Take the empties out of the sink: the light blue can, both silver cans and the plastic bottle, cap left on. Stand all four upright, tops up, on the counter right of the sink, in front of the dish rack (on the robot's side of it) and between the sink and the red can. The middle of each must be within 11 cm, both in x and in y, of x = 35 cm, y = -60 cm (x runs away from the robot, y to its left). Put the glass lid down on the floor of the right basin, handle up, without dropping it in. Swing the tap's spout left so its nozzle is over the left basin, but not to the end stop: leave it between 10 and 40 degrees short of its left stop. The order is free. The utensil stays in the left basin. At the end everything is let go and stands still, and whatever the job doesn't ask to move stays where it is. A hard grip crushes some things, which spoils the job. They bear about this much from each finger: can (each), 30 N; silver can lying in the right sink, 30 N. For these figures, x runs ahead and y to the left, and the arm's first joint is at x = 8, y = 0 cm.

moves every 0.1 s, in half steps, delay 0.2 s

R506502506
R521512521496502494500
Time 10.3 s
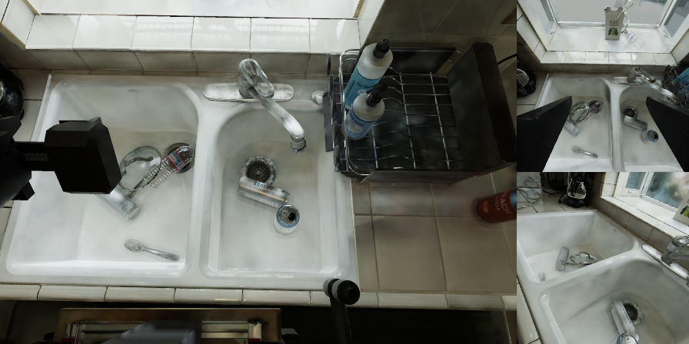C572 R445575291503562578600498498087

R543524541490504490500
R564538560486506486500
R590554573483508483500
R608572577479506483500
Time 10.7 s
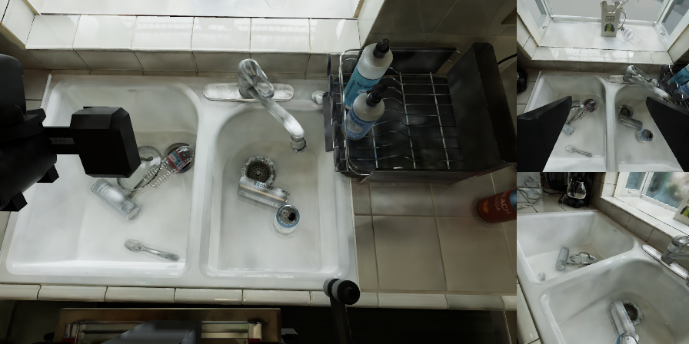C572 R449578295505565576600495497087

R628588574475506483500
R642604564473506483500
R648616551472506487500
R649622535474504489500
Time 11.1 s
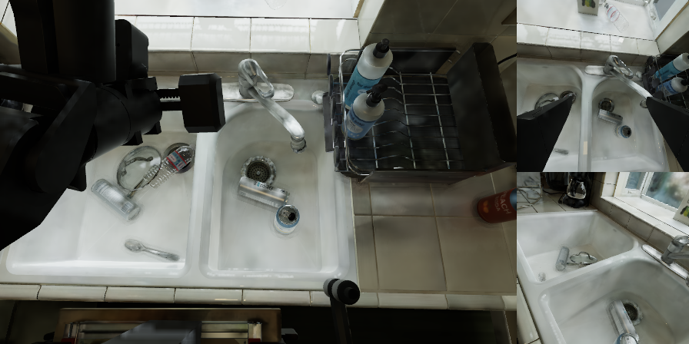C572 R473595311518575563598482495087

R641622518476504491500
R628616502478504493500
R606600493482502497500
R578576488486500500500
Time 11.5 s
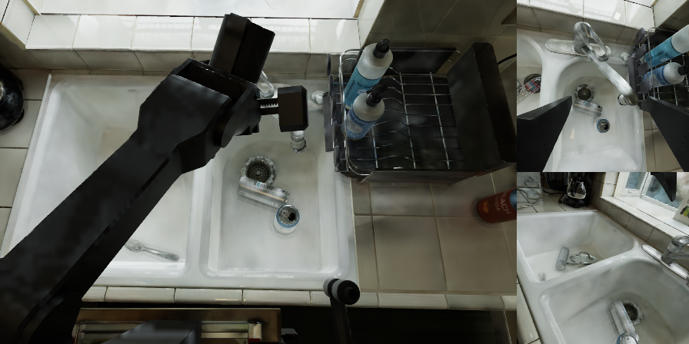C572 R499618317524583550597475496087

R548544491492500498500
R518516499
R504500502
hold
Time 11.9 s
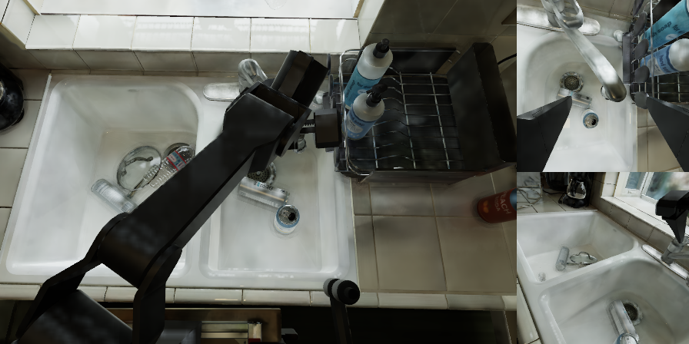C572 R515635314525588540596474498087

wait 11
R508524514
R523568537
R527582541502500500500
R513550522
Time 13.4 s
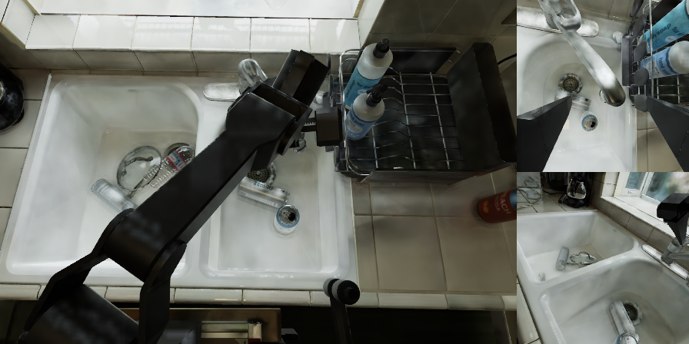C572 R517638317525588541596473498087

R502514506
hold
hold
hold
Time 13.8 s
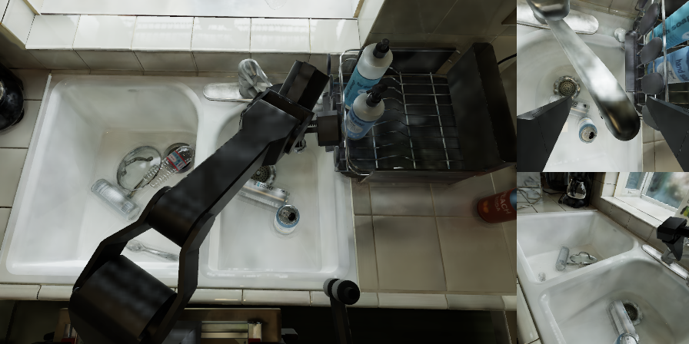C572 R519647321525588541596473498087

R492500502
R474500505504506506500
R448502508506512512500
R422500514509518516500
R404500513511520520500
R390502509511522524500
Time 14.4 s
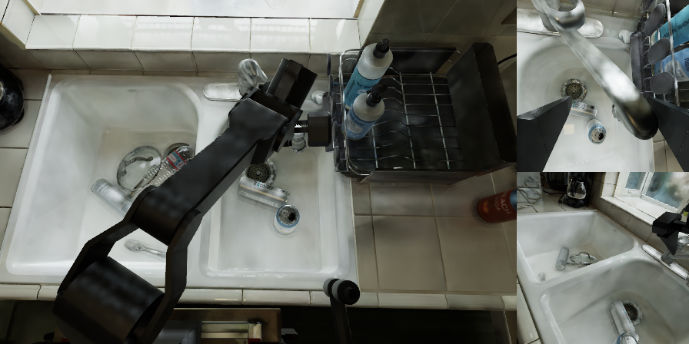C572 R513646321524588542597477491087

R378504506511524526500
R380506498511526528500
R386508490509524526500
R400508485505522524500
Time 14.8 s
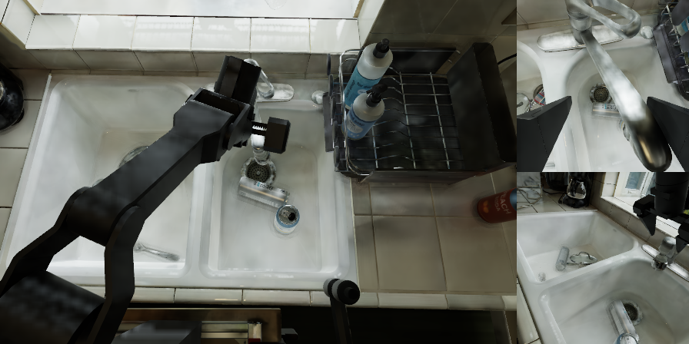C572 R491646323519587545596493473087

R416506483503520522500
R438504484504514516500
R462504489502508510500
R482504493
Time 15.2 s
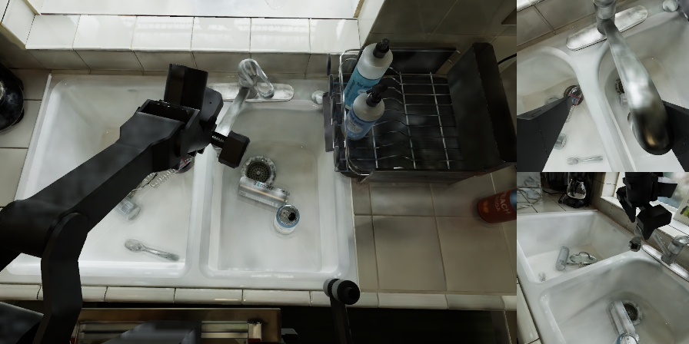C572 R473647320513588546591509459087

R494504496
R498506496
R498504496
R498504496
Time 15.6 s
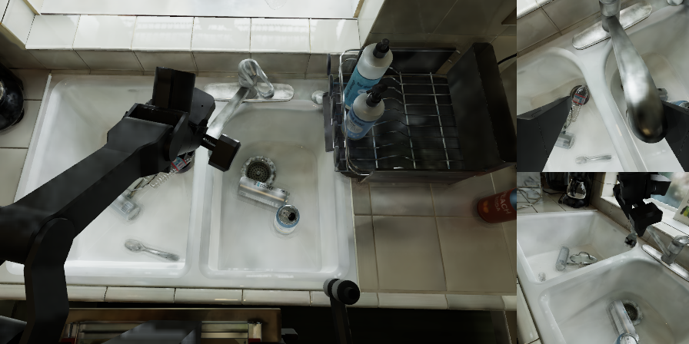C572 R470646320512587547590511457087

R498504498
R498504496
hold
R498504498
R496502504500502502500
R487498526502506504500
R472496551504510510500
R460492573508512514500
R447488588509514516500
R435490594509516518500
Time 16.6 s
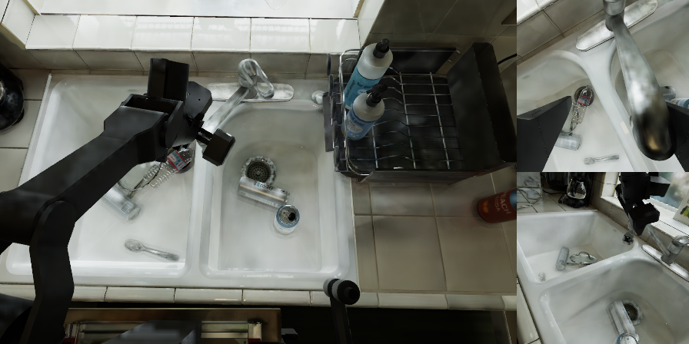C572 R466647325510588547586515452087

R427490594509518520500
R425490588509518520500
R428490578509516520500
R432492562507514518500
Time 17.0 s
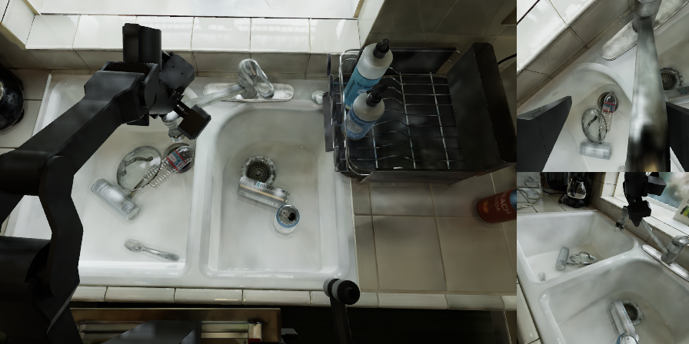C572 R452648342505587549577528443087

R447496542506512514500
R465498527504506508500
R486496514
R498494506
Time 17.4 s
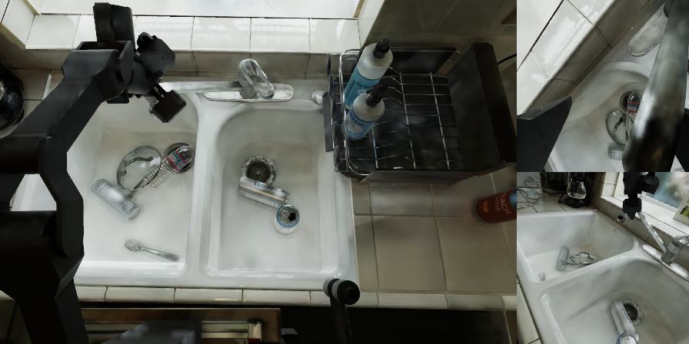C572 R440648353501585552568538437087

R500494504
R500496504
R500494504
R500496502
hold
R500480490
R501462476
R501448466
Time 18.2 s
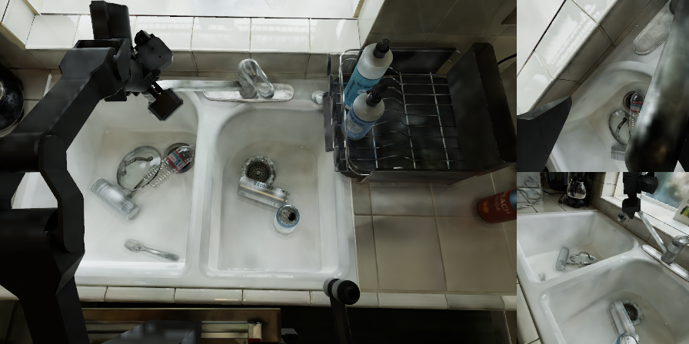C572 R439647353500585552567539437087

R503444462
R489444458502490492500
R473448453504480486500
R466450449507474482500
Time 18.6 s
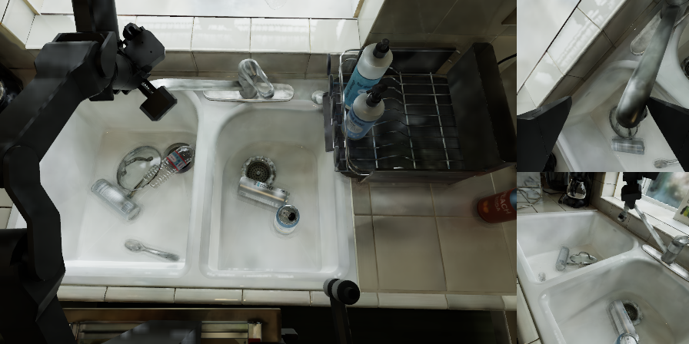C572 R439636347500585553568539438087

R466454445507474482500
R483474465502486488500
R496494488
R504504498
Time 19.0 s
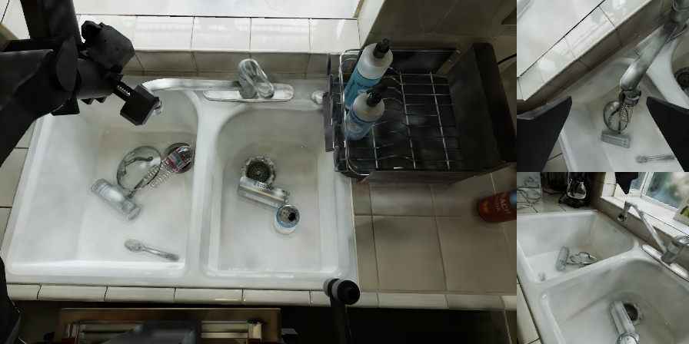C572 R432626338499582557581534453087

R504506500
R502504500
hold
hold
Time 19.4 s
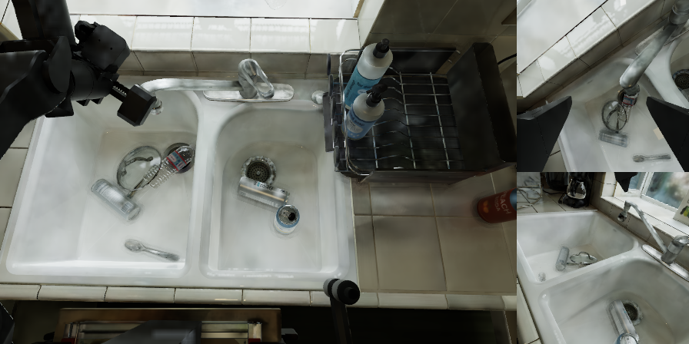C572 R432625338500582557582533453087

hold
R494510500500496498500
R478536501496488494500
R458574503492474486500
R438610498489462478500
R422642490487450472500
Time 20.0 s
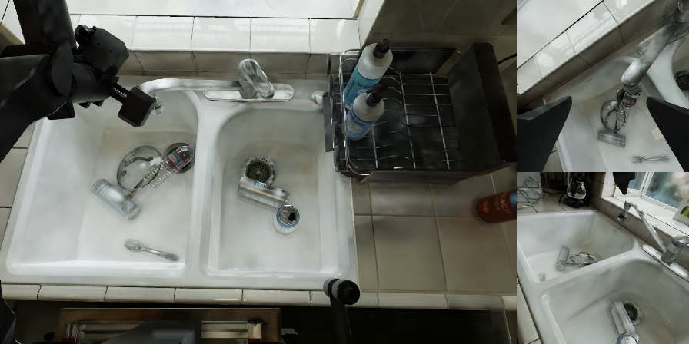C572 R431628338499582557584532455087

R413666475487442468500
R405680457485436466500
R406690437485430464500
R414688421485428464500
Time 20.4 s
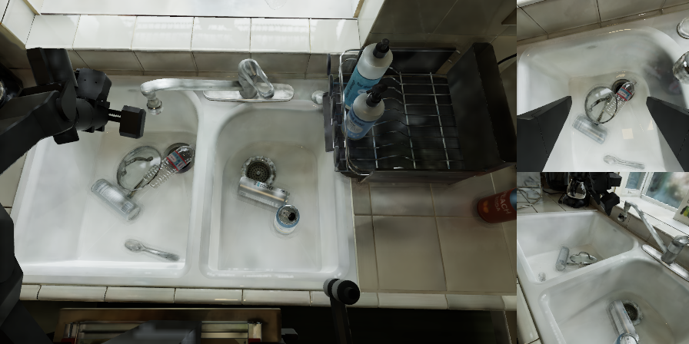C572 R416654335496587549598513484087

R427684404485426466500
R441672394487428468500
R457654393489434470500
R471630399491442474500
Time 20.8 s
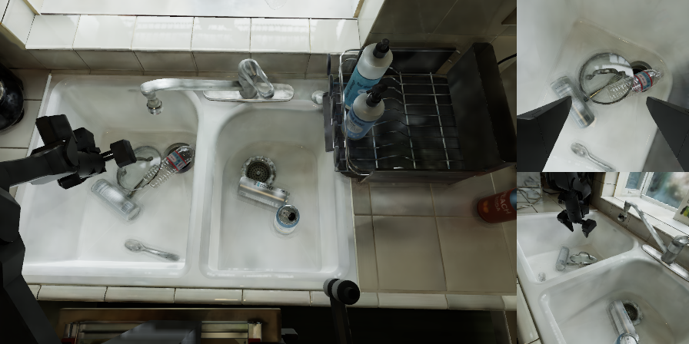C572 R399692319496593537593490534087

R483604411491452480500
R492576430493462484500
R497544458496478490500
R500516484500492496500
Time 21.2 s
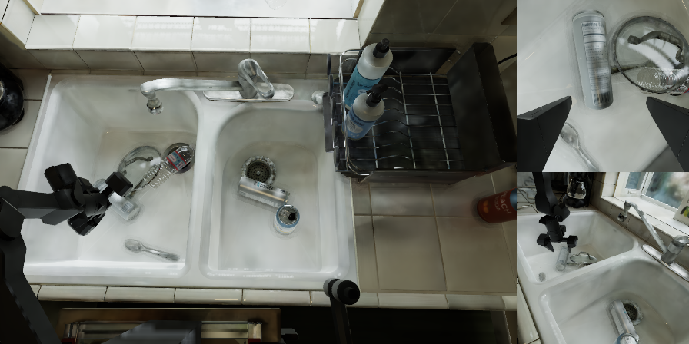C572 R393720297498596528565480573087

R500504498
hold
hold
hold
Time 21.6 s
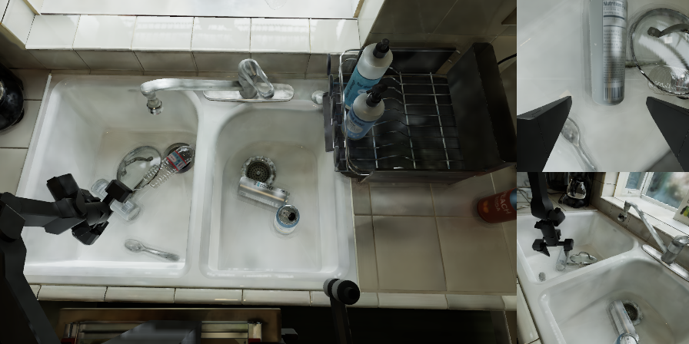C572 R392723293499596528560478577087

hold
R500514506498500502500
R502546516496498506500
R503572520494498510500
R504564514494498508500
R500530508
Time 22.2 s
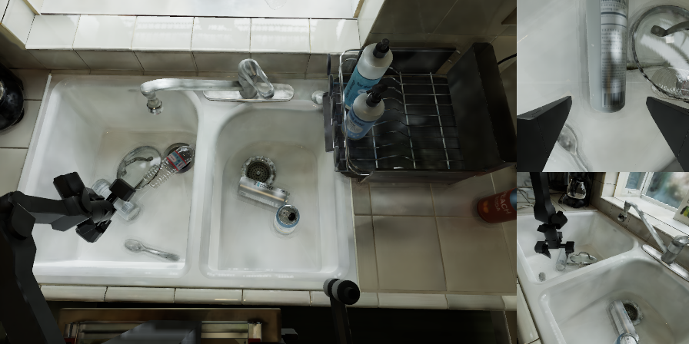C572 R393729295497597526560481577087

R500508500
hold
hold
hold
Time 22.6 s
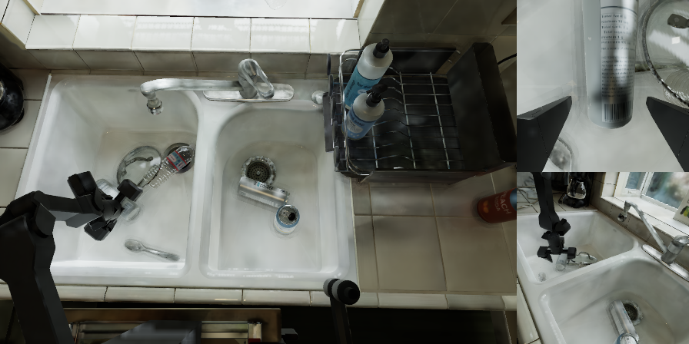C572 R393736296494597524561485578087

R500500500500500500495
R500500500500500500495
R500500500500500500492
R500500500500500500492
R500500500500500500492
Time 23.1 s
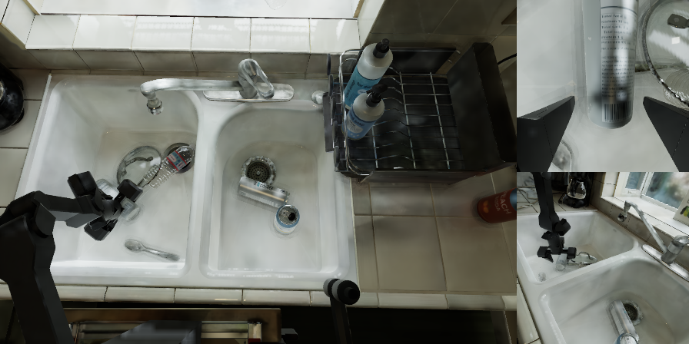C572 R393736296494597524561484578079

R500500500500500500492
R500500500500500500492
R500500500500500500492
R500500500500500500492
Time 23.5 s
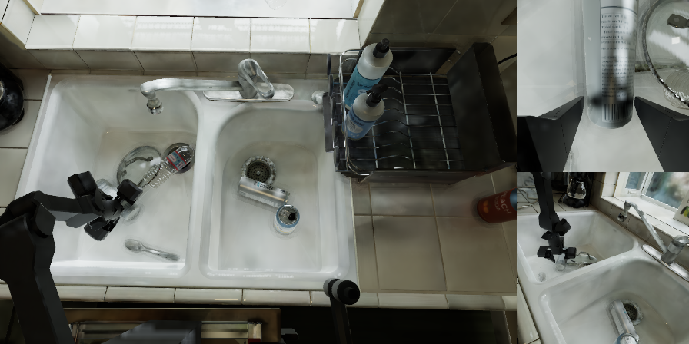C572 R393736296494597524561484578060

R500500500500500500492
R500500500500500500493
R500500500500500500495
R500500500500500500495
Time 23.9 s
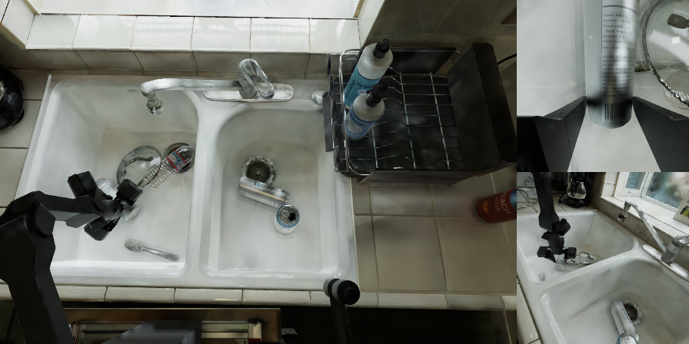C572 R393736296494597524561484578052

R500500500500500500495
R500500500500500500495
R512500500502490500506
R524500499502478500500
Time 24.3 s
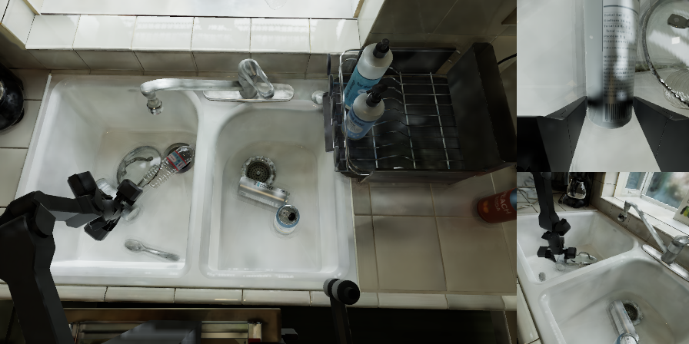C572 R393736296494597524561484578051

R530500497502474498500
R528500499502474498500
R528500501502474498500
R528500499502474498500
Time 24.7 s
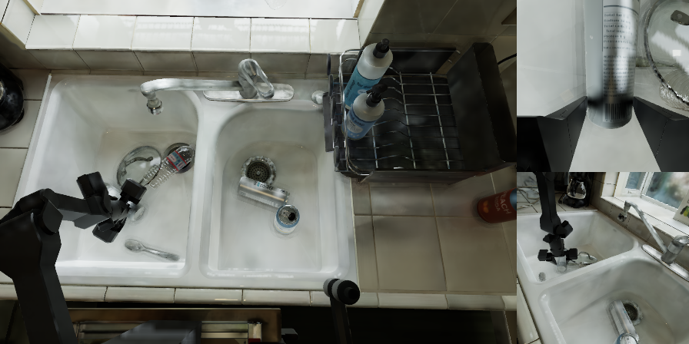C572 R397736296491597524549484586051

R528500499502474498500
R528500499502474498500
R526500501502474500500
R516500500502484500500
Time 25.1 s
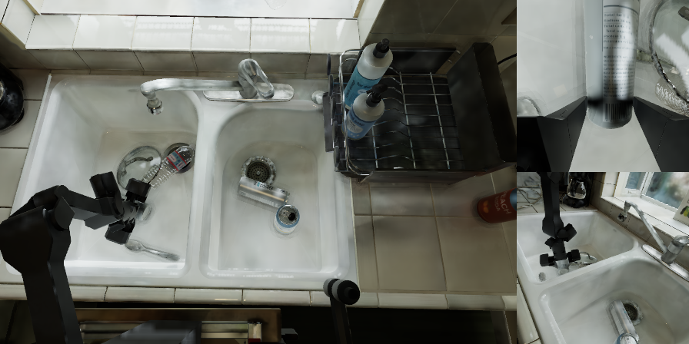C572 R403736295488597523533482593051

R516500500502484500500
R522502499502478500500
R530502499502474498500
R518500499502484498500
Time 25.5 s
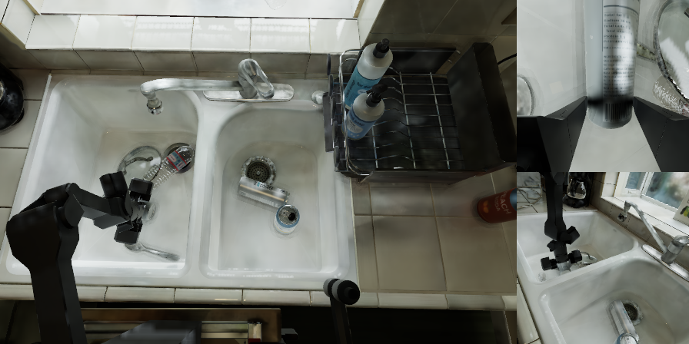C572 R406736295484596522520482596051

R516500500502484500500
R522502499502478500500
R530502499502474500500
R516502498500484500500
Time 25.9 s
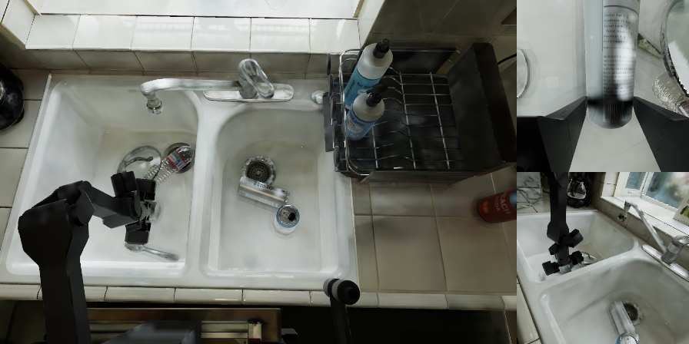C572 R411736295481596520506480598051

R516502498500484500500
R522502499502478498500
R530502499502474498500
R518504499500484500500
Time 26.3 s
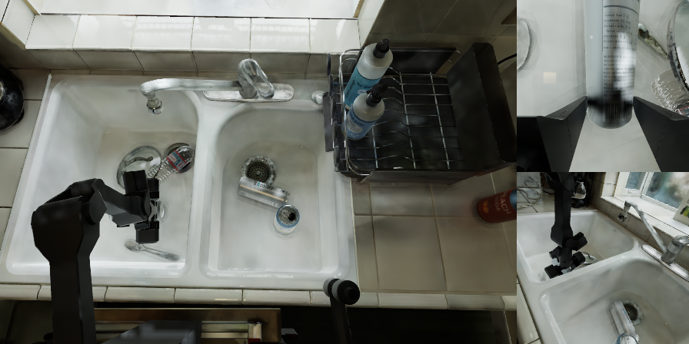C572 R414736295479596519495480598051

R516504498500486500500
R524504499502480500500
R530506495502474500500
R520504497500484500500
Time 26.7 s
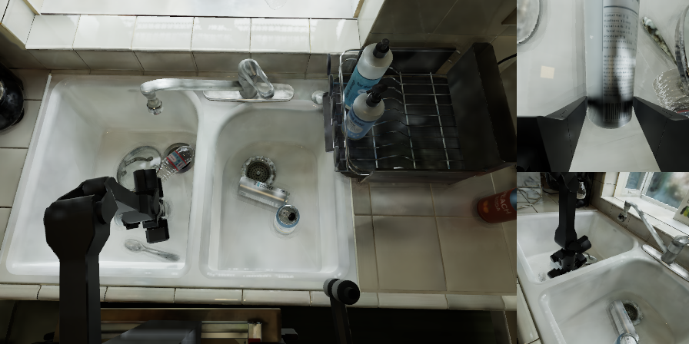C572 R418736295475596516480478595051

R518504499500484500500
R526508495500480498500
R532510493500474498500
R520508495500484498500
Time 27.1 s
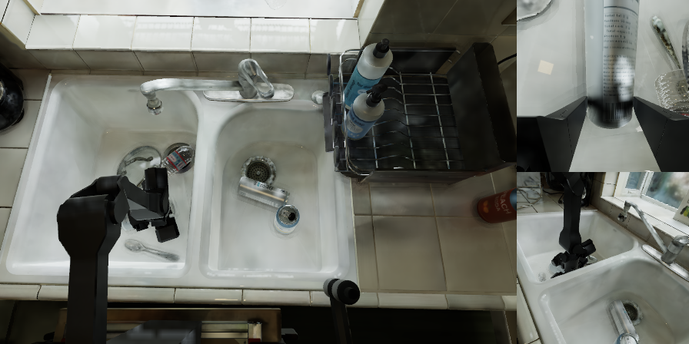C572 R422736295472595514467477591051

R508506494500496500518
R502506494498502500518
R502506490498500498510
hold
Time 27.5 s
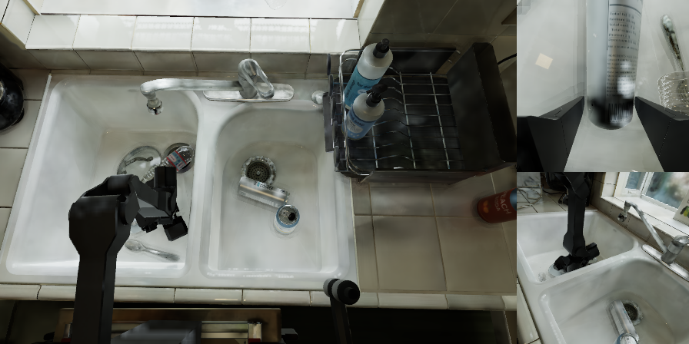C572 R425737294471595512458476588064

hold
hold
hold
R490500496500502496500
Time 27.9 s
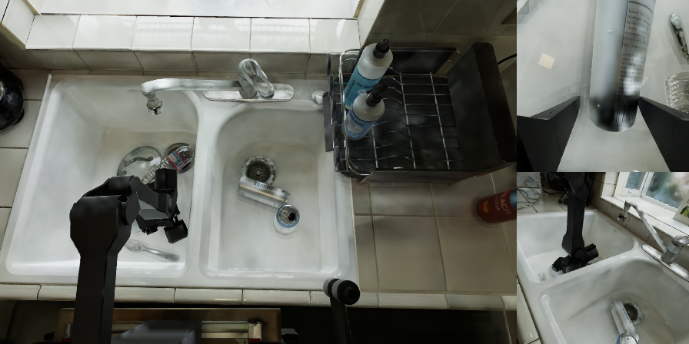C572 R426738293472595511458477588068

R480502491502504490500
R472502489502504486500
R472502487502504486500
R474502487502502486500
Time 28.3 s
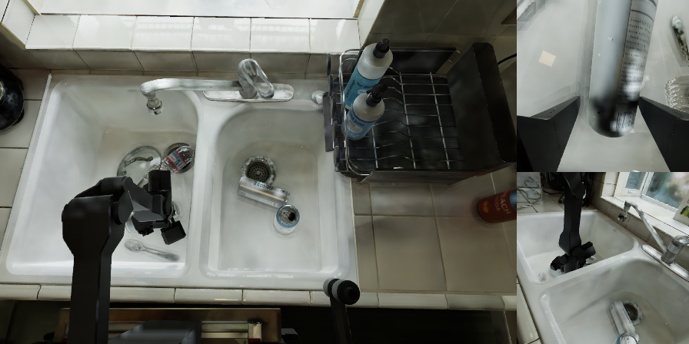C572 R423738292476596512458478588068

R484502492502502492500
R484502492502502492500
R480502491502504488500
R472502485502502486500
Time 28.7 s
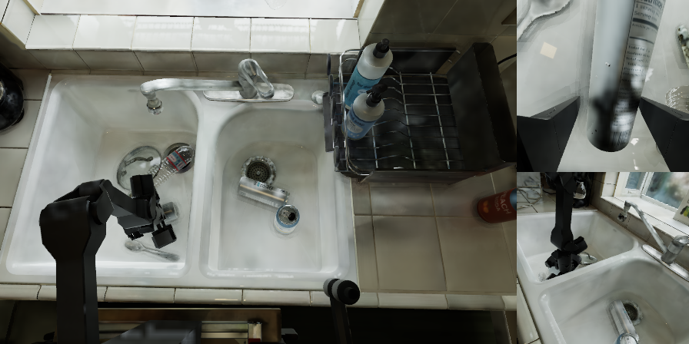C572 R419738290484598514457480588068

R474502487502504486500
R476502487502504486500
R484502494502502490500
R484502492502502490500
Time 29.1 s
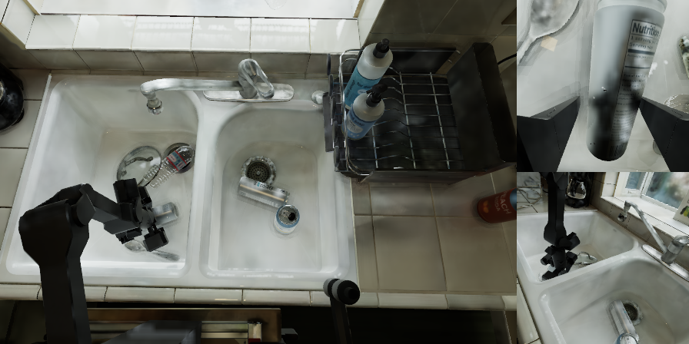C572 R415738288494598517457482588068

R480502489502502488500
R474502487502502486500
R474504489504502488500
R476504487504502486500
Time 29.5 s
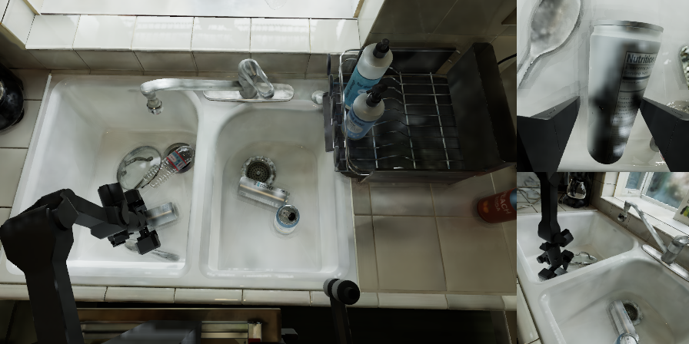C572 R412739287501598518457484589068

R484502492502502490500
R494500498500502496495
R502500500500500500495
R500502498500500500492
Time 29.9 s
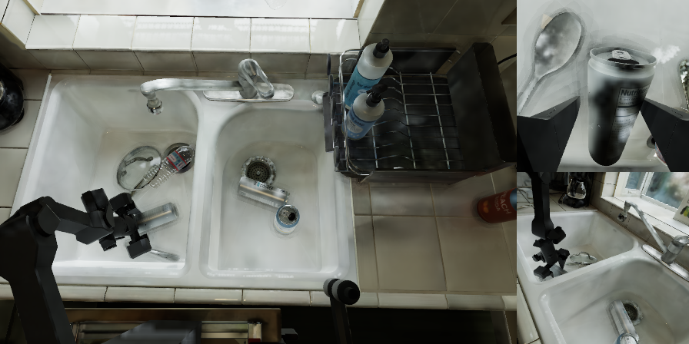C572 R408739285510597521456485589068

R500502496500500500492
R500500500500500500495
R500502498500500500492
R500500500500500500495
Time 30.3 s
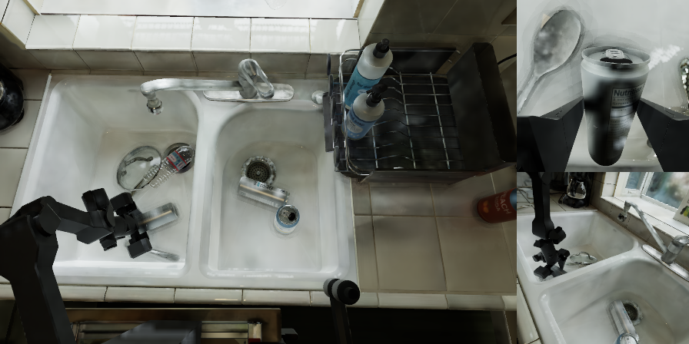C572 R408739285510597521457485589056

R500500500500500500495
R498486502500500500506
R498468504
R498446508
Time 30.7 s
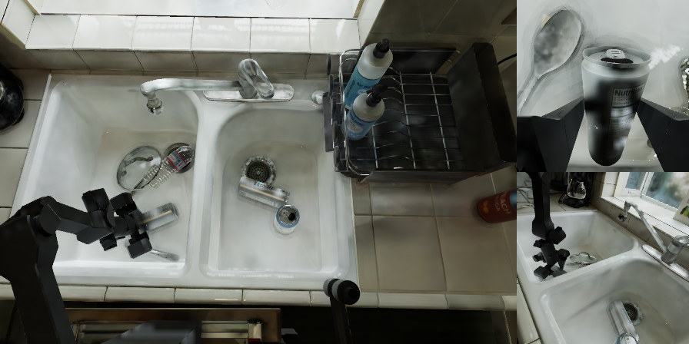C572 R408739285510597521457485589055

R496432512
R503416528502504504500
R511406546504508506500
R520400553506510506500
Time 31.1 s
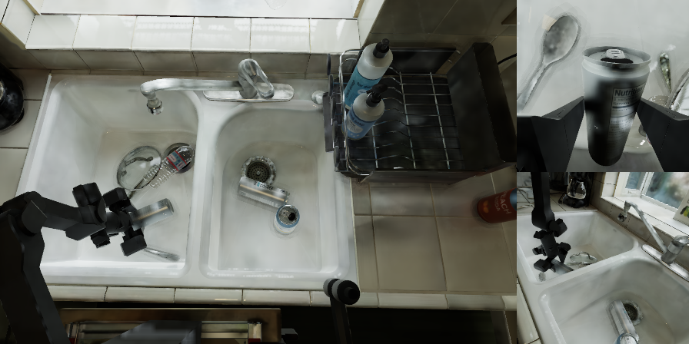C572 R407730286510597521456486589055

R523400547506510506500
R527400537506510506500
R531398535506510506500
R535400527506510506500
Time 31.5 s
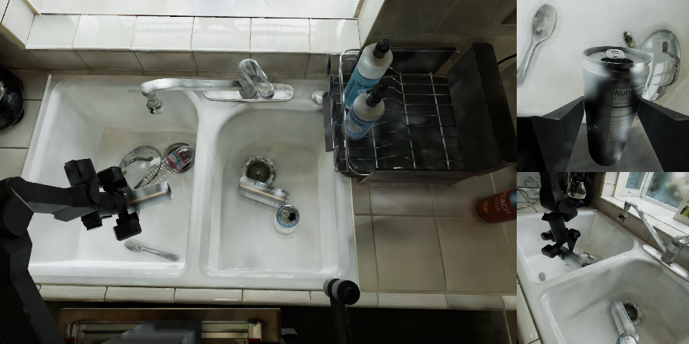C572 R410711296507597523463481591055

R537400523506510506500
R542398515506510504500
R544398511506512504500
R546400503506512504500
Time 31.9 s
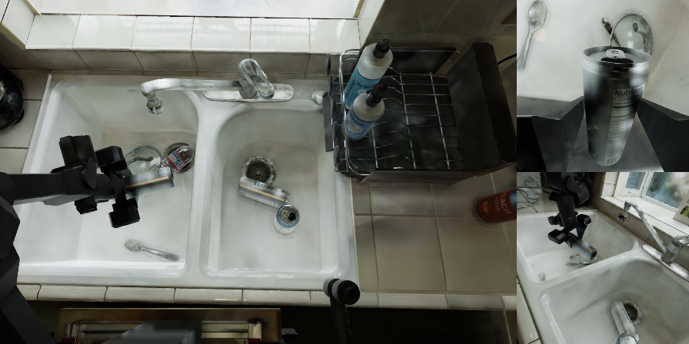C572 R417691302505596527471476593055

R548400497508512506500
R528442495504506504500
R510482498
hold
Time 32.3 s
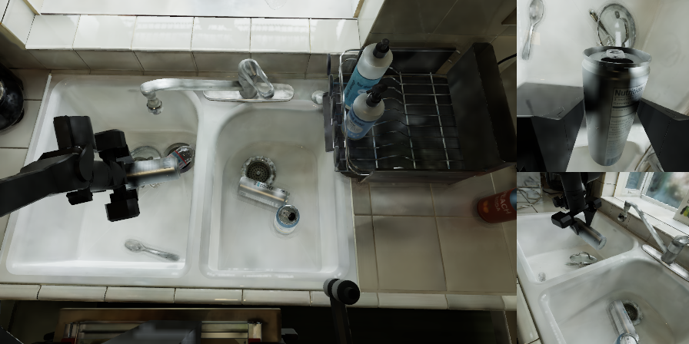C572 R426669304504595531480470593055

hold
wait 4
R506496504502502500500
R524494515504512504500
R549490528508524508500
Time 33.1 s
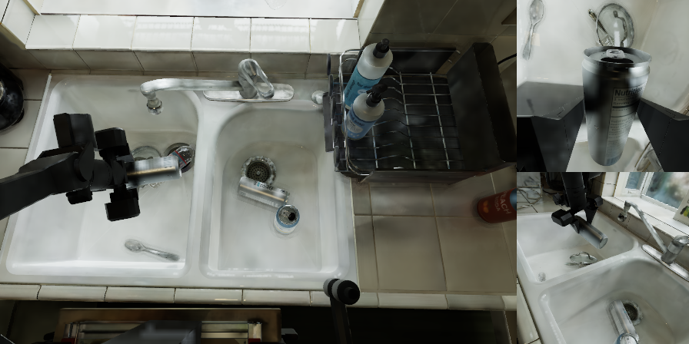C572 R426668304504595531480470593055

R577482542512536512500
R603476549514546514500
R630470552515554516500
R657468547519562521500
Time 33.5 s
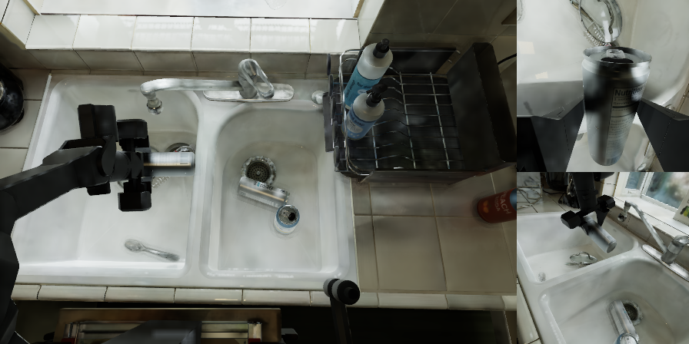C572 R438665311504593536500464593055

R679462538523568521500
R699456522527572521500
R714450505529572519500
R725448483531572519500
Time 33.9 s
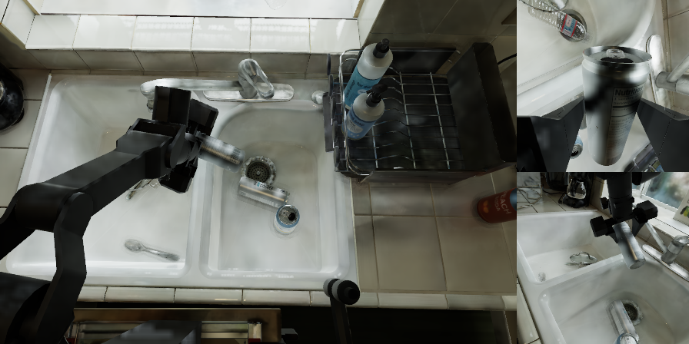C572 R471658320511588546544454577055

R729444457533574517500
R724442435534572515500
R715444415534566513500
R699444400534562509500
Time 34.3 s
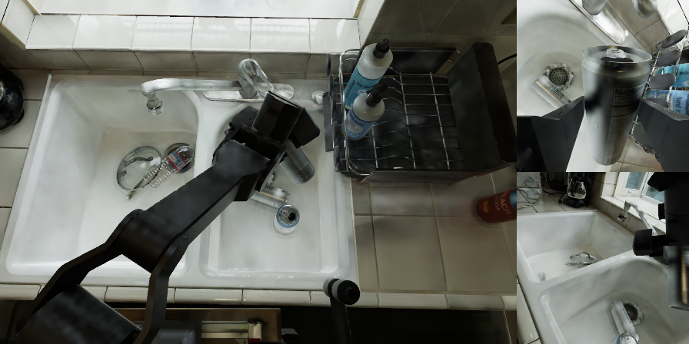C572 R516648316528579554580450533055

R678448389530556507500
R652452387528550507500
R625456392524542503500
R597466407520534503500
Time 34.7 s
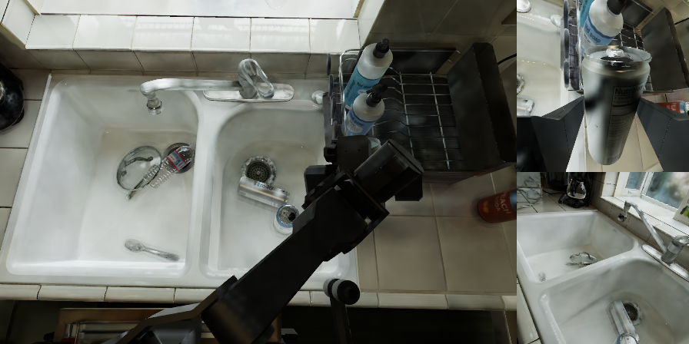C572 R556637296547569554587453485055

R568474430514524500500
R537484459510514500500
R512496484504506500500
hold
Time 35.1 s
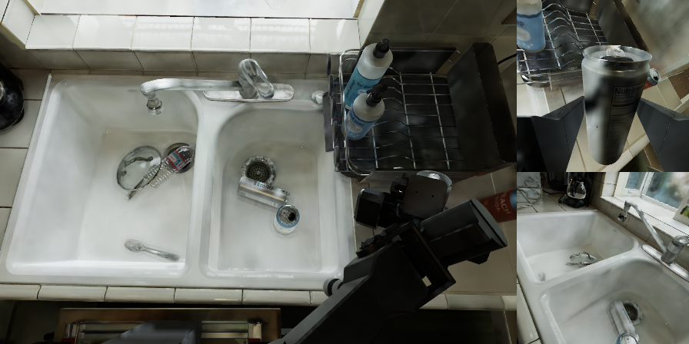C572 R575631278558564551581457460055

hold
hold
hold
hold
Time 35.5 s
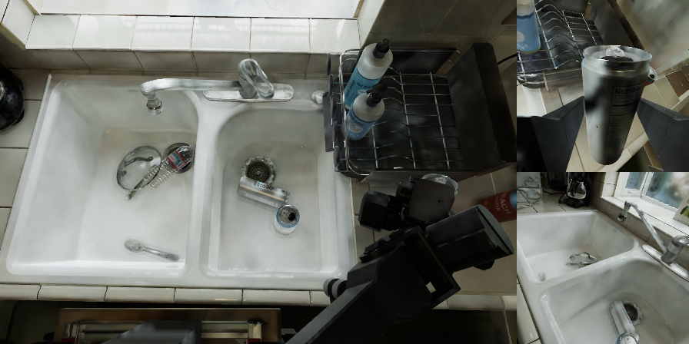C572 R576630278559563551581458459055

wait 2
R510502500502502500500
R534510499510508498500
R566518498522516497500
R590530493534524497500
R605538485542526495500
R609546477546528493500
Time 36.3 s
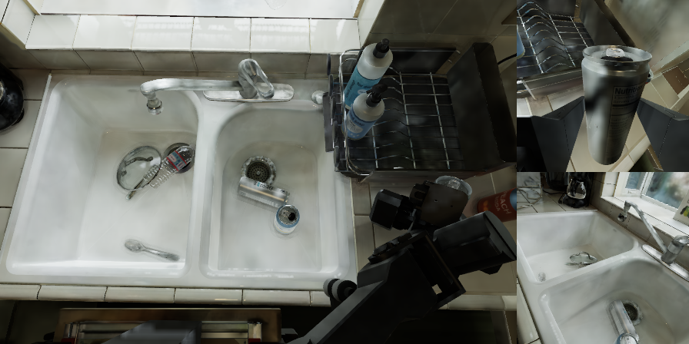C572 R584633277564557552576462448055

R605552467548526491500
R589554461550524494500
R571550456546520493500
R553544458540516493500
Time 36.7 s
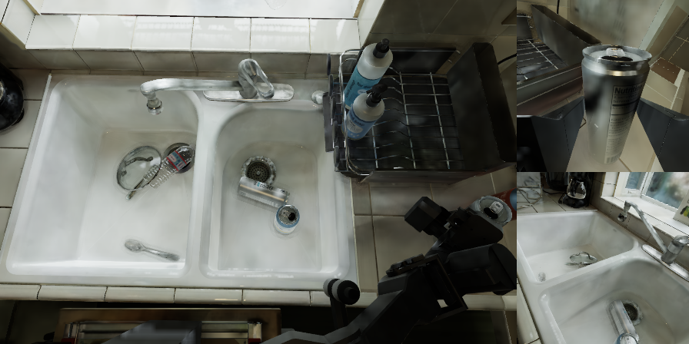C572 R605644272576537553562479424055

R537534463530510493500
R519522479518504497500
R506508492506502498500
hold
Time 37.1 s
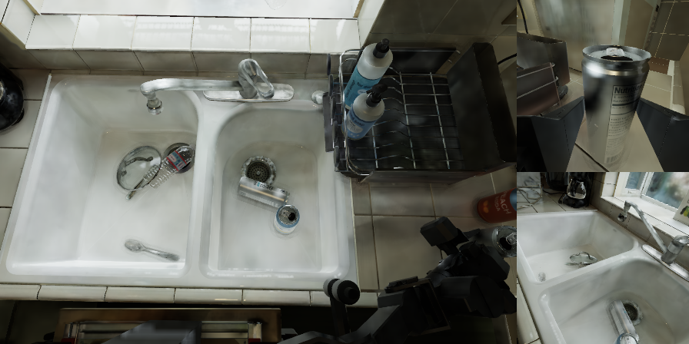C572 R615652264583522551553498415055

hold
hold
hold
R500502502
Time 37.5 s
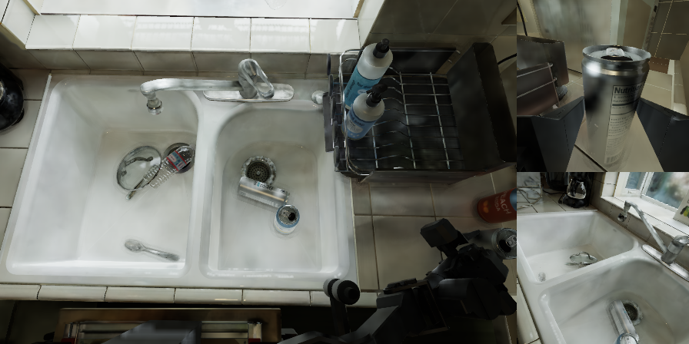C572 R616653264583520551553499415055

R500508498
R502510498
R500508502
R500508500
R500510502
R500510502
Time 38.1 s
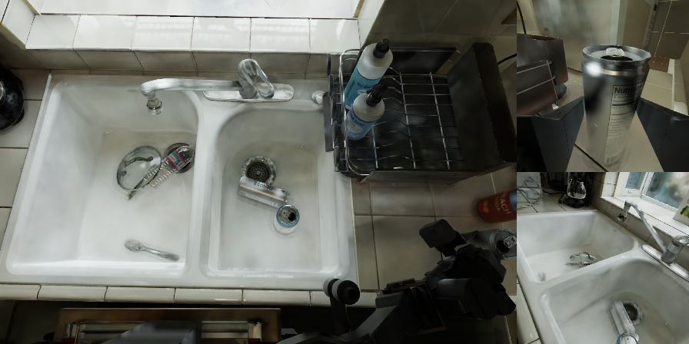C572 R616654264584520551552499415055

R500508502
R502508500
R502508500
R500508498
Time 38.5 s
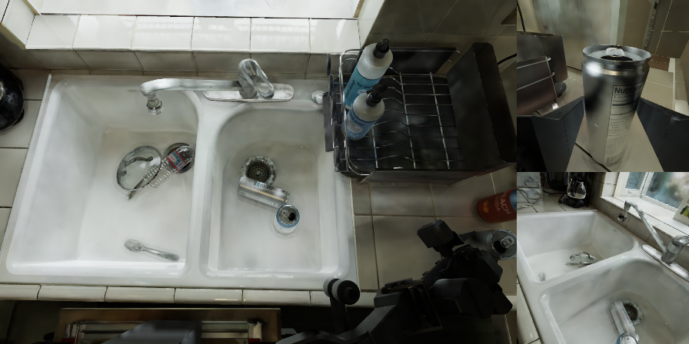C572 R616656264584520551552499415055

R500508498
R500506502
R500504502
R500506498
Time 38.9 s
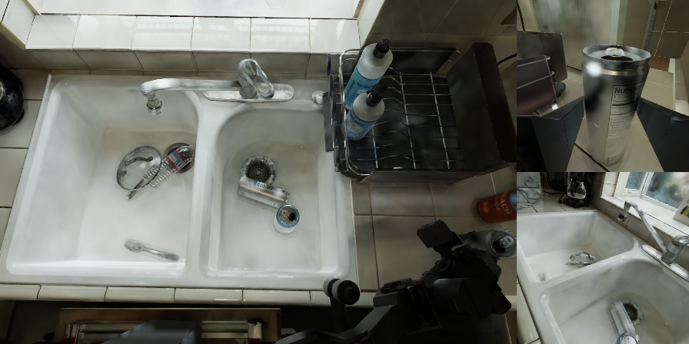C572 R616657264584520551552498415055

R500506498
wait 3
R498504498
hold
R500500500
R500500500
hold
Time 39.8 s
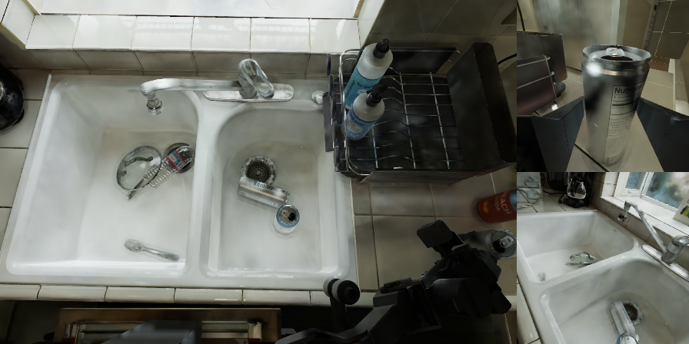C572 R616657264584519551552498415055

hold
hold
R500500500500500500521
R500502500500500500521
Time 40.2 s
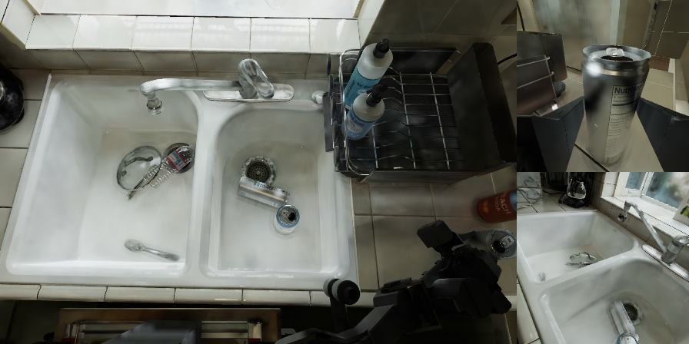C572 R616657264584519551552498415055

R500498500500500498512
R502492500
R502494500
R500496500
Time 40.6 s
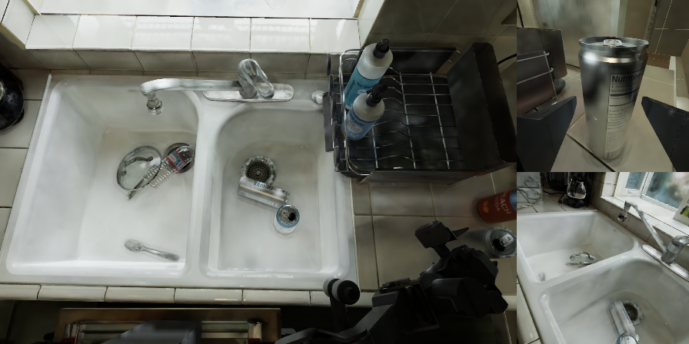C572 R616659263584521551552499415076

hold
hold
R492456496
R484412492
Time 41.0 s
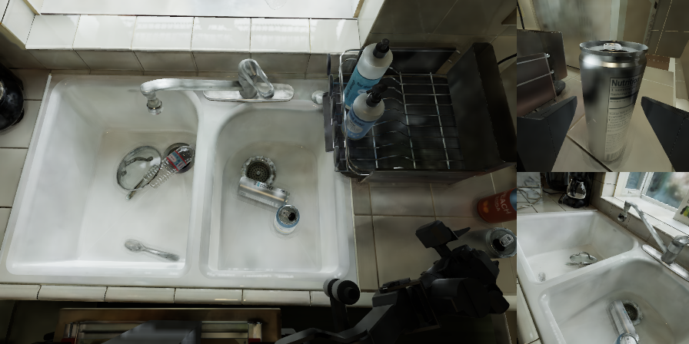C572 R616658264584520551552498415075

R480388489500500500511
R480388487500500500511
R470404511500500502506
R459418537498500504500
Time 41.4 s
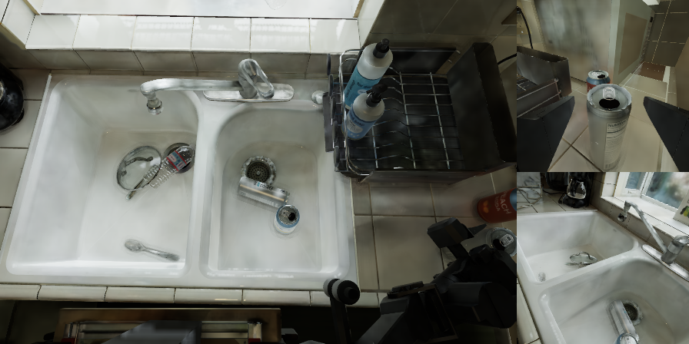C572 R614643263584519551552498415080

R450424548
R447424546496500504500
R443428536496502504500
R437428534496502504500
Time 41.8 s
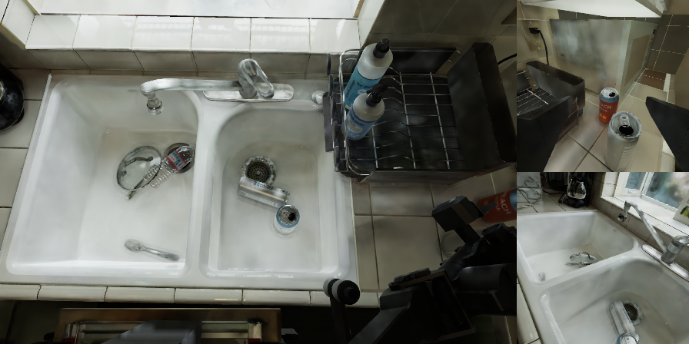C572 R605623269583522551553497415086

R431432532
R427434528496502504500
R423438522496502504500
R419442518496502504500
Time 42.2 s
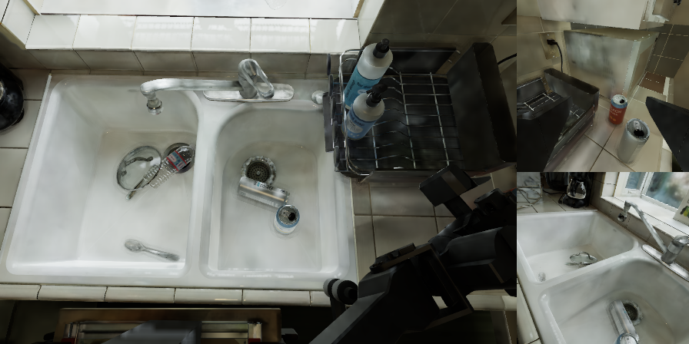C572 R595610275583524550552496415086

R452464511
R484490504
R500502496
R500506498
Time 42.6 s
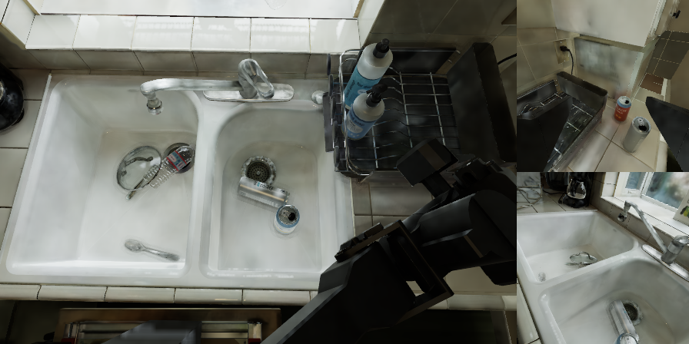C572 R581597279584527548551494414086

R500504500
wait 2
R494528512500498504500
R473604543498498516500
R436704574495498532500
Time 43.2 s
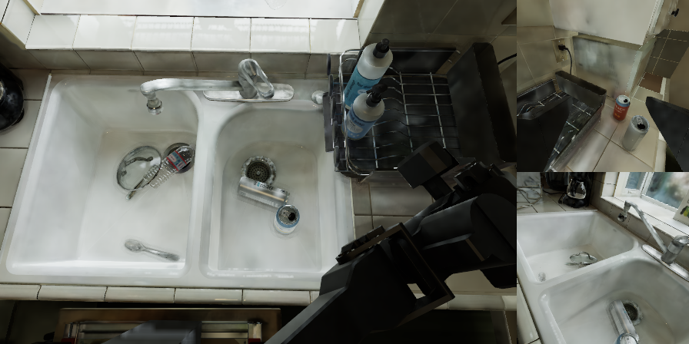C572 R581599279584527547551494414086

R385782586489498544500
R416686549491498528500
R389694533489500528500
R339742517483500533500
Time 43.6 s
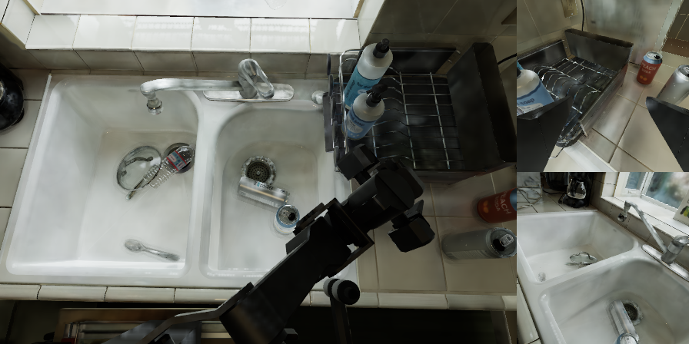C572 R565639291575547547553501415086

R372684508485500526500
R367670478481500523500
R357656458481502517500
R340660441477500519500
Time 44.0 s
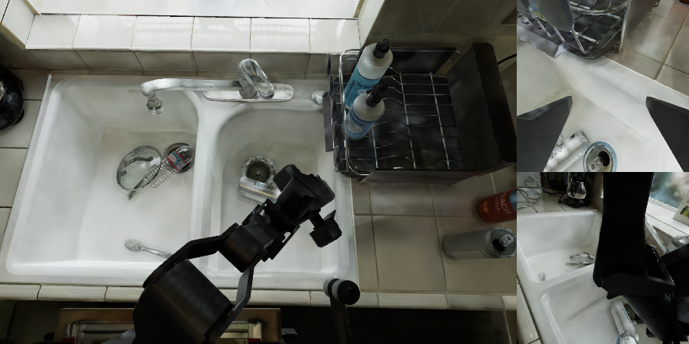C572 R539676293565564542553501415086

R398600449484500513500
R469530481
R494506496
hold
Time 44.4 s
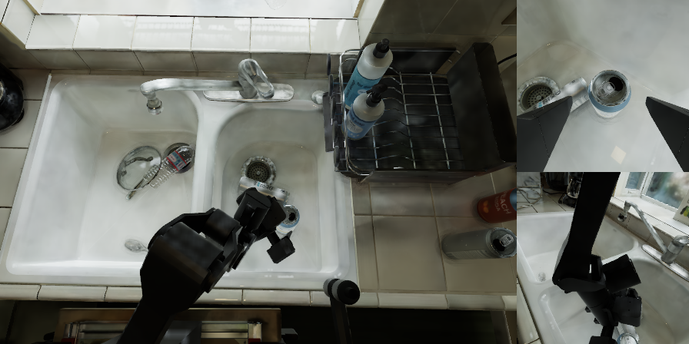C572 R515699283559574533553497415086

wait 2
R510512506
R531542517498502500500
R547562523498504498500
R541554517
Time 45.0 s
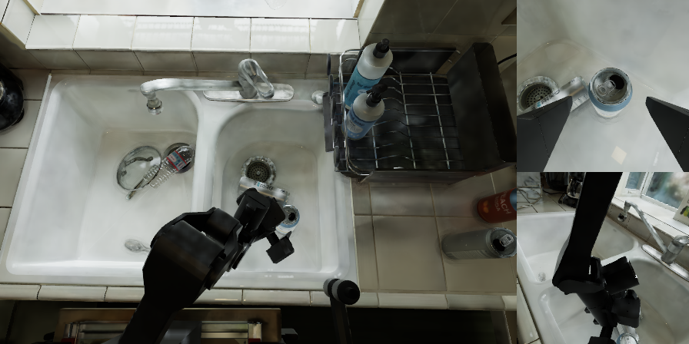C572 R517702284559574533552497415086

R520528507
R504506502
hold
hold
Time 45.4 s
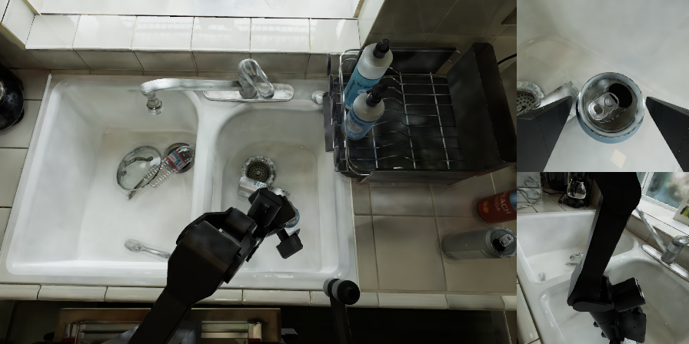C572 R523710286560574531550496414086

hold
R500500500500502498495
R500500500500502500495
R500500500500500500490
R502500500500500500490
R502498502500500498490
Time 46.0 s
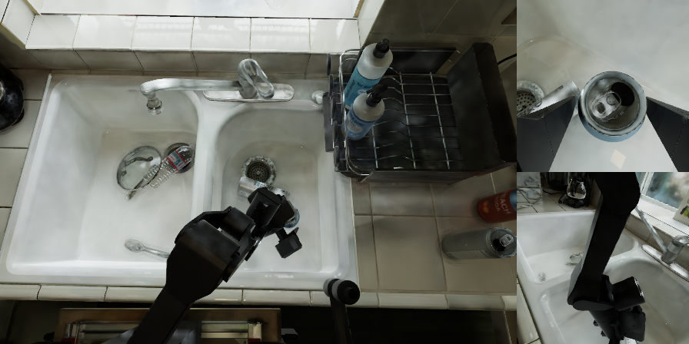C572 R522711286560574531550495414078

R500500500500500500490
R498500498500500500490
R500500500500500500491
R500500500500500500493
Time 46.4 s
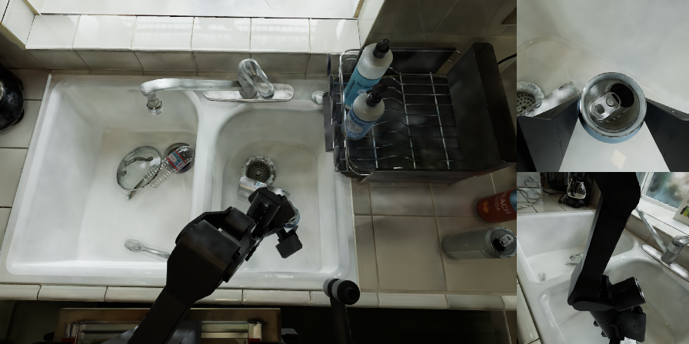C572 R523710286560573531550495414064

R500500500500500500495
R500500500500500500495
R502484502500500500505
R504468504
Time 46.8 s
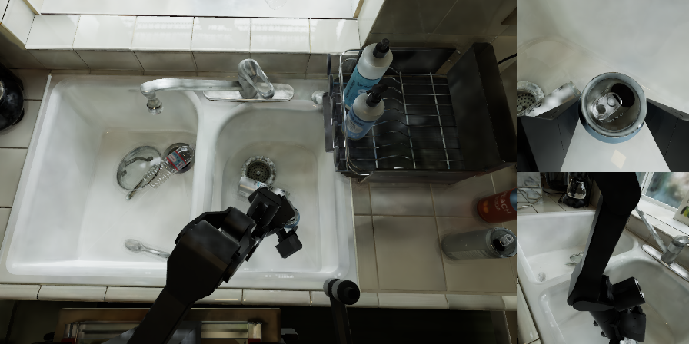C572 R522710286560573531550495414062

R506446508
R506432508
R496416516500498500500
R485408524500496500500
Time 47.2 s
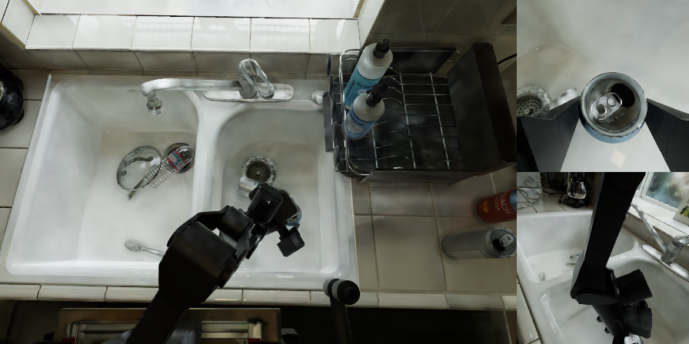C572 R523703287560574531550495414062

R473402525502494498500
R469402519502492498500
R466404511502492500500
R464404507500494500500
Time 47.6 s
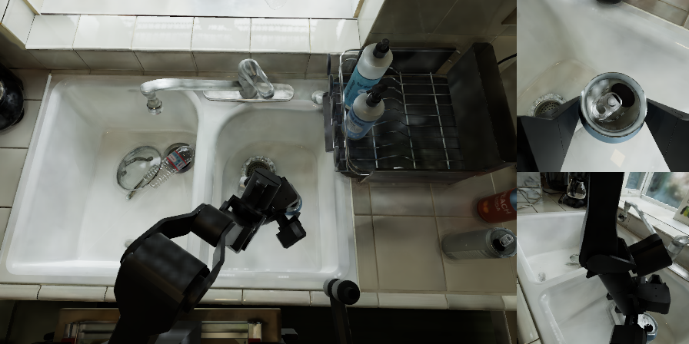C572 R520684292560573533553495415062

R458408501500494500500
R454408497502492498500
R450412486502492498500
R449414480502492500500
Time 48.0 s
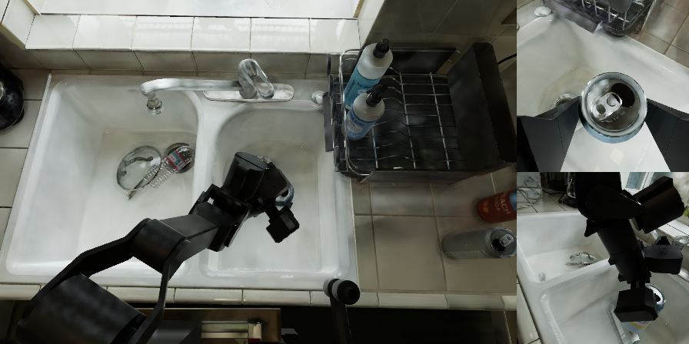C572 R514667293558573536557496418062

R470450487
R490482498
hold
hold
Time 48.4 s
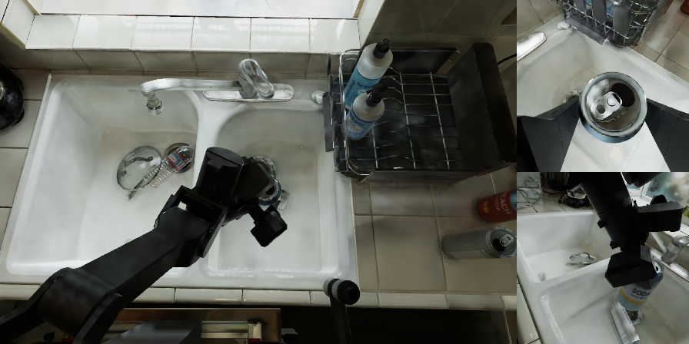C572 R505652291557572540561496421062

hold
R486500516500496502500
R444500552498482506500
R385500592494466514500
R328500617491454518500
R288498613487446522500
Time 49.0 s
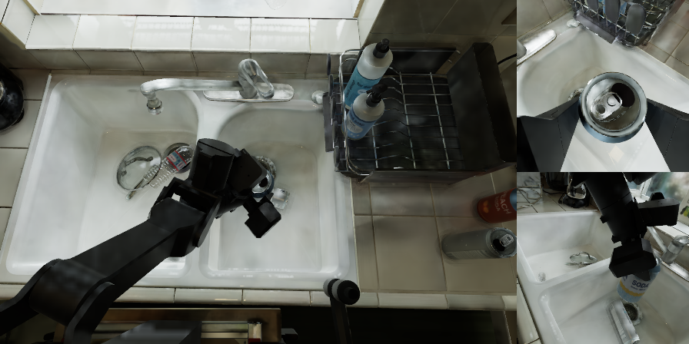C572 R498652297552574543566497425062

R269496591485446520500
R278494559485450518500
R315494530486460514500
R384494510490476508500
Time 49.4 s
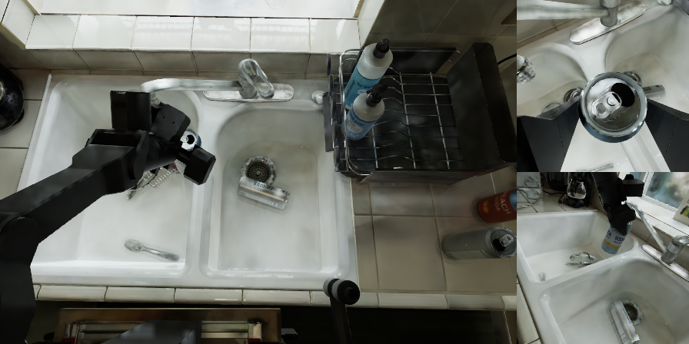C572 R456652318523584550589503454062

R454498503496492504500
R492502502
hold
hold
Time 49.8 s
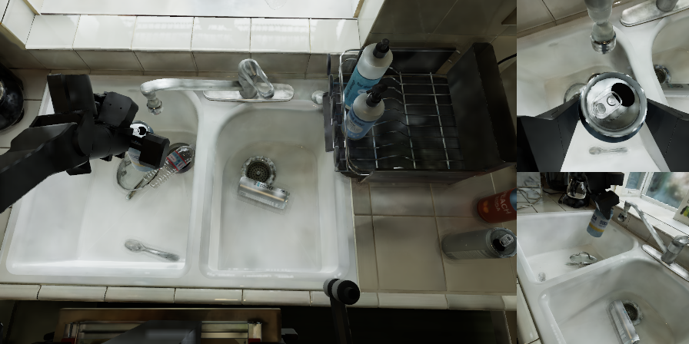C572 R436651320512587547594505467062

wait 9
R496506506500498500500
R477520525502490500500
R454538549506482500500
R432556568510474500500
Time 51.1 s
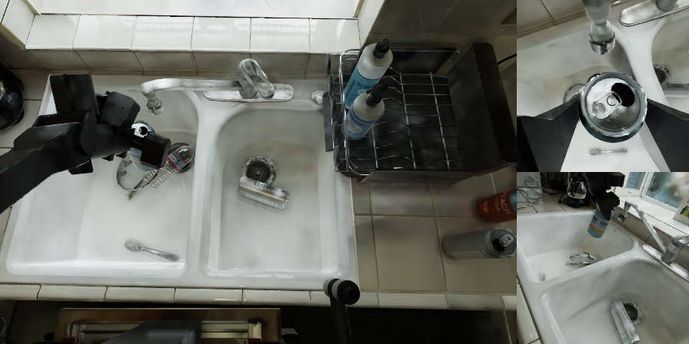C572 R436652320512587547594505467062

R416576575512470500500
R402592577514466502500
R392604569514464502500
R388610555516462500500
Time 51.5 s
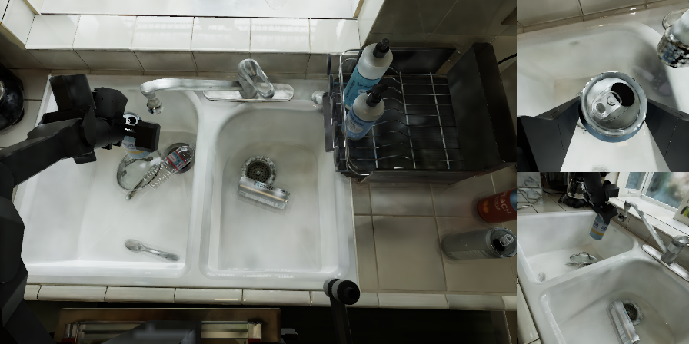C572 R423663332504585553598507482062

R395612539516462500500
R405604523514466500500
R422592510512472500500
R438568502510480500500
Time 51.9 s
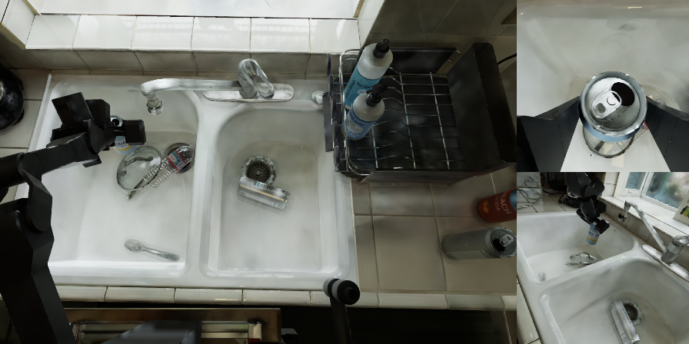C572 R399689343486578561599509512062

R462542499506486500500
R484516500504494500500
hold
hold
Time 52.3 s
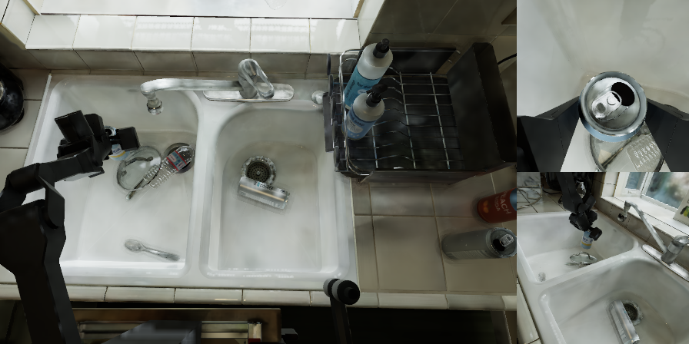C572 R389701343478575562597508525062

hold
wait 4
R502520502
R498558502
R500570502
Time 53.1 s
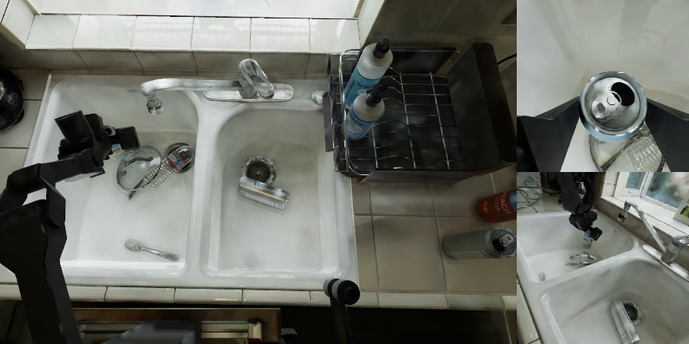C572 R389701344477574563596508525062

R500542498
R500508500
R498496502
hold
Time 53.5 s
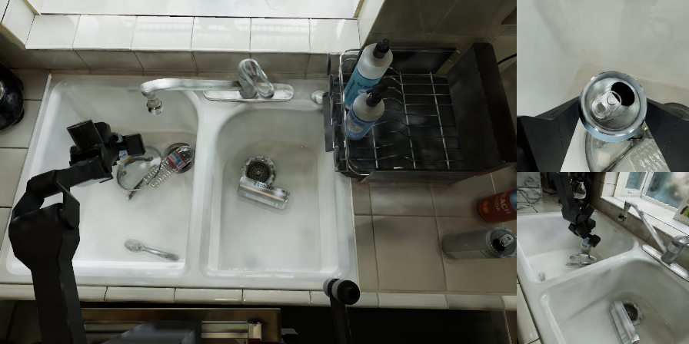C572 R389711343477575563596508525062

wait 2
R502500490
R503498478
R503500470
R505500468
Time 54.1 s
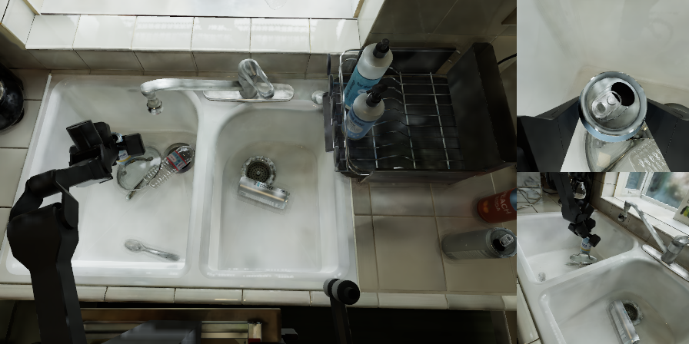C572 R389711343477574563596508525062

R503500468
R503500480
R503500480
R505502474
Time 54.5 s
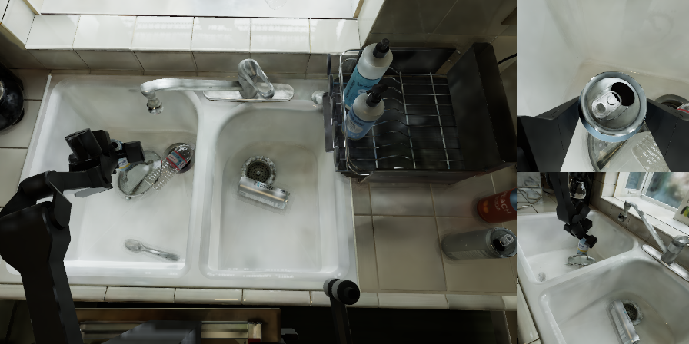C572 R390710337477574563596508525062

R505504468
R505504468
R503502474
R507502476498500500500
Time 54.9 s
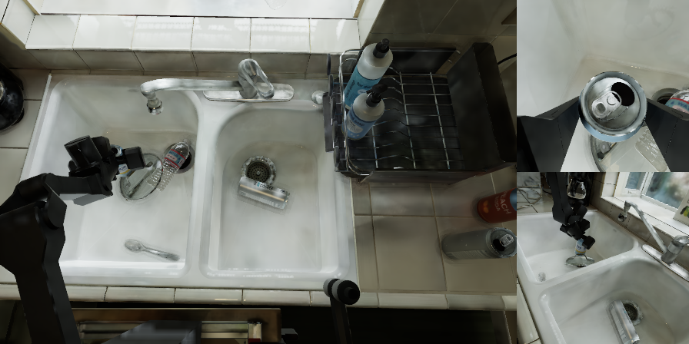C572 R390710333477574563596508526062

R509502474
R511500472
R509502470
R507502476
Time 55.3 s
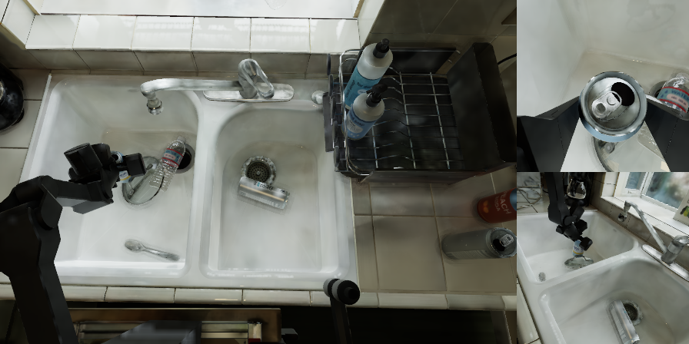C572 R392710328477575563596508526062

R509502476
R513500474
R517502473
R515500474
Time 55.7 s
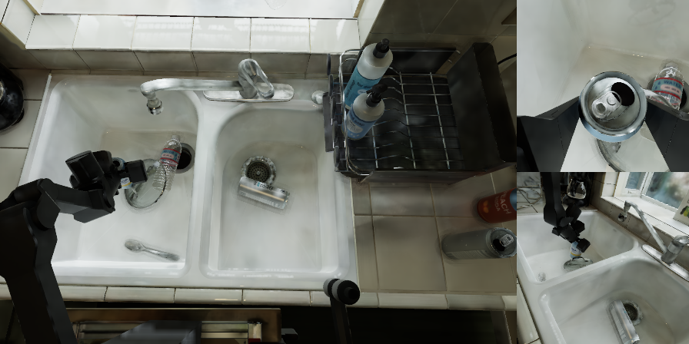C572 R394710322477574563596508526062

R513500478
R515500478
R519500479
R521500479
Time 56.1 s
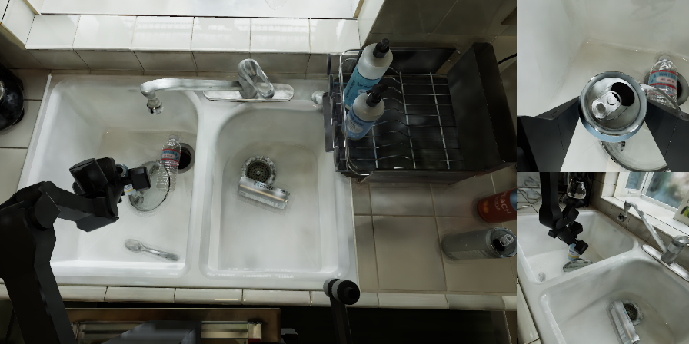C572 R397710317477574563596509525062

R521500477
R517500479
R502486490
R492472498
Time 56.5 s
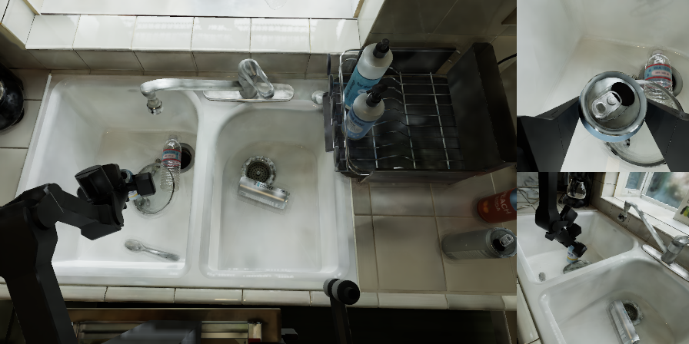C572 R400710313477574563596509525062

R492444502
R496424500
R530424513492508498500
R561430532484516498500
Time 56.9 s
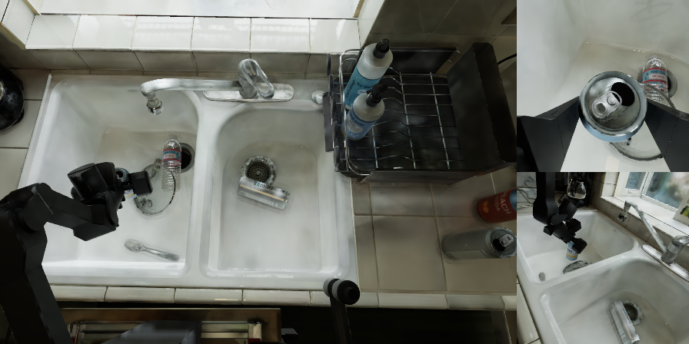C572 R400704313477574563596508526062

R581432533482520497500
R577428526484518498500
R576426516484516500500
R578426508482516499500
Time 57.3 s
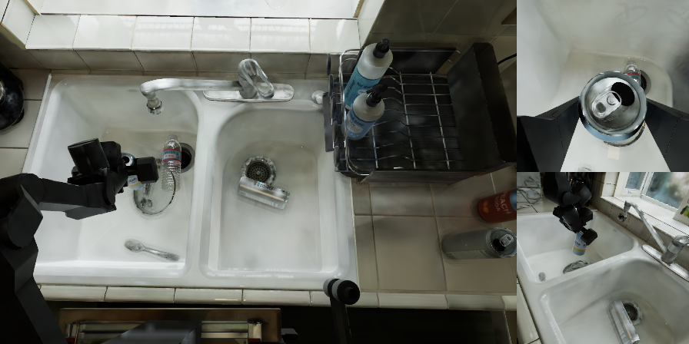C572 R410689318484580558598508516062

R578426498482518499500
R574424490484518500500
R573424482486516502500
R573424474484516502500
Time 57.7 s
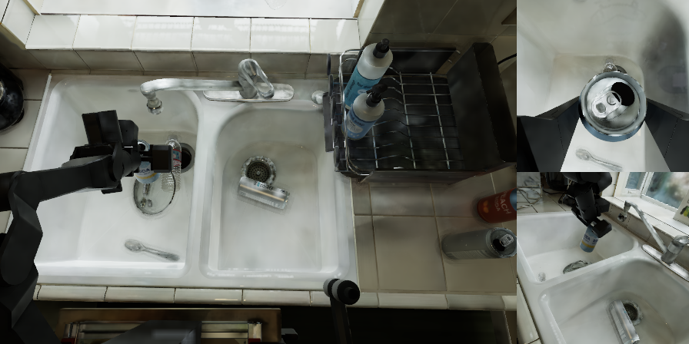C572 R427673319492587549600508501062

R569424466484516504500
R567426460484516504500
R537456475492510502500
R510486492
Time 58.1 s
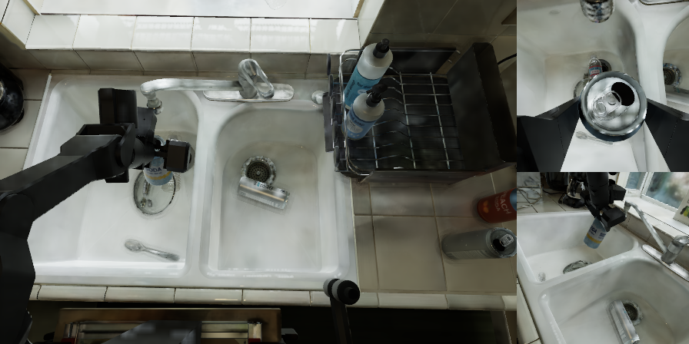C572 R442657314496592540599509488062

R496502500
hold
hold
hold
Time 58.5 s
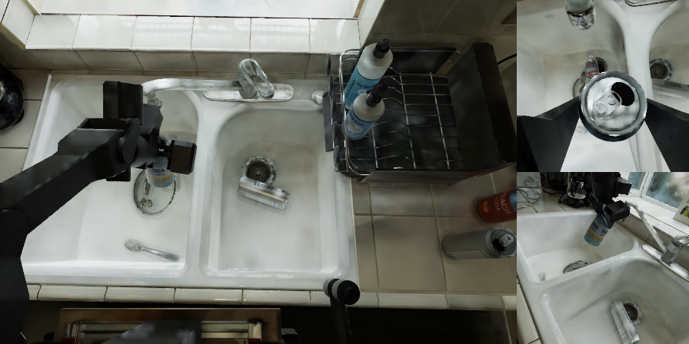C572 R445653312497592538599509486062

hold
R516500504498504498500
R563496518500516494500
R627492532500534490500
R693490532498550486500
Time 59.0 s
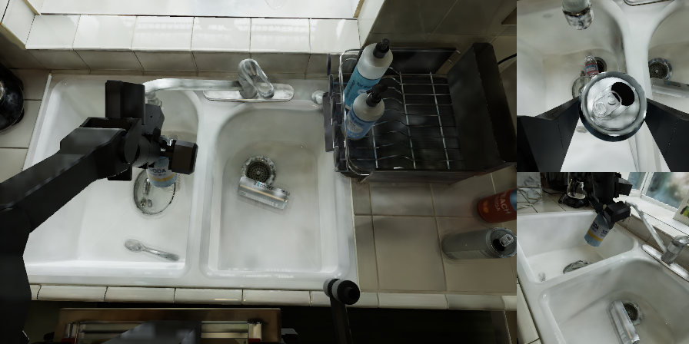C572 R447654313498593538598509484062

R740486517496562484500
R771484486497568482500
R784484449495572480500
R777486415493570480500
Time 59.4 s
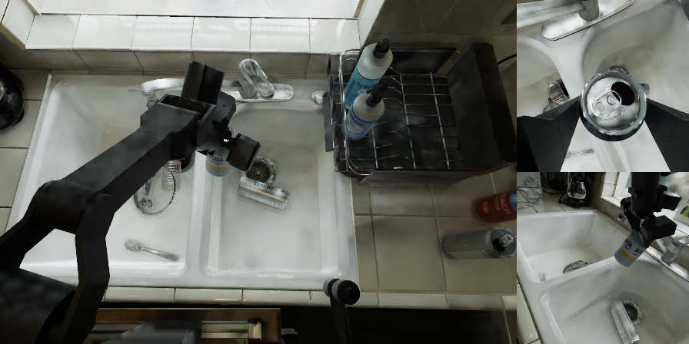C572 R480652318517592535590500456062

R747486392491564482500
R704486382492556486500
R649488397494544490500
R586494433496526494500
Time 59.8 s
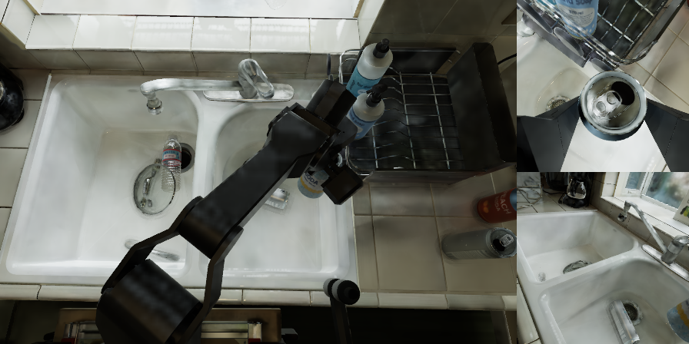C572 R540649300544589513554485417062

R533498473498510498500
R504500496
hold
hold
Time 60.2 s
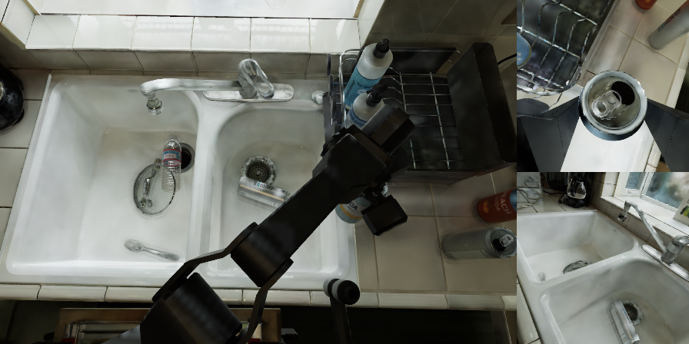C572 R556648288549587503539481410062

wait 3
R526504499504502496500
R586518487516512489500
R653530463529522479500
R690534436533528473500
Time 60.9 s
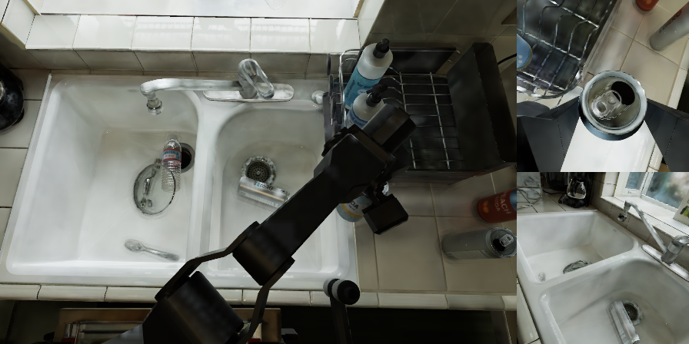C572 R559649289550586505537483409062

R672530423531526473500
R614520440521516481500
R547508473508506492500
R508500500
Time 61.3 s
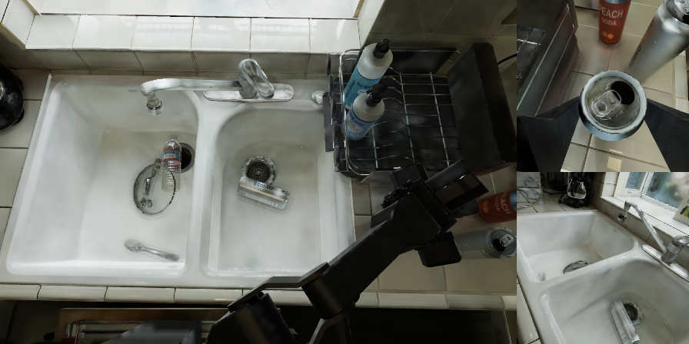C572 R592656276565575511519498402062

R500500504
hold
hold
hold
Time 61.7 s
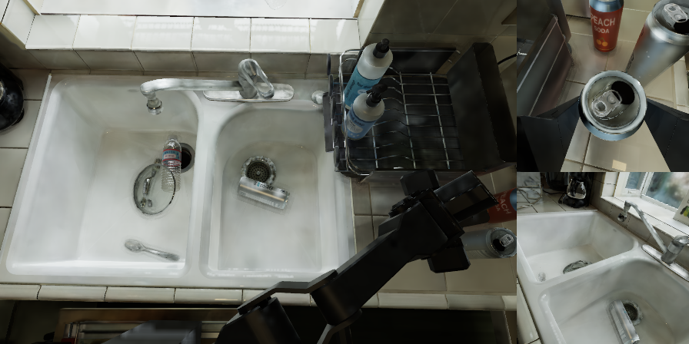C572 R596657275566574512518500402062

R500504500
R500508500
R500510500
R500508500
R500510500
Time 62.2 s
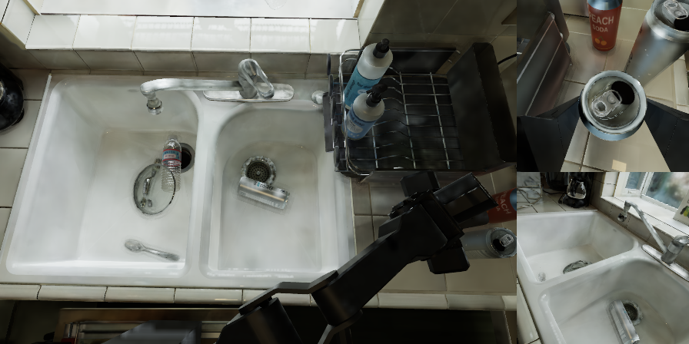C572 R596658275566574512518500402062

R500508500
R500510500
R500510500
R500512500
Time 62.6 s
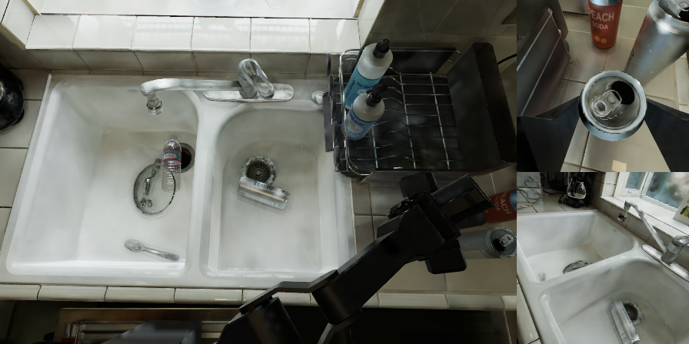C572 R596659275566574512518500402062

R500510500
R500508500
R500512500
R498512500
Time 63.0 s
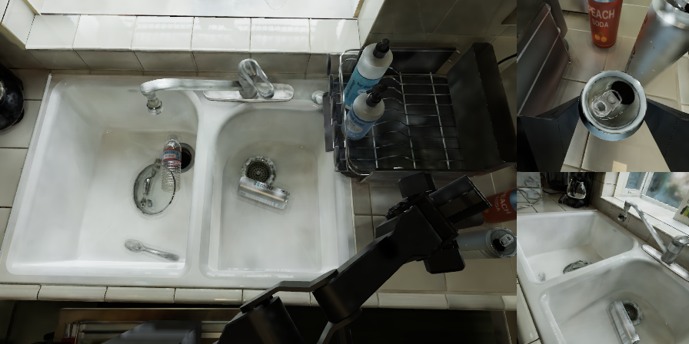C572 R596661275567573512518500402062

R498508500
R500500500500500500500
R500500500
R498504500
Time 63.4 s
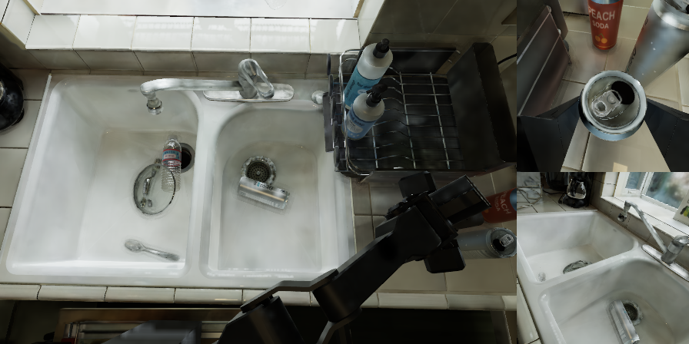C572 R596661275567573512518500402062

R498506500
R498504500500500502521
R500502498500500502521
R498504500500500500513
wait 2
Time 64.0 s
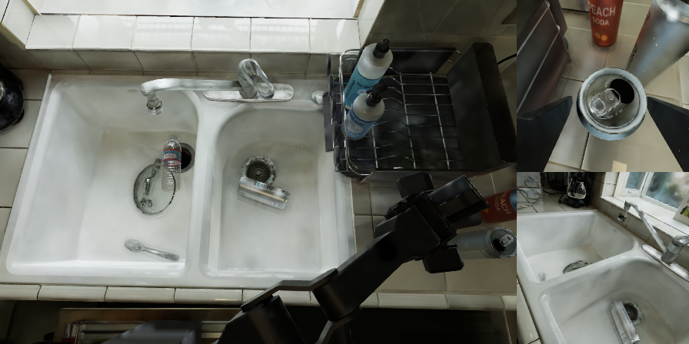C572 R596662275567574512518500402085

R500496500
hold
hold
R492472498
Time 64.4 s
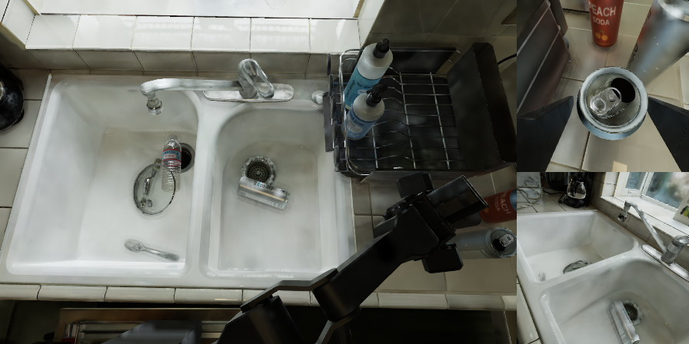C572 R596662275567573512518500402083

R484446498
R482430495
R480430495
R480456493510508500500
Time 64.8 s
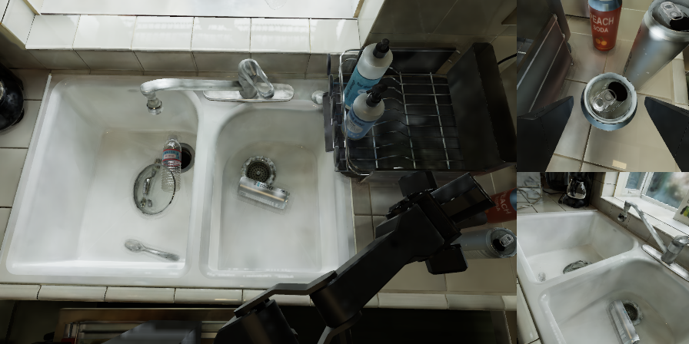C572 R594657275567573512518500402083

R484476498522518501500
R484488496526522501500
R484488494528522501500
R490492498516512500500
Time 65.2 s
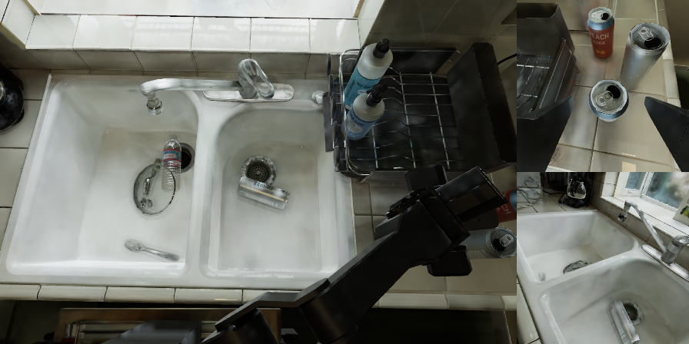C572 R591646274568572513510509401083

R498498500506504500500
hold
hold
R478522511504498508500
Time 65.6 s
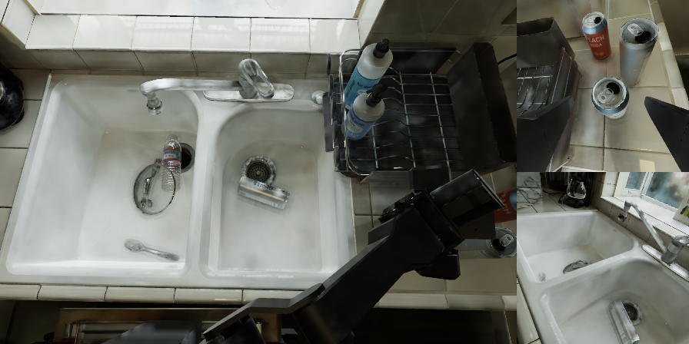C572 R589644274569571514502518402083

R419572535511496530500
R346622555518498559500
R298642556520502575500
R301622536516506573500
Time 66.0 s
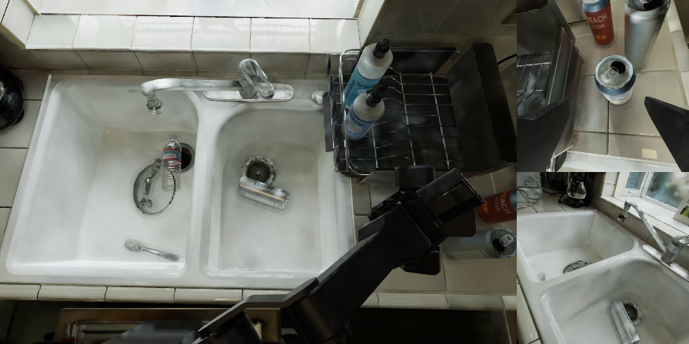C572 R579653278559579518500523403083

R359578516508508550500
R440530502501504522500
R490504500
R504496500
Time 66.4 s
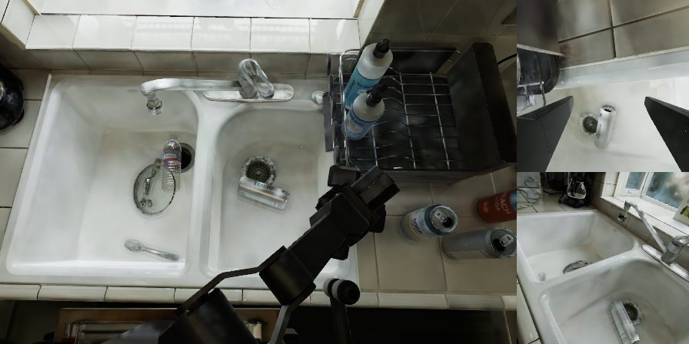C572 R544674284524594523484528405083

hold
hold
R486522516504500502500
R448574552508504508500
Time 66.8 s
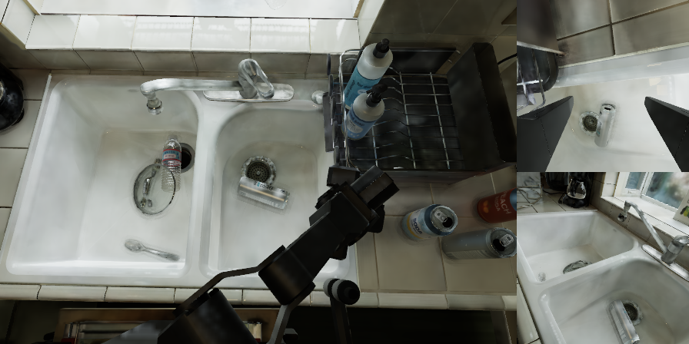C572 R544673284523594523484527405083

R393638589511506518500
R345680599513508528500
R500500500500500500500
R500500500500500500500
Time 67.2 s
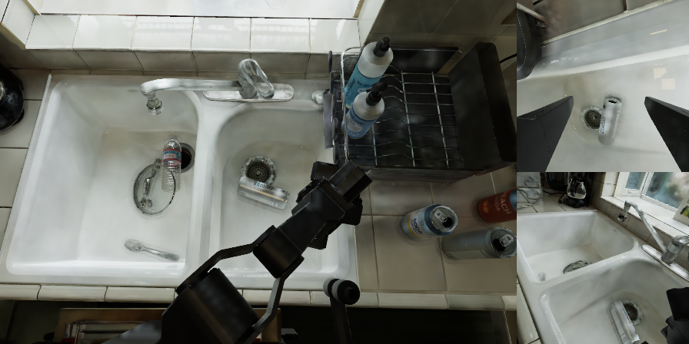C572 R535686290519595525480529406083

R528464495
R491516530508502496500
R482512505
R504500490
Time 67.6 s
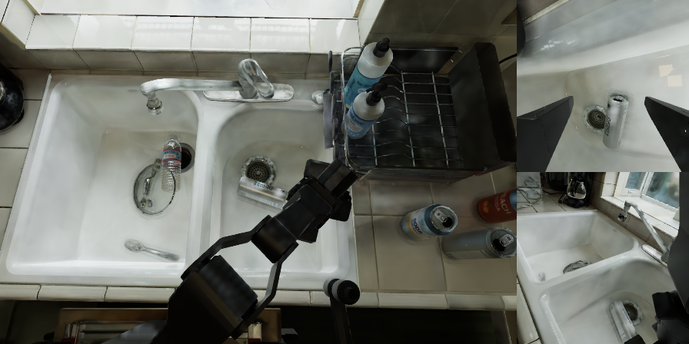C572 R531691294517595527479530407083

R502496502
hold
hold
hold
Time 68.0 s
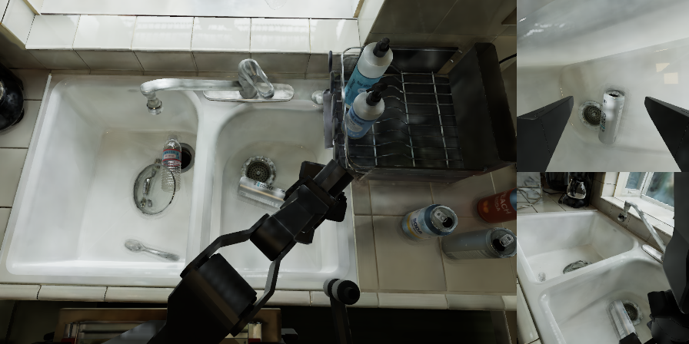C572 R530692293516595526479529407083

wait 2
R469536521502502506500
R396610557509506518500
R330666573513508528500
R340644547509508526500
R421568516504504512500
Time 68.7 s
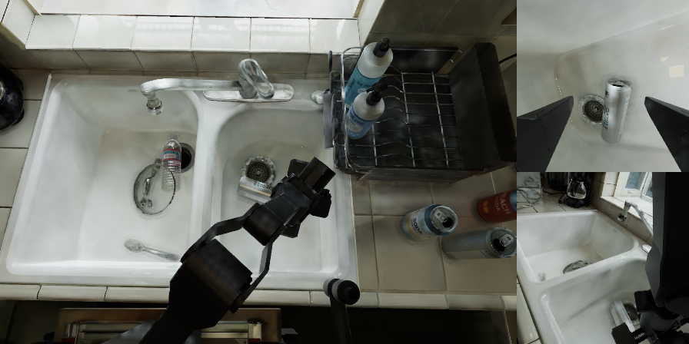C572 R518705300511595530474531409083

R488512504
R506496502
hold
hold
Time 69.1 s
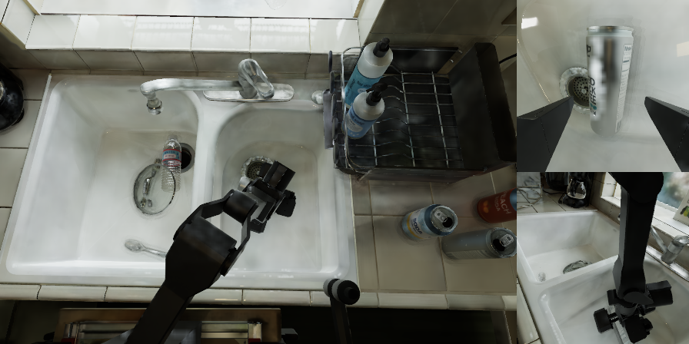C572 R502718303503595532469531410083

hold
R502514506
R503544520
R503568528
R499560520
R500530508
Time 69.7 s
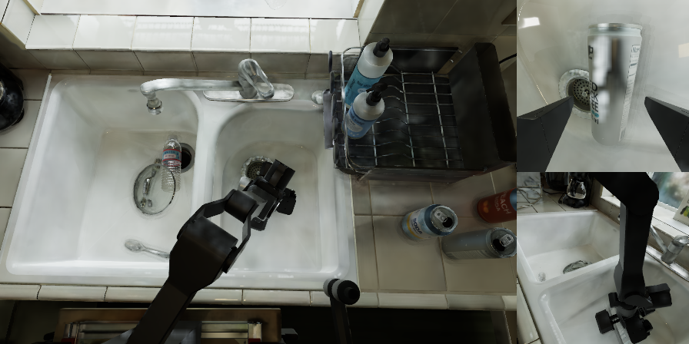C572 R503721305504595532469532410083

R502506502
hold
hold
hold
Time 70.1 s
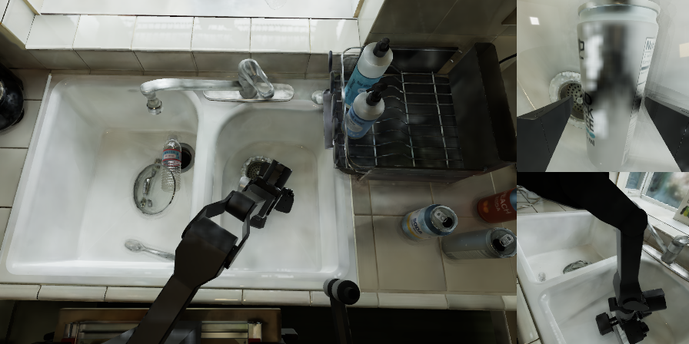C572 R502729307503595532469531410083

R500500500500500500495
R500500500500500500495
R500500500500500500492
R500500500500500500492
R500500500500500500495
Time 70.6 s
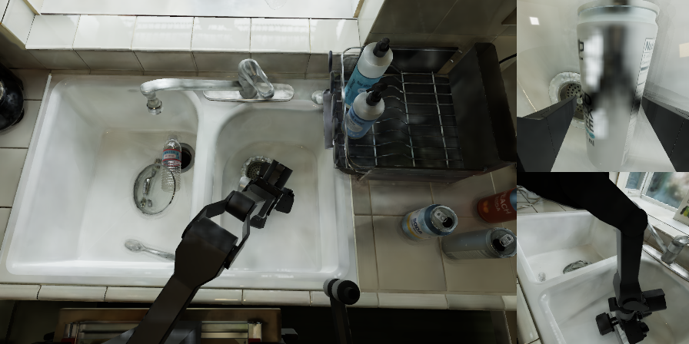C572 R502729307503595532469531410076

R500500500500500500492
R500500500500500500492
R500500500500500500492
R500500500500500500492
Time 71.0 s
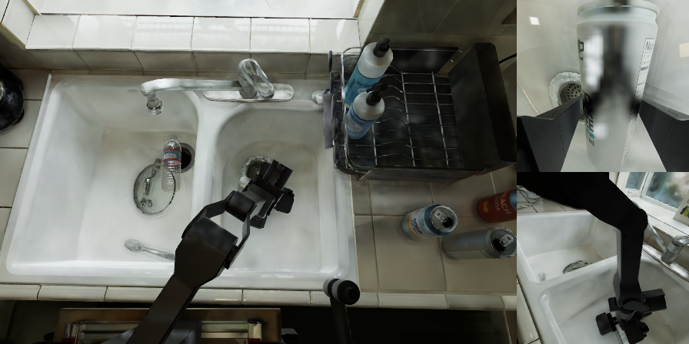C572 R502729307503595532469531410059

R500500500500500500495
R500502498500500500492
R500500500500500500495
R500500500500500500495
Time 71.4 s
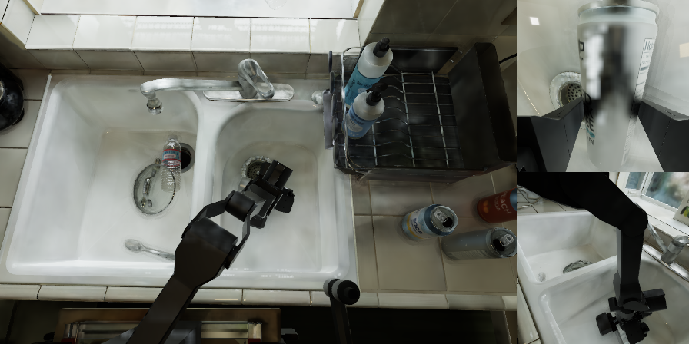C572 R503729307504595532469532410055

R506496494500514500506
R512490486500528500500
R514490484500534500500
R514492486500534502500
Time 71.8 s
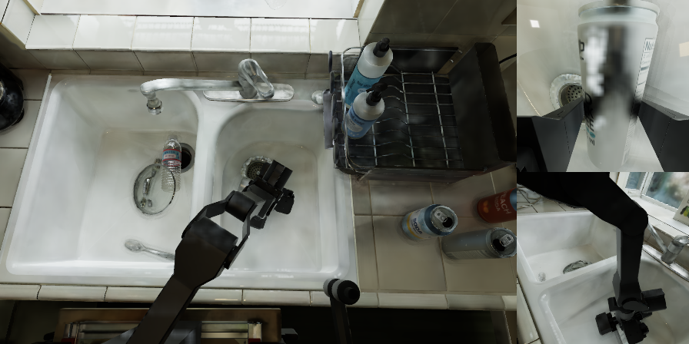C572 R503729306505595531464531412054

R514496486500534502500
R512498484498534500500
R514500484498534500500
R516500487500534500500
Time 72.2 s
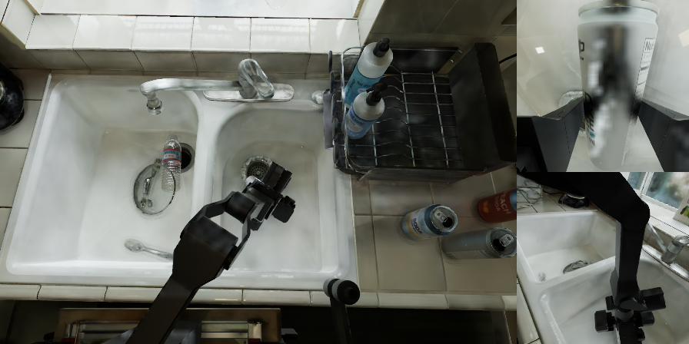C572 R506727303513595528444531423054

R516504487500534502500
R514508486500534502500
R508506492500520500514
R502504496500506500514
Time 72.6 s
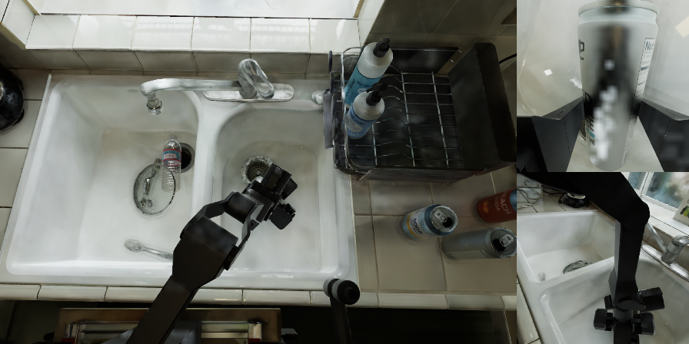C572 R509728301519595524428530438054

R500500500500498500509
hold
hold
hold
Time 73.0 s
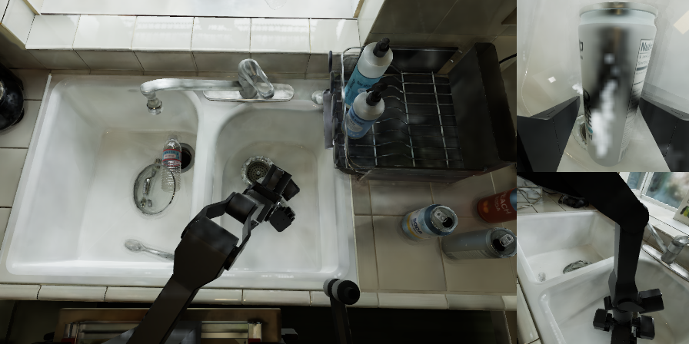C572 R510729300521595522424530442068

hold
R502500494510496506500
R508500488520492513500
R510500484523490517500
R510498486523488517500
R510500486521488517500
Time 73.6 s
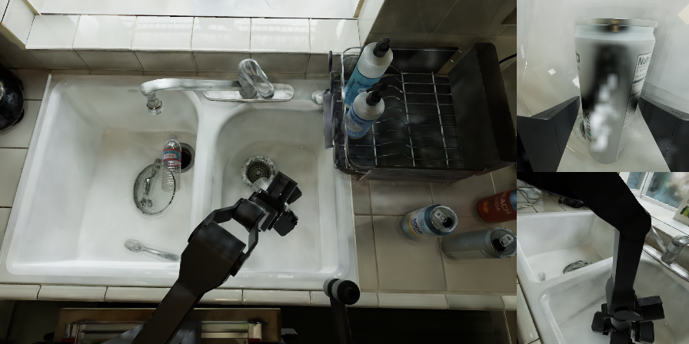C572 R511729298514594531424530443068

R510500486521488517500
R506500490514494510495
R502498498506498504495
R498500502500500500492
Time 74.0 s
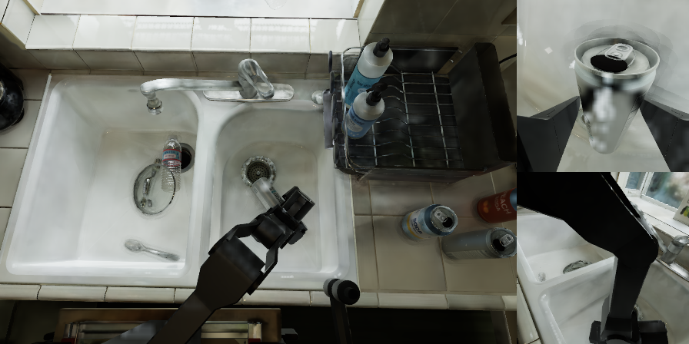C572 R512729296501589545424530442066

R500500500500500500492
R500500500500500500495
R502500500500500500492
R500500500500500500495
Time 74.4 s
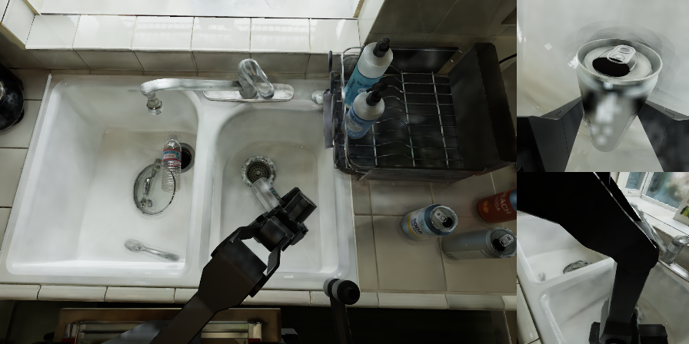C572 R512729296500589546425530442056

R500498500500500500495
R500484502500500500506
R502468504
R506446508
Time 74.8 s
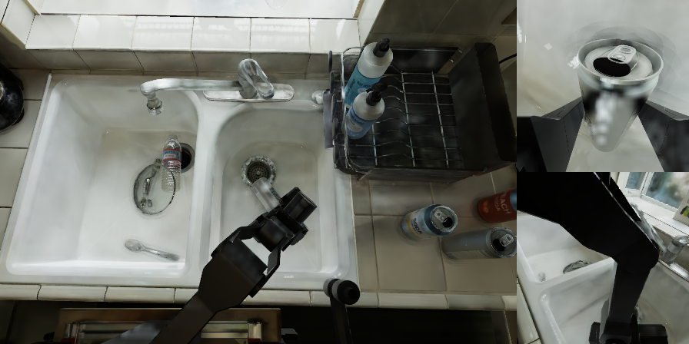C572 R512729296500589546425530442055

R508432510
R512430508496488496500
R518434507490476490500
R518434505488470488500
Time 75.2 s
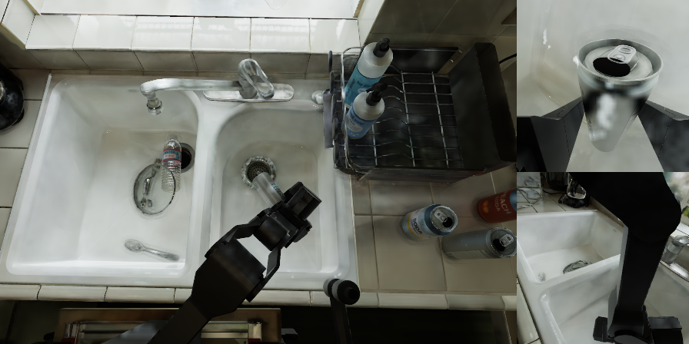C572 R513719297500589546425530442055

R516432504488470488500
R512430500488470490500
R512428498490468492500
R508426494490468492500
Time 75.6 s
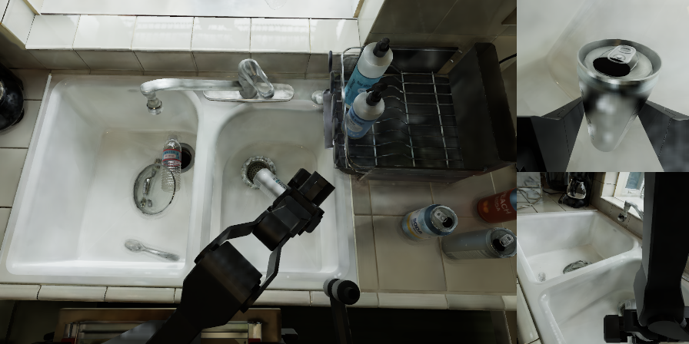C572 R517706299498592540438530427055

R506424492490468492500
R504422490490468492500
R502422488492468492500
R498420484492468494500
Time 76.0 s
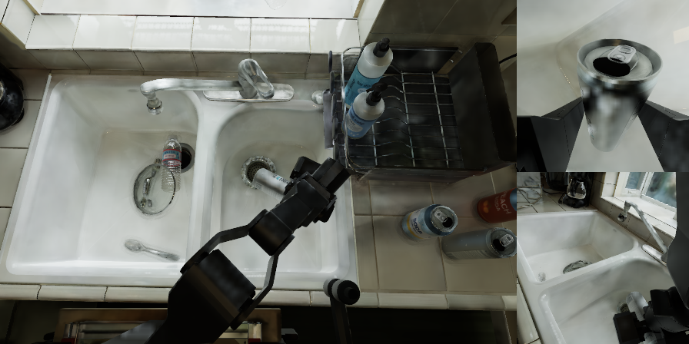C572 R519690298494595532461527412055

R495418482492466494500
R496450490496480496500
R498484498498494500500
hold
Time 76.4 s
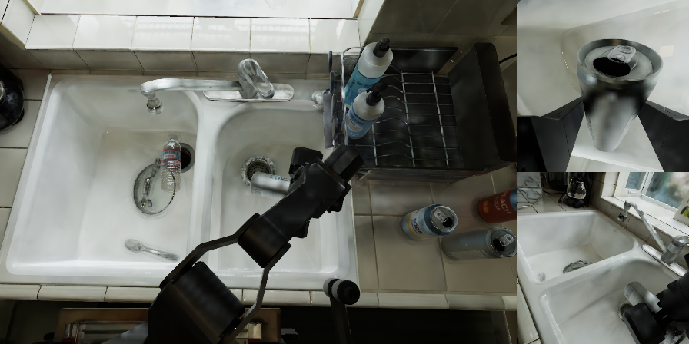C572 R518676295491596526480524405055

hold
hold
hold
R522494495504500494500
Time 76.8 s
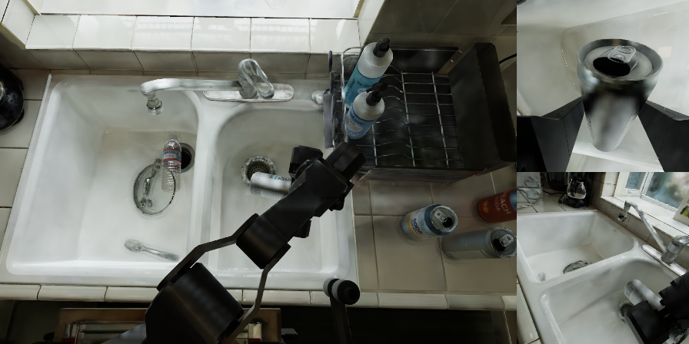C572 R518673295490596525483523404055

R575476480515500482500
R642452452523500467500
R697430416528502451500
R718412381524504441500
R713400351518504435500
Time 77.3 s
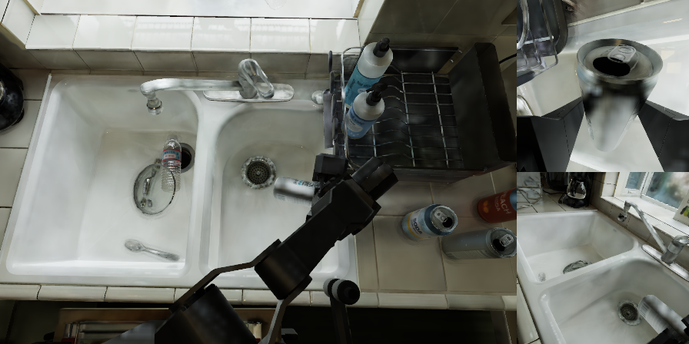C572 R538668289505593536487536408055

R681400340508506436500
R635414356502506446500
R577446404499504466500
R529476463498500486500
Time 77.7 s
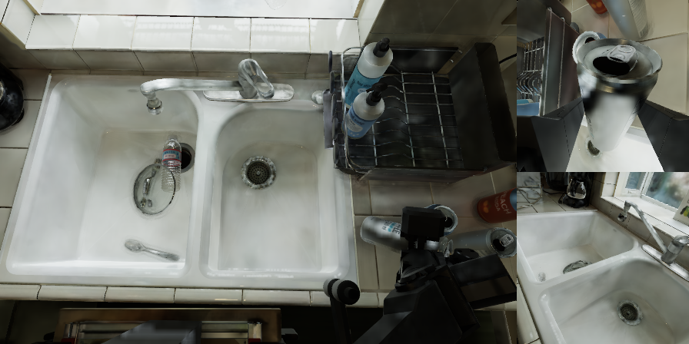C572 R579649261543578545503549413055

R504498494
hold
hold
hold
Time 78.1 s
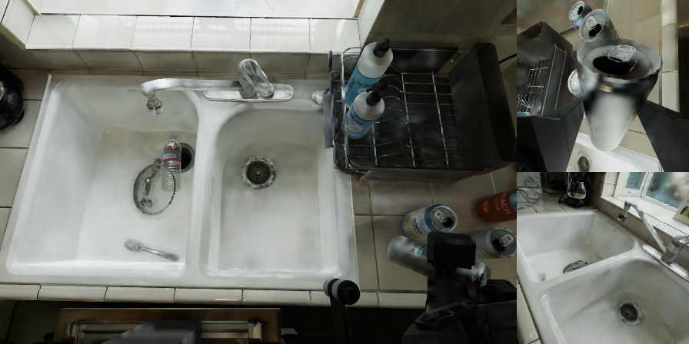C572 R586644253551573545508548413055

hold
R504502500500498498500
R514508500496494490500
R528516501493488478500
R538524497487482466500
R544530493483480457500
R544532491479478453500
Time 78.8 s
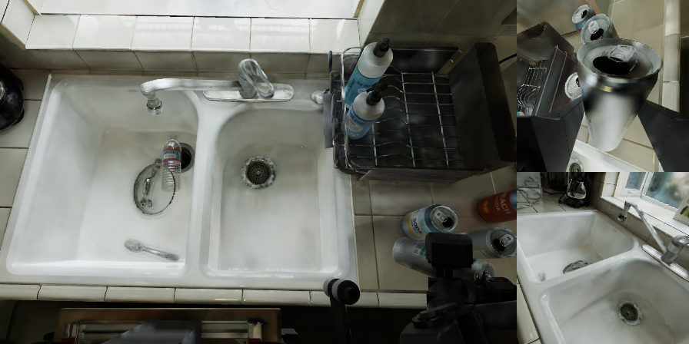C572 R589646253555570546515546412055

R540530491478478451500
R536528489477480453500
R530524489477484455500
R522522489479488461500
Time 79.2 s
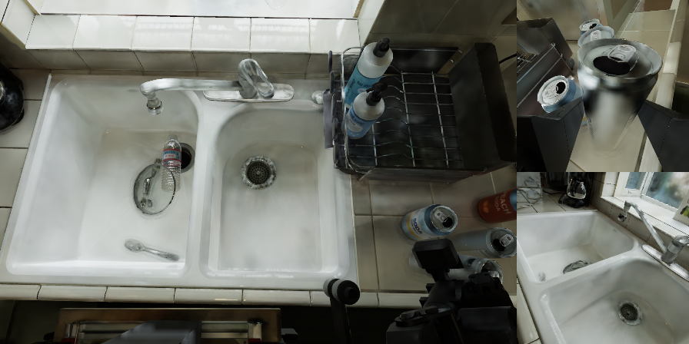C572 R598652252569555548543522413055

R514516490483492469500
R508508494491494482500
R502504498496498494500
hold
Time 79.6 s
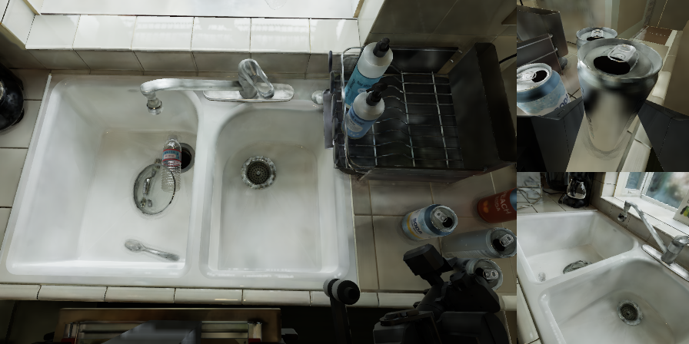C572 R603655250576543549554500416055

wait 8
R500502500
R500506502
R500510500
R500510500
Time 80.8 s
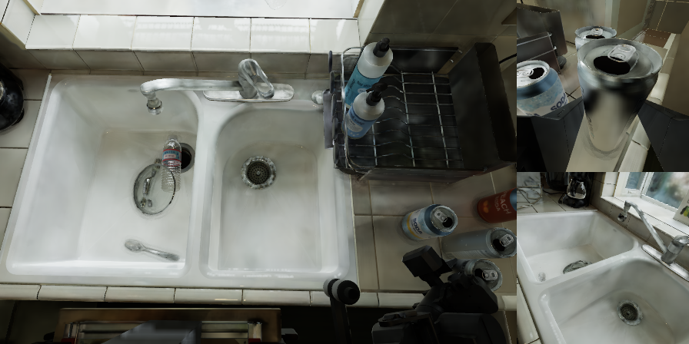C572 R603656250577542549554498416055

R502508500
R502508500
R502508498
R500510500
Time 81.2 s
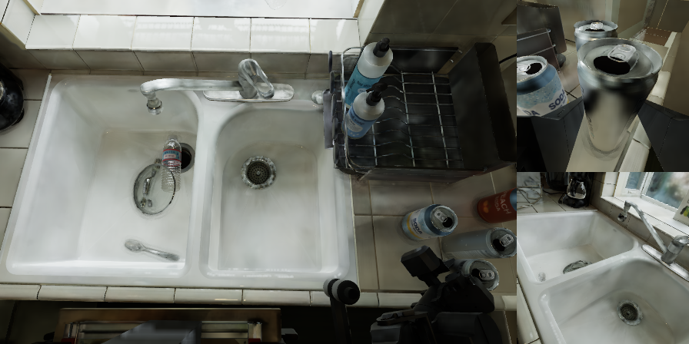C572 R603658250577542549554498416055

R500510500
R500500500
R500500500
R498504500
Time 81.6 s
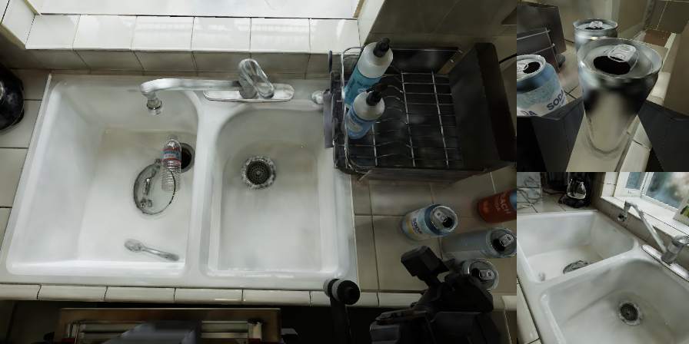C572 R603658250577541549554498416055

hold
hold
R500502500500500500521
R500502500500500500521
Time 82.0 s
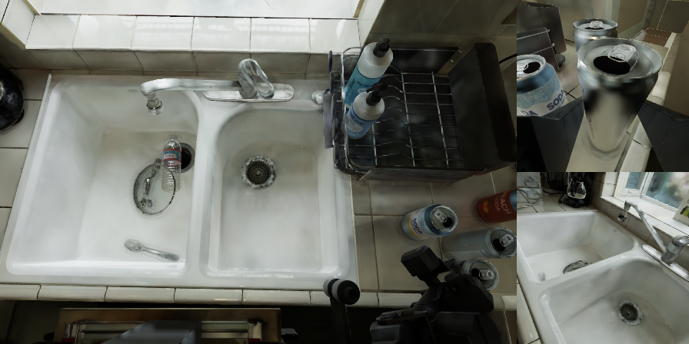C572 R603658250577542549554498416055

R500504500500500500512
hold
hold
hold
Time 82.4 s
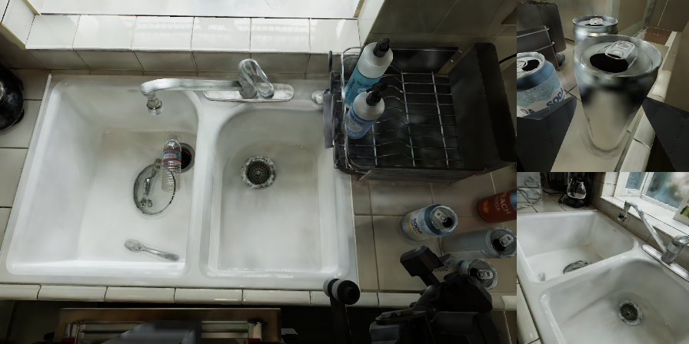C572 R603659250577542549554498416075

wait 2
R492456496
R484414492
R480392489
R480390489
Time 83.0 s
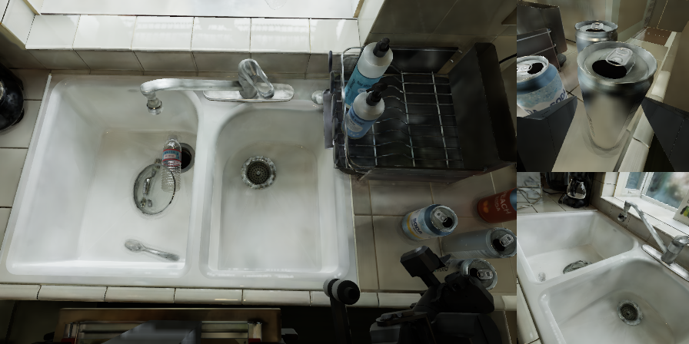C572 R602654250577542548554498416075

R486414494500500500495
R492432498500500500495
R483444519494502506492
R471450543490504510492
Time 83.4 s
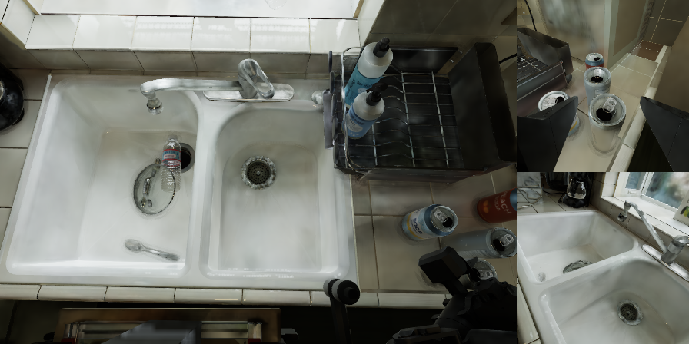C572 R600634248577541548554498416069

R460452555488504512495
R456454551488504512492
R473470525492504506492
R492488506496502500492
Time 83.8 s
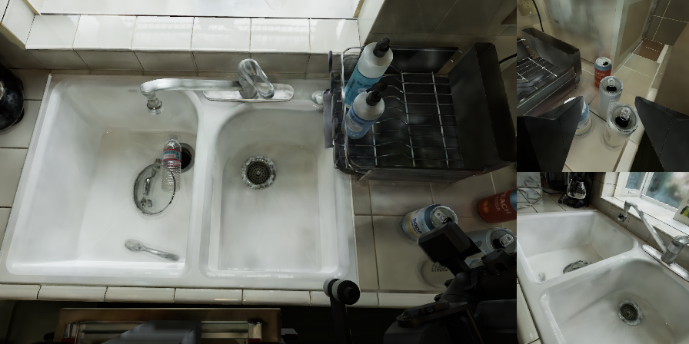C572 R594624256575550544553495415057

R500502498500500500494
R500504498500500500492
hold
hold
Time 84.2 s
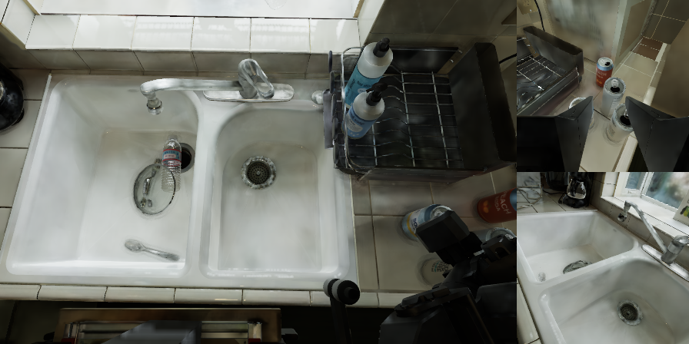C572 R592621258575552541552494415038

hold
R494504512
R481514541498494502500
R457526587496486502500
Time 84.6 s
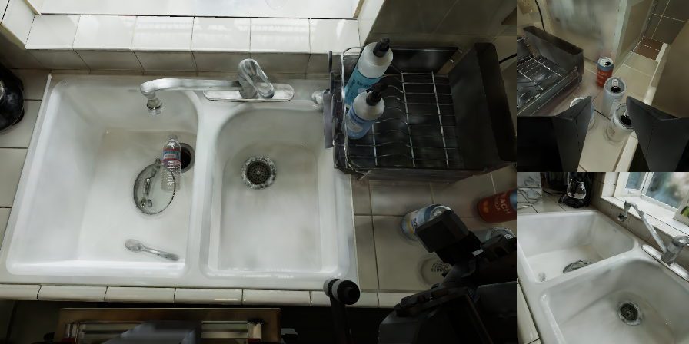C572 R592622258575552541552494415039

R430540628496478502500
R399554657494472504500
R371562674492468504500
R340568679490464502500
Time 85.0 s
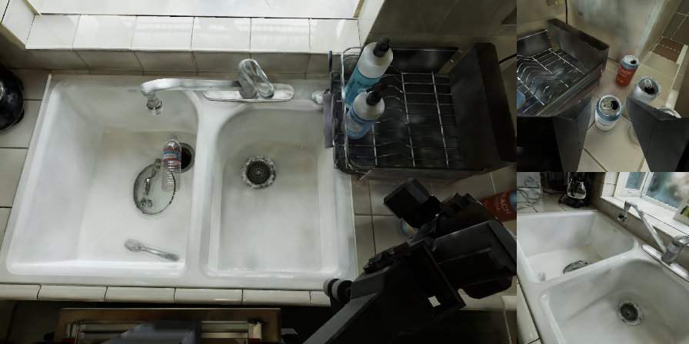C572 R581628277569554548561492421039

R312570676490462500500
R289572664488460500500
R274574641488460500500
R264570615488460498500
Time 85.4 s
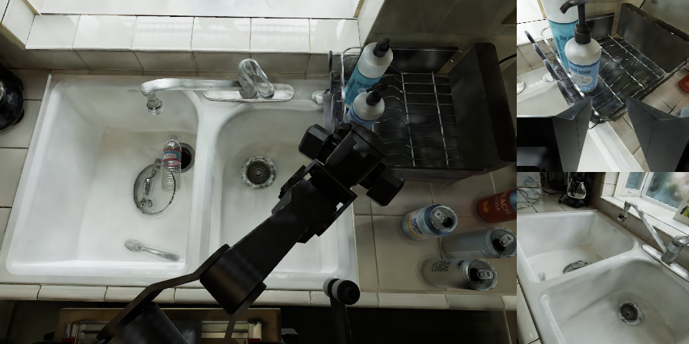C572 R552639309556558559577488438039

R263566589490460496500
R272558563492462496500
R295552538492466496500
R321546516492470494500
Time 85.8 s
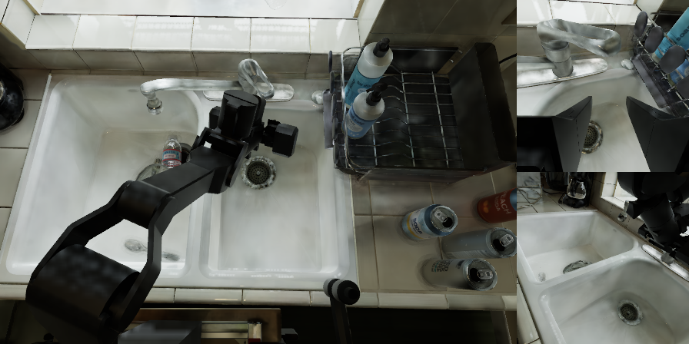C572 R499655334536562569593482467039

R354536505494476494500
R394526499496482496500
R440514496498490498500
R478504497
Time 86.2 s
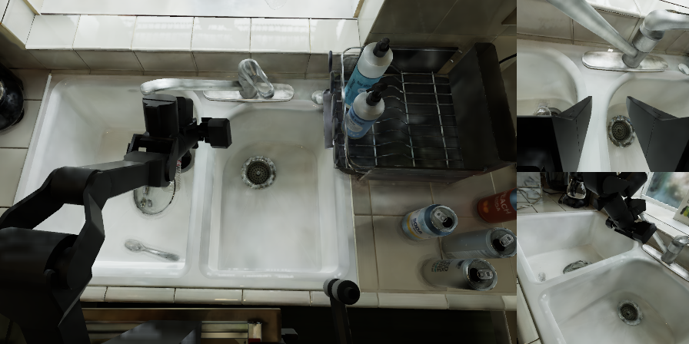C572 R465663337525565572597477487039

hold
hold
hold
hold
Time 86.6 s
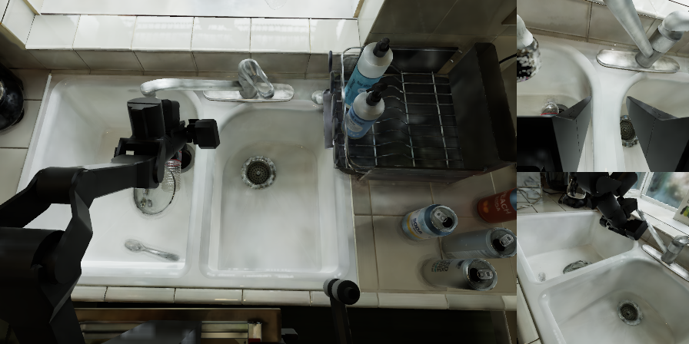C572 R460664337523565573597477490039

R480518497498500502500
R434564490494498508500
R373620472486494514500
R332664441480492515500
R319682406478490513500
R334682379478492509500
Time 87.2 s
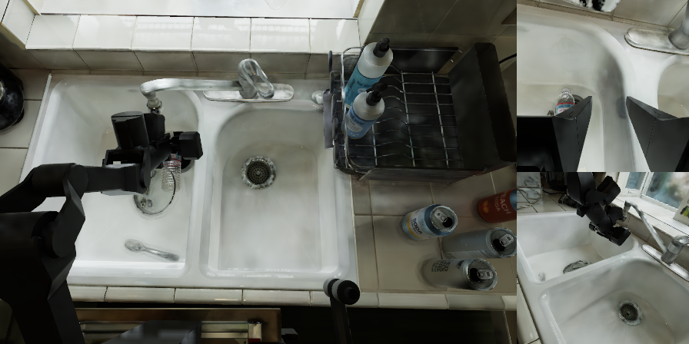C572 R443680332518571568598481494039

R366662368480494507500
R410626383484496504500
R450576422490496502500
R481528471
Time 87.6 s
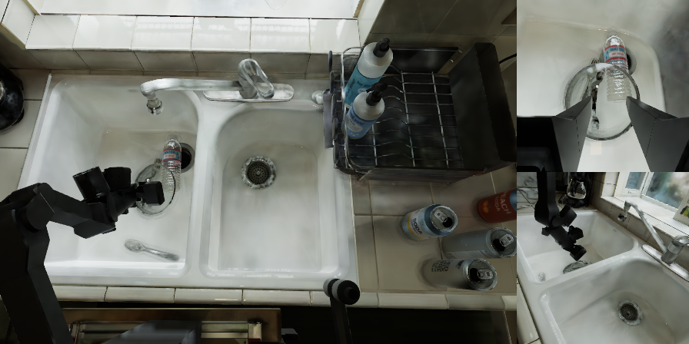C572 R413714307510581557599486501039

R496502498
hold
hold
hold
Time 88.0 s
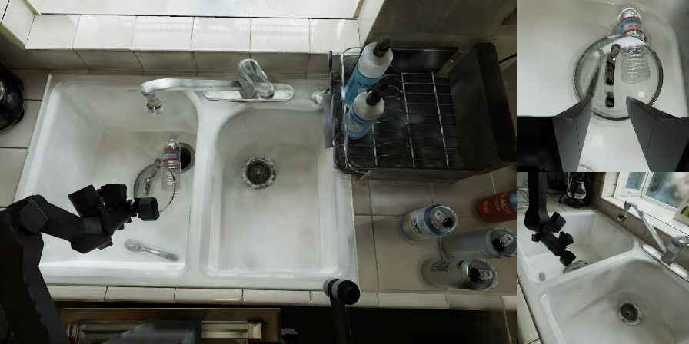C572 R409721300510583555599487503039

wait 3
R500514508
R507542526502502500500
R513562540504502500500
R513556532
R506528514
R500506502
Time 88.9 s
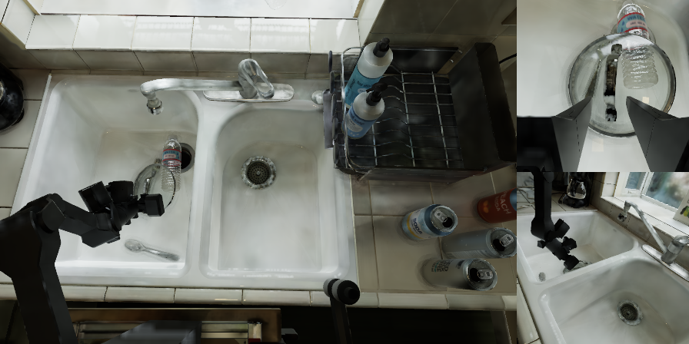C572 R411729305510582557599487502039

hold
hold
hold
R500500500500500502461
R500500500500500502461
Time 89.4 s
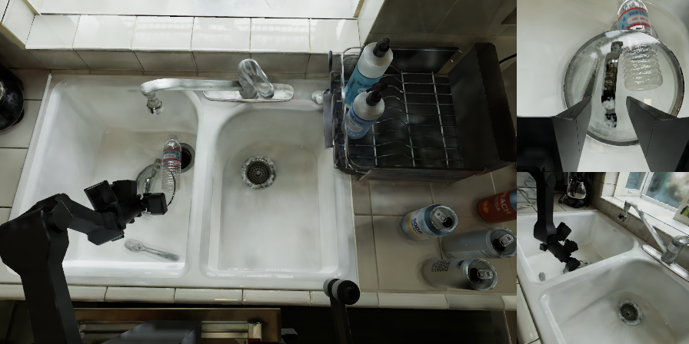C572 R411731306510582557599486502039

R500500502502500500475
R500500500502500500488
R500500500500500500488
R500502498500500500488
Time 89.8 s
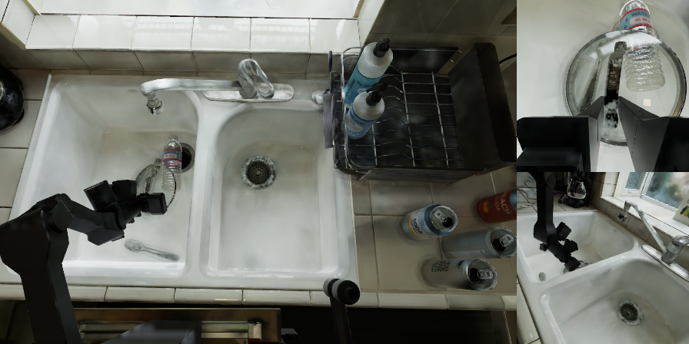C572 R411731306509582557599487502013

R498488504
R500476504
R498458508
R496442514
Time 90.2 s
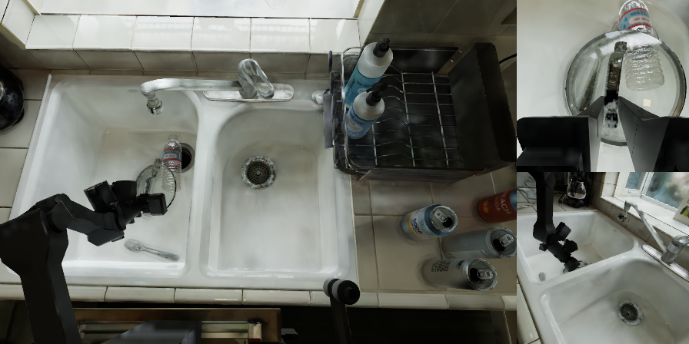C572 R411730306509582557599487502013

R496460510
R498486506
hold
hold
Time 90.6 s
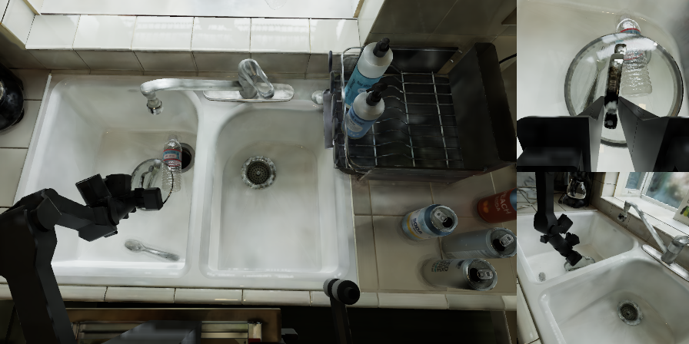C572 R411722308509582557599487502012

R498496504
R498496504
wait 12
R500502508498502502490
R507506526494504508490
R514504554490508516490
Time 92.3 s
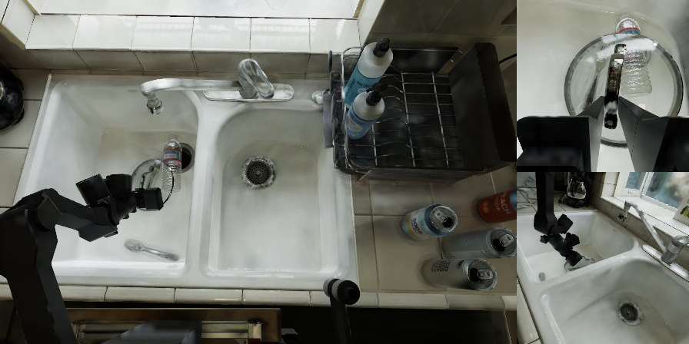C572 R411722308509582557599487502012

R528502575485512524490
R537496585485516528490
R545488583485516528490
R548482574487514526490
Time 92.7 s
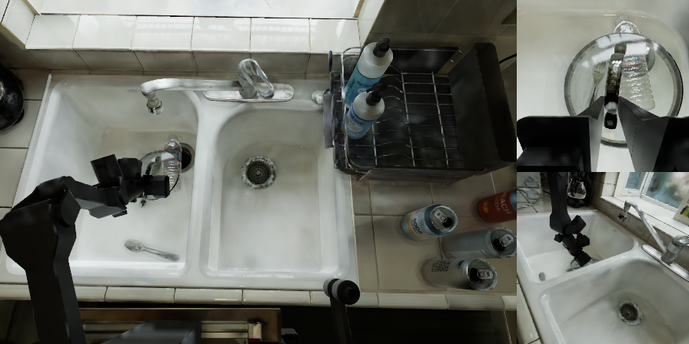C572 R413723317504586551600497497012

R540480555489512524490
R527484535494508516490
R510494512498504506490
hold
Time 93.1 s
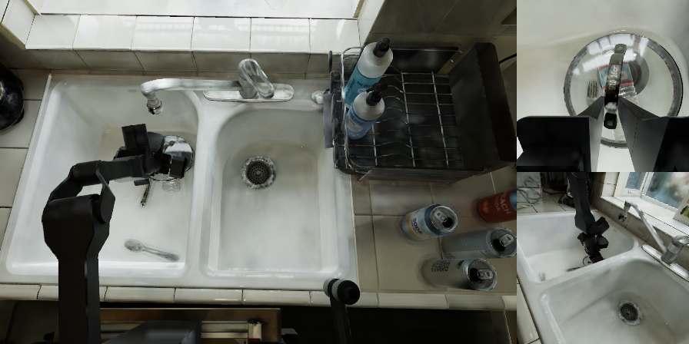C572 R423720332493590542598515484012

hold
hold
hold
hold
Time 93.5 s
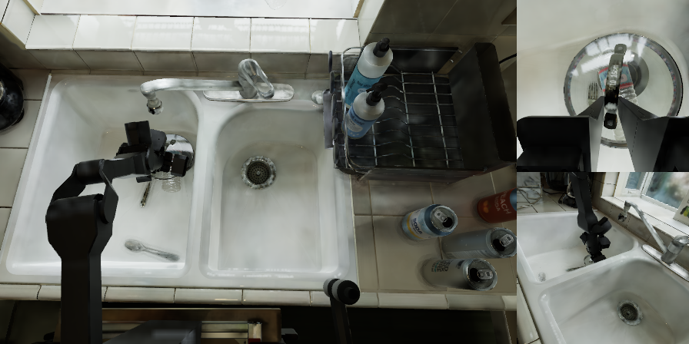C572 R423720333492590542597516483012

R502512498502498500490
R504524496
R504530496504496500490
R502524498
R500516490498498500490
R500510484492500500490
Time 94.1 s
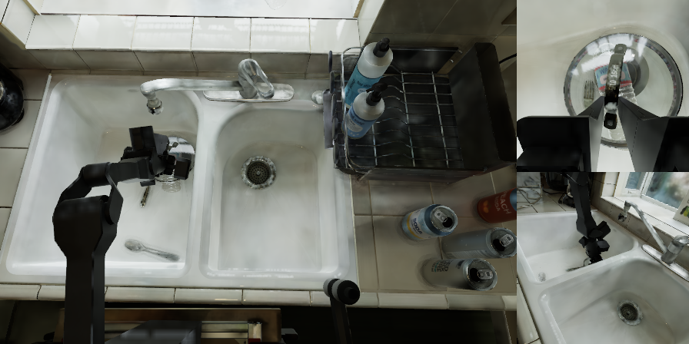C572 R424725332492590543597516485012

R501510474494500500490
R499508466
R499508462
R501508462
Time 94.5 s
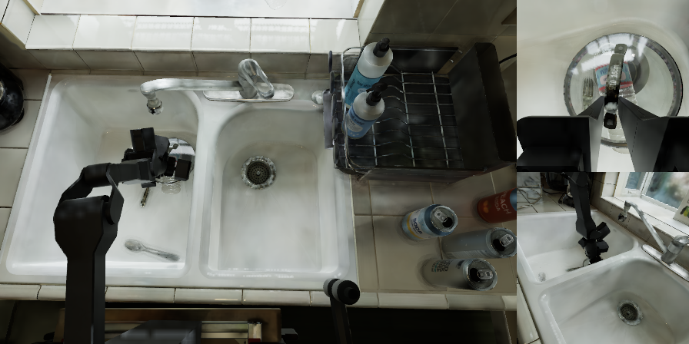C572 R424725331491590543598516485012

R501508462
R499508462
R499508462
R501506462
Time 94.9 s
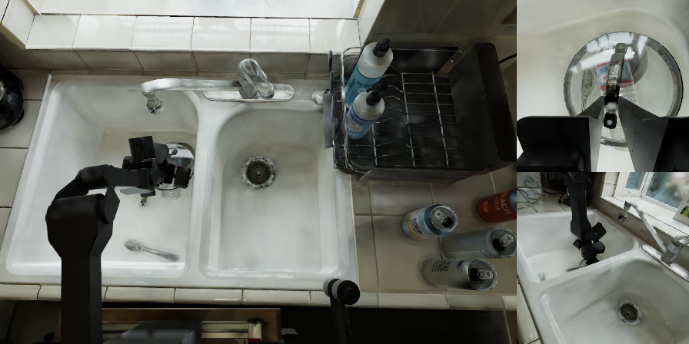C572 R424725325491590543597517485012

R499508462
R499508462
R501508462
R501508458
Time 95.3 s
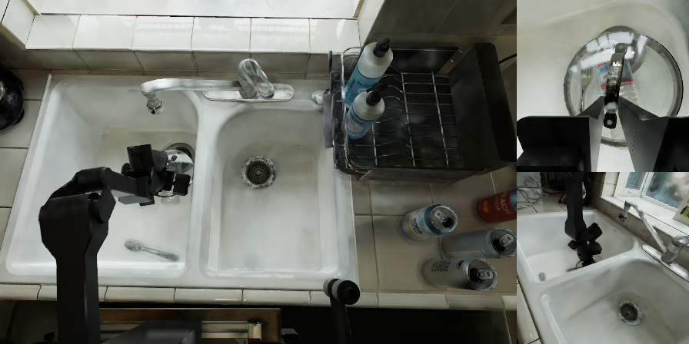C572 R424724320491590543597517485012

R499508460
R499508460494498500490
R501508460
R501508458
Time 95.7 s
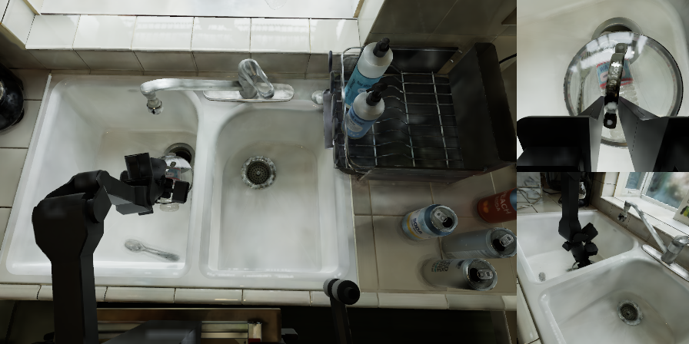C572 R424724314491589544597517485012

R501510456
R501508458
R501508458
R501508458
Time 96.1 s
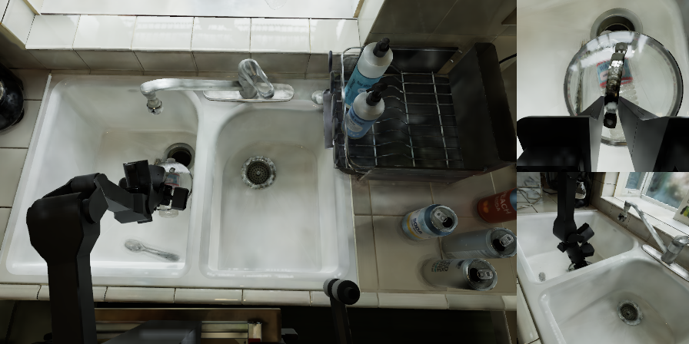C572 R424724309490590543598517486012

R501508458
R501508460
R501508458
R501508458
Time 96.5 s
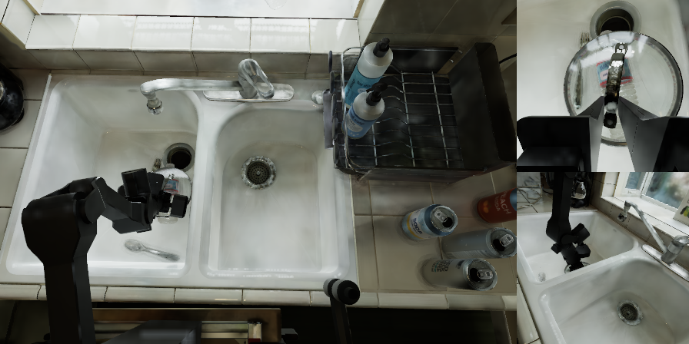C572 R423723303490589544597517486012

R503508454
R503508456
R501508456
R501508458
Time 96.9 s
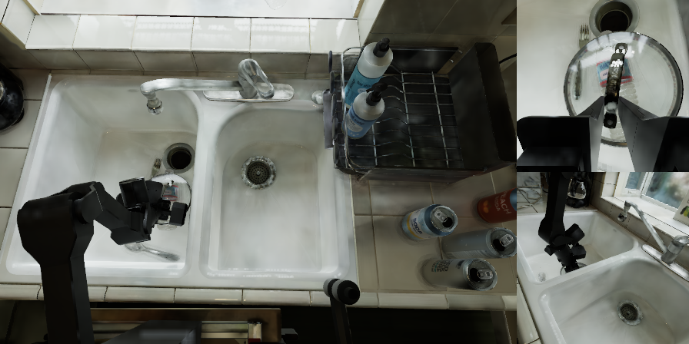C572 R423723298490589544597518486012

R501472474
R502436492
R498402506
R495386518
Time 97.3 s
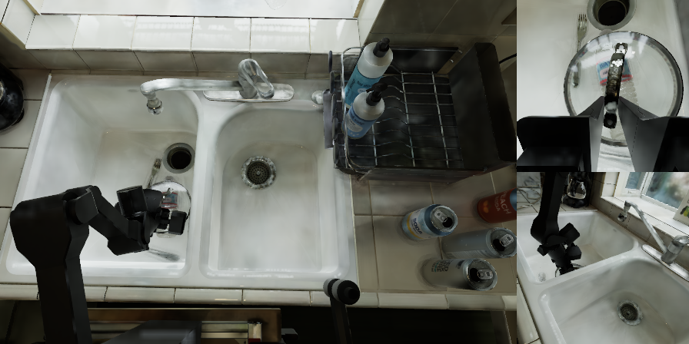C572 R424721291491591541598516486012

R495380518
R496384512
R496382512
R498382514
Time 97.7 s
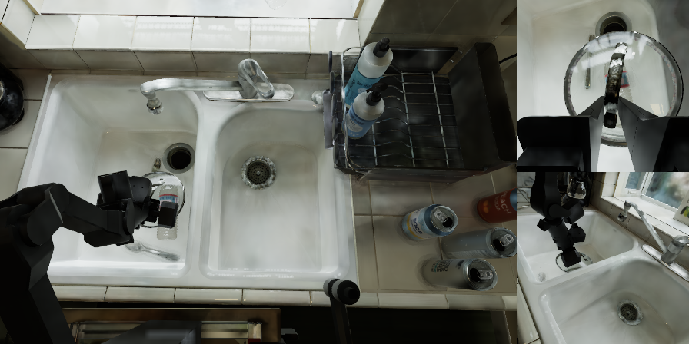C572 R423701294491591541598516485012

R498382514
R498382514
R498430508
R498476502
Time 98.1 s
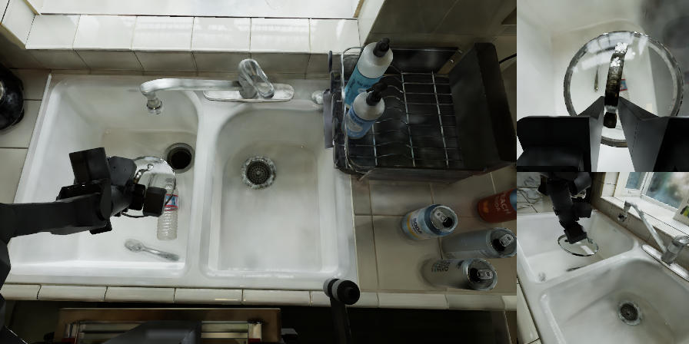C572 R423675297491591540598516485012

hold
hold
hold
hold
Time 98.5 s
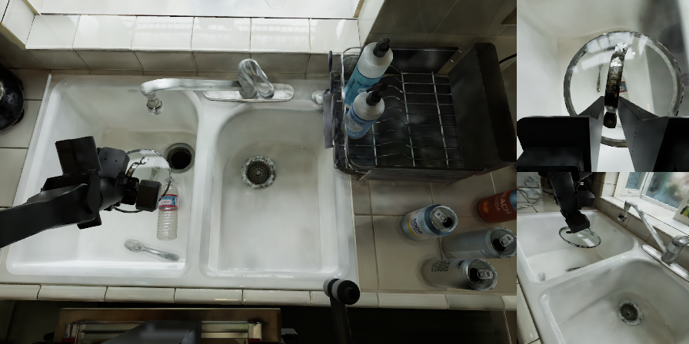C572 R422669298491591540598516485012

R515500516502508498490
R564496556510524496490
R631490602518546493490
R698486624524564487490
R744480618527574483490
R769480588527576481490
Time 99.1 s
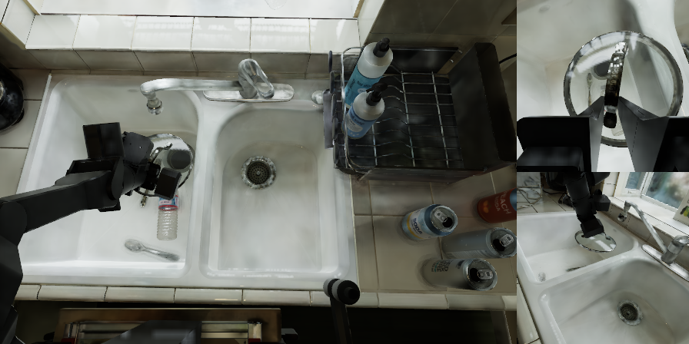C572 R440668312504588548593515466012

R763480552525572483490
R717482521520558485490
R638488502512536490490
R554496500506516496490
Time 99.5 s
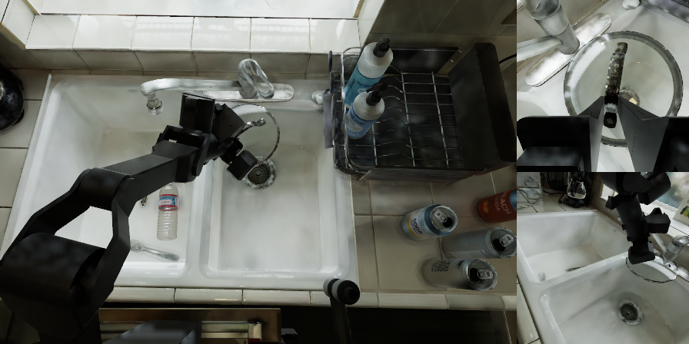C572 R491665327540576551567514427012

R508500502
R496498502
R500498500
hold
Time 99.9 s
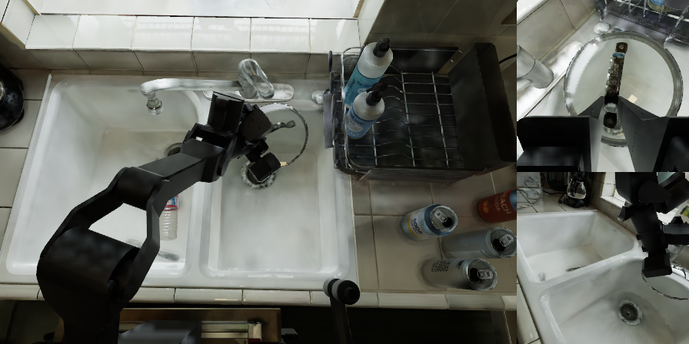C572 R502665327548573549559515421012

hold
R504518492498500500490
R517568473494498504490
R526630441488498510490
R525680405484498515490
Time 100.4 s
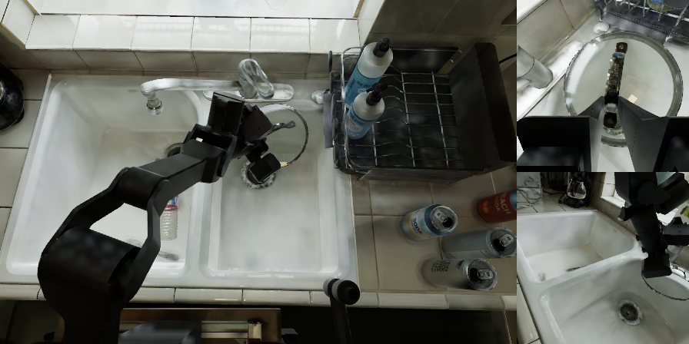C572 R502665327548573549559515421012

R514698378483496517490
R498688368485496520490
R484662369487498518490
R479620389492498516490
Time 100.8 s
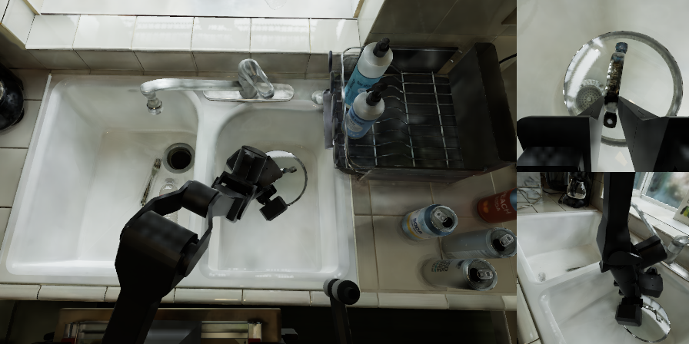C572 R506701306539582542559513420012

R482572427496498510490
R491528470
R496504496
hold
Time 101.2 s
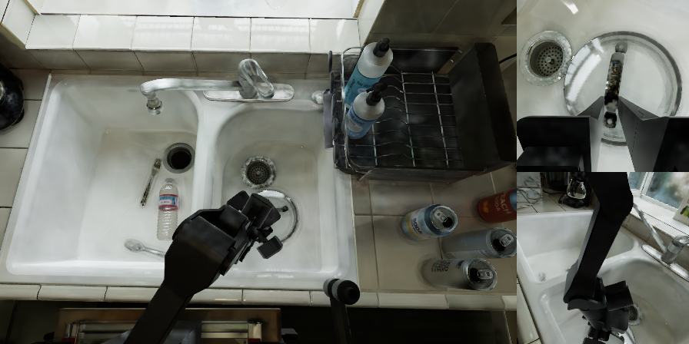C572 R503722286530588537558514420012

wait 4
R500504500
R500508502
R502510502
R502508500
R500506500
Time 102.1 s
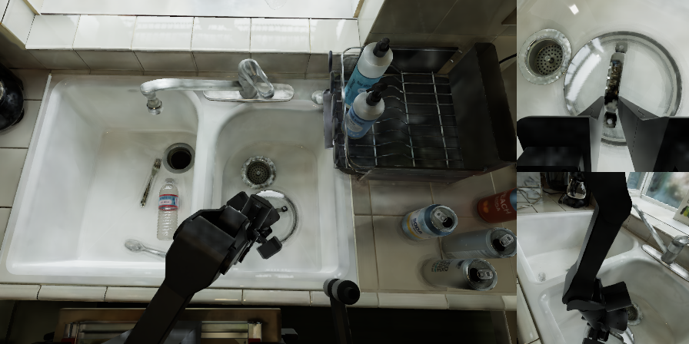C572 R503723287530587538558514420012

R500506502
R500508500
R502508500
R502510500
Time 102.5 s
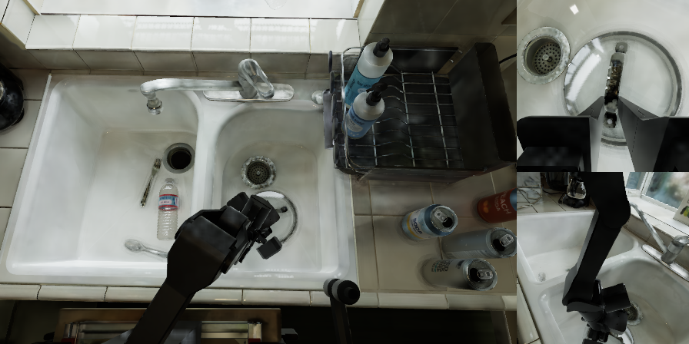C572 R503724287530587538558514420012

R500508500
R500500500
R500500500
hold
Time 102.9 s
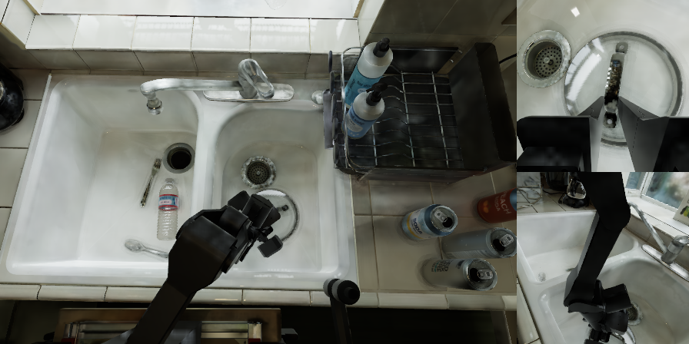C572 R503724288531587539558515420012

hold
hold
hold
R498502498500500500532
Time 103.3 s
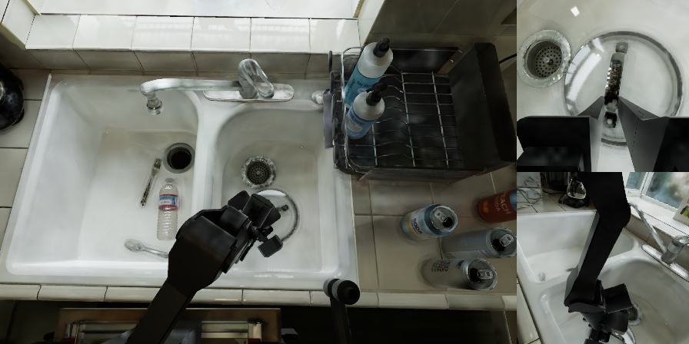C572 R503724288531587539558515420012

R500502498500500500532
R500502498500500500527
R500500500500500500506
hold
hold
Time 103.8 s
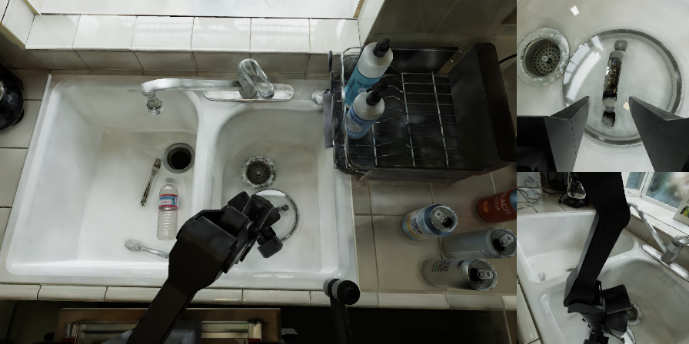C572 R503725287531587538558515420045

hold
hold
R494458492500500500540
R485418482500500500540
R490404506496500502528
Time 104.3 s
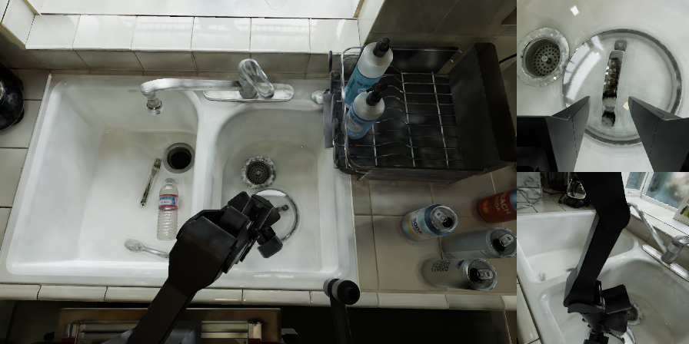C572 R503725287531587538558515420044

R499410536488500506507
R501406544486500506500
R493406534486500506500
R489404526488500506500
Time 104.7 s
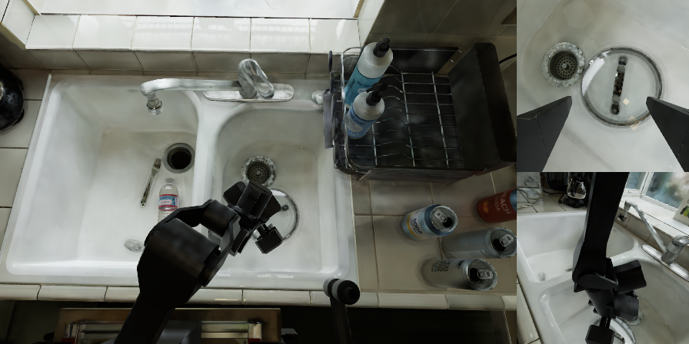C572 R502706290529590534558512419087

R485404520486500506500
R484402511486500504500
R480402503488500504500
R488442500494500502500
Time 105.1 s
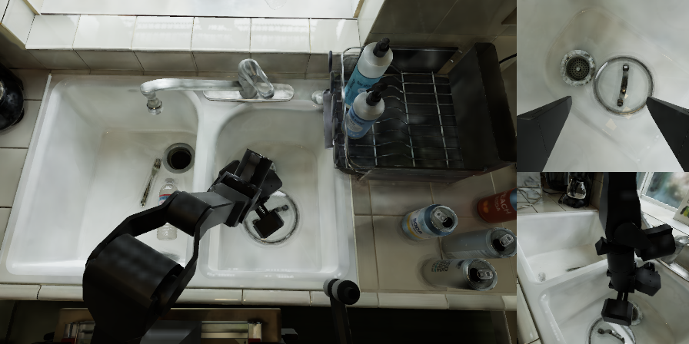C572 R500689295526593526558507419087

R496480500
hold
hold
R486500510498496502500
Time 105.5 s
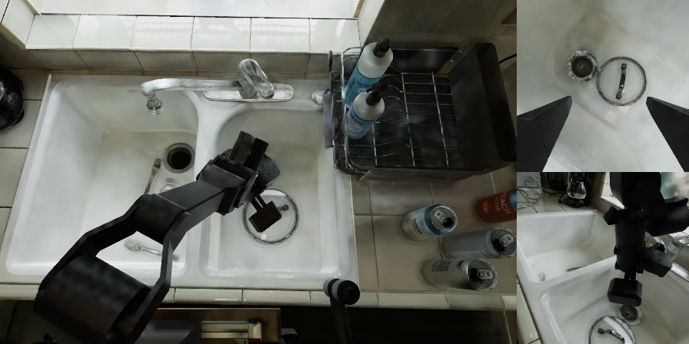C572 R498677295524595521558503419087

R447500534496484504500
R392496563494468506500
R342494577492454506500
R308492574490446508500
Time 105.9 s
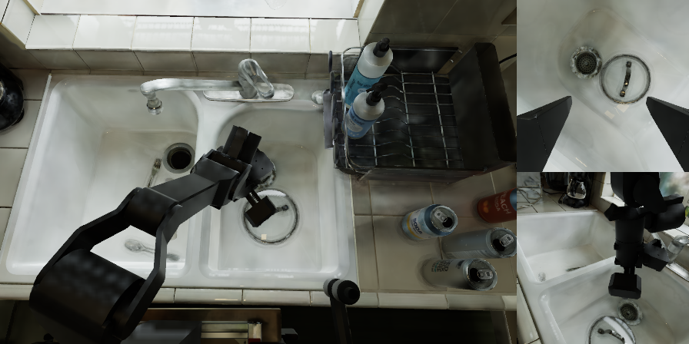C572 R491677299522595521563502423087

R288490559490442508500
R285490537488442506500
R303490516488448504500
R344492499490460504500
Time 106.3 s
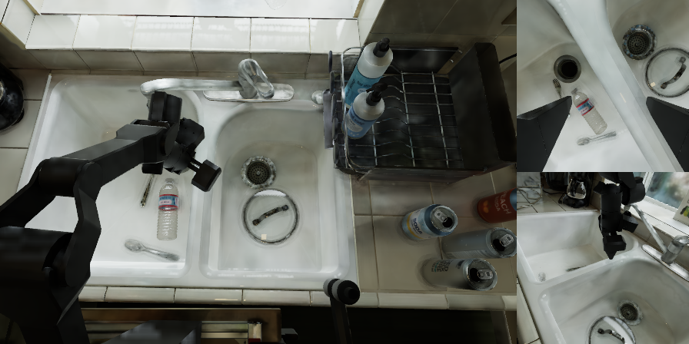C572 R452675313509598520587502451087

R404494495494476502500
R464498497498490500500
R494500500
hold
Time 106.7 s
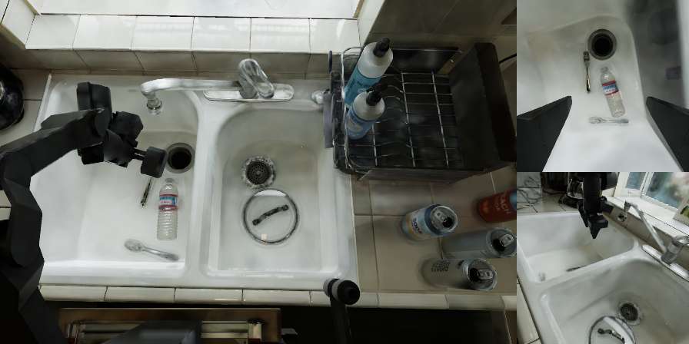C572 R425674313502599516597502474087

hold
hold
R500516496498498500500
R496560488496492500500
R497616472492482498500
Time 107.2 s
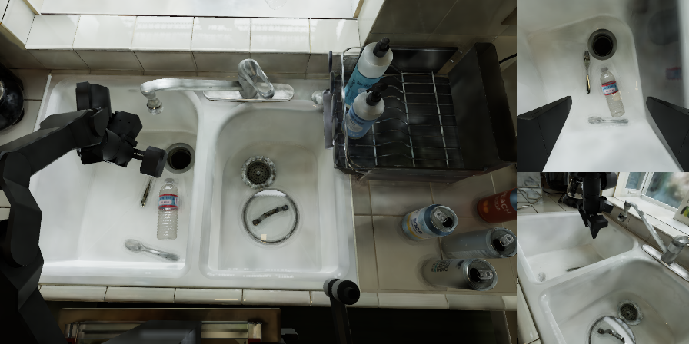C572 R426674313503599516597501474087

R498658450488474498500
R498678430488470498500
R503674414488470498500
R505654408488472498500
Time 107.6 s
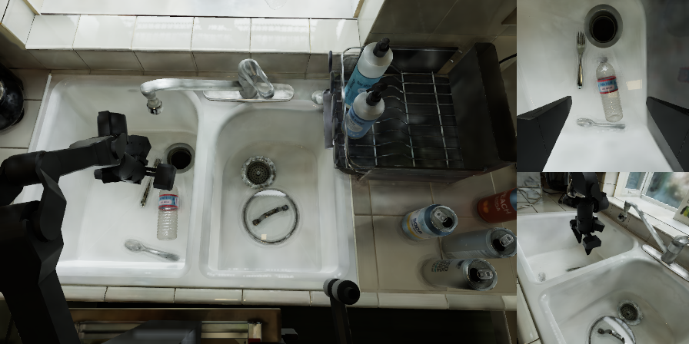C572 R426694308502599511599499485087

R507618418490478500500
R504572446494486500500
R501528476498494500500
R500504498
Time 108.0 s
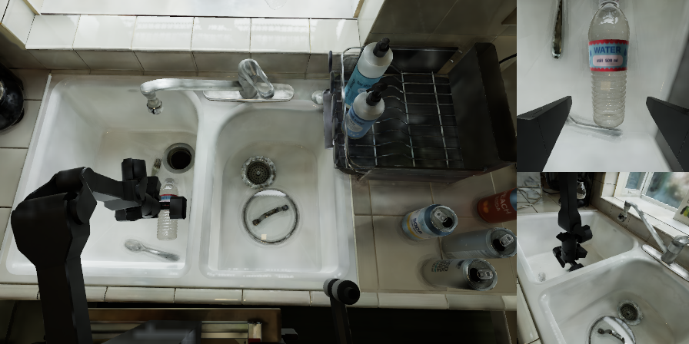C572 R427726288502600503600498505087

hold
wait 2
R502526500
R504576494498502494500
R506590488496502492500
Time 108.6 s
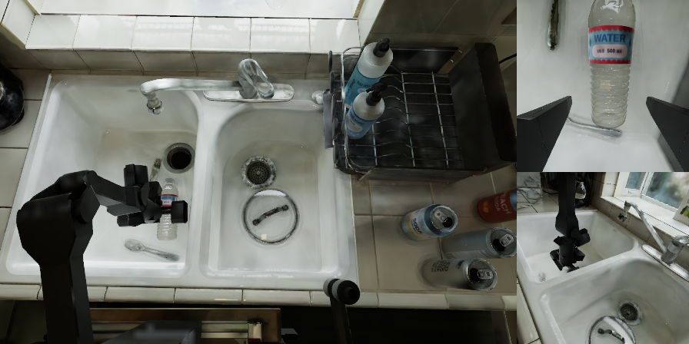C572 R427728287501600503600498507087

R504552490496502494500
R500512498
hold
hold
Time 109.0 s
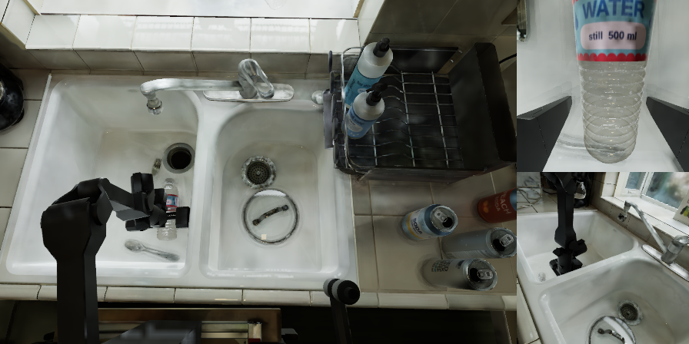C572 R427741285505600501600495506087

hold
R502500500500500500495
R500500500502500500495
R500500500500500500492
R500500498500500500492
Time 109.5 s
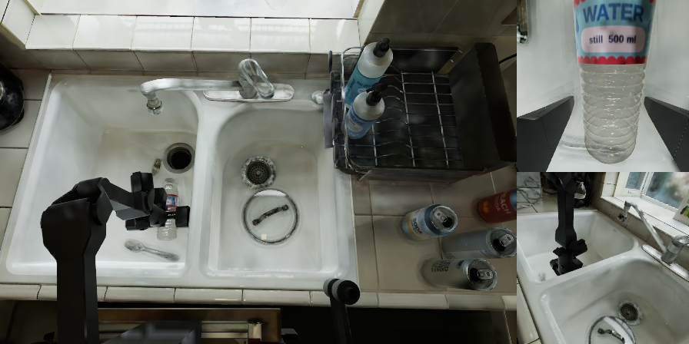C572 R427740285505600501600495506081

R500498500500500500492
R500500498500500500492
R502500500500500500492
R500500502500500500493
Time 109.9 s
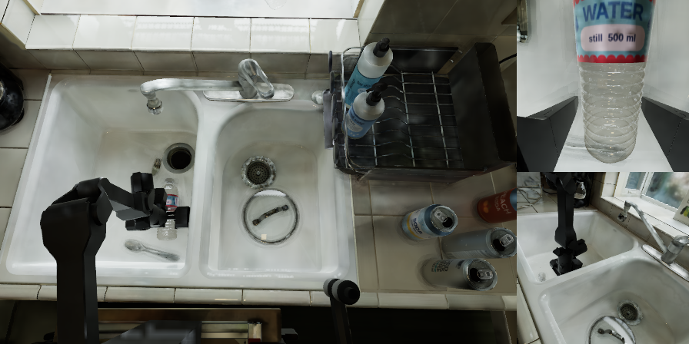C572 R427740285505600501600495506066

R500500500500500500492
R500500500500500500493
R500502498500500500494
R500500502500500500495
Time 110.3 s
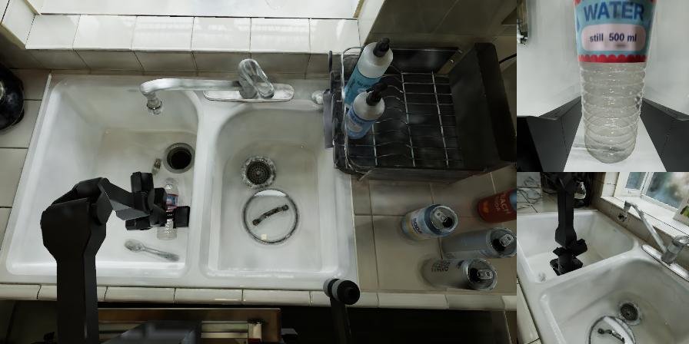C572 R427740285505600501600495506058

R500500500500500500495
R500484502500500500506
R498468504
R498446510
R498432512
R491414518508502508500
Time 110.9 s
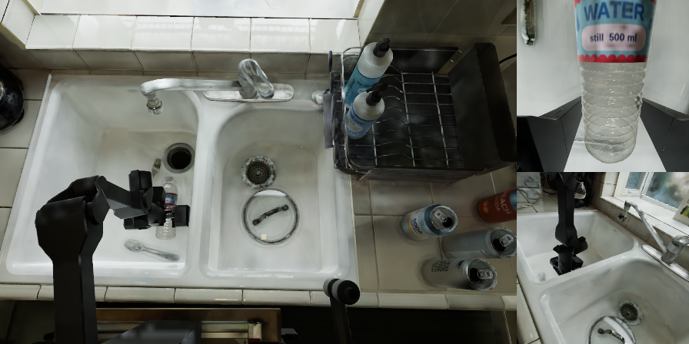C572 R427738285505600501600495506058

R485402524515506516500
R481396523519508521500
R481394519519508521500
R484394507517508521500
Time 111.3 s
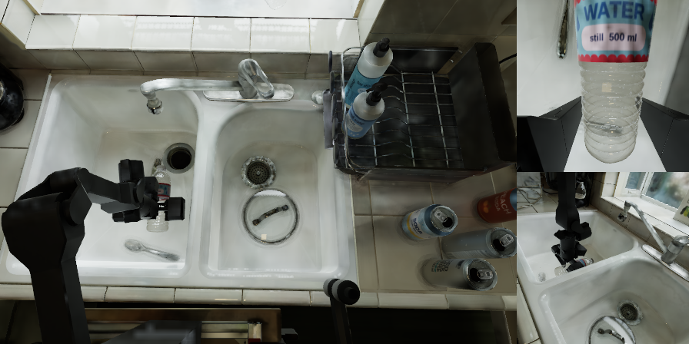C572 R425719290499600508600501503058

R486392502517508521500
R488392492519506521500
R489394484519504521500
R489394476519504521500
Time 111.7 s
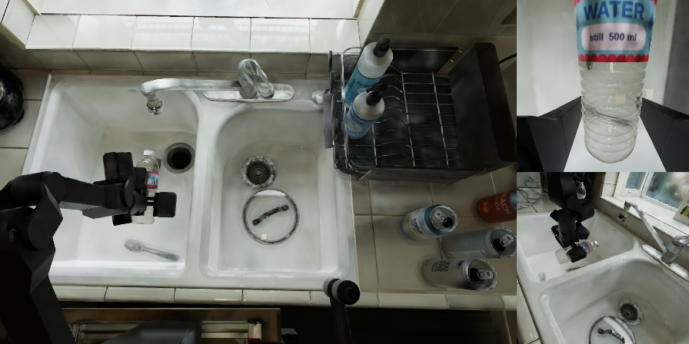C572 R422697292486597521599515498058

R491398466519504523500
R489402458521504523500
R489406452521502523500
R495444468512502514500
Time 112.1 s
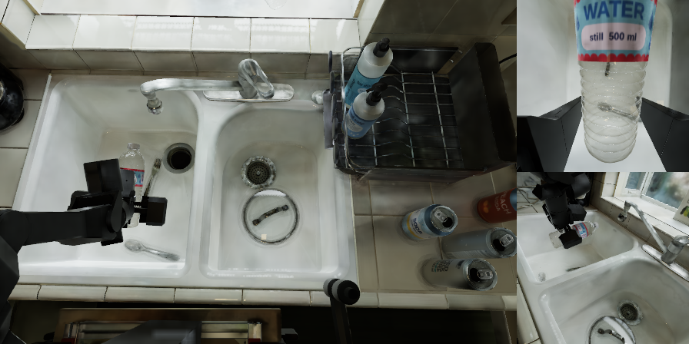C572 R420676287473590534595530498058

R498482488504500506500
hold
hold
hold
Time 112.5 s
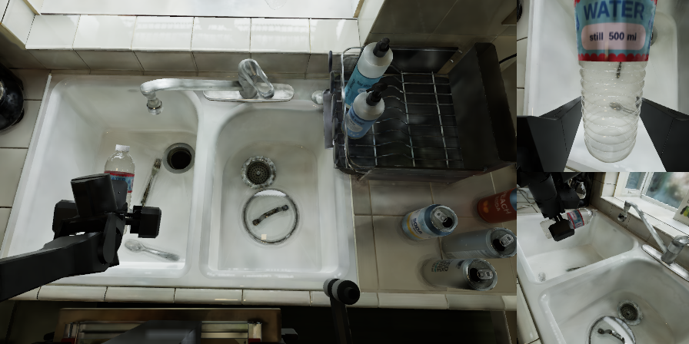C572 R418667282466584541593538499058

hold
R510500508504502498500
R537496533512506492500
R576492564525510483500
R619486590535514473500
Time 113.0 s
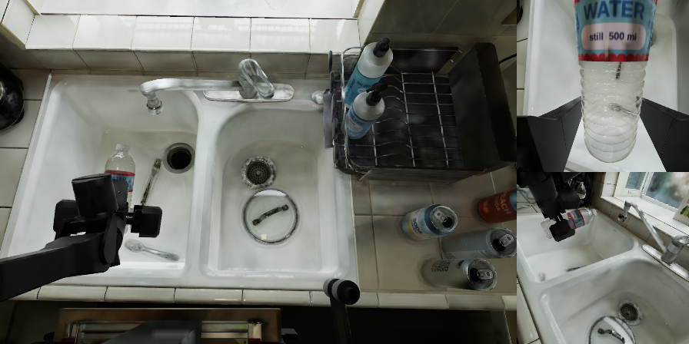C572 R420666284467584543593537499058

R661480599541520461500
R701472592544528451500
R734464573542532443500
R757456544536538435500
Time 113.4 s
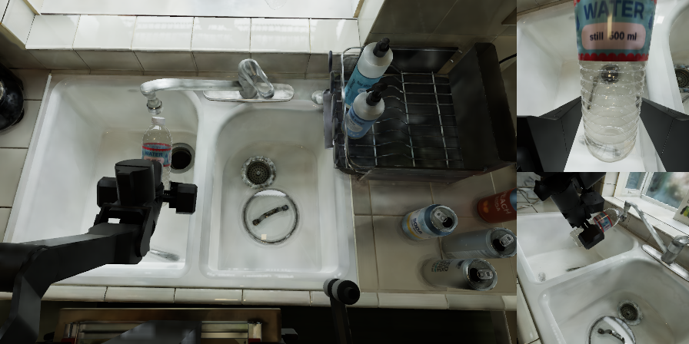C572 R440664299484577562597522498058

R766450506528542431500
R761446468518544433500
R742446437510546436500
R709452418504544442500
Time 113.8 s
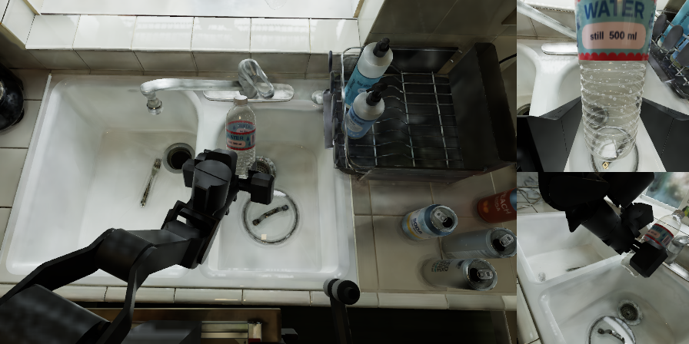C572 R491656309531555577595483475058

R665458415499538452500
R620468426497530466500
R570482452497520480500
R527492481498508492500
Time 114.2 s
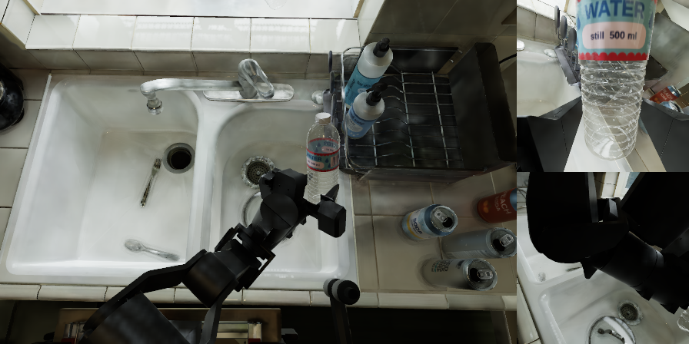C572 R537646293571530563568448448058

R504496496
hold
hold
hold
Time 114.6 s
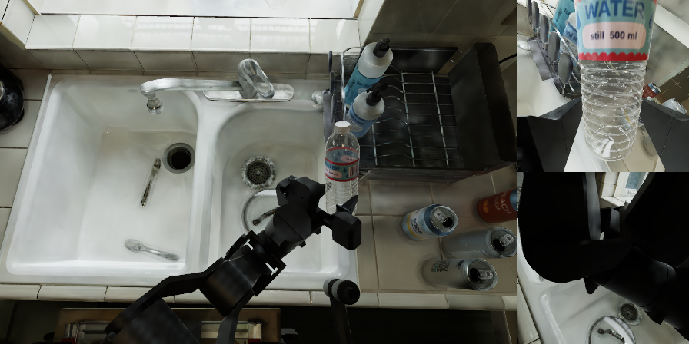C572 R543644289577527558561444445058

R508504502506502500500
R534512505516508502500
R566522508530516505500
R590534503544524507500
R598546493554526508500
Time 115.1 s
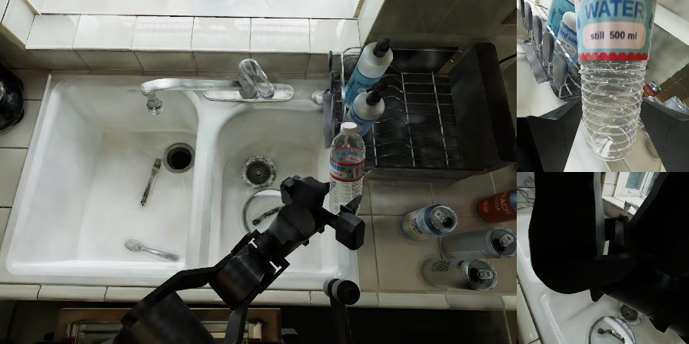C572 R547646290578523558560448439058

R597556481556524508500
R589558473556522504500
R571556466552518504500
R549546468542514501500
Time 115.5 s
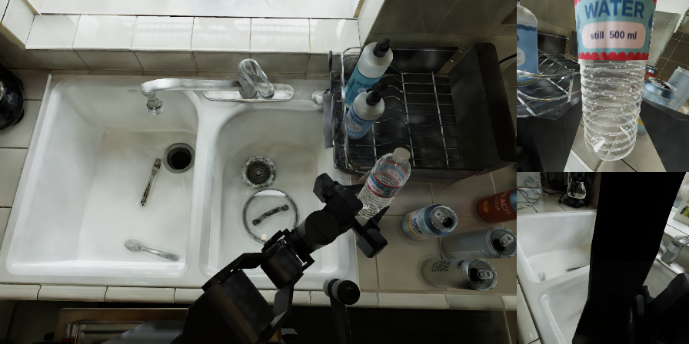C572 R566656288587509548549478416058

R529530477526508501500
R512510490510504500500
R502502498
hold
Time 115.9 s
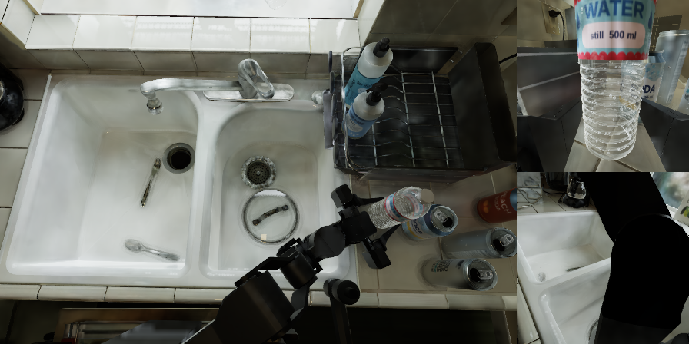C572 R575664282591500540540500409058

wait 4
R500502502
R502508500
R500510500
R500510500
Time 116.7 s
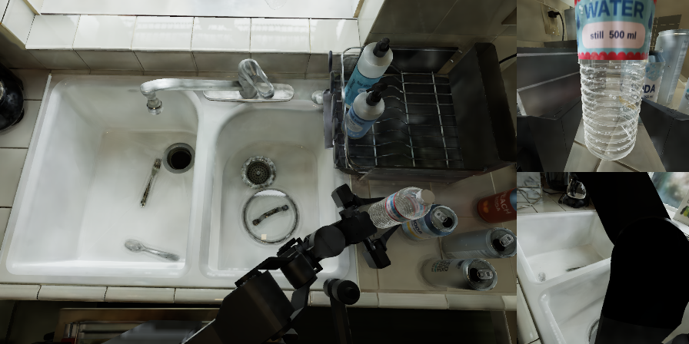C572 R575664282591499540540501409058

R500508500
R502508500
R500510500
R500508502
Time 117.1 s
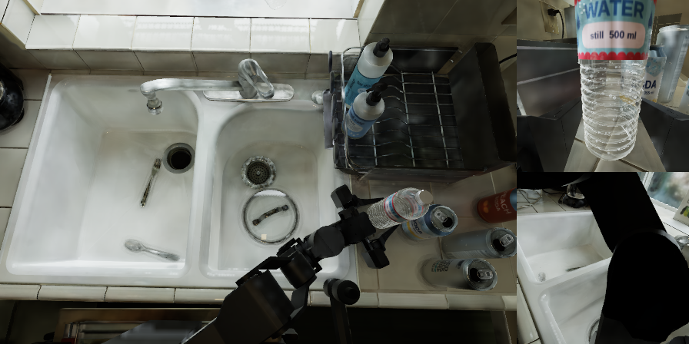C572 R575666282592499540540501408058

R500508502
R500510500
R500510500
R500510500
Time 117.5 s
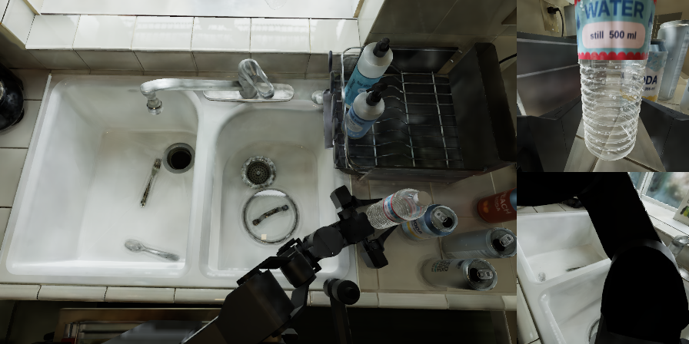C572 R575668282592499540540501408058

R500508500
R500504500
R500506500
R500506500
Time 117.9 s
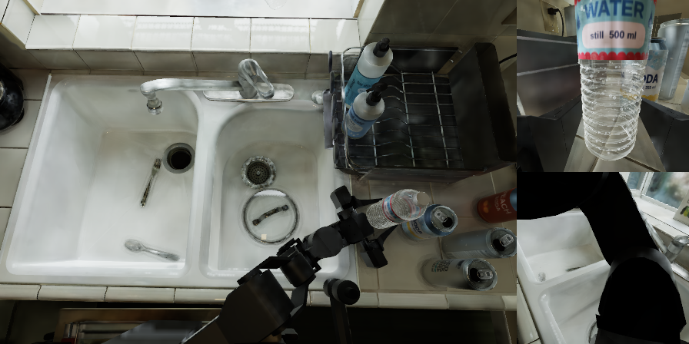C572 R575668282592498540540501408058

R500500500
hold
hold
hold
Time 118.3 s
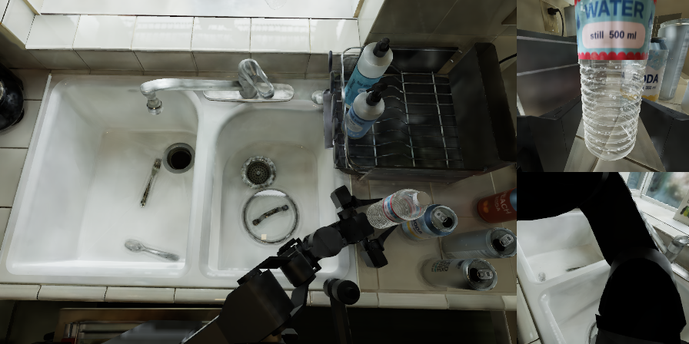C572 R575668282592498540540501408058

hold
R500502500500500500523
R500500500500500500523
R500500500500500500514
hold
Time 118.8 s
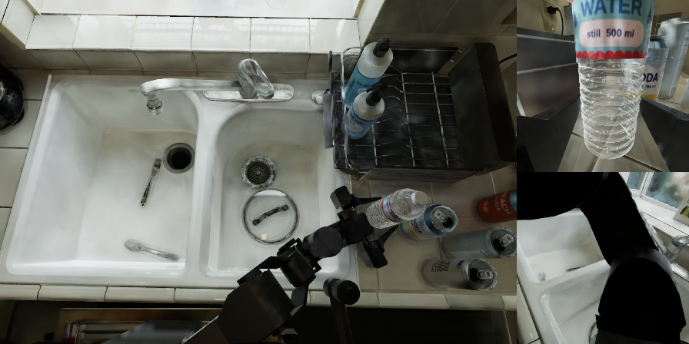C572 R575669282592499540540501408066

R502496502
R502496502
hold
hold
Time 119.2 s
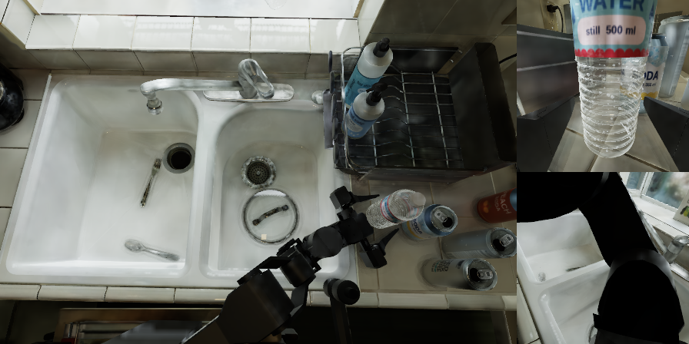C572 R575669282592499540540501408080

R470476487498500508500
R443452474494500516500
R431438468491500518500
R433436470493500518500
R461462481496500510500
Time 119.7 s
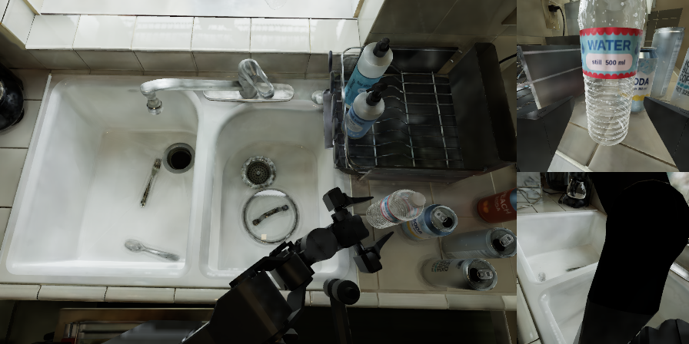C572 R568663279591506540540500408080

R486488494
hold
hold
hold
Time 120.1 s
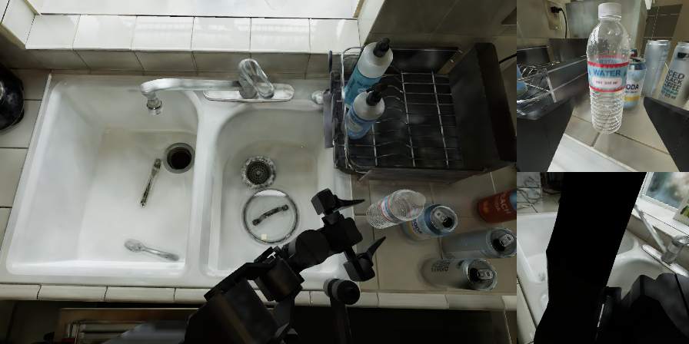C572 R561656276591513540540501408080

hold
hold
hold
hold
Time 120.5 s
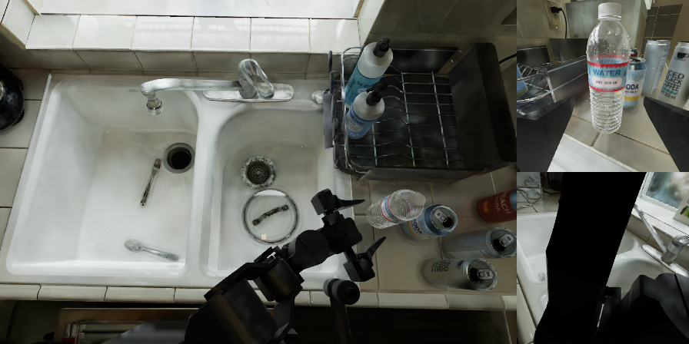C572 R561656276591513540540500408080

hold
hold
hold
hold
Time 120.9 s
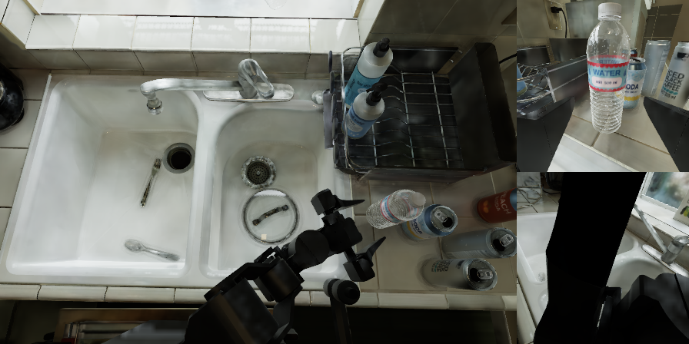C572 R561656276591513540540500408080

hold
hold
hold
hold
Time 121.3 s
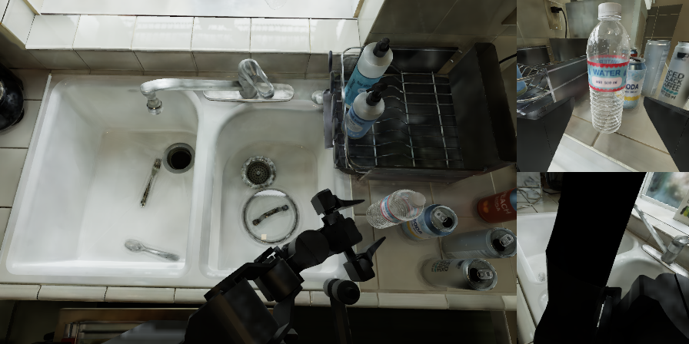C572 R561656276591513540540500408080

done
